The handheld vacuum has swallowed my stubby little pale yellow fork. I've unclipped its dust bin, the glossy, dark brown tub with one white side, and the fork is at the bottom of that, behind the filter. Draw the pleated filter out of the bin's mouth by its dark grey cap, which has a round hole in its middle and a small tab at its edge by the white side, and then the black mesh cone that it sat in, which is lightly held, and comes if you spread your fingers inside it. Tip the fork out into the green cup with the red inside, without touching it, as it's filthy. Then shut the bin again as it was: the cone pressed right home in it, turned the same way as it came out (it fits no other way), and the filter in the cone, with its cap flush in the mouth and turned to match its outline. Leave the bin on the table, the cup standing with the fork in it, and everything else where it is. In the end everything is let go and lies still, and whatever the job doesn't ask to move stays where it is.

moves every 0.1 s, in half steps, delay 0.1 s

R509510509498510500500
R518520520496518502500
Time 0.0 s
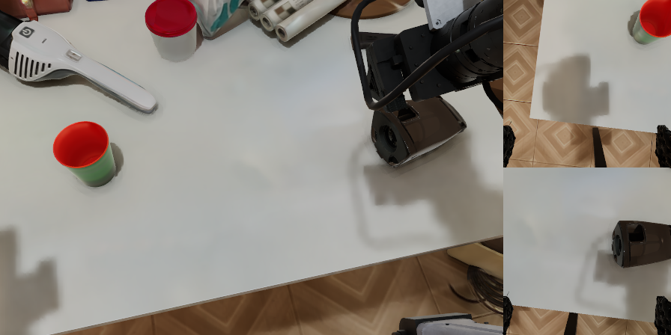C563 R545602330487589544595498532094 L413602288485589543595502530094

R541546536488540505500
R562566552481560508500
R585590566475580510500
R596600575473592512500
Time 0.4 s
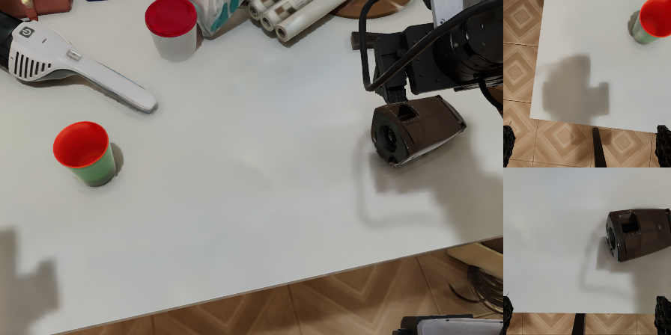C563 R550609334492592539599503515094 L413602288485589543595502530094

R602600579475600512500
R604598579475602512500
R600598569471602512500
R601594563469604509500
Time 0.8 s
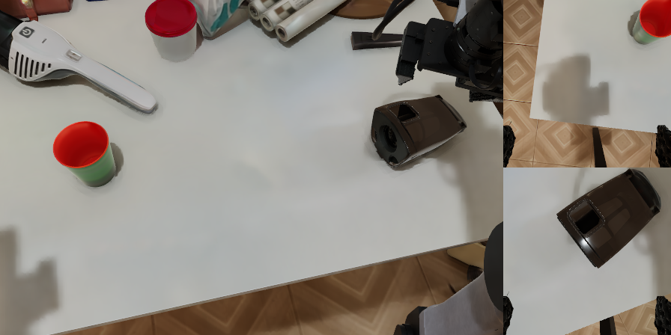C563 R565627346501598522594506468094 L413602288485589543595502530094

R599590563469604509500
R595592556465604509500
R582584545465594511500
R568578528463586513500
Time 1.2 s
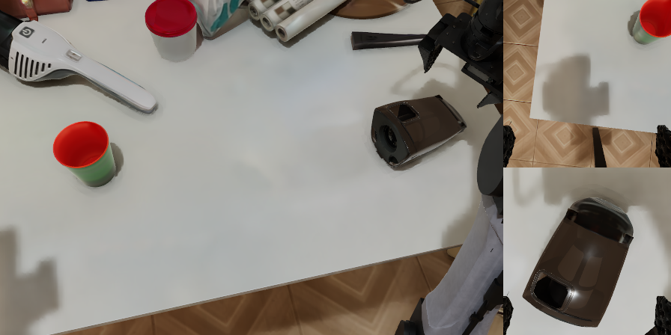C563 R584646362502600505563503422094 L413602288485589543595502530094

R546556506469564511500
R527536492473546508500
R508516479479526506500
R500504478484514505500
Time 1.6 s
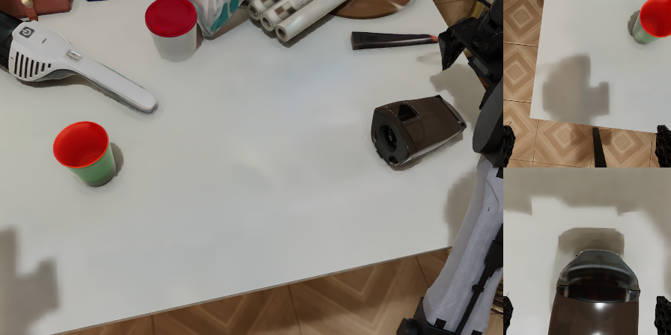C563 R591654367499600498543499410094 L413602288485589543595502530094

R496504472486508505500
R496506472486506505500
R496508472486506505500
R496508472486506505500
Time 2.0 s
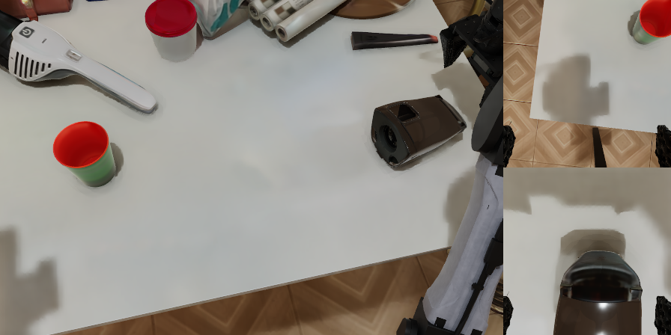C563 R591653368499600499541499409094 L413602288485589543595502530094

R496508472486506505500
R496508474486504503500
R498508480488502503500
R499506488492502501500
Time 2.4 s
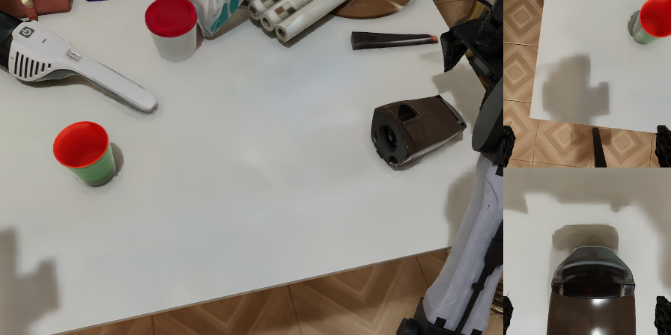C563 R591654365498600494539496408094 L413602288485589543595502530094

R501500494
R502496498
R502496500
R502496502
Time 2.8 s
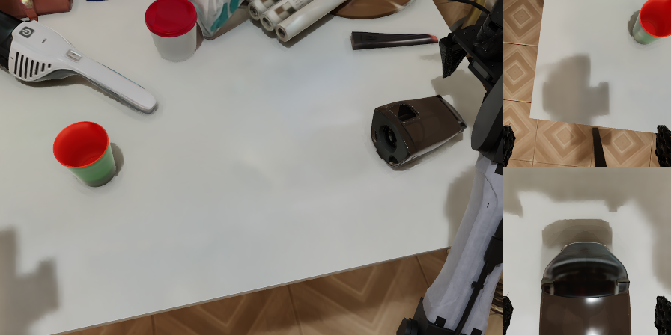C563 R591655364497600491538493408094 L413602288485589543595502530094

R502496502
R502496502
R502496502
R502496502
R502496502
R502496502
R502496502
R500496504
R500496502
R500496502
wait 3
R501496512510500497500
R500494520516500495500
R494512520516500495500
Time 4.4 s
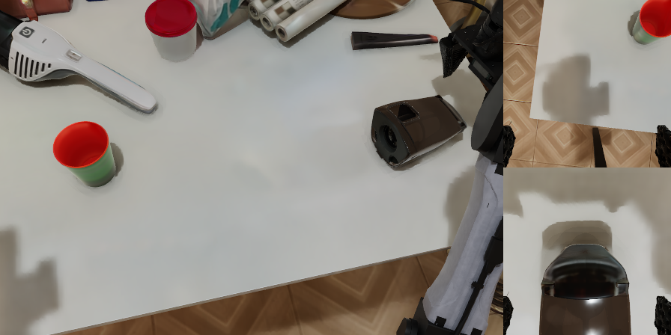C563 R591655364498600491538493408094 L413602288485589543595502530094

R486522519516500495500
R483534517514500497500
R483540515514500497500
R477542514514500499500
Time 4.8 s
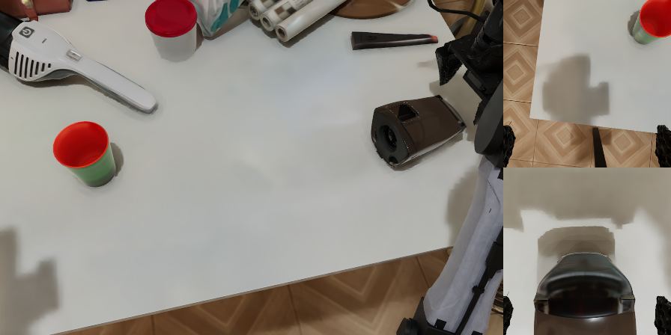C563 R591661363498600493537494407094 L413602288485589543595502530094

R471540512514498499500
R471532514514498499500
R471528514514498499500
R479520510510498501500
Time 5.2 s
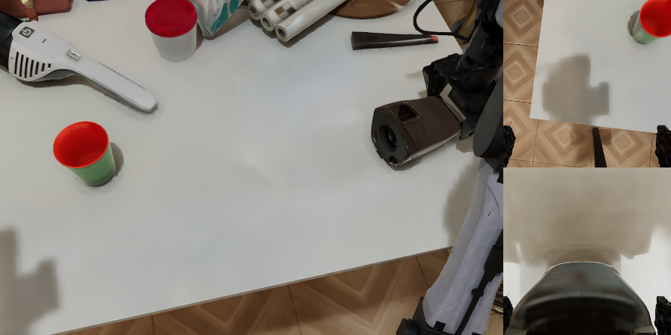C563 R588669361499600493537494407094 L413602288485589543595502530094

R484516505506500503500
R490510499500500502500
R493510489494500503500
R493510489494500503500
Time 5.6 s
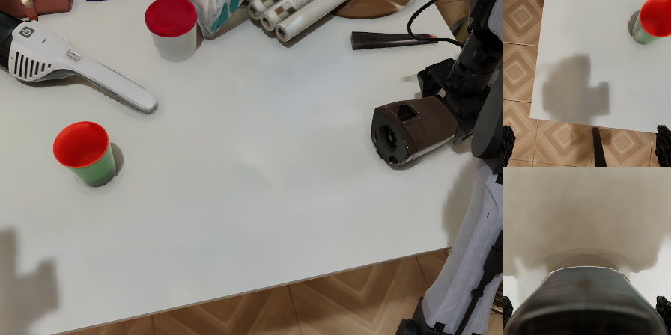C563 R587672362499600494537495407094 L413602288485589543595502530094

R493510489494500503500
R491508491496500504500
R491508491496498504500
R491508491496498504460
R491508491494498503460
R493508491496500504460
R493508491496500504460
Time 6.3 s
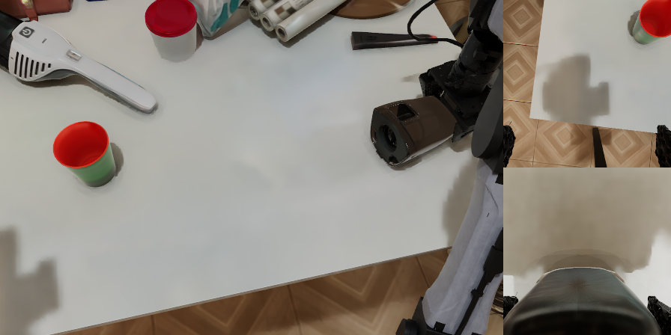C563 R587672361499600494537495407083 L413602288485589543595502530094

R493508491496500504460
R493508491
R495508494
R495508494
R495508494
R497508494
R497508494
R497506494
R497506494
R497488492
R495470490494500501490
R481450490495500506490
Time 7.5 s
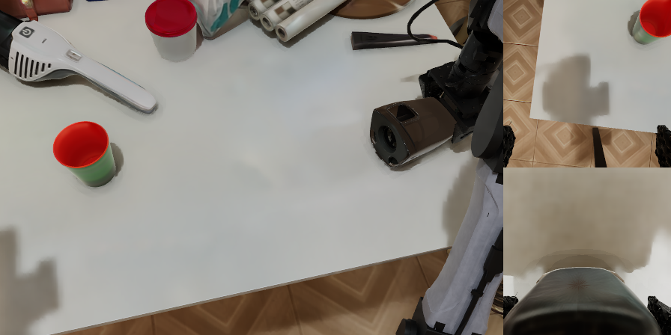C563 R586672360498600492537493407083 L413602288485589543595502530094

R468432501499500510490
R433436514507500517490 L511508515503500492466
R400450517510498523490 L522518528503498486466
R360464518511496531490 L545534556506498472482
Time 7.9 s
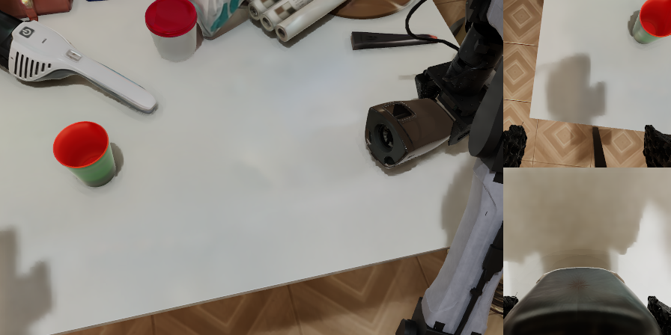C563 R581669358492599486538489408083 L413603288485589542595501531070

R336466520513496535490 L569544584509498463500
R326460519513496539490 L589558608512498451500
R323454523516498542490 L602562621513498443500
R325452525516498544490 L607562628513496439500
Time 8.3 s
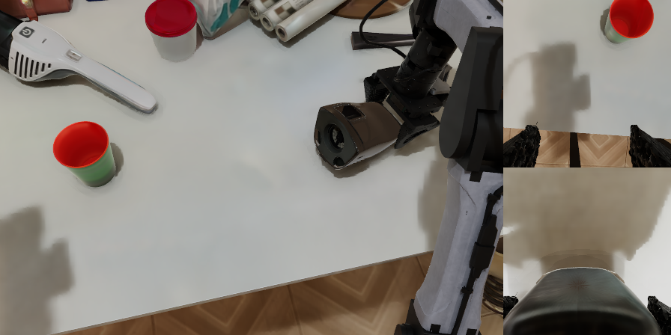C563 R556671357478596481544492411083 L423612298500591542595487530061

R325454525516500546490 L611558632515496437500
R323448533520500546490 L613556630516498435500
R318448536520498548490 L615554630516498435500
R316452536520498550490 L610550626515498439500
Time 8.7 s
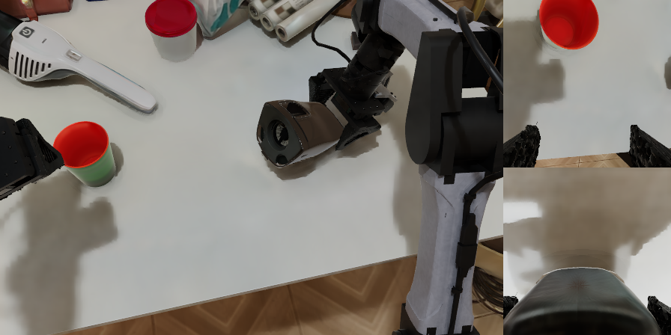C563 R530670356462590478549499413083 L439625315524587543587461530061

R314456536517498554490 L608548620515500443500
R316460538515498554490 L592544602514500455500
R320462541513498553490 L579540587511500465500
R346458543516500548490 L556534567508498479500
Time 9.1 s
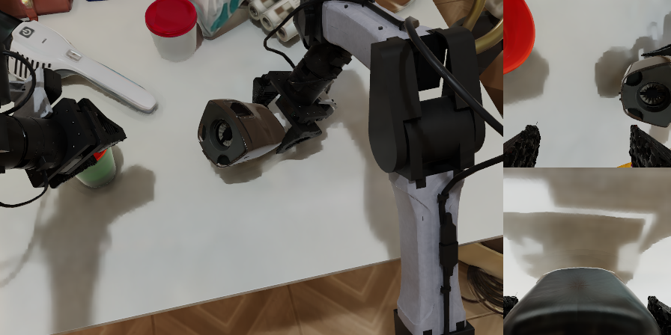C563 R502670354447581474552507415083 L455638331543578546575441529061

R370452543516500544490 L542530552507498489500
R412448541517502536490 L529520537505498492500
R442448541518502528490 L522514526505500492500
R463452537518502522490 L515508515503502494500
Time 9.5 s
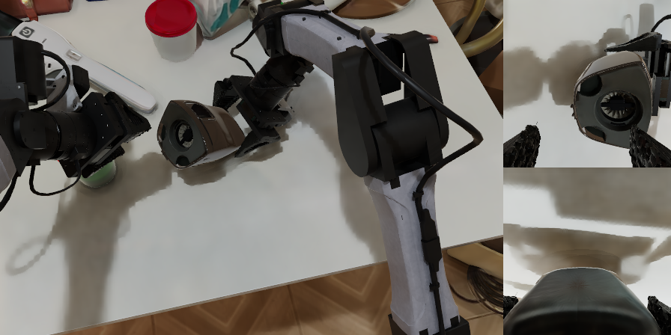C563 R489671354440575473552511415083 L459641336546575547573438529061

R471454534518500520490 L511504507501504494500
R473454536518500520490 L512504505498504496500
R473454536518500520490 L512504505499504494500
R473454536518500520490 L512504505499504494500
R473454536518500520490 L512504505499502494500
R473454536518500520490 L512504505
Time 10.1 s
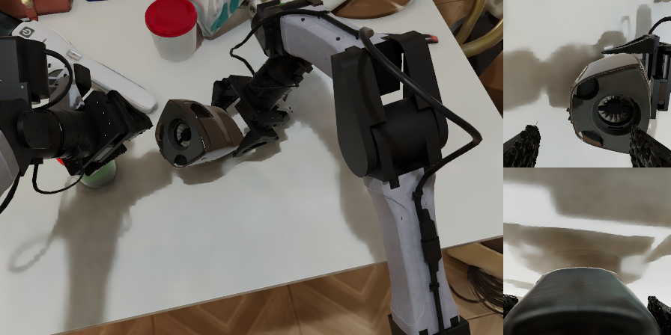C563 R489670354440575473552511415083 L459641337546575548573438528061

R475458534517500517490 L512504505
R482466525513500513490 L512502505
R489476515509500509490 L510498505
R495486506506500505490 L506494505
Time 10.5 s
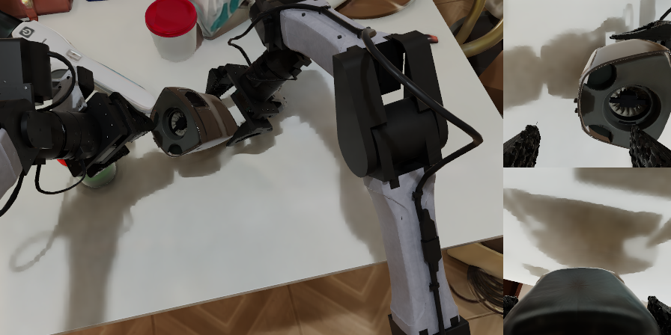C563 R486667358435572477551519416083 L460643337547575546572437529061

R498488502 L504492504
R500490500 L502492504
R502490500 L500494504
R502492498 L500496502
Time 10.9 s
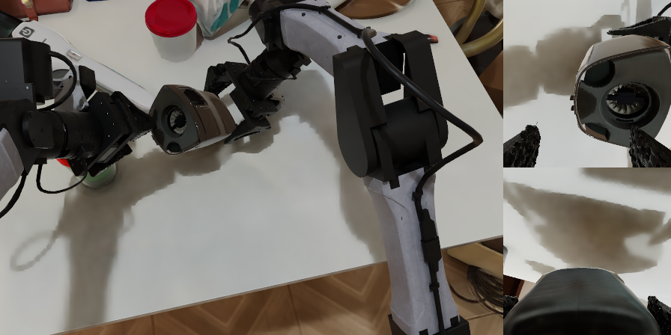C563 R485667359434572478551521416083 L461642337548574547571436528061

R502492498 L498496502
R502492498 L498496502
R502492498 L498496502
R502492498
R502494498 L500496502
L500496502
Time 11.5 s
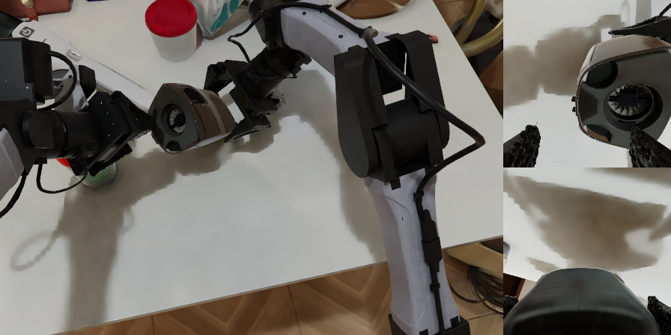C563 R485665359434572479551522417083 L461642337548574547571436528061

R502504496
R502506496
R502506496
R502504498
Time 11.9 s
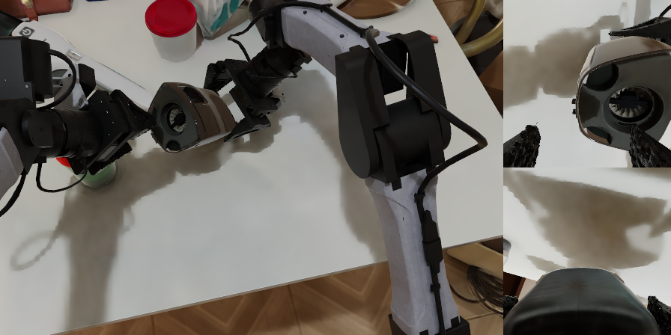C563 R485665359434572479551522417083 L461642337548574547571436528061

R500504498
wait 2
L499506506502496502500
L499512512504492504500
L506524519508490505500
L510538523508488503500
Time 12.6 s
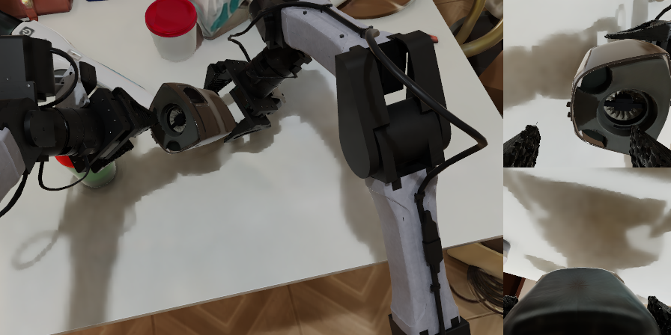C563 R485665359434572479551522417083 L462641339548573549571435527061

L513550517504490502500
L511552517500490504500
L506544521500492504500
L504540520500494504500
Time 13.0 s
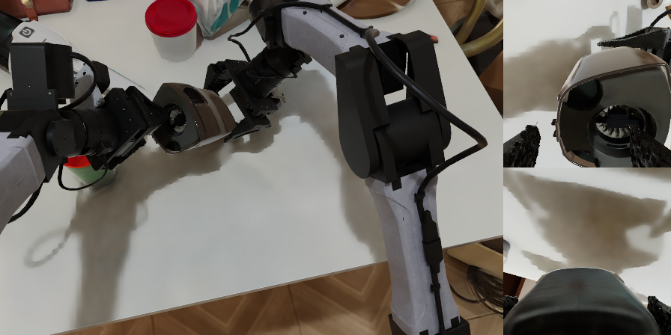C563 R485665359434572479551522417083 L466644342547571553570434527061

L501536512498496504500
L499534506
L500526498498498504500
L499524494496500504500
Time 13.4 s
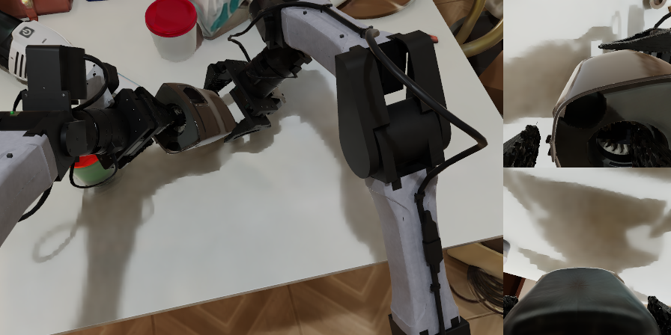C563 R485665359434572479551522417083 L467647344548571553570433527061

L497524492
L495524492
L495524492
L495524492
L495524492
L495524492
L495524492
L495520494
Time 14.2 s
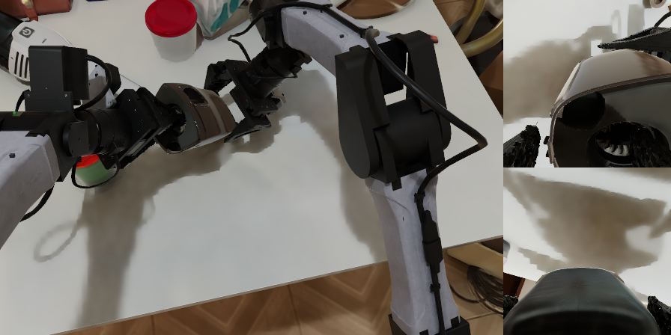C563 R485665359434572479551522417083 L468648344547571552570434527061

L496512496
L498504498
hold
hold
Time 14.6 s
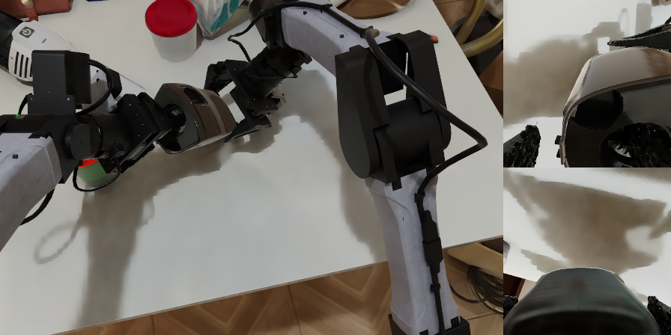C563 R485665359434572479551522417083 L467650343546572551570435528061

hold
hold
L500498500502500498460
L500498500502500498460
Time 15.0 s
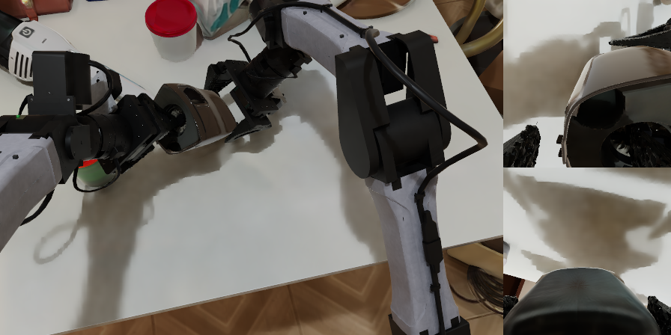C563 R485665359434572479551522417083 L467650343546573551571435528052

L500496502502500498460
L498496502502498500466
L498496502502498500466
L498496502502498500466
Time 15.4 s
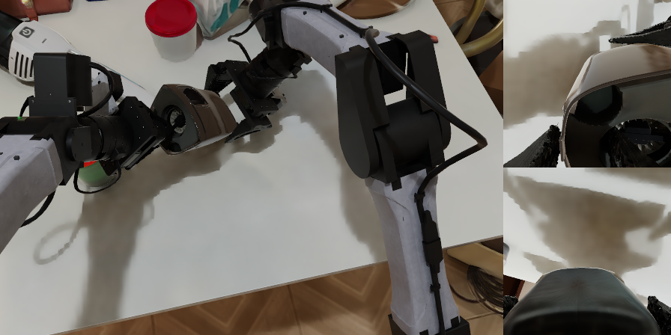C563 R486666359435573479551521417083 L468650342547572551570435528034

L496494502
L498494502
L498494502
L500494502
L500494502
L500494502
L500494502
L500494502
L500494500
L500494502
L500494500
L500494502
L500496502
L500496502
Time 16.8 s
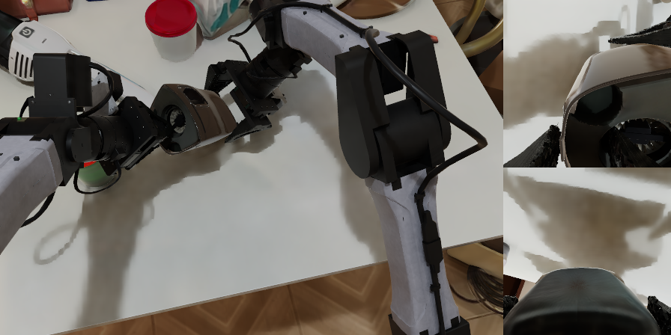C563 R486665359434572479551521416083 L468650342547572551570435528034

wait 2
L496488482498502500490
L489476461496506500490
L485466446494508497490
R506506505 L482462434493510493490
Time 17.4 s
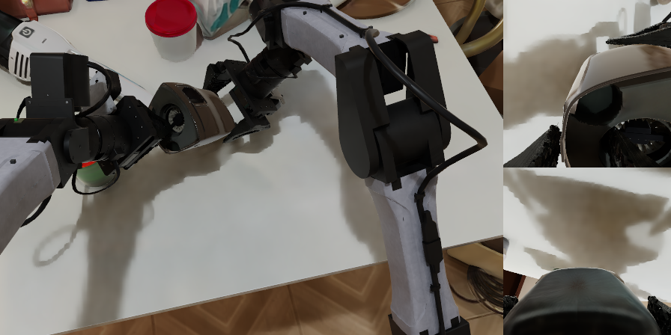C563 R484664358432570477551522416083 L467648342546572552571435527034

R511510511505502492490 L473452423491510491490
R513510513505504492490 L467442417493512491490
R513510513505502492490 L463436415493514491490
R511510511505502492490 L463434413493514491490
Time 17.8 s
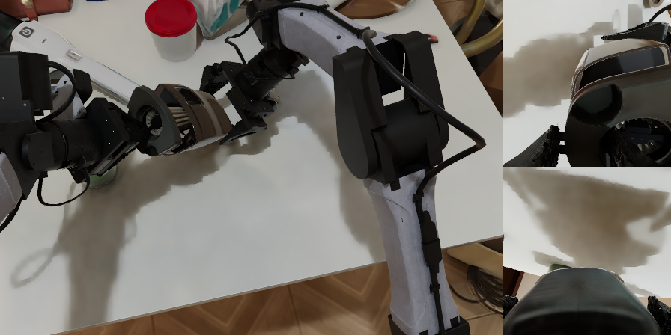C563 R484664357433570477551521417083 L459637333546571553570434527034

R507506509505502494490 L468434425494514495490
R503504506 L475428440498514498490
L482460452491520511490
L484496452478522526490
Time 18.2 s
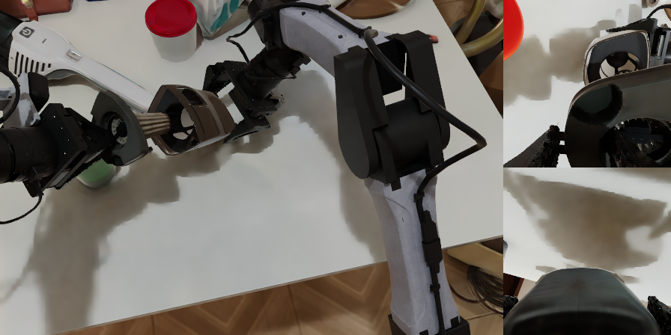C563 R485665358434572478551522417083 L452630326545572553571436528034

L487540445460532547490
L483570436444538565490
L486590433433542577490
L482594426427544582490
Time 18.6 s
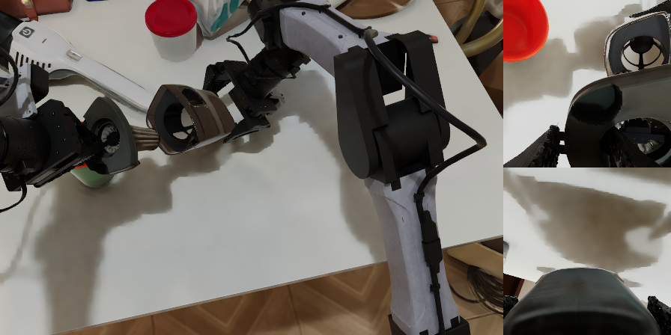C563 R485665358434572479551522417083 L450632321529589535589462524034

L477582424429544582490
L470568427433542580490
L473568437446534566490
L476572450455528552490
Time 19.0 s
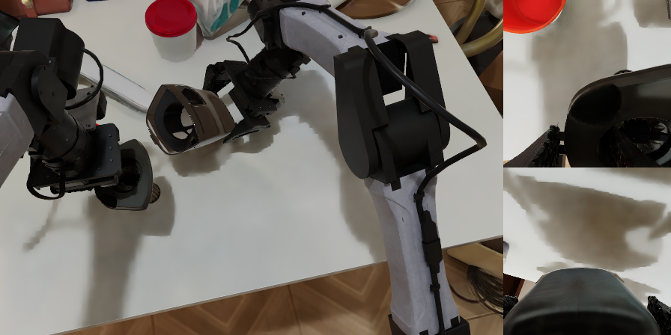C563 R485665358434572479551522417083 L451643316498600509599501510034

L481570462467518531490
L485574467472510518490
L492564471477508508490
L498550478482506504490
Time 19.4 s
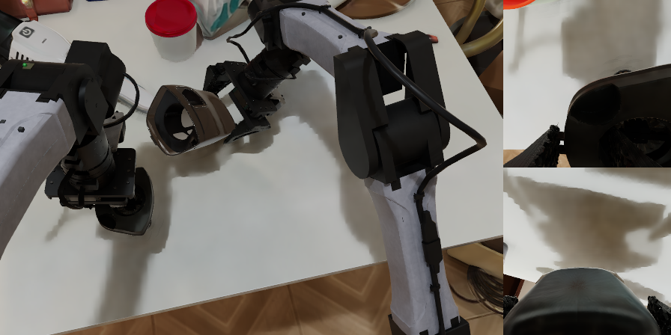C563 R485666358434572479551521417083 L449650313487599502599512505034

L498534480484506503490
L498526478482506504490
L498522476480506504490
L498522476480506504490
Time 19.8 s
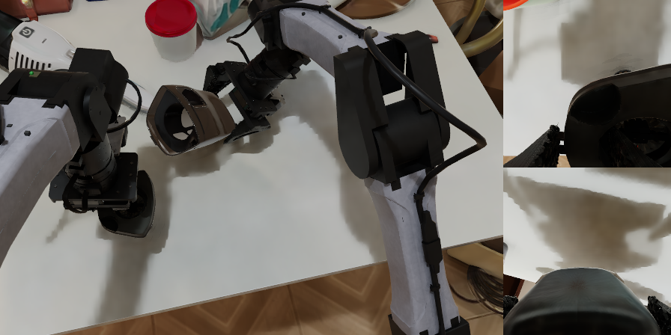C563 R485666358434572479551521417083 L449652314487599503599512505034

L498522476480506504490
L498522476480506504490
L498520476482506504490
L498516476482506502490
L498506478486504503490
L498500482490502501490
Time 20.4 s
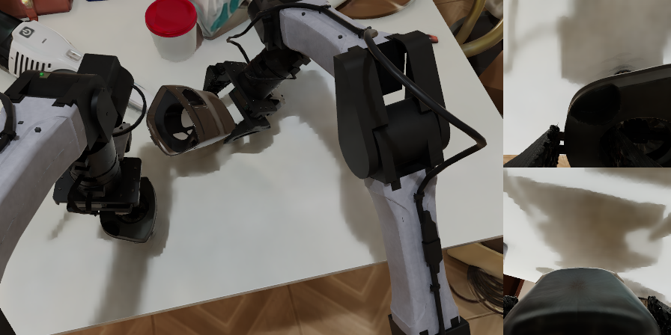C563 R485666358434572479551521417083 L449655312486599498599514503034

L499496490
L498496496
L500496500
L500498502
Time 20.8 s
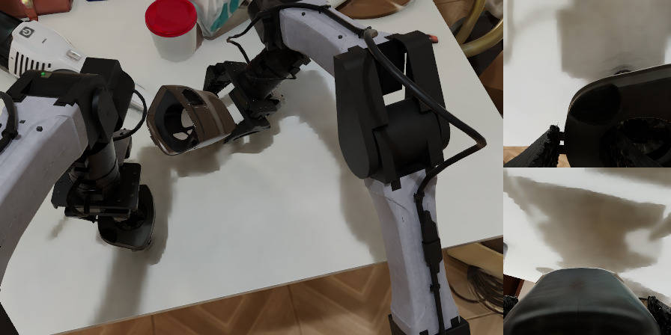C563 R485666358434572479551521417083 L449655310486599494599514501034

L500498504
L500498504
hold
hold
hold
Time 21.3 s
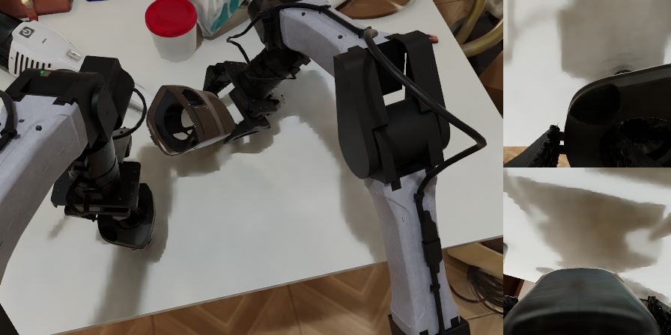C563 R485666358434572479551521417083 L449654310486599494599514501034

L500506500
L500512500
L500518500
L500524500
L500526500
L500530500502502500490
L500532502
L500530504
L499530506
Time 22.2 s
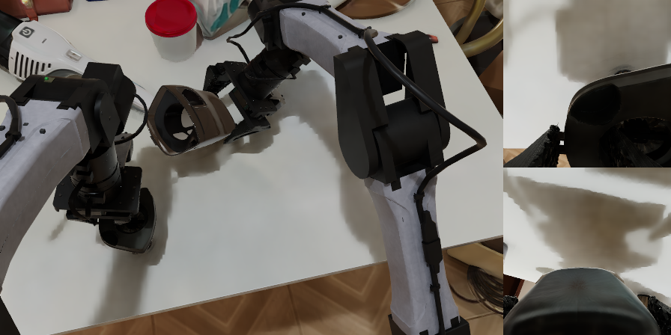C563 R485666358434572479551521417083 L449657310486599493599514501034

L499530506
L500532504
L500500500500500500490
hold
L500498504
L500500504
L500500504502500500527
L500500502502500500527
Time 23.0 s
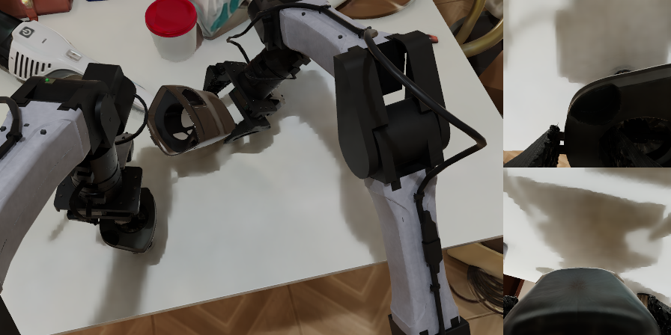C563 R485666358434572479551521417083 L449657310486599494599514501035

L500500502500500500524
hold
hold
hold
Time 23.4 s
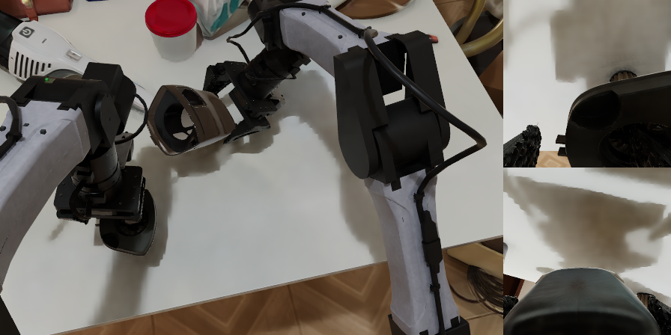C563 R485666358434572479551521417083 L449657310486599494599514501060

hold
L500500500
L500496498
L501470494
L499444488496500500500
L508426499505510494500
L515420507513518487500
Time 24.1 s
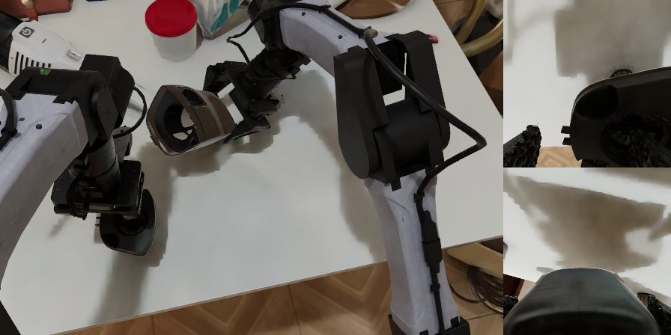C563 R485666358434572478551521417083 L449651312486599496599514500060

L530434529534538477500
L544436554555552467500
L556430573574564456460
L563430586583572449460
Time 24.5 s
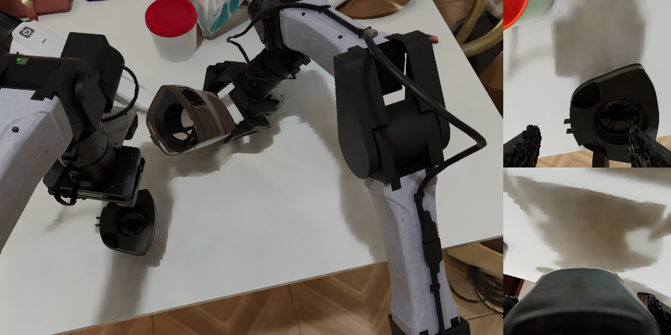C563 R485666358434572478551521417083 L453644315496599512598506481042

L564430594587574447467
L568424596591578448488
L572426593591576450494
L571424588589572451500
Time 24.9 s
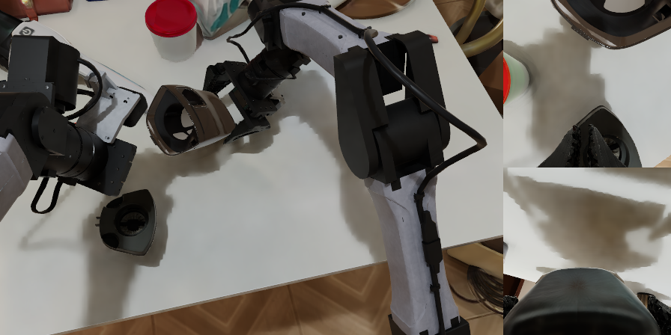C563 R485666358434572479551522417083 L458641324523590536589495456008

L567438580574556460500
L562450574561542467500
L553476565542524478500
L541504556525512486500
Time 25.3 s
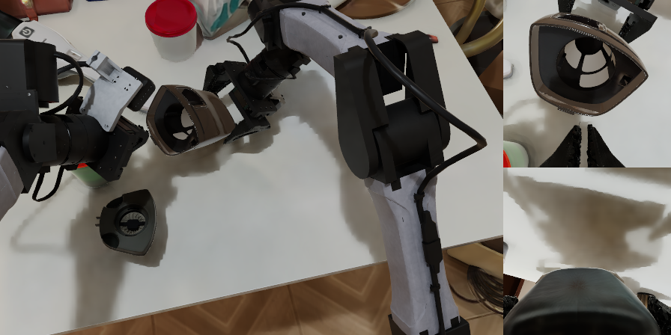C563 R485666358434572479551522417083 L464637334546573551577496436007

L535510539517506489500
L532500527515506489500
L527490516513506489500
L521488508511506491500
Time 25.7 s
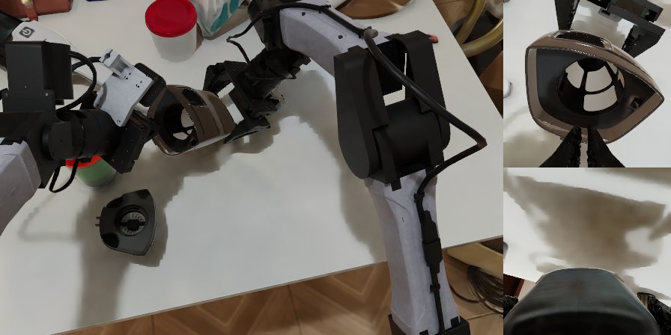C563 R485666358434572479551522417083 L467640339548570552575498434007

L520490506509506491500
L520490506509506491500
L520490506509506491500
L520490506509506491500
L520490506509506491500
L518490506509506491500
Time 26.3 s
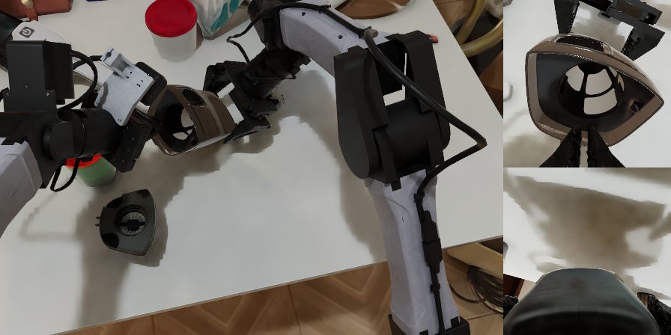C563 R485666358434572479551522417083 L467640339549570553575498434007

L514490505507504493500
L508490505506502495500
L504492504
L502496500
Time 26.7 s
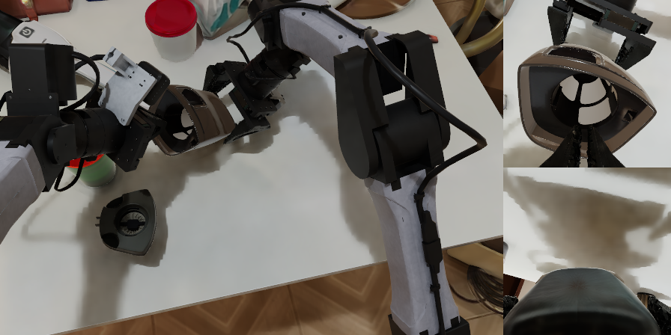C563 R485666358434572479551522417083 L469639339552566554573498432007

L500496500
hold
hold
hold
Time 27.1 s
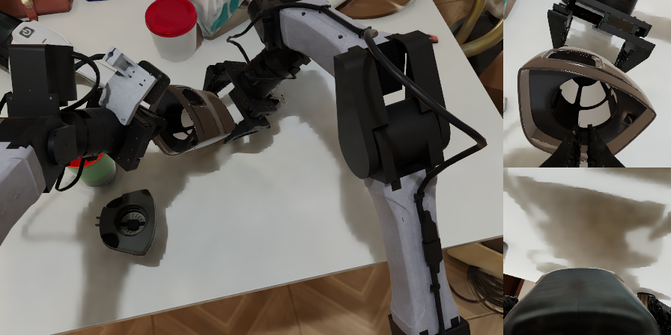C563 R485666358434572479551522417083 L470639340553566554573497432007

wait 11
L499502506
L503508514502498502500
L510518523
L517526534506498503500
L518534542504496502500
L516542544
L510542541
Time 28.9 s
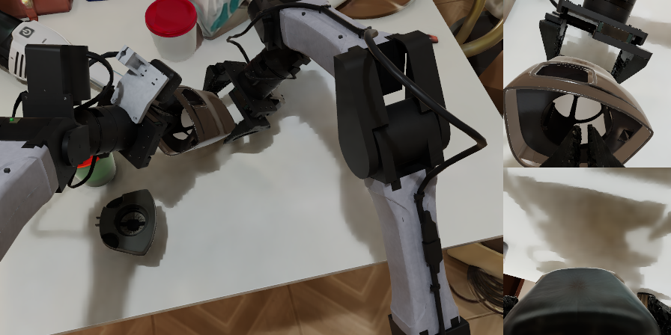C563 R485666358434572479551522417083 L473640342553565554572499431007

L509534541
L505524537504496502500
L503520530
L500516524502498502500
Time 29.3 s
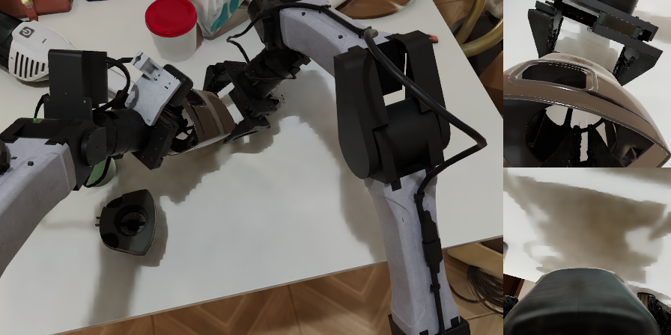C563 R485666358434572479551522417083 L476645344553566554572498431007

L498514518
L497516516
L497516516
L497516516500498502527
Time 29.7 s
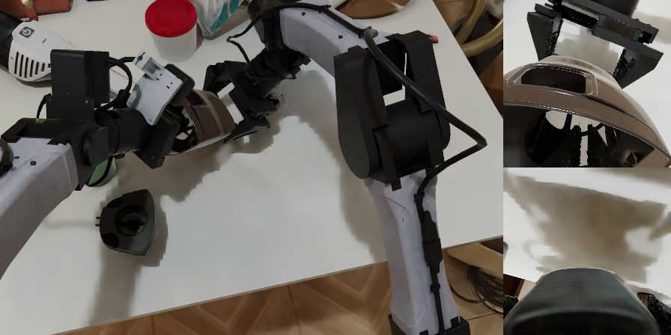C563 R485666358434572479551522417083 L476645344553565554572498431007

L497516516500498502527
L497514516500498502515
L501508508
L500502504
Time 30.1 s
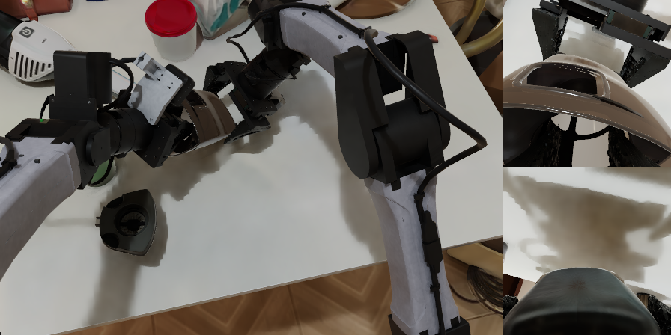C563 R485666358434572478551522417083 L476647346552566555573499432033

L500498502
L500498502500502500506
L500498500500502500506
L500498500498502500505
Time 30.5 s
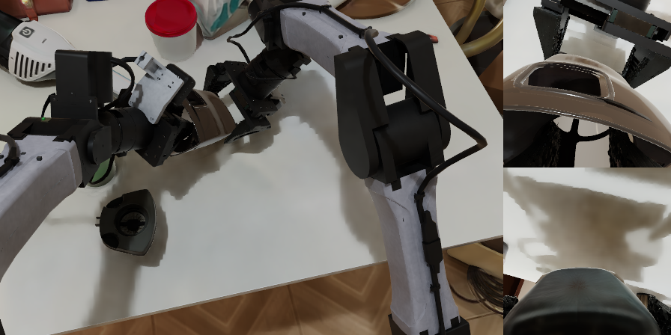C563 R485666358434572479551522417083 L476647346552566555573499432035

hold
hold
hold
L500500496500500500509
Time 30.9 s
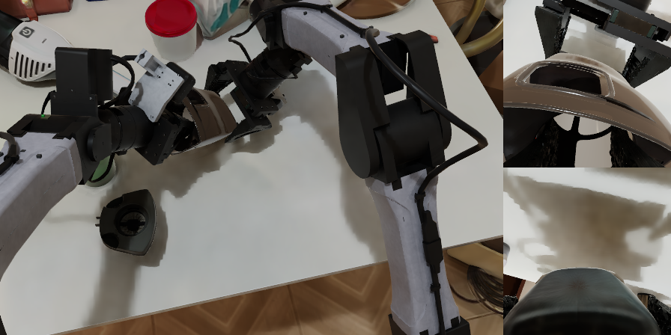C563 R486666359434572479550522416083 L476647346552566554573499432036

L500500496500500500509
L500500496500502500508
L500502498500500500508
L502500496500502500508
L502500496500502500519
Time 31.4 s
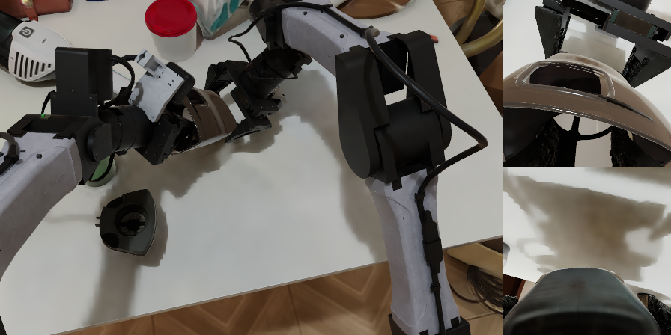C563 R486666359434572479550522416083 L476647346552566554573499432037

L500502498500500500519
L500500498500500500519
L500500498500500500519
L500502498500500500519
L500502498500500500519
L500500498500500500519
L500500498500500500519
L500500498500500500519
L499500494498500500519
L499500490498502500519
L497498486498502500519
L496496480496504500519
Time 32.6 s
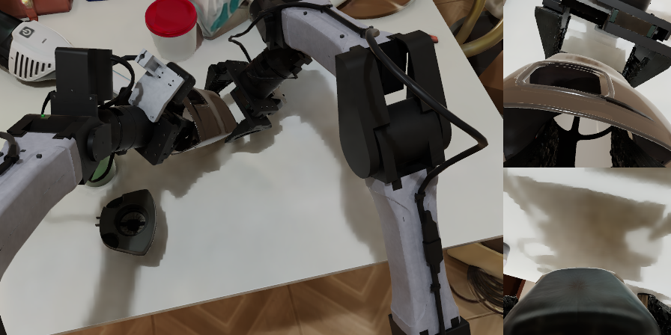C563 R486666359434572479550522416083 L476647346552566554573499431037

L492492473496504498519
L491486465494504497519
L482476458494502497519
L476468452494502499519
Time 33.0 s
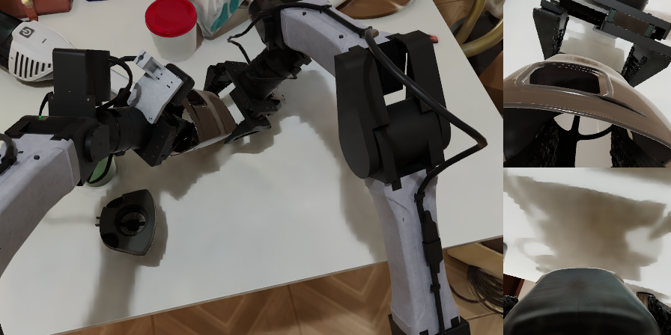C563 R485665358434572478551521417083 L475647345553566554572499431037

R502502504 L471458445494504497519
R507504509 L465452441494504497519
R507504509 L461448440496502498519
R505504508 L459444440498502500519
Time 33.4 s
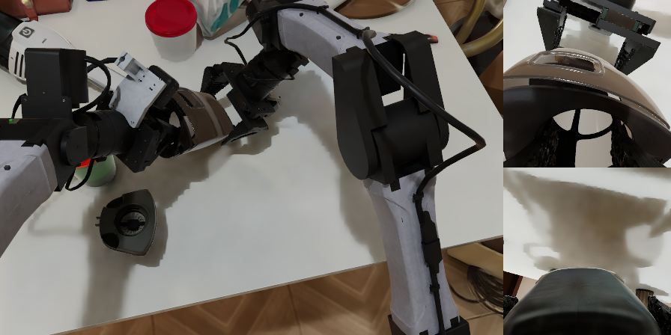C563 R484665357433571477551521417083 L470641339553566553572498430037

R503502506 L461440440498502500518
R502502502 L459434442502504498518
L459446442500502498518
L459456442500502498518
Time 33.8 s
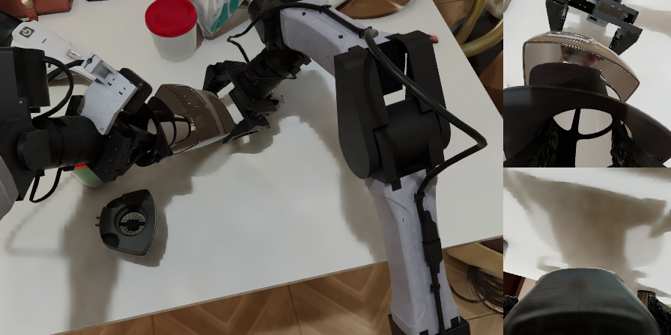C563 R485665358433571478550522416083 L464635333553567552572497430037

R500502502502502498490 L452464434500504498518
R500500504504504496490 L445472421502506498518
R496480518521514494490 L428474405500506498518
R494462528535522493490 L423472393502508498518
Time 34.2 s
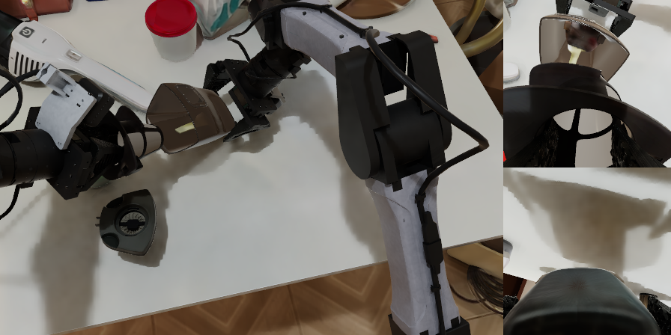C563 R485665359434573481549523416083 L454630324553566552572497431037

R488422547559538489490 L421464391504508498518
R478390566579548487490 L423462387504510498518
R472372574592554486490 L435468396502512496518
R473364580600558485490 L444470407502512496518
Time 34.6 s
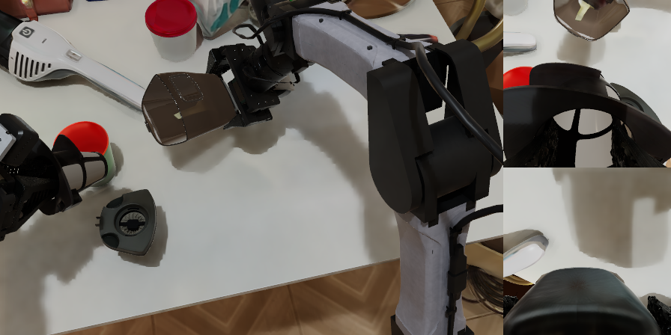C563 R485650362440578517536545418083 L436627308552566554574498432037

R475384578594558486490 L464466435504510496518
R478402572586558485490 L480472454502508496518
R463444553567546490490 L496482474500506496518
R451476534551536494490 L499490486498502496518
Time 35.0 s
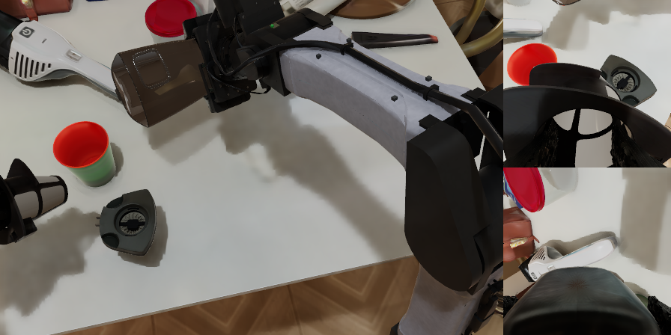C563 R480636365452570553527569433083 L429624301552566555572501431037

R444502515534524499490 L501490492499500494518
R439516505524518502490 L501490494499498494518
R449518510518514504490 L501490494499498494518
R459524514514510501490 L503490494497498494518
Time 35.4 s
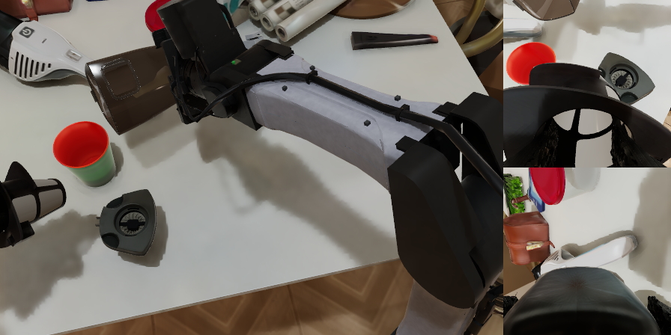C563 R471636362457564564524576440083 L429624301552566555572502430037

R474528520510508499490 L503490494497498494518
R484528521508506497490 L503490494497498494518
R486522521508506499490 L502490496499498494518
R486520521510504499490 L502492498498498496518
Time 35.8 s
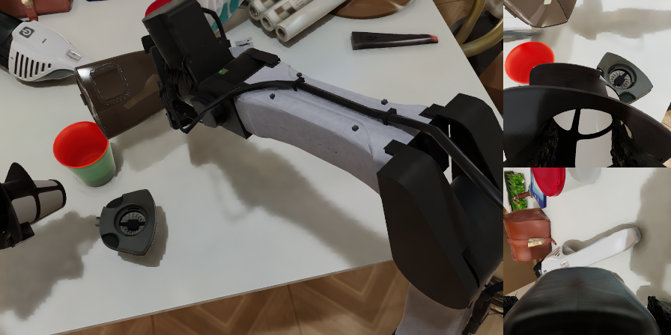C563 R469636362457563565524577441083 L429624300552566554572500430037

R486522521510504499490 L502494500500500496518
R486522521510504499490 L502496500500500498518
R486520521508504499490 L500498500500500498518
R488518517508504499490 L500500500500500500518
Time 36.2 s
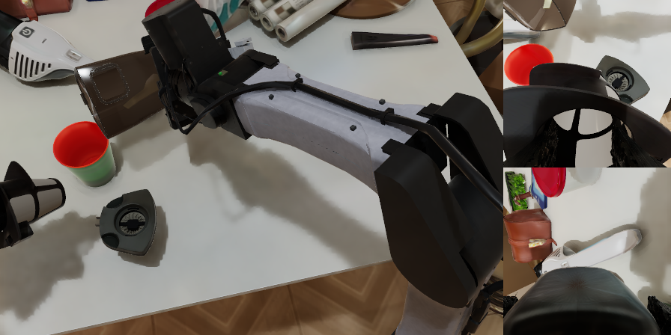C563 R468638362458562566523578441083 L429623300553565554572499431037

R491508513508504499490 L500500500500500500518
R493496509508502501490 L500500500500500500518
R495490508506502503490 L498500500500500500518
R497492506 L498500500500500500518
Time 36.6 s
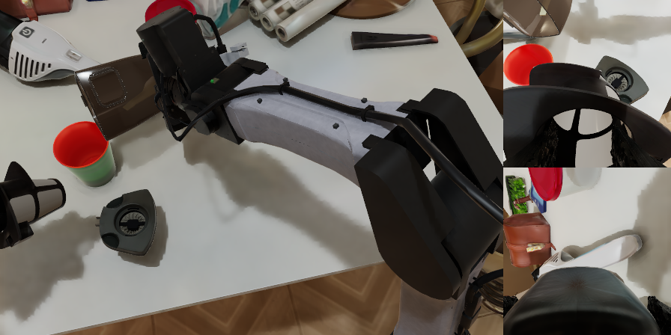C563 R467640364459561568523579443083 L429623300554565554572499431037

L500500500500500500518
L500500500500500500518
L500500500500500500518
L500500500500500500518
R502498500501500492490 L500500500500500500518
R504494502503500486490 L500500500500500500518
R504486502510500473490 L500500500500500500518
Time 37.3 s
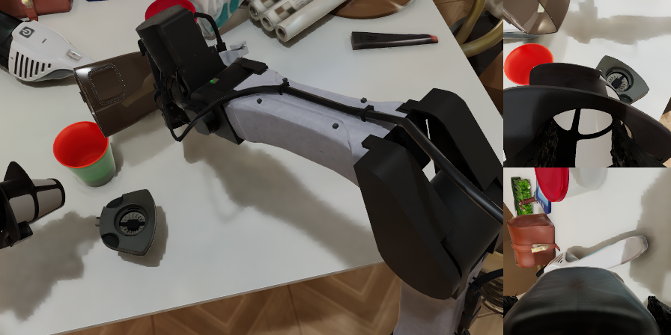C563 R467639364460560569523580444083 L429623300554565554572499431037

R500476500515500463490 L500500500500500500518
R494464497520500454490 L500500500500500500518
R494460495523500446490 L500500500500500500518
R497462494523502444490 L500500500500500500518
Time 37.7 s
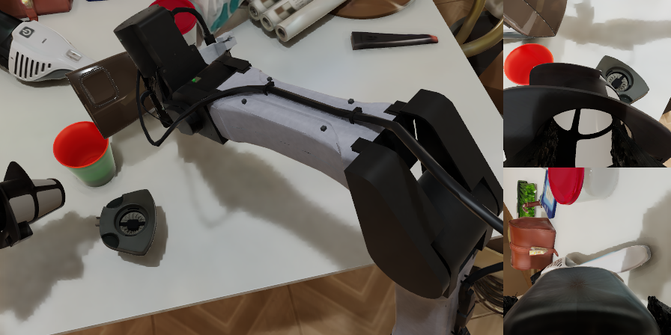C563 R464635364469558575536580452083 L429623300554565554572499431037

R501466492521502444490 L500500500500500500518
R503472490519504443490 L500500500500500500518
R503472488519504443490 L500500500500500500518
R501474488521504444490 L500500500500500500518
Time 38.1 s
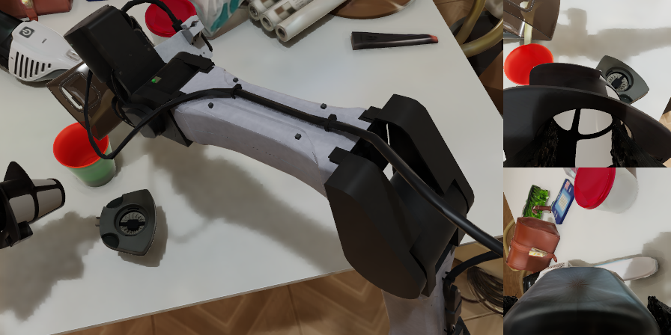C563 R460630363479555581552576461083 L429623300554565554572499431037

R499474486521504444490 L500500500500500500518
R499478486519506447490 L500500500500500500518
R499480488518506451490 L500500500500500500518
R505484490513506461490 L500500500500500500518
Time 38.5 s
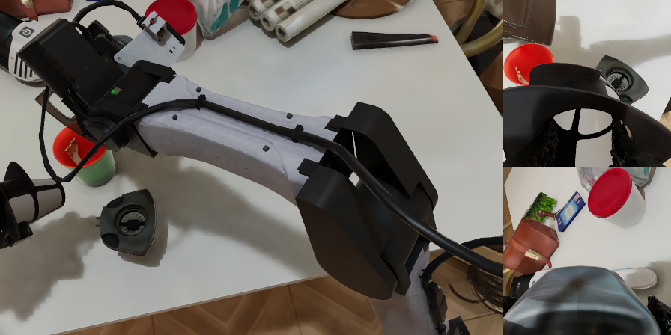C563 R455626360490548587568567471083 L429623300554565554572499431037

R511488493509506469490 L500500500500500500518
R512492497504504480490 L500500500500500500518
R514494499501504488490 L500500500500500500518
R514496497499502490490 L500500500500500500518
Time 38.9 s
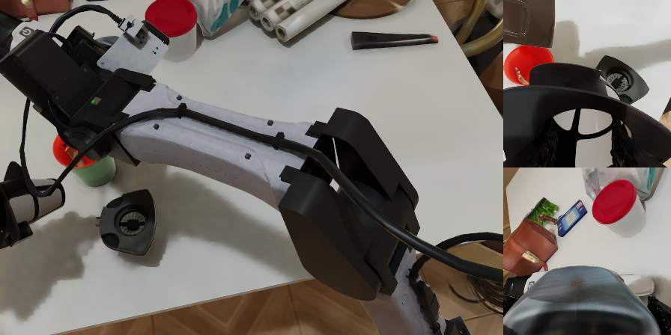C563 R453625360493545589572564473083 L429623300554565554572499431037

R512496497499502490490 L500500500500500500518
R514496497499502490490 L500500500500500500518
R514496497499502490490 L500500500500500500518
R512496497499502490490 L500500500500500500518
R512496497499502490490 L500500500500500500518
R510494499501502492490 L500500500500500500518
R506494501 L500500500500500500518
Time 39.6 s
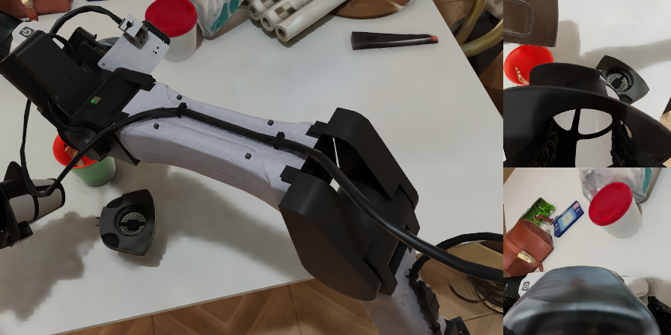C563 R455626359495546589574561472083 L429623300554565554572499431037

R504496500 L500502500500500500518
R500496500 L500500500500500500518
R500496500 L500500500500500500518
R498496500 L500502500500500500518
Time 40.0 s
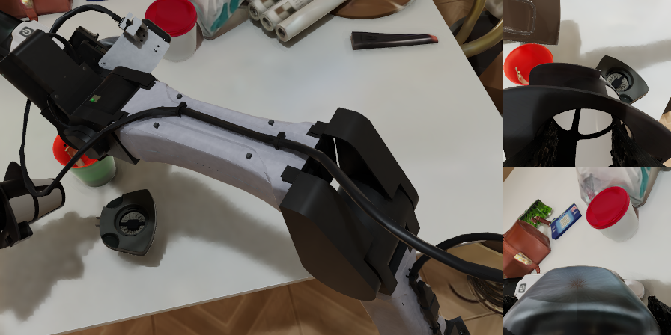C563 R455625359497546589575560472083 L429623300554565554572499431037

L500500500500500500518
L500500500500500500518
R502502500493500511490 L500500500500500500518
R508504501488498521490 L500500500500500500518
R517504508476498546490 L500500500500500500518
R527500510466496569490 L500500500500500500518
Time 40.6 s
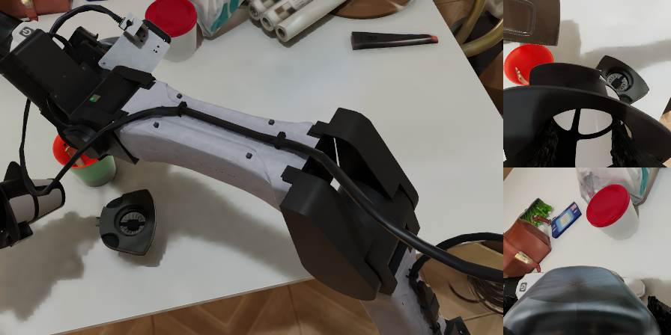C563 R455626359495547588574561471083 L429623300554565554572499431037

R545508512449494584490 L500500504500500502518
R551506508440492593490 L499500506500498502518
R545532488424486586490 L514500523500496504518
R539564465411476573490 L529500541498496504518
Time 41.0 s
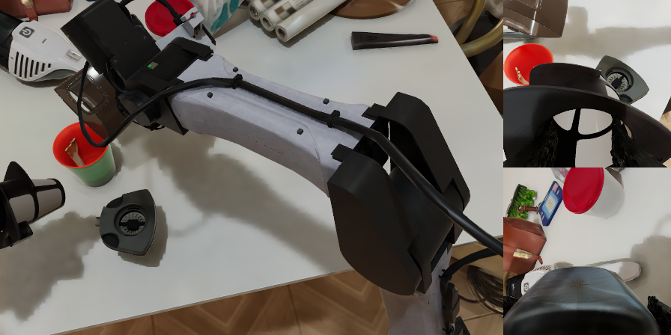C563 R465631363480563575553571454083 L429623300554565554572498431037

R528588452402462560490 L558494577497494508518
R531604440397450551490 L575490605497492510518
R534610435393448549490 L588490622497490512518
R534624433389446549490 L585490630499486514518
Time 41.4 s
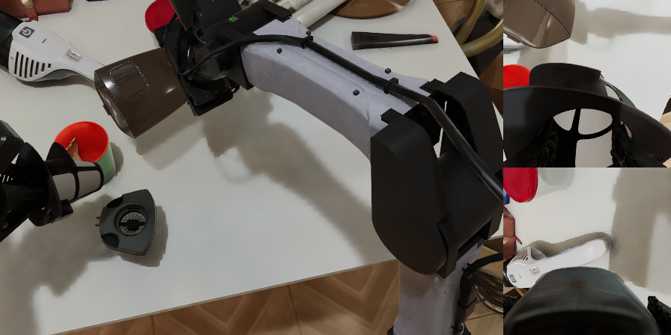C563 R476641364456579543541560431083 L442623309557566549569494428037

R528616432396448545490 L568502622501484512518
R528594430404454546490 L555512609503484512518
R515552437426464540490 L533524585505486510518
R505524446443474535490 L520532570507488511518
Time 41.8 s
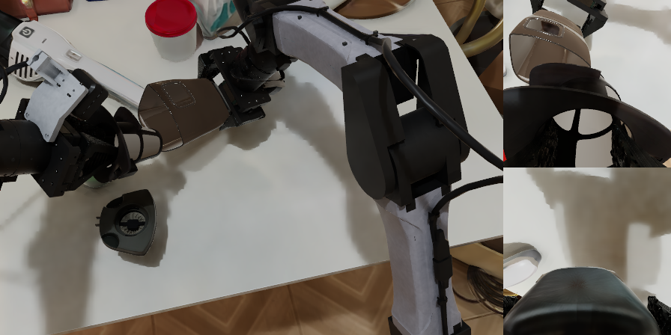C563 R485663363443582498548531418083 L458625323556570544568491427037

R494500453462486527490 L507522553511490509518
R491490461472494522490 L504516543511492509518
R491488461476498518490 L503508530511494509518
R491488465476500518490 L500508522507496509518
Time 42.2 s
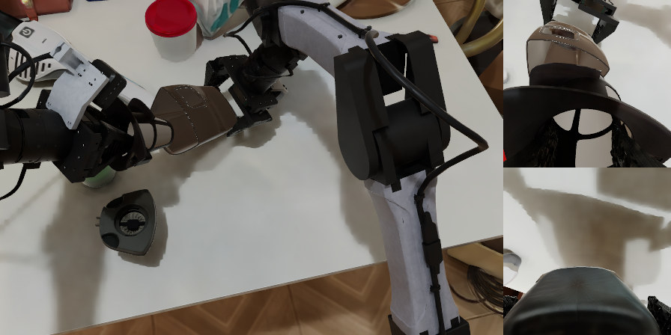C563 R486667363440578486552526419083 L460627328555570546570491429037

R489488465476500518490 L498510518507496509518
R489490465476500518490 L496510518507496509518
R489490465477500516490 L496510518507496509518
R489490465477500516490 L496510518507496509518
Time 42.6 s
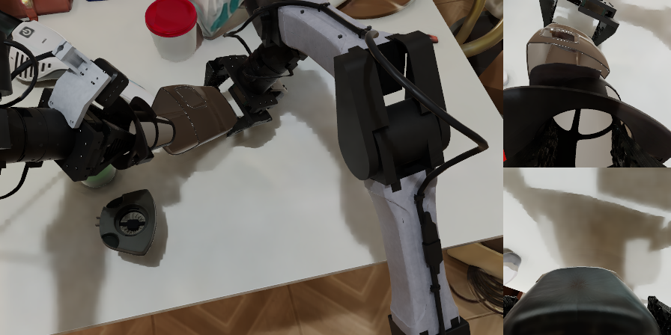C563 R486666362439578486552526419083 L461627328555570546570492429037

R491490467479500516490 L496510518507496509518
R492492473481500514490 L497508516505496506518
R494496481485500513490 L497506512506498505518
R495500488489500509490 L497502510504498502518
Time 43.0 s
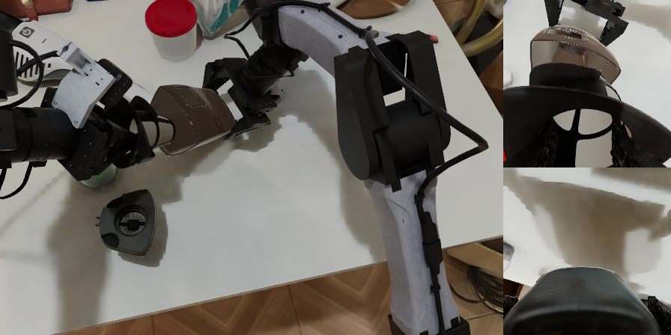C563 R485665359436575481552523418083 L461628329553571547571495430037

R497502492494500505490 L497502506502500502518
R498504496 L500500502500500500518
R500504496 L500500500500500500518
R502506498 L502498500500500500518
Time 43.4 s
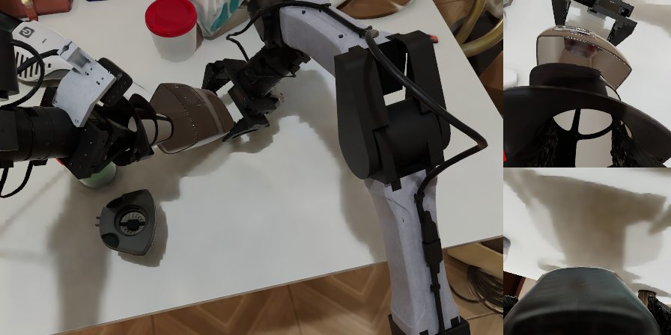C563 R484664358433571478551522417083 L460629330551571549571496430037

R502506500 L502498500500500500518
L500498498500500500518
L500498500500500500518
L500498500500500500518
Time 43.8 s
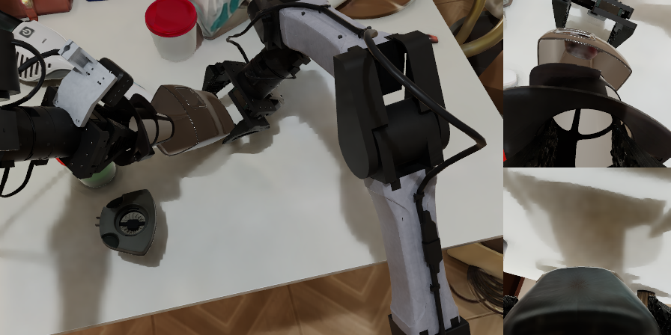C563 R485665358434571478551521417083 L460629330551571549571496430037

L500498500500500500518
L502504502500500498518
L505512506500500496518
L509522515500500496518
L514530519500500496518
L520536526500500498518
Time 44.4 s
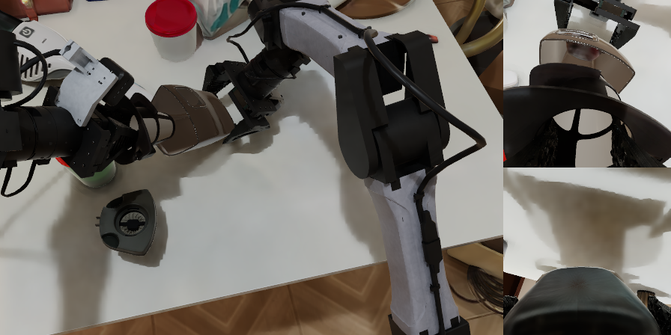C563 R485665358434571478551521417083 L461630331551570549572496430038

L524538528500498498518
L521532530502498500518
L520528530502498500518
L514518523504498500518
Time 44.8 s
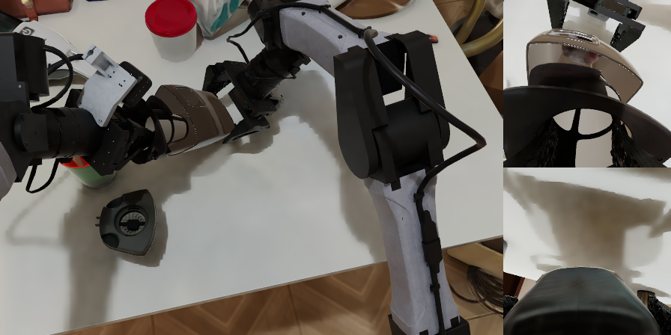C563 R485665358434571478551521417083 L465636335552570548571495430038

L511510517504498500518
L505502508502500500518
L504502502500502500518
L502502500500502500518
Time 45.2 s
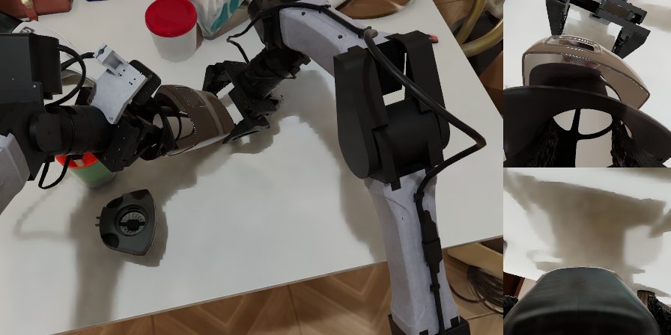C563 R485665358434571478551521417083 L466637337552570549571496430038

L502502500500502500518
L502500500500502500518
L502500500500502500518
L502500504502500500518
L503502508502500500518
L505504514502498500518
L508506521502498500518
L508504521500498500518
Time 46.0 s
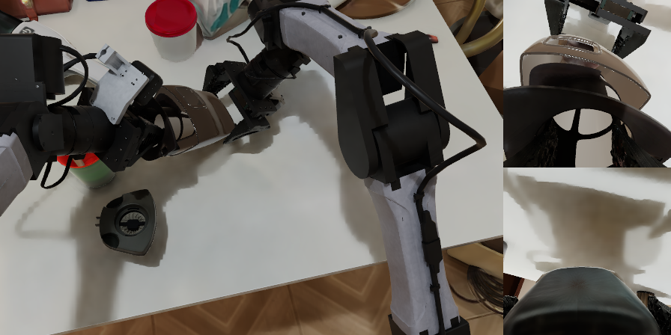C563 R485665358434572478551521417083 L467638337552570549571495430038

L508500523500498500518
L506490527502498500518
R496496500 L505484531504498500518
R494494497 L506492529506498501518
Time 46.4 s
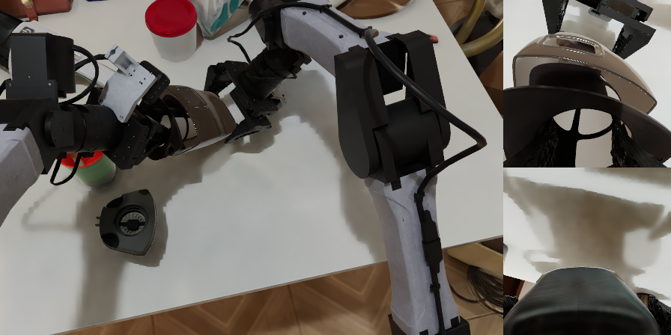C563 R485666358435573478551521416083 L469641339552571547571494430038

R494496497 L506498525506498503518
R494496497 L507508517504496504518
R494496497 L505514508503496506518
R496496500 L506518505501496506518
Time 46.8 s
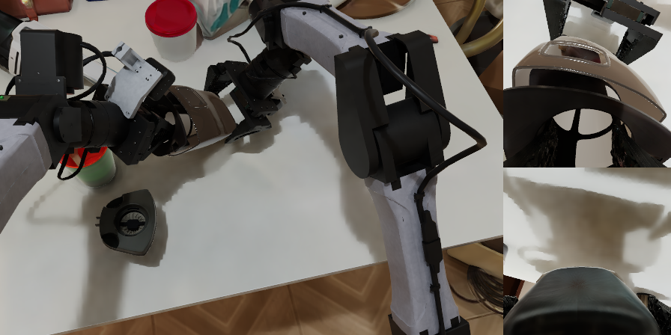C563 R485666358435573478551521416083 L470642341551571548572495430038

R496496500 L504526498499496508518
R498496500 L506520503499496506518
R498496500 L507514511500496504518
R498496500 L511512509496498502518
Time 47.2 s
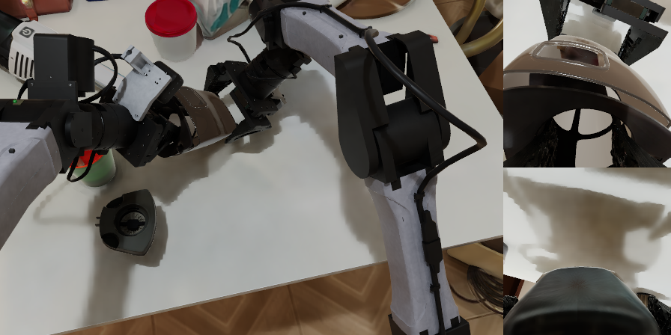C563 R485666358434572478551521417083 L471643342549572549572497431038

L513512507492498501518
L519504510498500496518
L523498514503502492518
L523496518509502487518
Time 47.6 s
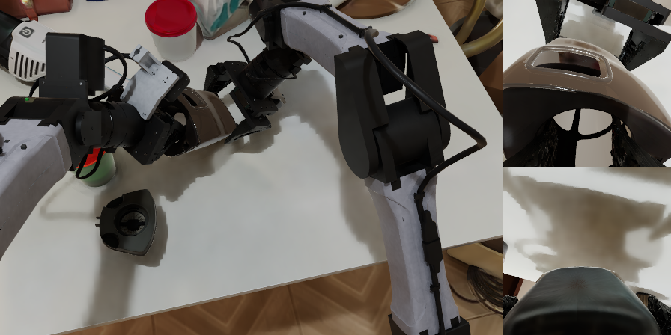C563 R485665358434572478551522417083 L473645343549573548573497432038

L524498522516502483518
L520508522516502481518
L520514520516504481518
L518518520514504483518
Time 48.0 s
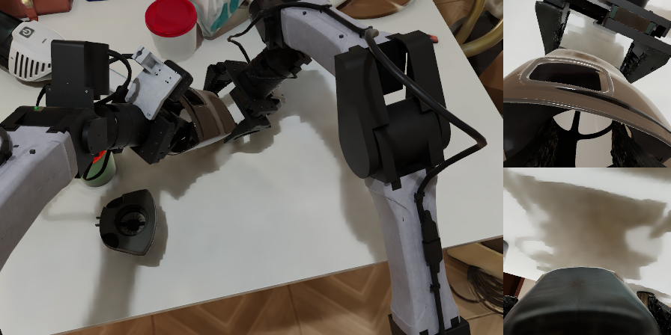C563 R485665358434572478551522417083 L475646345552568552573497432038

L515522515509504487518
R496498498 L509522511505502490518
R493496493 L507520507503502492518
R491494491 L504516504503502494518
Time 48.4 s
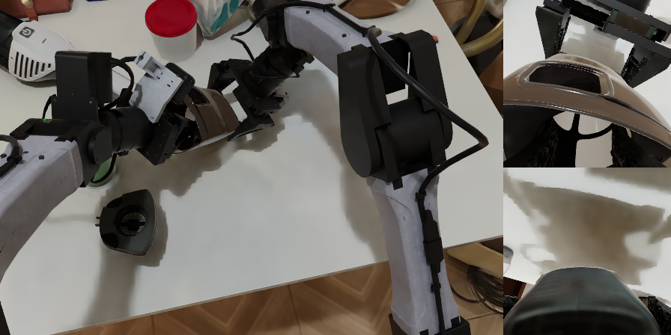C563 R487666360435573480550522416083 L476648347555563555572497431038

R491494489 L502514504500502496518
R491494489 L502512502500502496518
R491494489 L504514502500502496518
R491494489 L504514502500502496518
R491494489 L504514502500502498518
R491494489 L504514502500502496518
R491494489 L502514502500502496518
R493494491 L502514502500502496518
R493494491 L504514502500502498518
R493494491 L504514502500502498518
R493494491 L504514502500502498518
R493494491 L504514502500502498470
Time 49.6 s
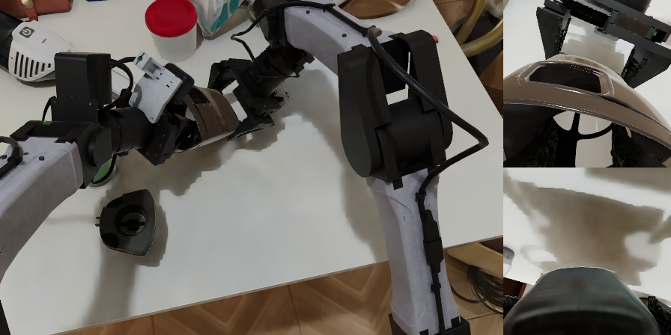C563 R487666360435573481550522416083 L476648347555562555572497431038

R493494491 L504514502500502498470
R497498494 L504514502498502498479
R517508512505502492490 L502510498
R525508518507504493490 L500508498
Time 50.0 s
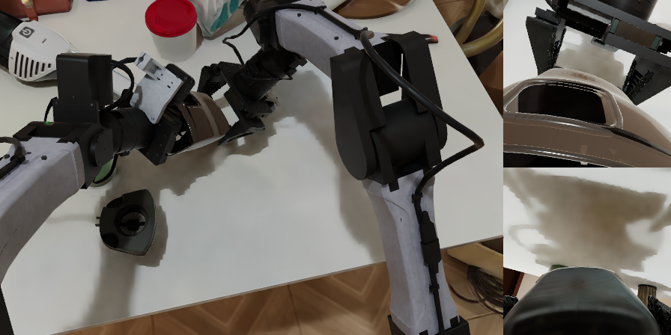C563 R483664357432570476551521417083 L477649348556562556572497431007

R523508516507504493490 L500508498
R519508514506502495490 L498508496
R515506511505502494490 L498506496
R513506509505502494490 L496504496
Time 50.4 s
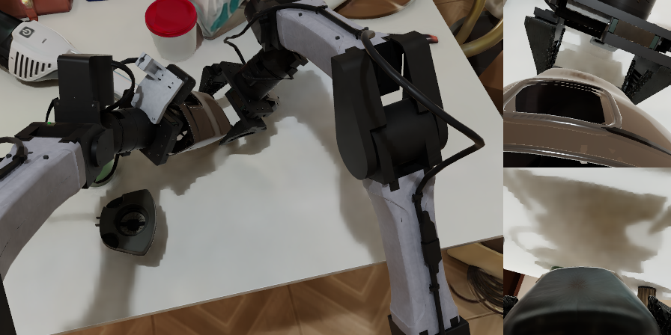C563 R483665357433570477551521416083 L477649348557561555571497430007

R511506509504502496490 L496504498
R509504509 L496504496
R507504507 L498502498
R504502504
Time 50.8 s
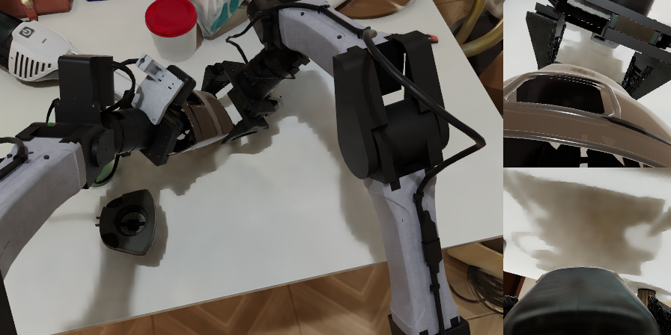C563 R484665358433571478550521416083 L477649348557561555571497430007

hold
hold
hold
hold
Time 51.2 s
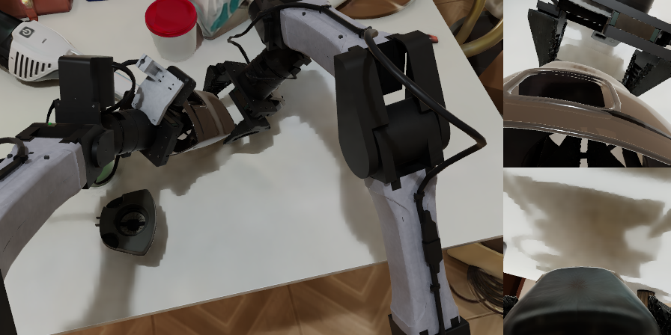C563 R485665358434571478550520416083 L477650348557562555571496430007

hold
R498498504 L489484483
L481472468500504504500
L472458451
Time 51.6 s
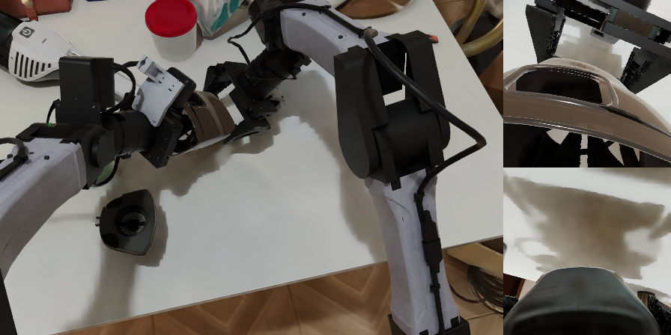C563 R485666358434572478551521416083 L477651347557563553571495430007

R496494502 L461438442
R496492502 L453424436502504500500
R496494500 L453416436504504498500
R496494500 L449428441495492506500
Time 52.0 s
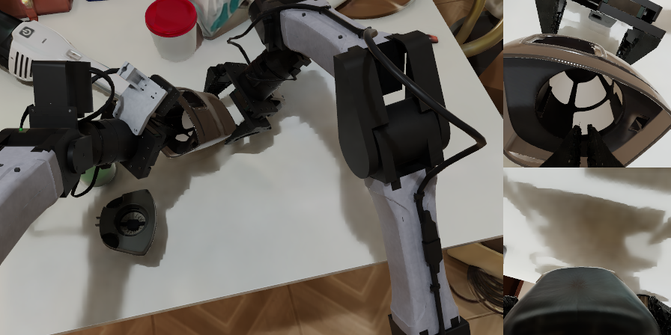C563 R485666358434572478551521417083 L469645339554566553573495431007

R496494500 L445446443485478515500
R496494498 L447466437466462523500
R496494498 L444476431451448530500
R496494500 L444474427443438535540
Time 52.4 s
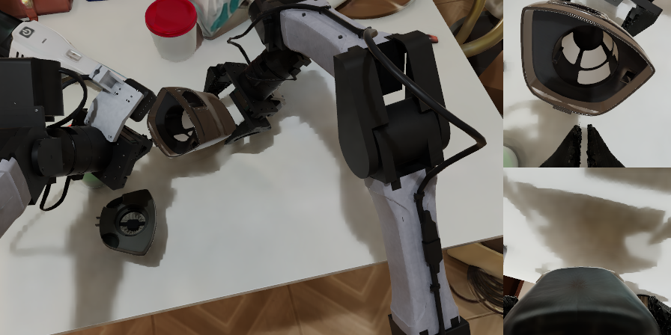C563 R485666358434572479551521417083 L463642332544575549580492440007

R498494500 L447472419436434539540
R498494500 L446470409434432542534
R500496500 L438474402430430544514
R500496500 L436492400428430544508
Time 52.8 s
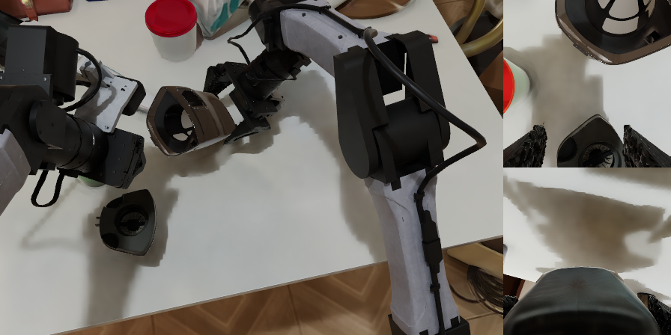C563 R485666358434572478550521416083 L457637323517593534594495467056

L437500396428432544500
L447508413441444537500
L458510432455456530500
L472522457476472520500
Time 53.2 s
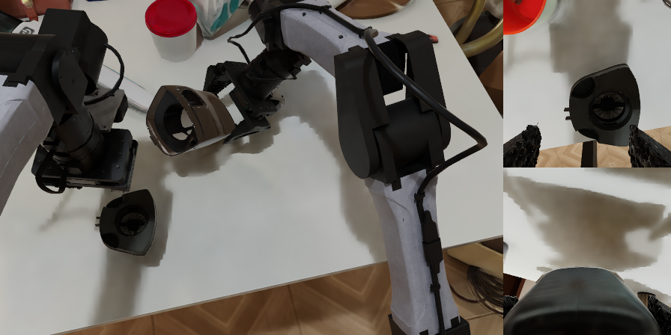C563 R485666358434572479550521416083 L451639314495600505600505496060

L484530481491486511500
L491526489497494508500
L495522494500498504500
L494504499502500504500
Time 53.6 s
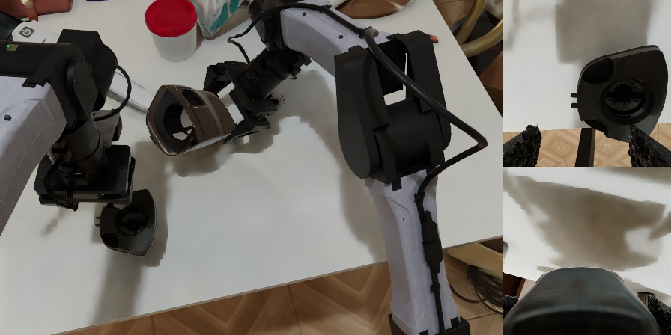C563 R485665358434572479550522416083 L449644310491599495600510503060

L494496497
L494492497
L494492497
L494492497
L494492497
L496492498
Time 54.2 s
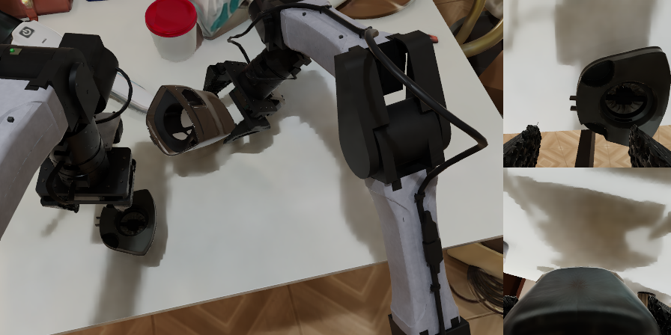C563 R485665358434572479550522416083 L449645310490599495599510503060

L496492498
L498492498
L500492498
L500492498
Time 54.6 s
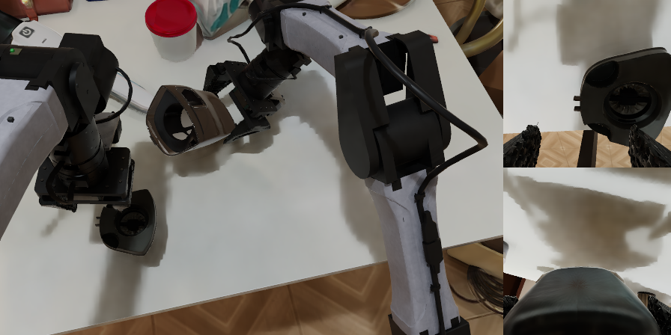C563 R485665358434572479550522416083 L449645310489599495599511503060

L500494498
L500494498
L500494498
L500494498
L500496498
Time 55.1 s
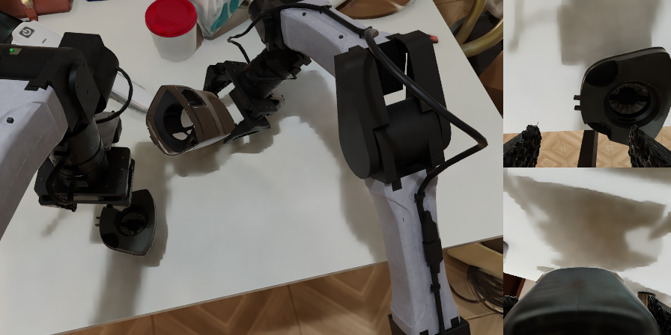C563 R485665358434572479550522416083 L449645310489599496599511503060

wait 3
L500500500502500500500
L500502502506500501500
L502512502508500501500
L501522506512500499500
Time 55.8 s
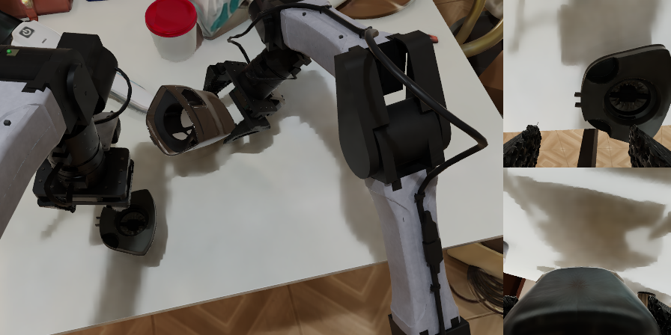C563 R485665358434572479550522416083 L449644309489599496599512503060

L503536514512500499500
L502544518512500499500
L502544522510500499500
L500542522510500499500
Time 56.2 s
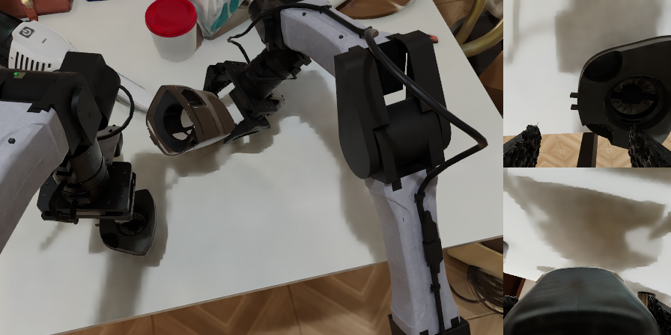C563 R485665358434572479550522416083 L449649307489599497599511503060

L500534522510500501500
L500532520508500501500
L500526518
L500524518504500500500
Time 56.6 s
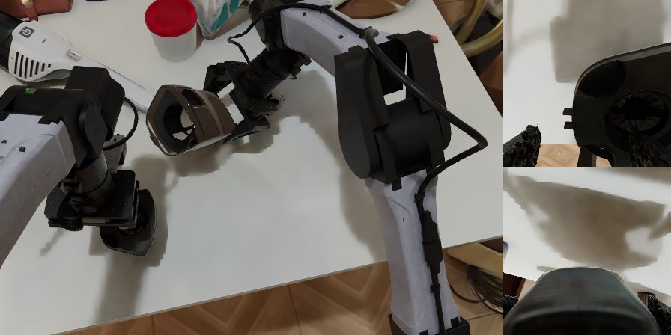C563 R485665358434572479550522416083 L449654307488599498599512503060

L501524514500500500500
L499524512498500500500
L499524510
L499524510
L499524510
L499524510
L499524510
L499522508
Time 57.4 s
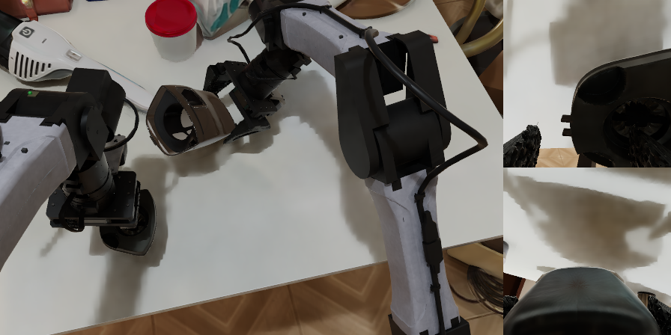C563 R485665358434572479550522416083 L449656308489599499599512503060

L499518506
L500510502
hold
hold
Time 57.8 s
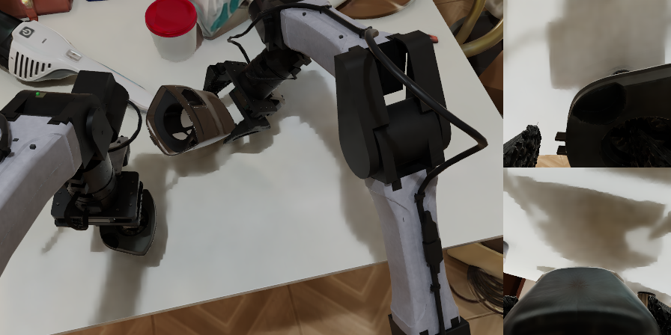C563 R485665358434572479550522416083 L449658309488599498599512503060

hold
L500502498498500500460
L500502498498500500460
L500500498498500500460
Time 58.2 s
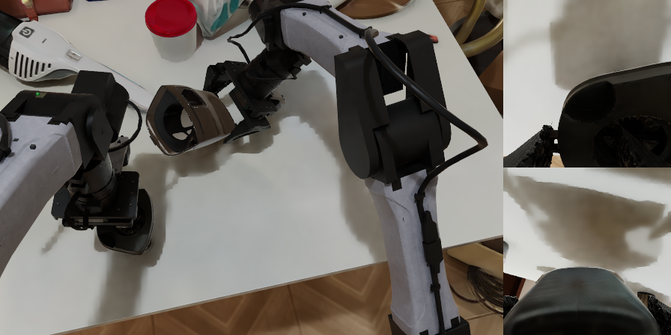C563 R485665358434572479550522416083 L449658309489599498599511503038

L500500498498500500467
L500500498498500500467
L500500498498500500467
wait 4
L500482496
L501464492496500502490
L503438492499498494490
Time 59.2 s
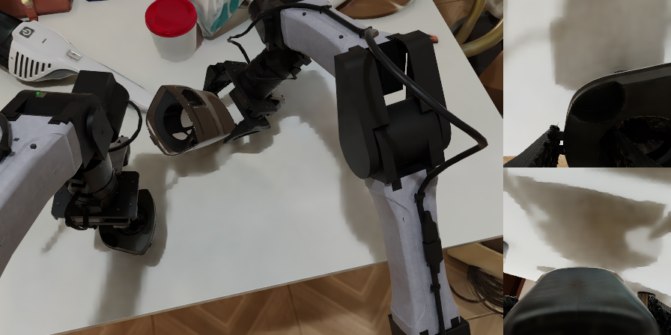C563 R485665358434572479550522416083 L449658309488599497599512503034

L506414497503494486490
L510408519519486470490
L515408535532476453490
L512404541542466435490
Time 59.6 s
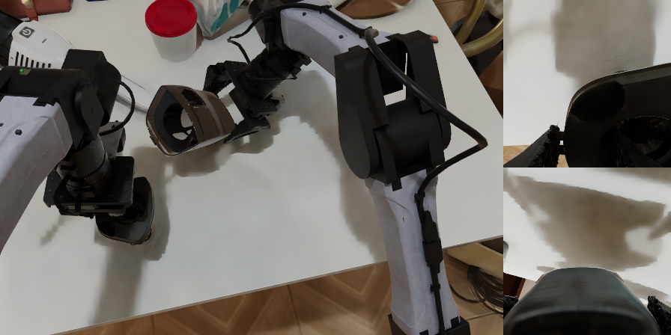C563 R485665358434572479550522416083 L449650311494600498600506506034

L518390550553460422490
L523374564564456415490
L526370571568456414490
L532388569563462421490
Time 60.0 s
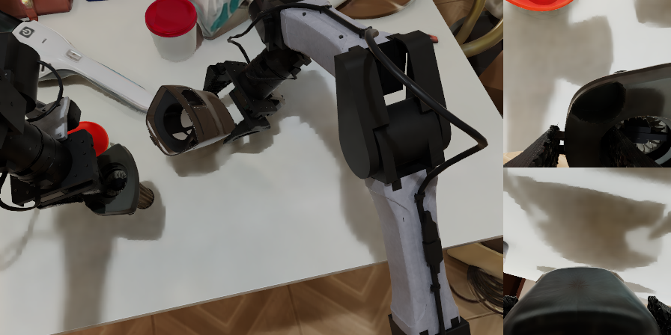C563 R485665358434572479550522416083 L447641315523596517592473527034

L534404571558468429490
L542436574549478448490
L544456576541484463490
L540472570534492481490
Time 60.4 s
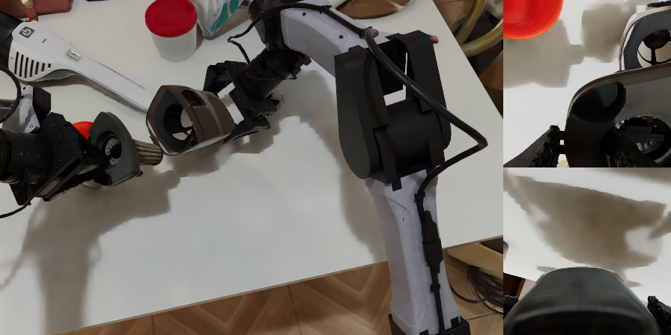C563 R485665358434572479550521416083 L450637322543582538574444537034

L538484566529496490490
L536486553525500494490
L528492543519500494490
L516482529518502496490
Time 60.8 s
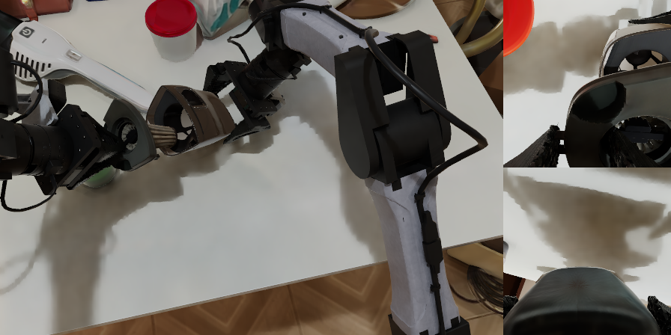C563 R485665358434572479550521416083 L454639328545578543571439536034

L512470521518502496490
L510468519518504496490
L511468517518504496490
L511468517518504496490
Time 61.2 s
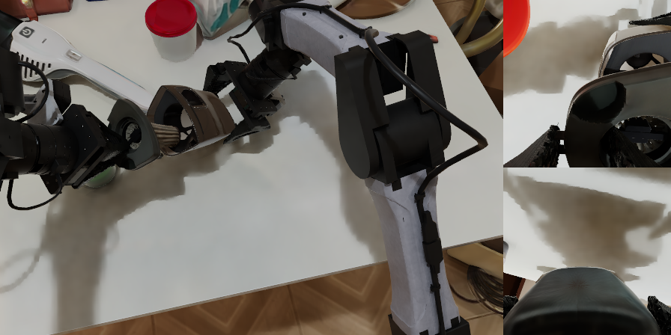C563 R485665358434572479550521416083 L455640329545578543570439537034

L511468517518502496490
L511468517518502496490
L511468517518502496490
L511466515516504495490
L509466513514504497490
L507470507512504497490
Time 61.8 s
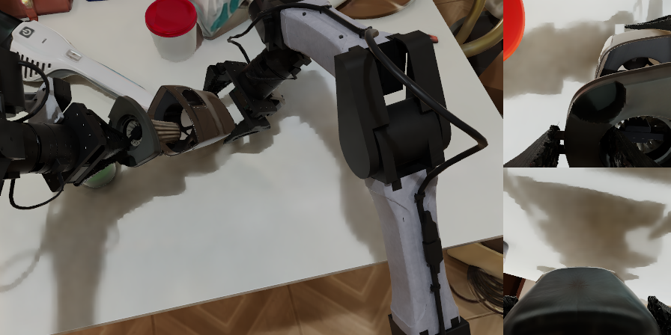C563 R485665358434572479550521416083 L455640330546576546570437535034

L506474505508502499490
L502480502506500499490
L500490500
hold
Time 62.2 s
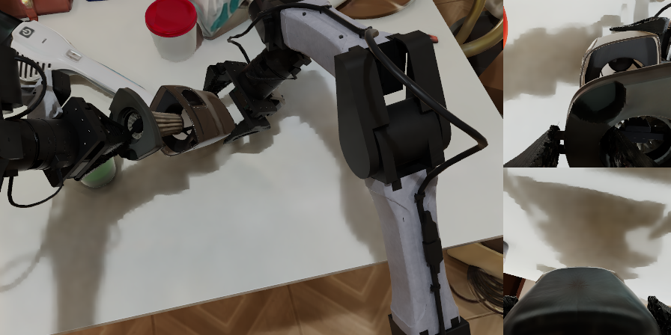C563 R485665358434572479550521416083 L456636331547573549569435531034

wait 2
L500504504
L499508508500498502490
L503516514
L508526519
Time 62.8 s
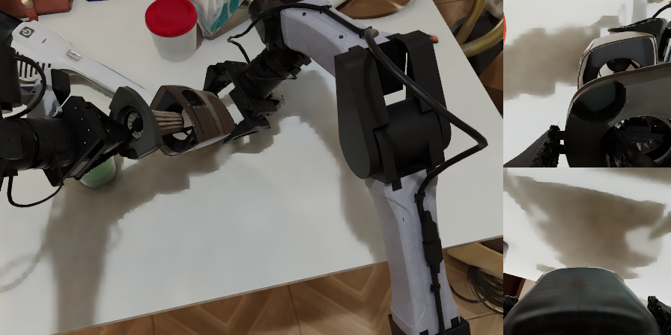C563 R485665358434572479550521416083 L457636331547573549569435531034

L514538525
L516550529498498504490
L517568532496496504490
L519578534496498504490
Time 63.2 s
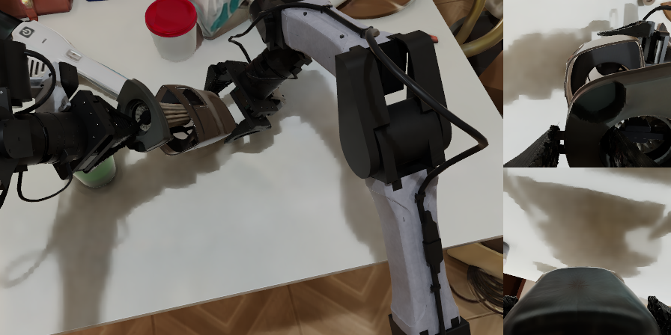C563 R486666359434572479550521416083 L459635334548571551569433527034

R492498495 L519584534495498506490
R483494490498496504490 L519586532494498505490
R473490484497494508490 L516580527494498505490
R466486479495492510490 L516574523494500505490
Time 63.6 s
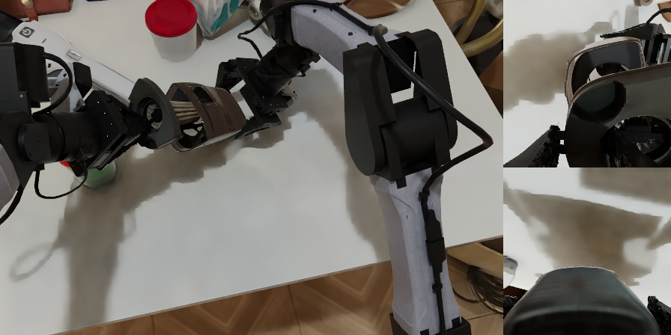C563 R491667362437576483548521415083 L462639337550569552569432526034

R458484474493492513490 L513568515491500507490
R456482470493490515490 L511564511489500507490
R455482468493490515490 L509564509489500507490
R455482468493490515490 L509562509489500507490
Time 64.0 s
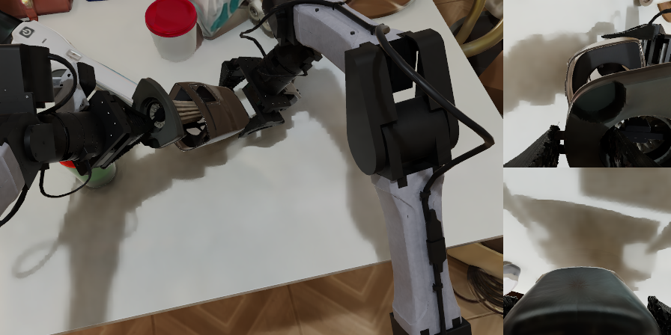C563 R492668363439577485548521415083 L463639338550569552569432525034

R455482468491490515490 L509562509489500507490
R455482468491490515490 L509562509489500507490
R455482468493490515490 L511562509489500507490
R455482468493490515490 L509562509489500507490
R455482468491490515490 L509562509489500507490
R455482468491490515490 L509564509489500507490
R455482468493490515490 L508558501490502505490
R455482468493490515490 L505552490488504505490
R455482468491490515490 L494536477488504505490
R455482468491490515490 L483518464488504505490
R455482468493490515490 L470502453488504505490
R456482470493490515490 L463486443488504505490
R470486479495494512490 L465478439488506503490
R491492493497498508490 L467472439490506501490
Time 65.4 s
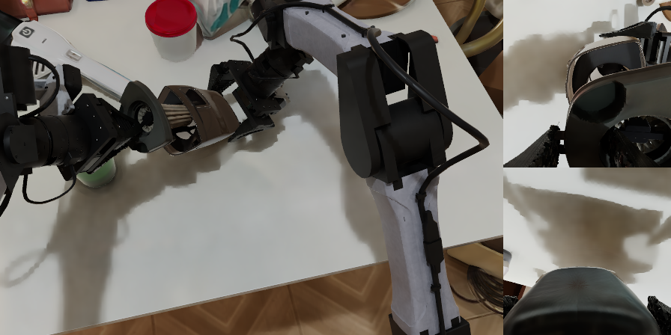C563 R486666359435573479550521416083 L459636333549570552570433526034

R507498507 L476480456490504501490
R519504516504504496490 L480484472494502501490
R517508516505504494490 L490502497496500504490
R517508516505504494490 L495520512498496504490
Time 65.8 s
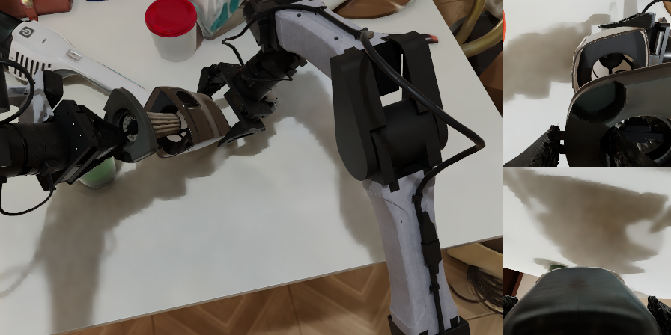C563 R483664356432570476551521417083 L456633328549572550570434527034

R517508514505504494490 L499522514
R513508511505502494490 L501524516
R509508509505500494490 L499524510496498504490
R504506504 L498526504494500503490
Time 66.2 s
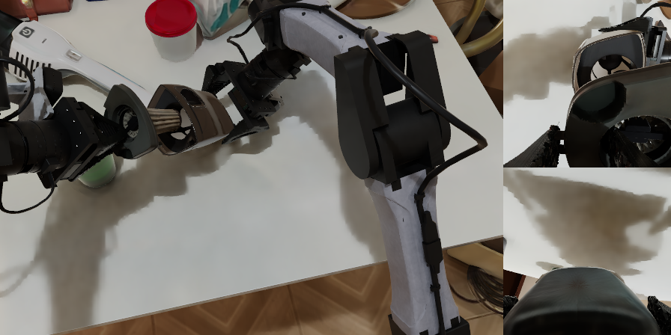C563 R485665357433571477550521416083 L456632329549570551569433526034

R500504504 L494528501492500503490
L494526501492500503490
L494526503492500503490
L494526503492500503490
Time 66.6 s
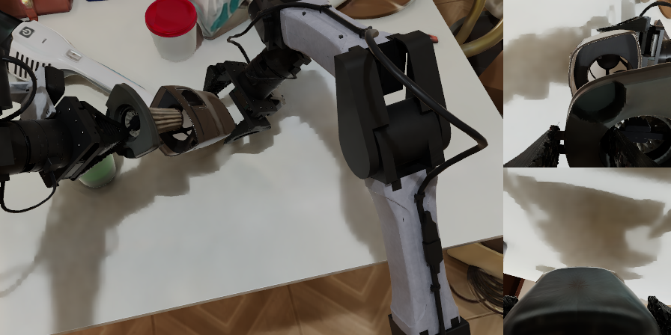C563 R485665358434572478551521416083 L457632329549570551569433526034

L494526503492500503490
L494526501492500503490
L494524501494500503490
L494514501
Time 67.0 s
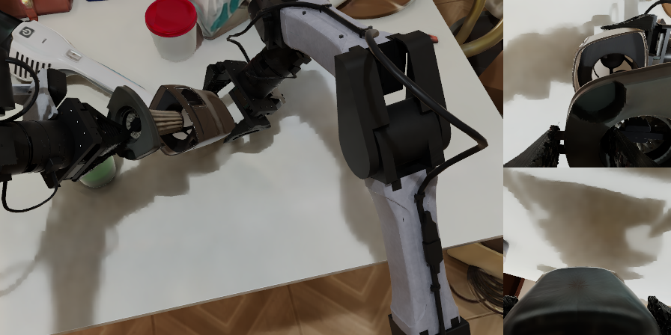C563 R485665358434572479551522417083 L457635330549571550569433527034

L494508499
L494504499
L496502500
hold
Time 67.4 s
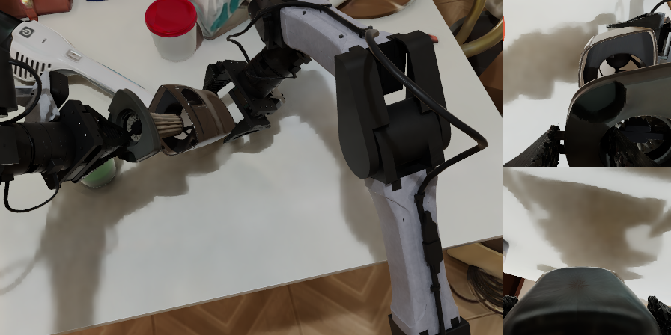C563 R485665358434572479551522417083 L456636330549572549570434527034

hold
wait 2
L500506502500498500490
L499514506498496502490
L503522510
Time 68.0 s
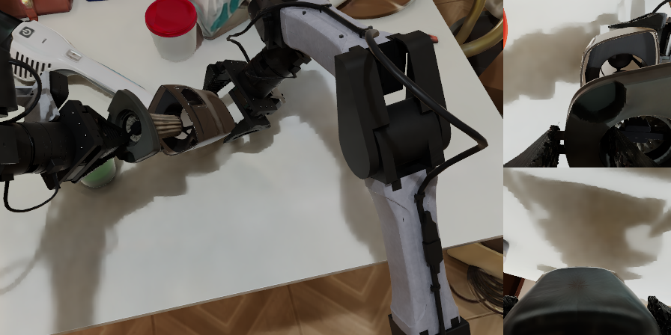C563 R485665358434572479551522417083 L456636330548573549571435528034

L507530517498494502490
L516532525
L523534532504494498490
L527538536506494499490
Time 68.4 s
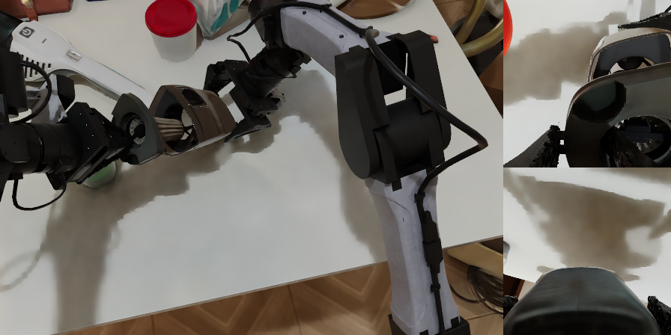C563 R486665359435573480551522417083 L456640331546575547571437530034

R495498494496500504490 L533546541506494499490
R489494485494498505490 L533548539506496497490
R482492476489496509490 L533550539504496496490
R475486470487496511490 L531540533506498497490
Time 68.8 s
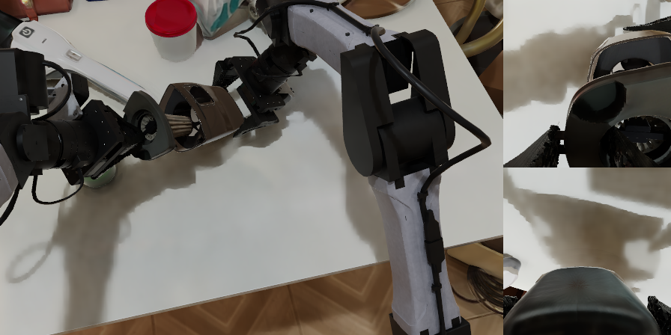C563 R490668363438577485550524416083 L459643335545575548571437531034

R469480465485494515490 L530532529506500497490
R463474461484494517490 L528520523508502495490
R461472459484494519490 L529514519508504495490
R462470457484494519490 L529514519508504495490
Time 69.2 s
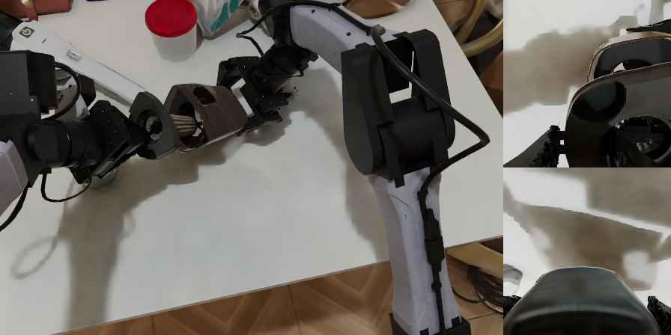C563 R491669364440579487549524416083 L460645336545575548571437531034

R462472457482494519490 L529514519508504495490
R462472457482494519490 L529514517506504495490
R462472457482494519490 L529514517506504495490
R462472457482494519490 L529514517506504495490
R462472457482494519490 L529514517506504495490
R462472457482494519490 L529514517506504495490
R462472457482494519490 L529514517506504495490
R462470457482494519490 L527508508506506495490
R462470457482494519490 L524502500505506492490
R462472457482494519490 L513486487505508492490
R462472457482494519490 L502470474505508492490
R462472457482494519490 L489452461505508492490
R464472457483494517490 L480438448505508492490
R475478466487496513490 L481432444505508492490
R490486481492498505490 L483430446505508492490
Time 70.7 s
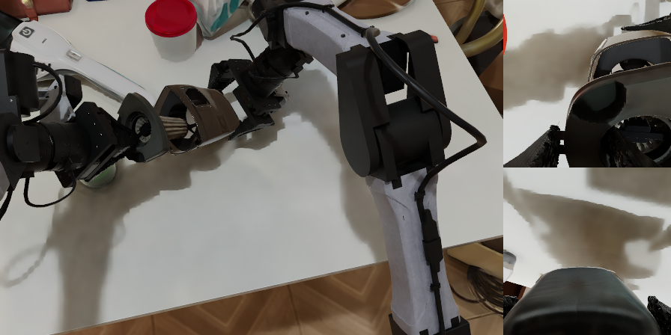C563 R486667360435573481550523417083 L456641332546575548571437531034

R506494499 L491442463506506495490
R517500510503504494490 L496454476506504495490
R522506520509504493490 L505476494506500495490
R520506522511504491490 L509492511506496495490
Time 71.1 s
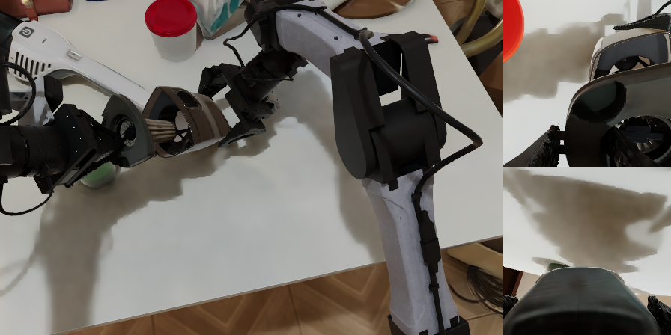C563 R483665356432569475551520416083 L454637328546575547571437530034

R516506519509504493490 L513494513508498495490
R515506517509502493490 L515494515508498495490
R513504517508502495490 L511496509506500495490
R509502513508502497490 L514496503505502494490
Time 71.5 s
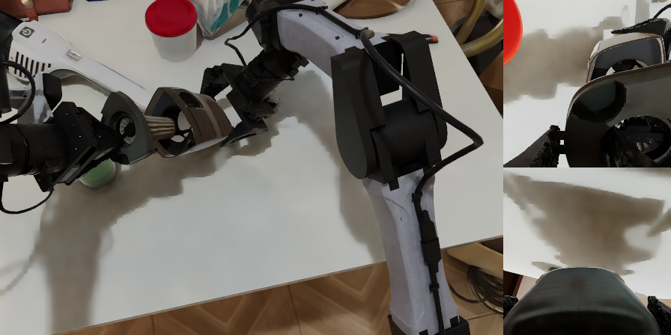C563 R484665356433570476551519416083 L454636329546574549571436530034

R503498510506500499490 L512496501504502496490
R499496506 L510496501
R498496502 L510496501
R496494502 L510496501505500494490
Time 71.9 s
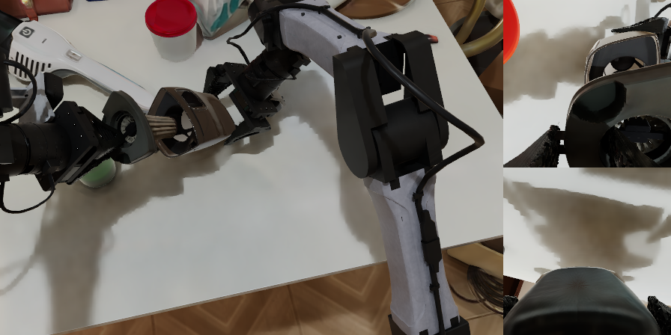C563 R485666358434572477551520416083 L454636329546574549571436529034

R496494502 L510496503505500494490
R498494502 L510496501
R498494502 L510498501
R498494502 L508498499
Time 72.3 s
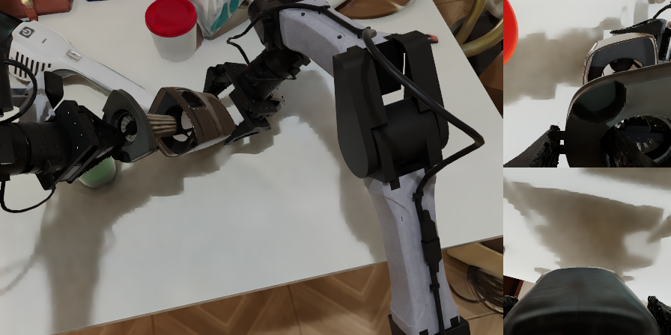C563 R485666358434572477551520416083 L454636330546573550571436529034

R498494502 L506496499
R498496502 L504492498
R498496500 L502492498
L502492498
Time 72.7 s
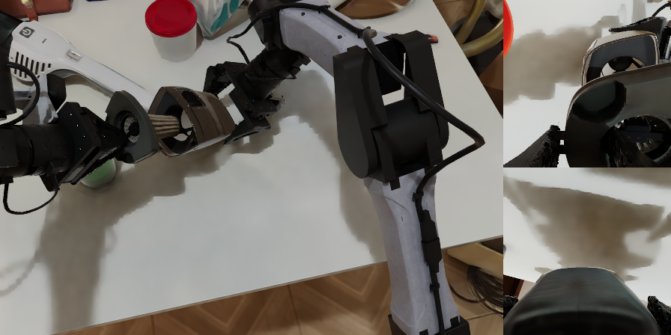C563 R485666358434572478551521416083 L455637330548572550569434529034

L500492498
L500492498
L500496498
hold
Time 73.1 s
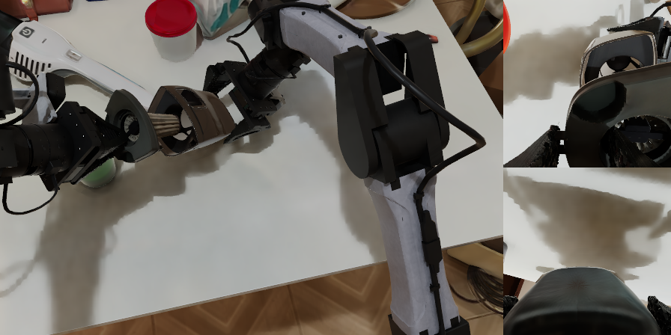C563 R485665358434572478551521417083 L455636330548572551569434528034

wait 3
L500510502498498502490
L497518506496496504490
L501526512498496504490
L502532518498494504490
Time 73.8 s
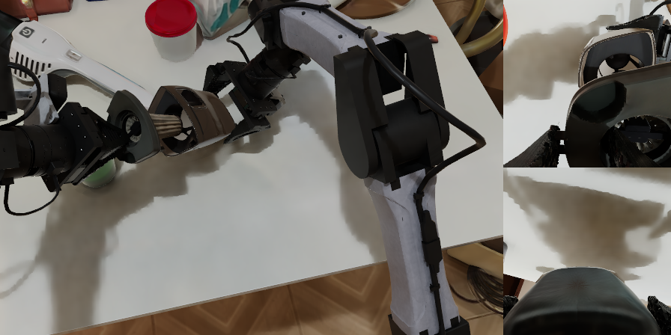C563 R485665358434572478551521417083 L456636330549571550569433528034

L508544527498494504490
L511552535497494506490
L514562541495494506490
L514570543494492505490
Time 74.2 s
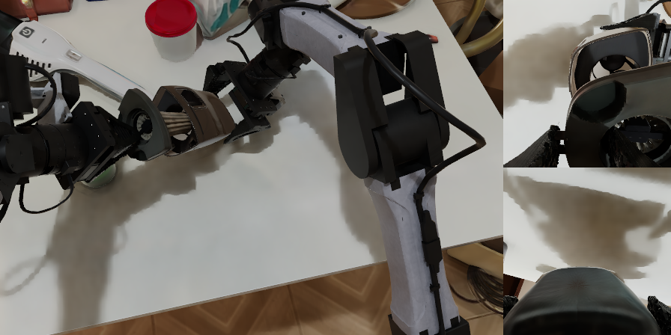C563 R485665358434572478551521417083 L460638332549570551569433526034

L510566541494492505490
L507560539495492506490
L501546532498494504490
L500538526498496504490
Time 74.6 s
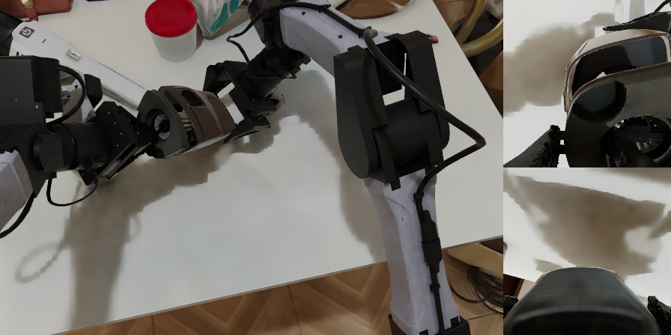C563 R485665358434572478551521417083 L464644336549571550569433527034

L496530518
L497526512496498504490
L495526510
L495524510
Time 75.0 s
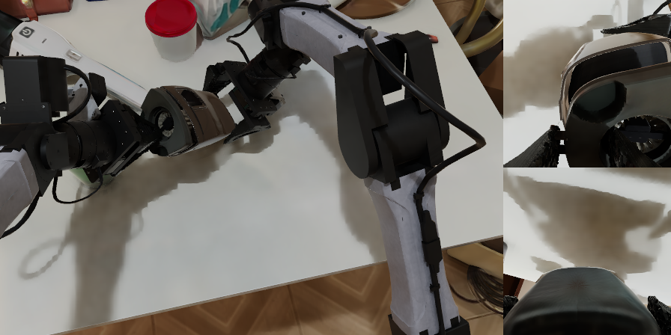C563 R485665358434572478551521417083 L465645337550570551569432527034

L495526510
L495526510
L495524510
L495524510
L493522509
L493514507
L496506504
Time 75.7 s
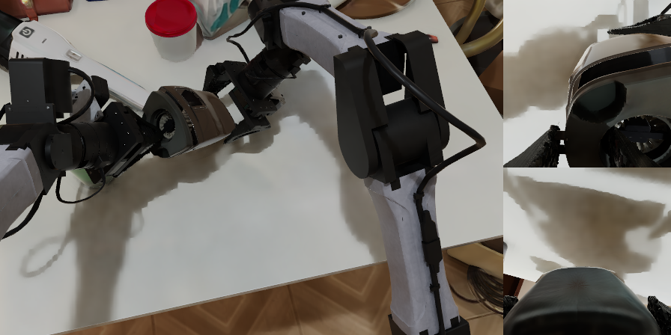C563 R485665358434572478551521417083 L465647338549571550569433528034

L496504502
L496502502
hold
hold
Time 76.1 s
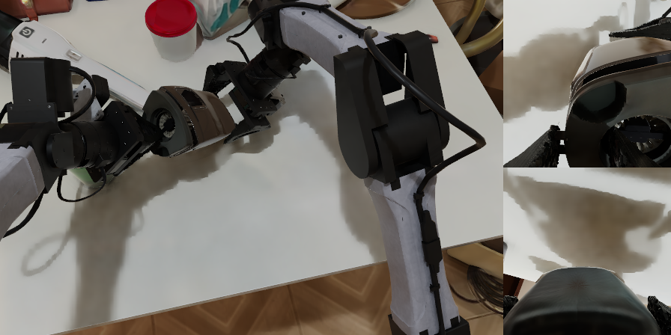C563 R485665358434572478551521417083 L464648339548571551569433528034

L498500496
L498500496
L498500496
L500500496
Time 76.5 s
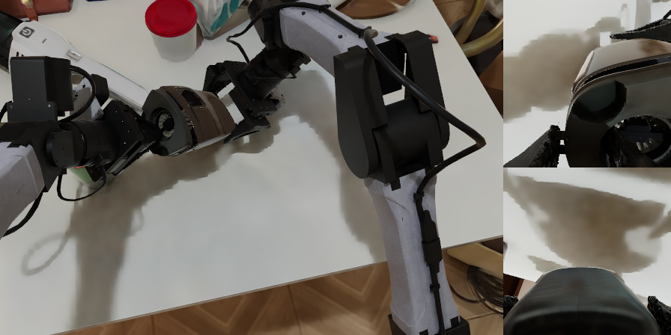C563 R485665358434572478551521417083 L464648339548572550569434528034

L500502496
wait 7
L500502500
L502504504502500500490
L503508508
L507514513502498500490
L512518519
L516522525
L518524526502498498490
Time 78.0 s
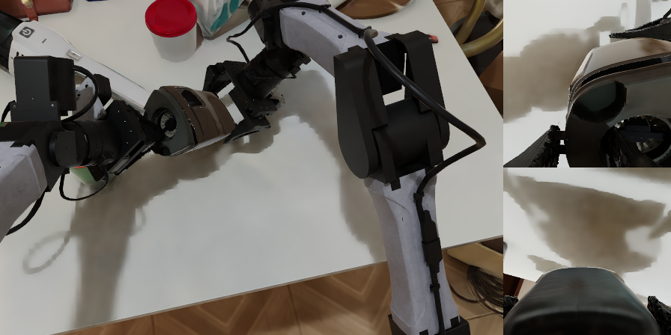C563 R485665358434572478551521417083 L465648339548572550570434528034

L516524525
L512520519
L513518515500500496490
L511516509
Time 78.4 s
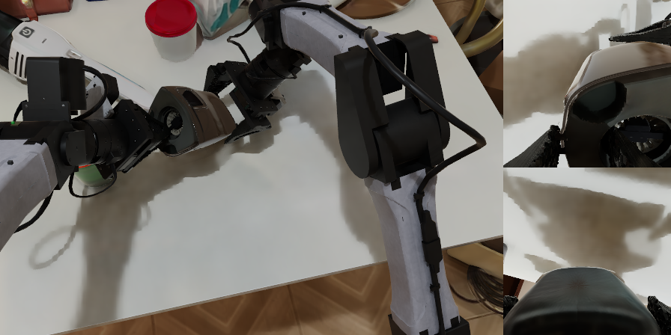C563 R485666358434572478551521417083 L467650341548571551569433528034

L510518505
L508516505
L510518505
L508518505
L508518505
L508516505
L508516503
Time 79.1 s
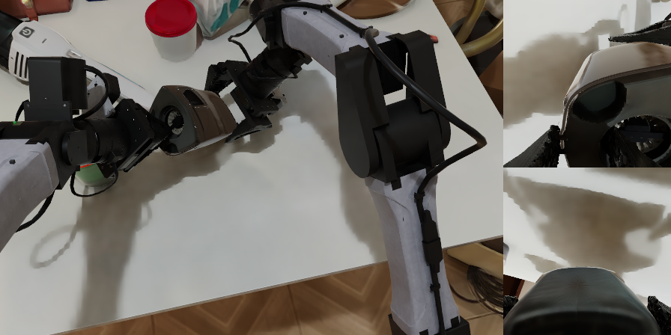C563 R486666359434572479551521416083 L467650342549571551569433527034

R496498498 L506516501
R496498498 L502514498
R496498496 L500510496
R496498496 L500510496
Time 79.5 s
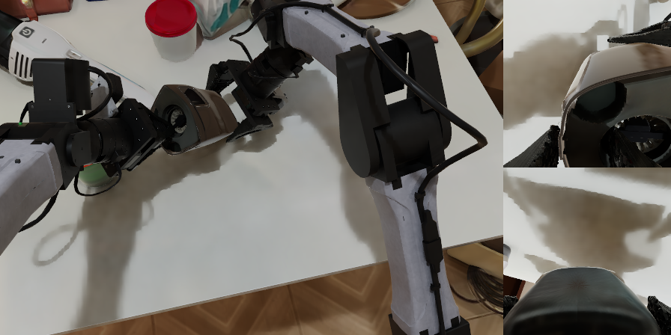C563 R486666359434573479550521416083 L468651343549570552568432527034

R496498496 L499510494
R496498498 L498508496
R494498495 L498508496
R494498495 L499508494
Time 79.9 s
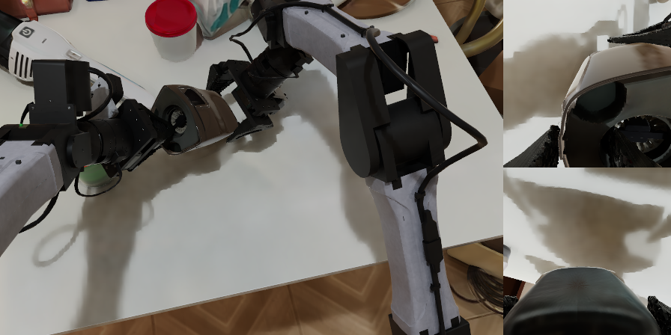C563 R486666359435573479550521416083 L468651343550570552568432527034

R496498498 L498508496
R496498498 L500508496496500502514
R496498498 L500506498496500502508
R496496498 L500506504498500502507
R494496497 L503498508
R494496495 L505494512502500502500
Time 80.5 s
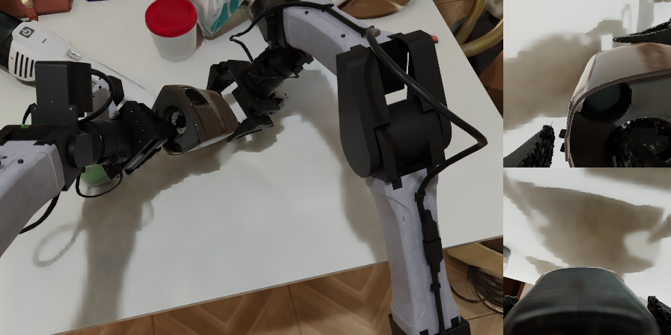C563 R487666359435573479550521416083 L468652343549571551568432528042

R494496495 L505494514
R492494495 L505492512
R492494495 L507490511
R492494495 L507490509
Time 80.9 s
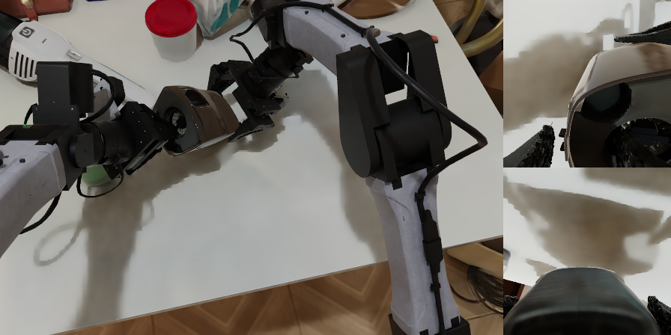C563 R487666359436574480551521416083 L468653343549571551568433528042

R492494495 L507490509
R492494495 L506492499500502500500
R492494495 L505494488498504500500
R492494495 L493472461496508498518
R494494497 L480450434494512495518
R494494495 L467418415496512496511
R502500502500502498490 L460392406499514494500
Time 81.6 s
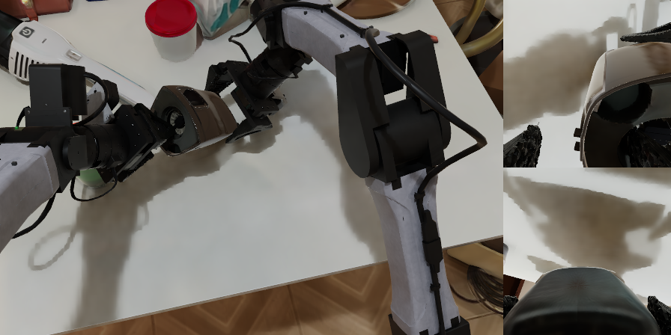C563 R484664356432570475552521417083 L465651339549572550569433529059

R527510512506508476490 L456374410505512494500
R548518520510514457490 L449362421508510495500
R571518514516518427490 L455372444514508495500
R586510505523520402490 L465384461516506497500
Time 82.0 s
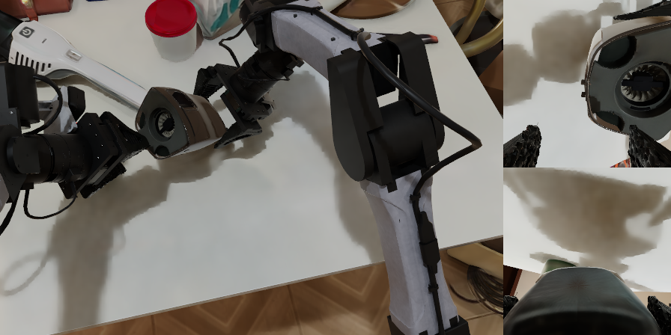C563 R482664355434570474551518416083 L458642329550573546569434530060

R595498496526518384490 L480416478514504497500
R597490490529518374490 L487440491512502499500
R597498492526518386490 L490450503514500499500
R602510499523518396490 L489454511516498499500
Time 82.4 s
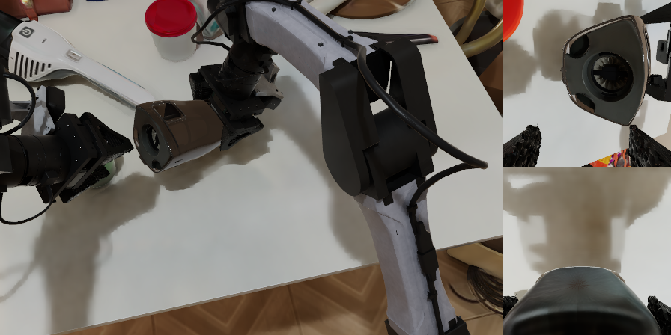C563 R484662351465592482553503415083 L455638325550574545569434531060

R595528514521516422490 L489456511516498501500
R580542529523510442490 L489458513514498501500
R569558534520508458490 L489458513514498501500
R563572534517504463490 L489458513514498501500
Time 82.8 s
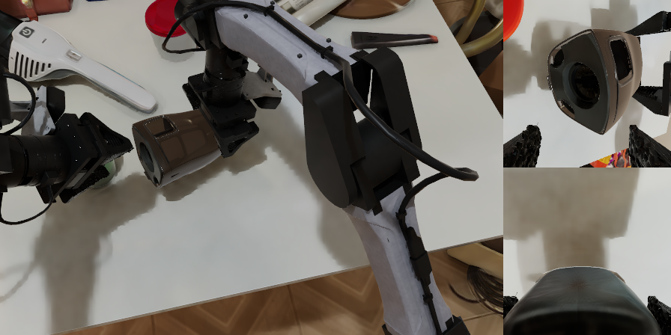C563 R487662348485598486549495413083 L455638325550574545569434531060

R561572535517502467490 L489458513514498501500
R557568537519502470490 L489458513514498501500
R557560537517502469490 L489458513514498501500
R559554535517502467490 L491460511514498501500
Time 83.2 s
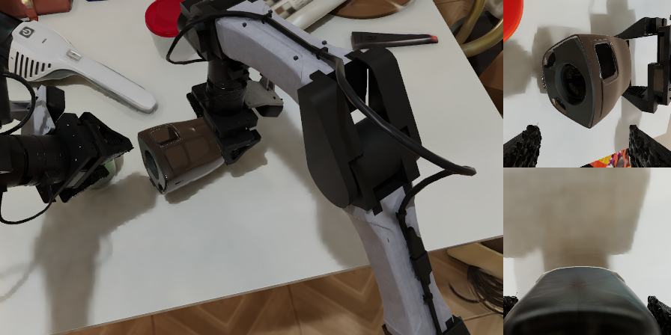C563 R488667347487598486549494413083 L455638326550574545569434531060

R559544533517502467490 L493466507512500501500
R562542531515502467490 L498474504510500501500
R562542529513502467490 L500478502508500499500
R562540529515502467490 L500486502506500499500
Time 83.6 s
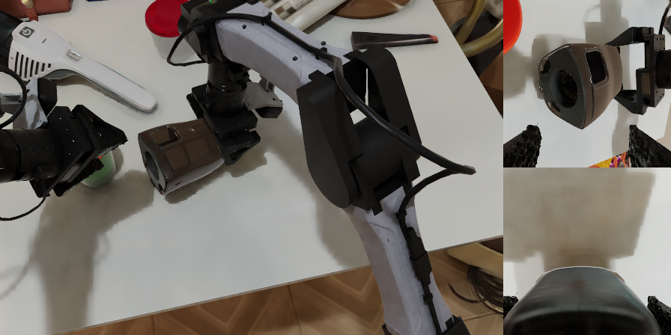C563 R488667348486598486549495413083 L454635327549572549569434529060

R562540529515502467490 L502494500
R562542529515502467490
R562540529515502467490 L504502498
R558534529515502467490 L504502498
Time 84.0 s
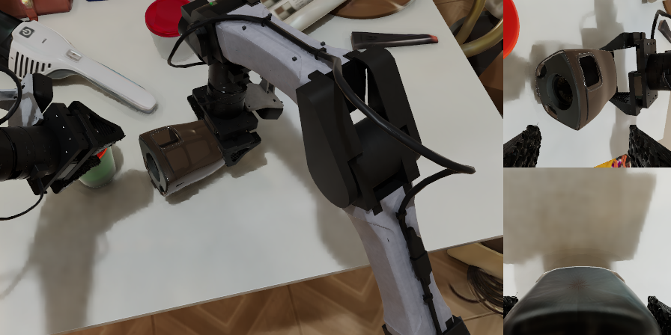C563 R488669348488598486549494413083 L453633327549571550569433528060

R548526528515500471490 L504502498
R542520528512500475490 L504502498
R536520521510500479490 L502504498
R533514517508502483490 L502504498
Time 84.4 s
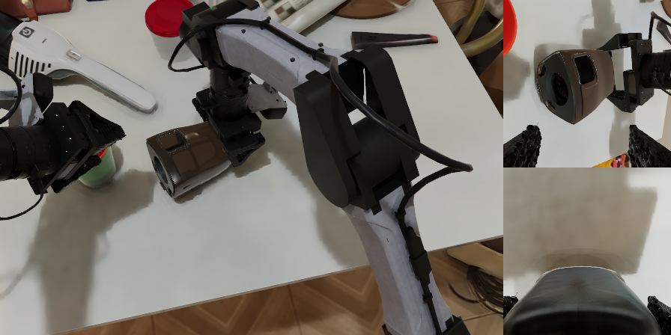C563 R491671349493599489549494413083 L453633327549571550569433527060

R525506512507500487490 L502504498
R521502512505500488490 L500504498
R521504510505500488490 L500504498
R521502512505500488490 L500504498
R521502510505500488490 L500504498
R519502510505500488490 L500504498
R519502510505500488490 L500504498
R519502510505500488490 L500504498
R519502510505500488490 L500504498
R519502510505500488490 L500504498
R519502510505500488490 L500504498
R519502510505500488490 L500504498
R519502510505500488490 L500504498
R519502510505500488490 L500504498
R519502510505500488490
R519502510505500488490
R519502510505500488490
R519502510505500488490
R519502510505500488514
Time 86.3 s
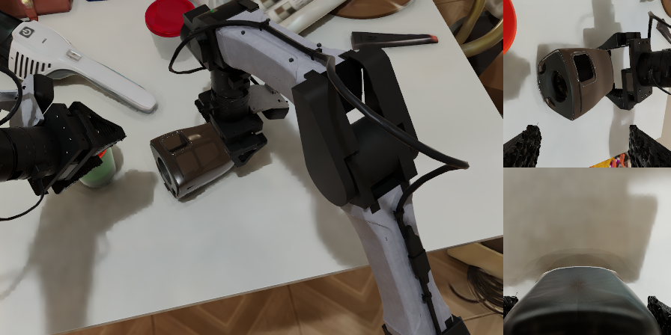C563 R492672350495599490548493413083 L454633327550571550568433528060

R519502510505500488511
R519502510505500488510
R504502500
R495502494
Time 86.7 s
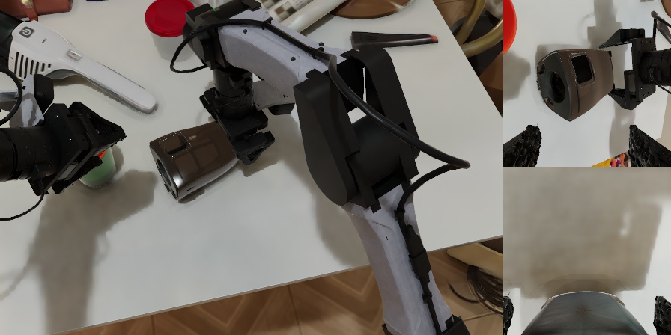C563 R496672352502600494548494412093 L454633327550571550568433528060

R489500491496500504500
R489500491495500506500
R489500491496500504500
R497482494496498504500
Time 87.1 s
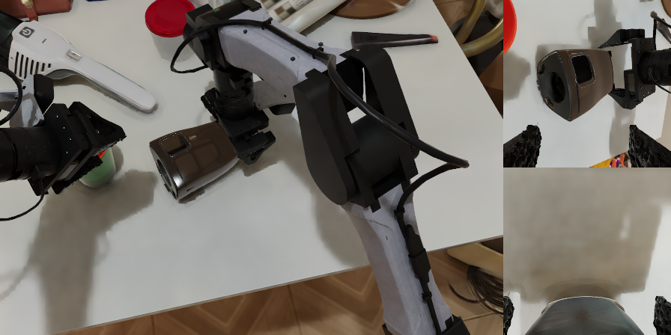C563 R496672352502600494547493412093 L454633327550571550568433528060

R503466494494498503500
R520436500494496501500
R532414501492496499500
R544404504490496499500
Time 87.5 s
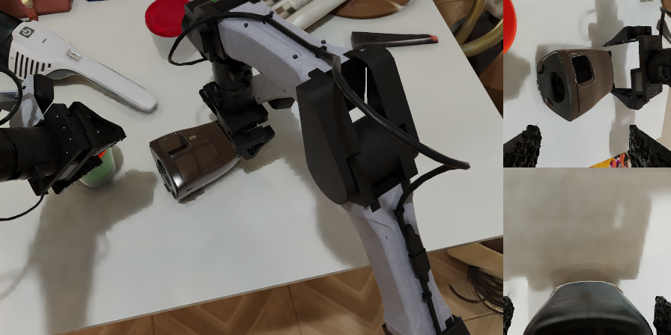C563 R496667353501600494547494412093 L454633327550571550568433528060

R550400504490496499500
R538426499490496499500
R527454494490494499500
R515482487490494497500
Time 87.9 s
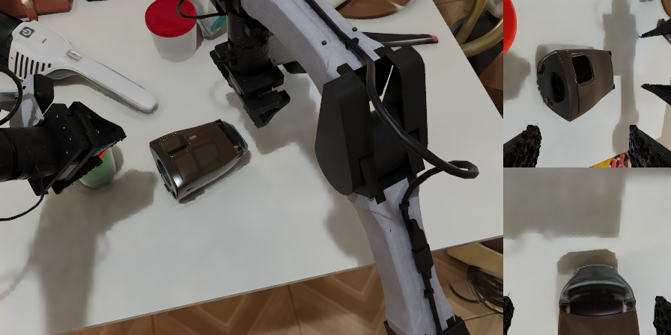C563 R501652359499600496545497411093 L454633327550571550568433528060

R509496487490494499500
R507498487492494499500
R505496490496494500500
R505494492
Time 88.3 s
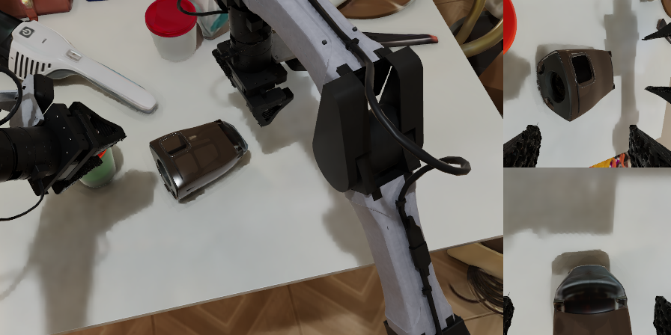C563 R502652358501600493546494411093 L454633327550571550568433528060

R503494494
R503494494
R503494494
R503494494
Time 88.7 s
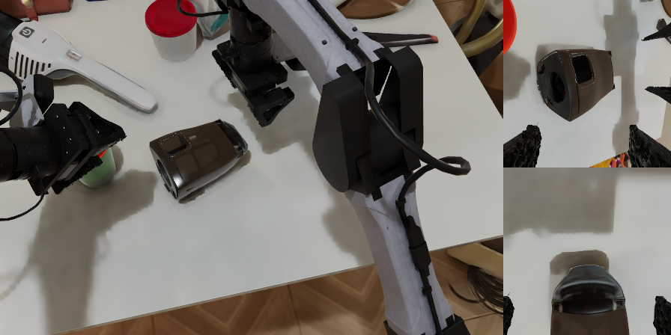C563 R502652357501600493548494412093 L454633327550571550568433528060

R503494494
R502494496
R502494496
R505494494
R503494494
R503494494
R503494494
R503494494
R503496494
R503496494
R503496494
R503496494
R503496494
R503496494
R503496494
R503496494
R503496494
R502496496
R503496494
R503498494
R503498494
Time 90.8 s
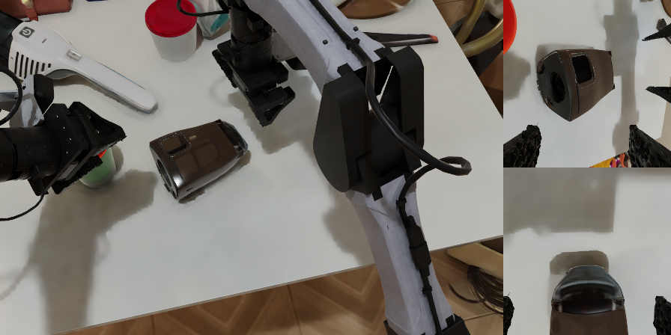C563 R502651358501600493548494413093 L454633327550571550568433528060

R502500496
R502502496
R502504496
R502504496
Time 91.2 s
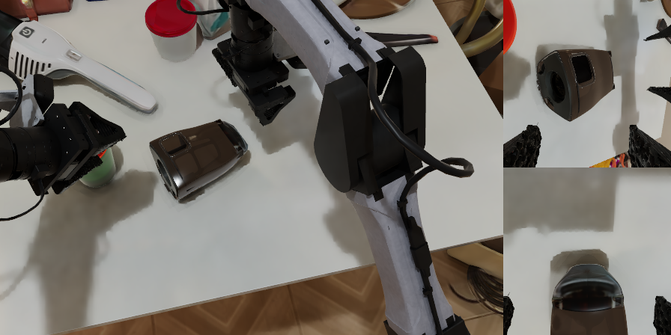C563 R502651358500600494548494413093 L454633327550571550568433528060

R502504496
R502504496
R502504496
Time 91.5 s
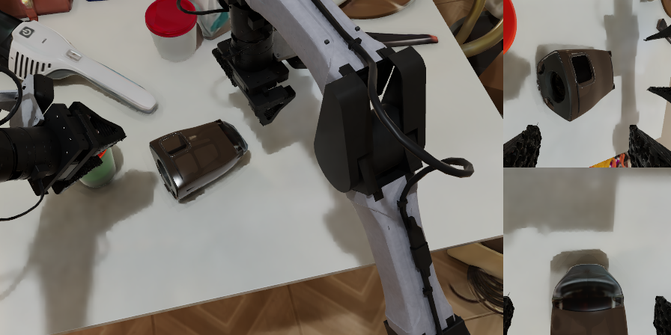C563 R502651358500600494548494413093 L454633327550571550568433528060

done
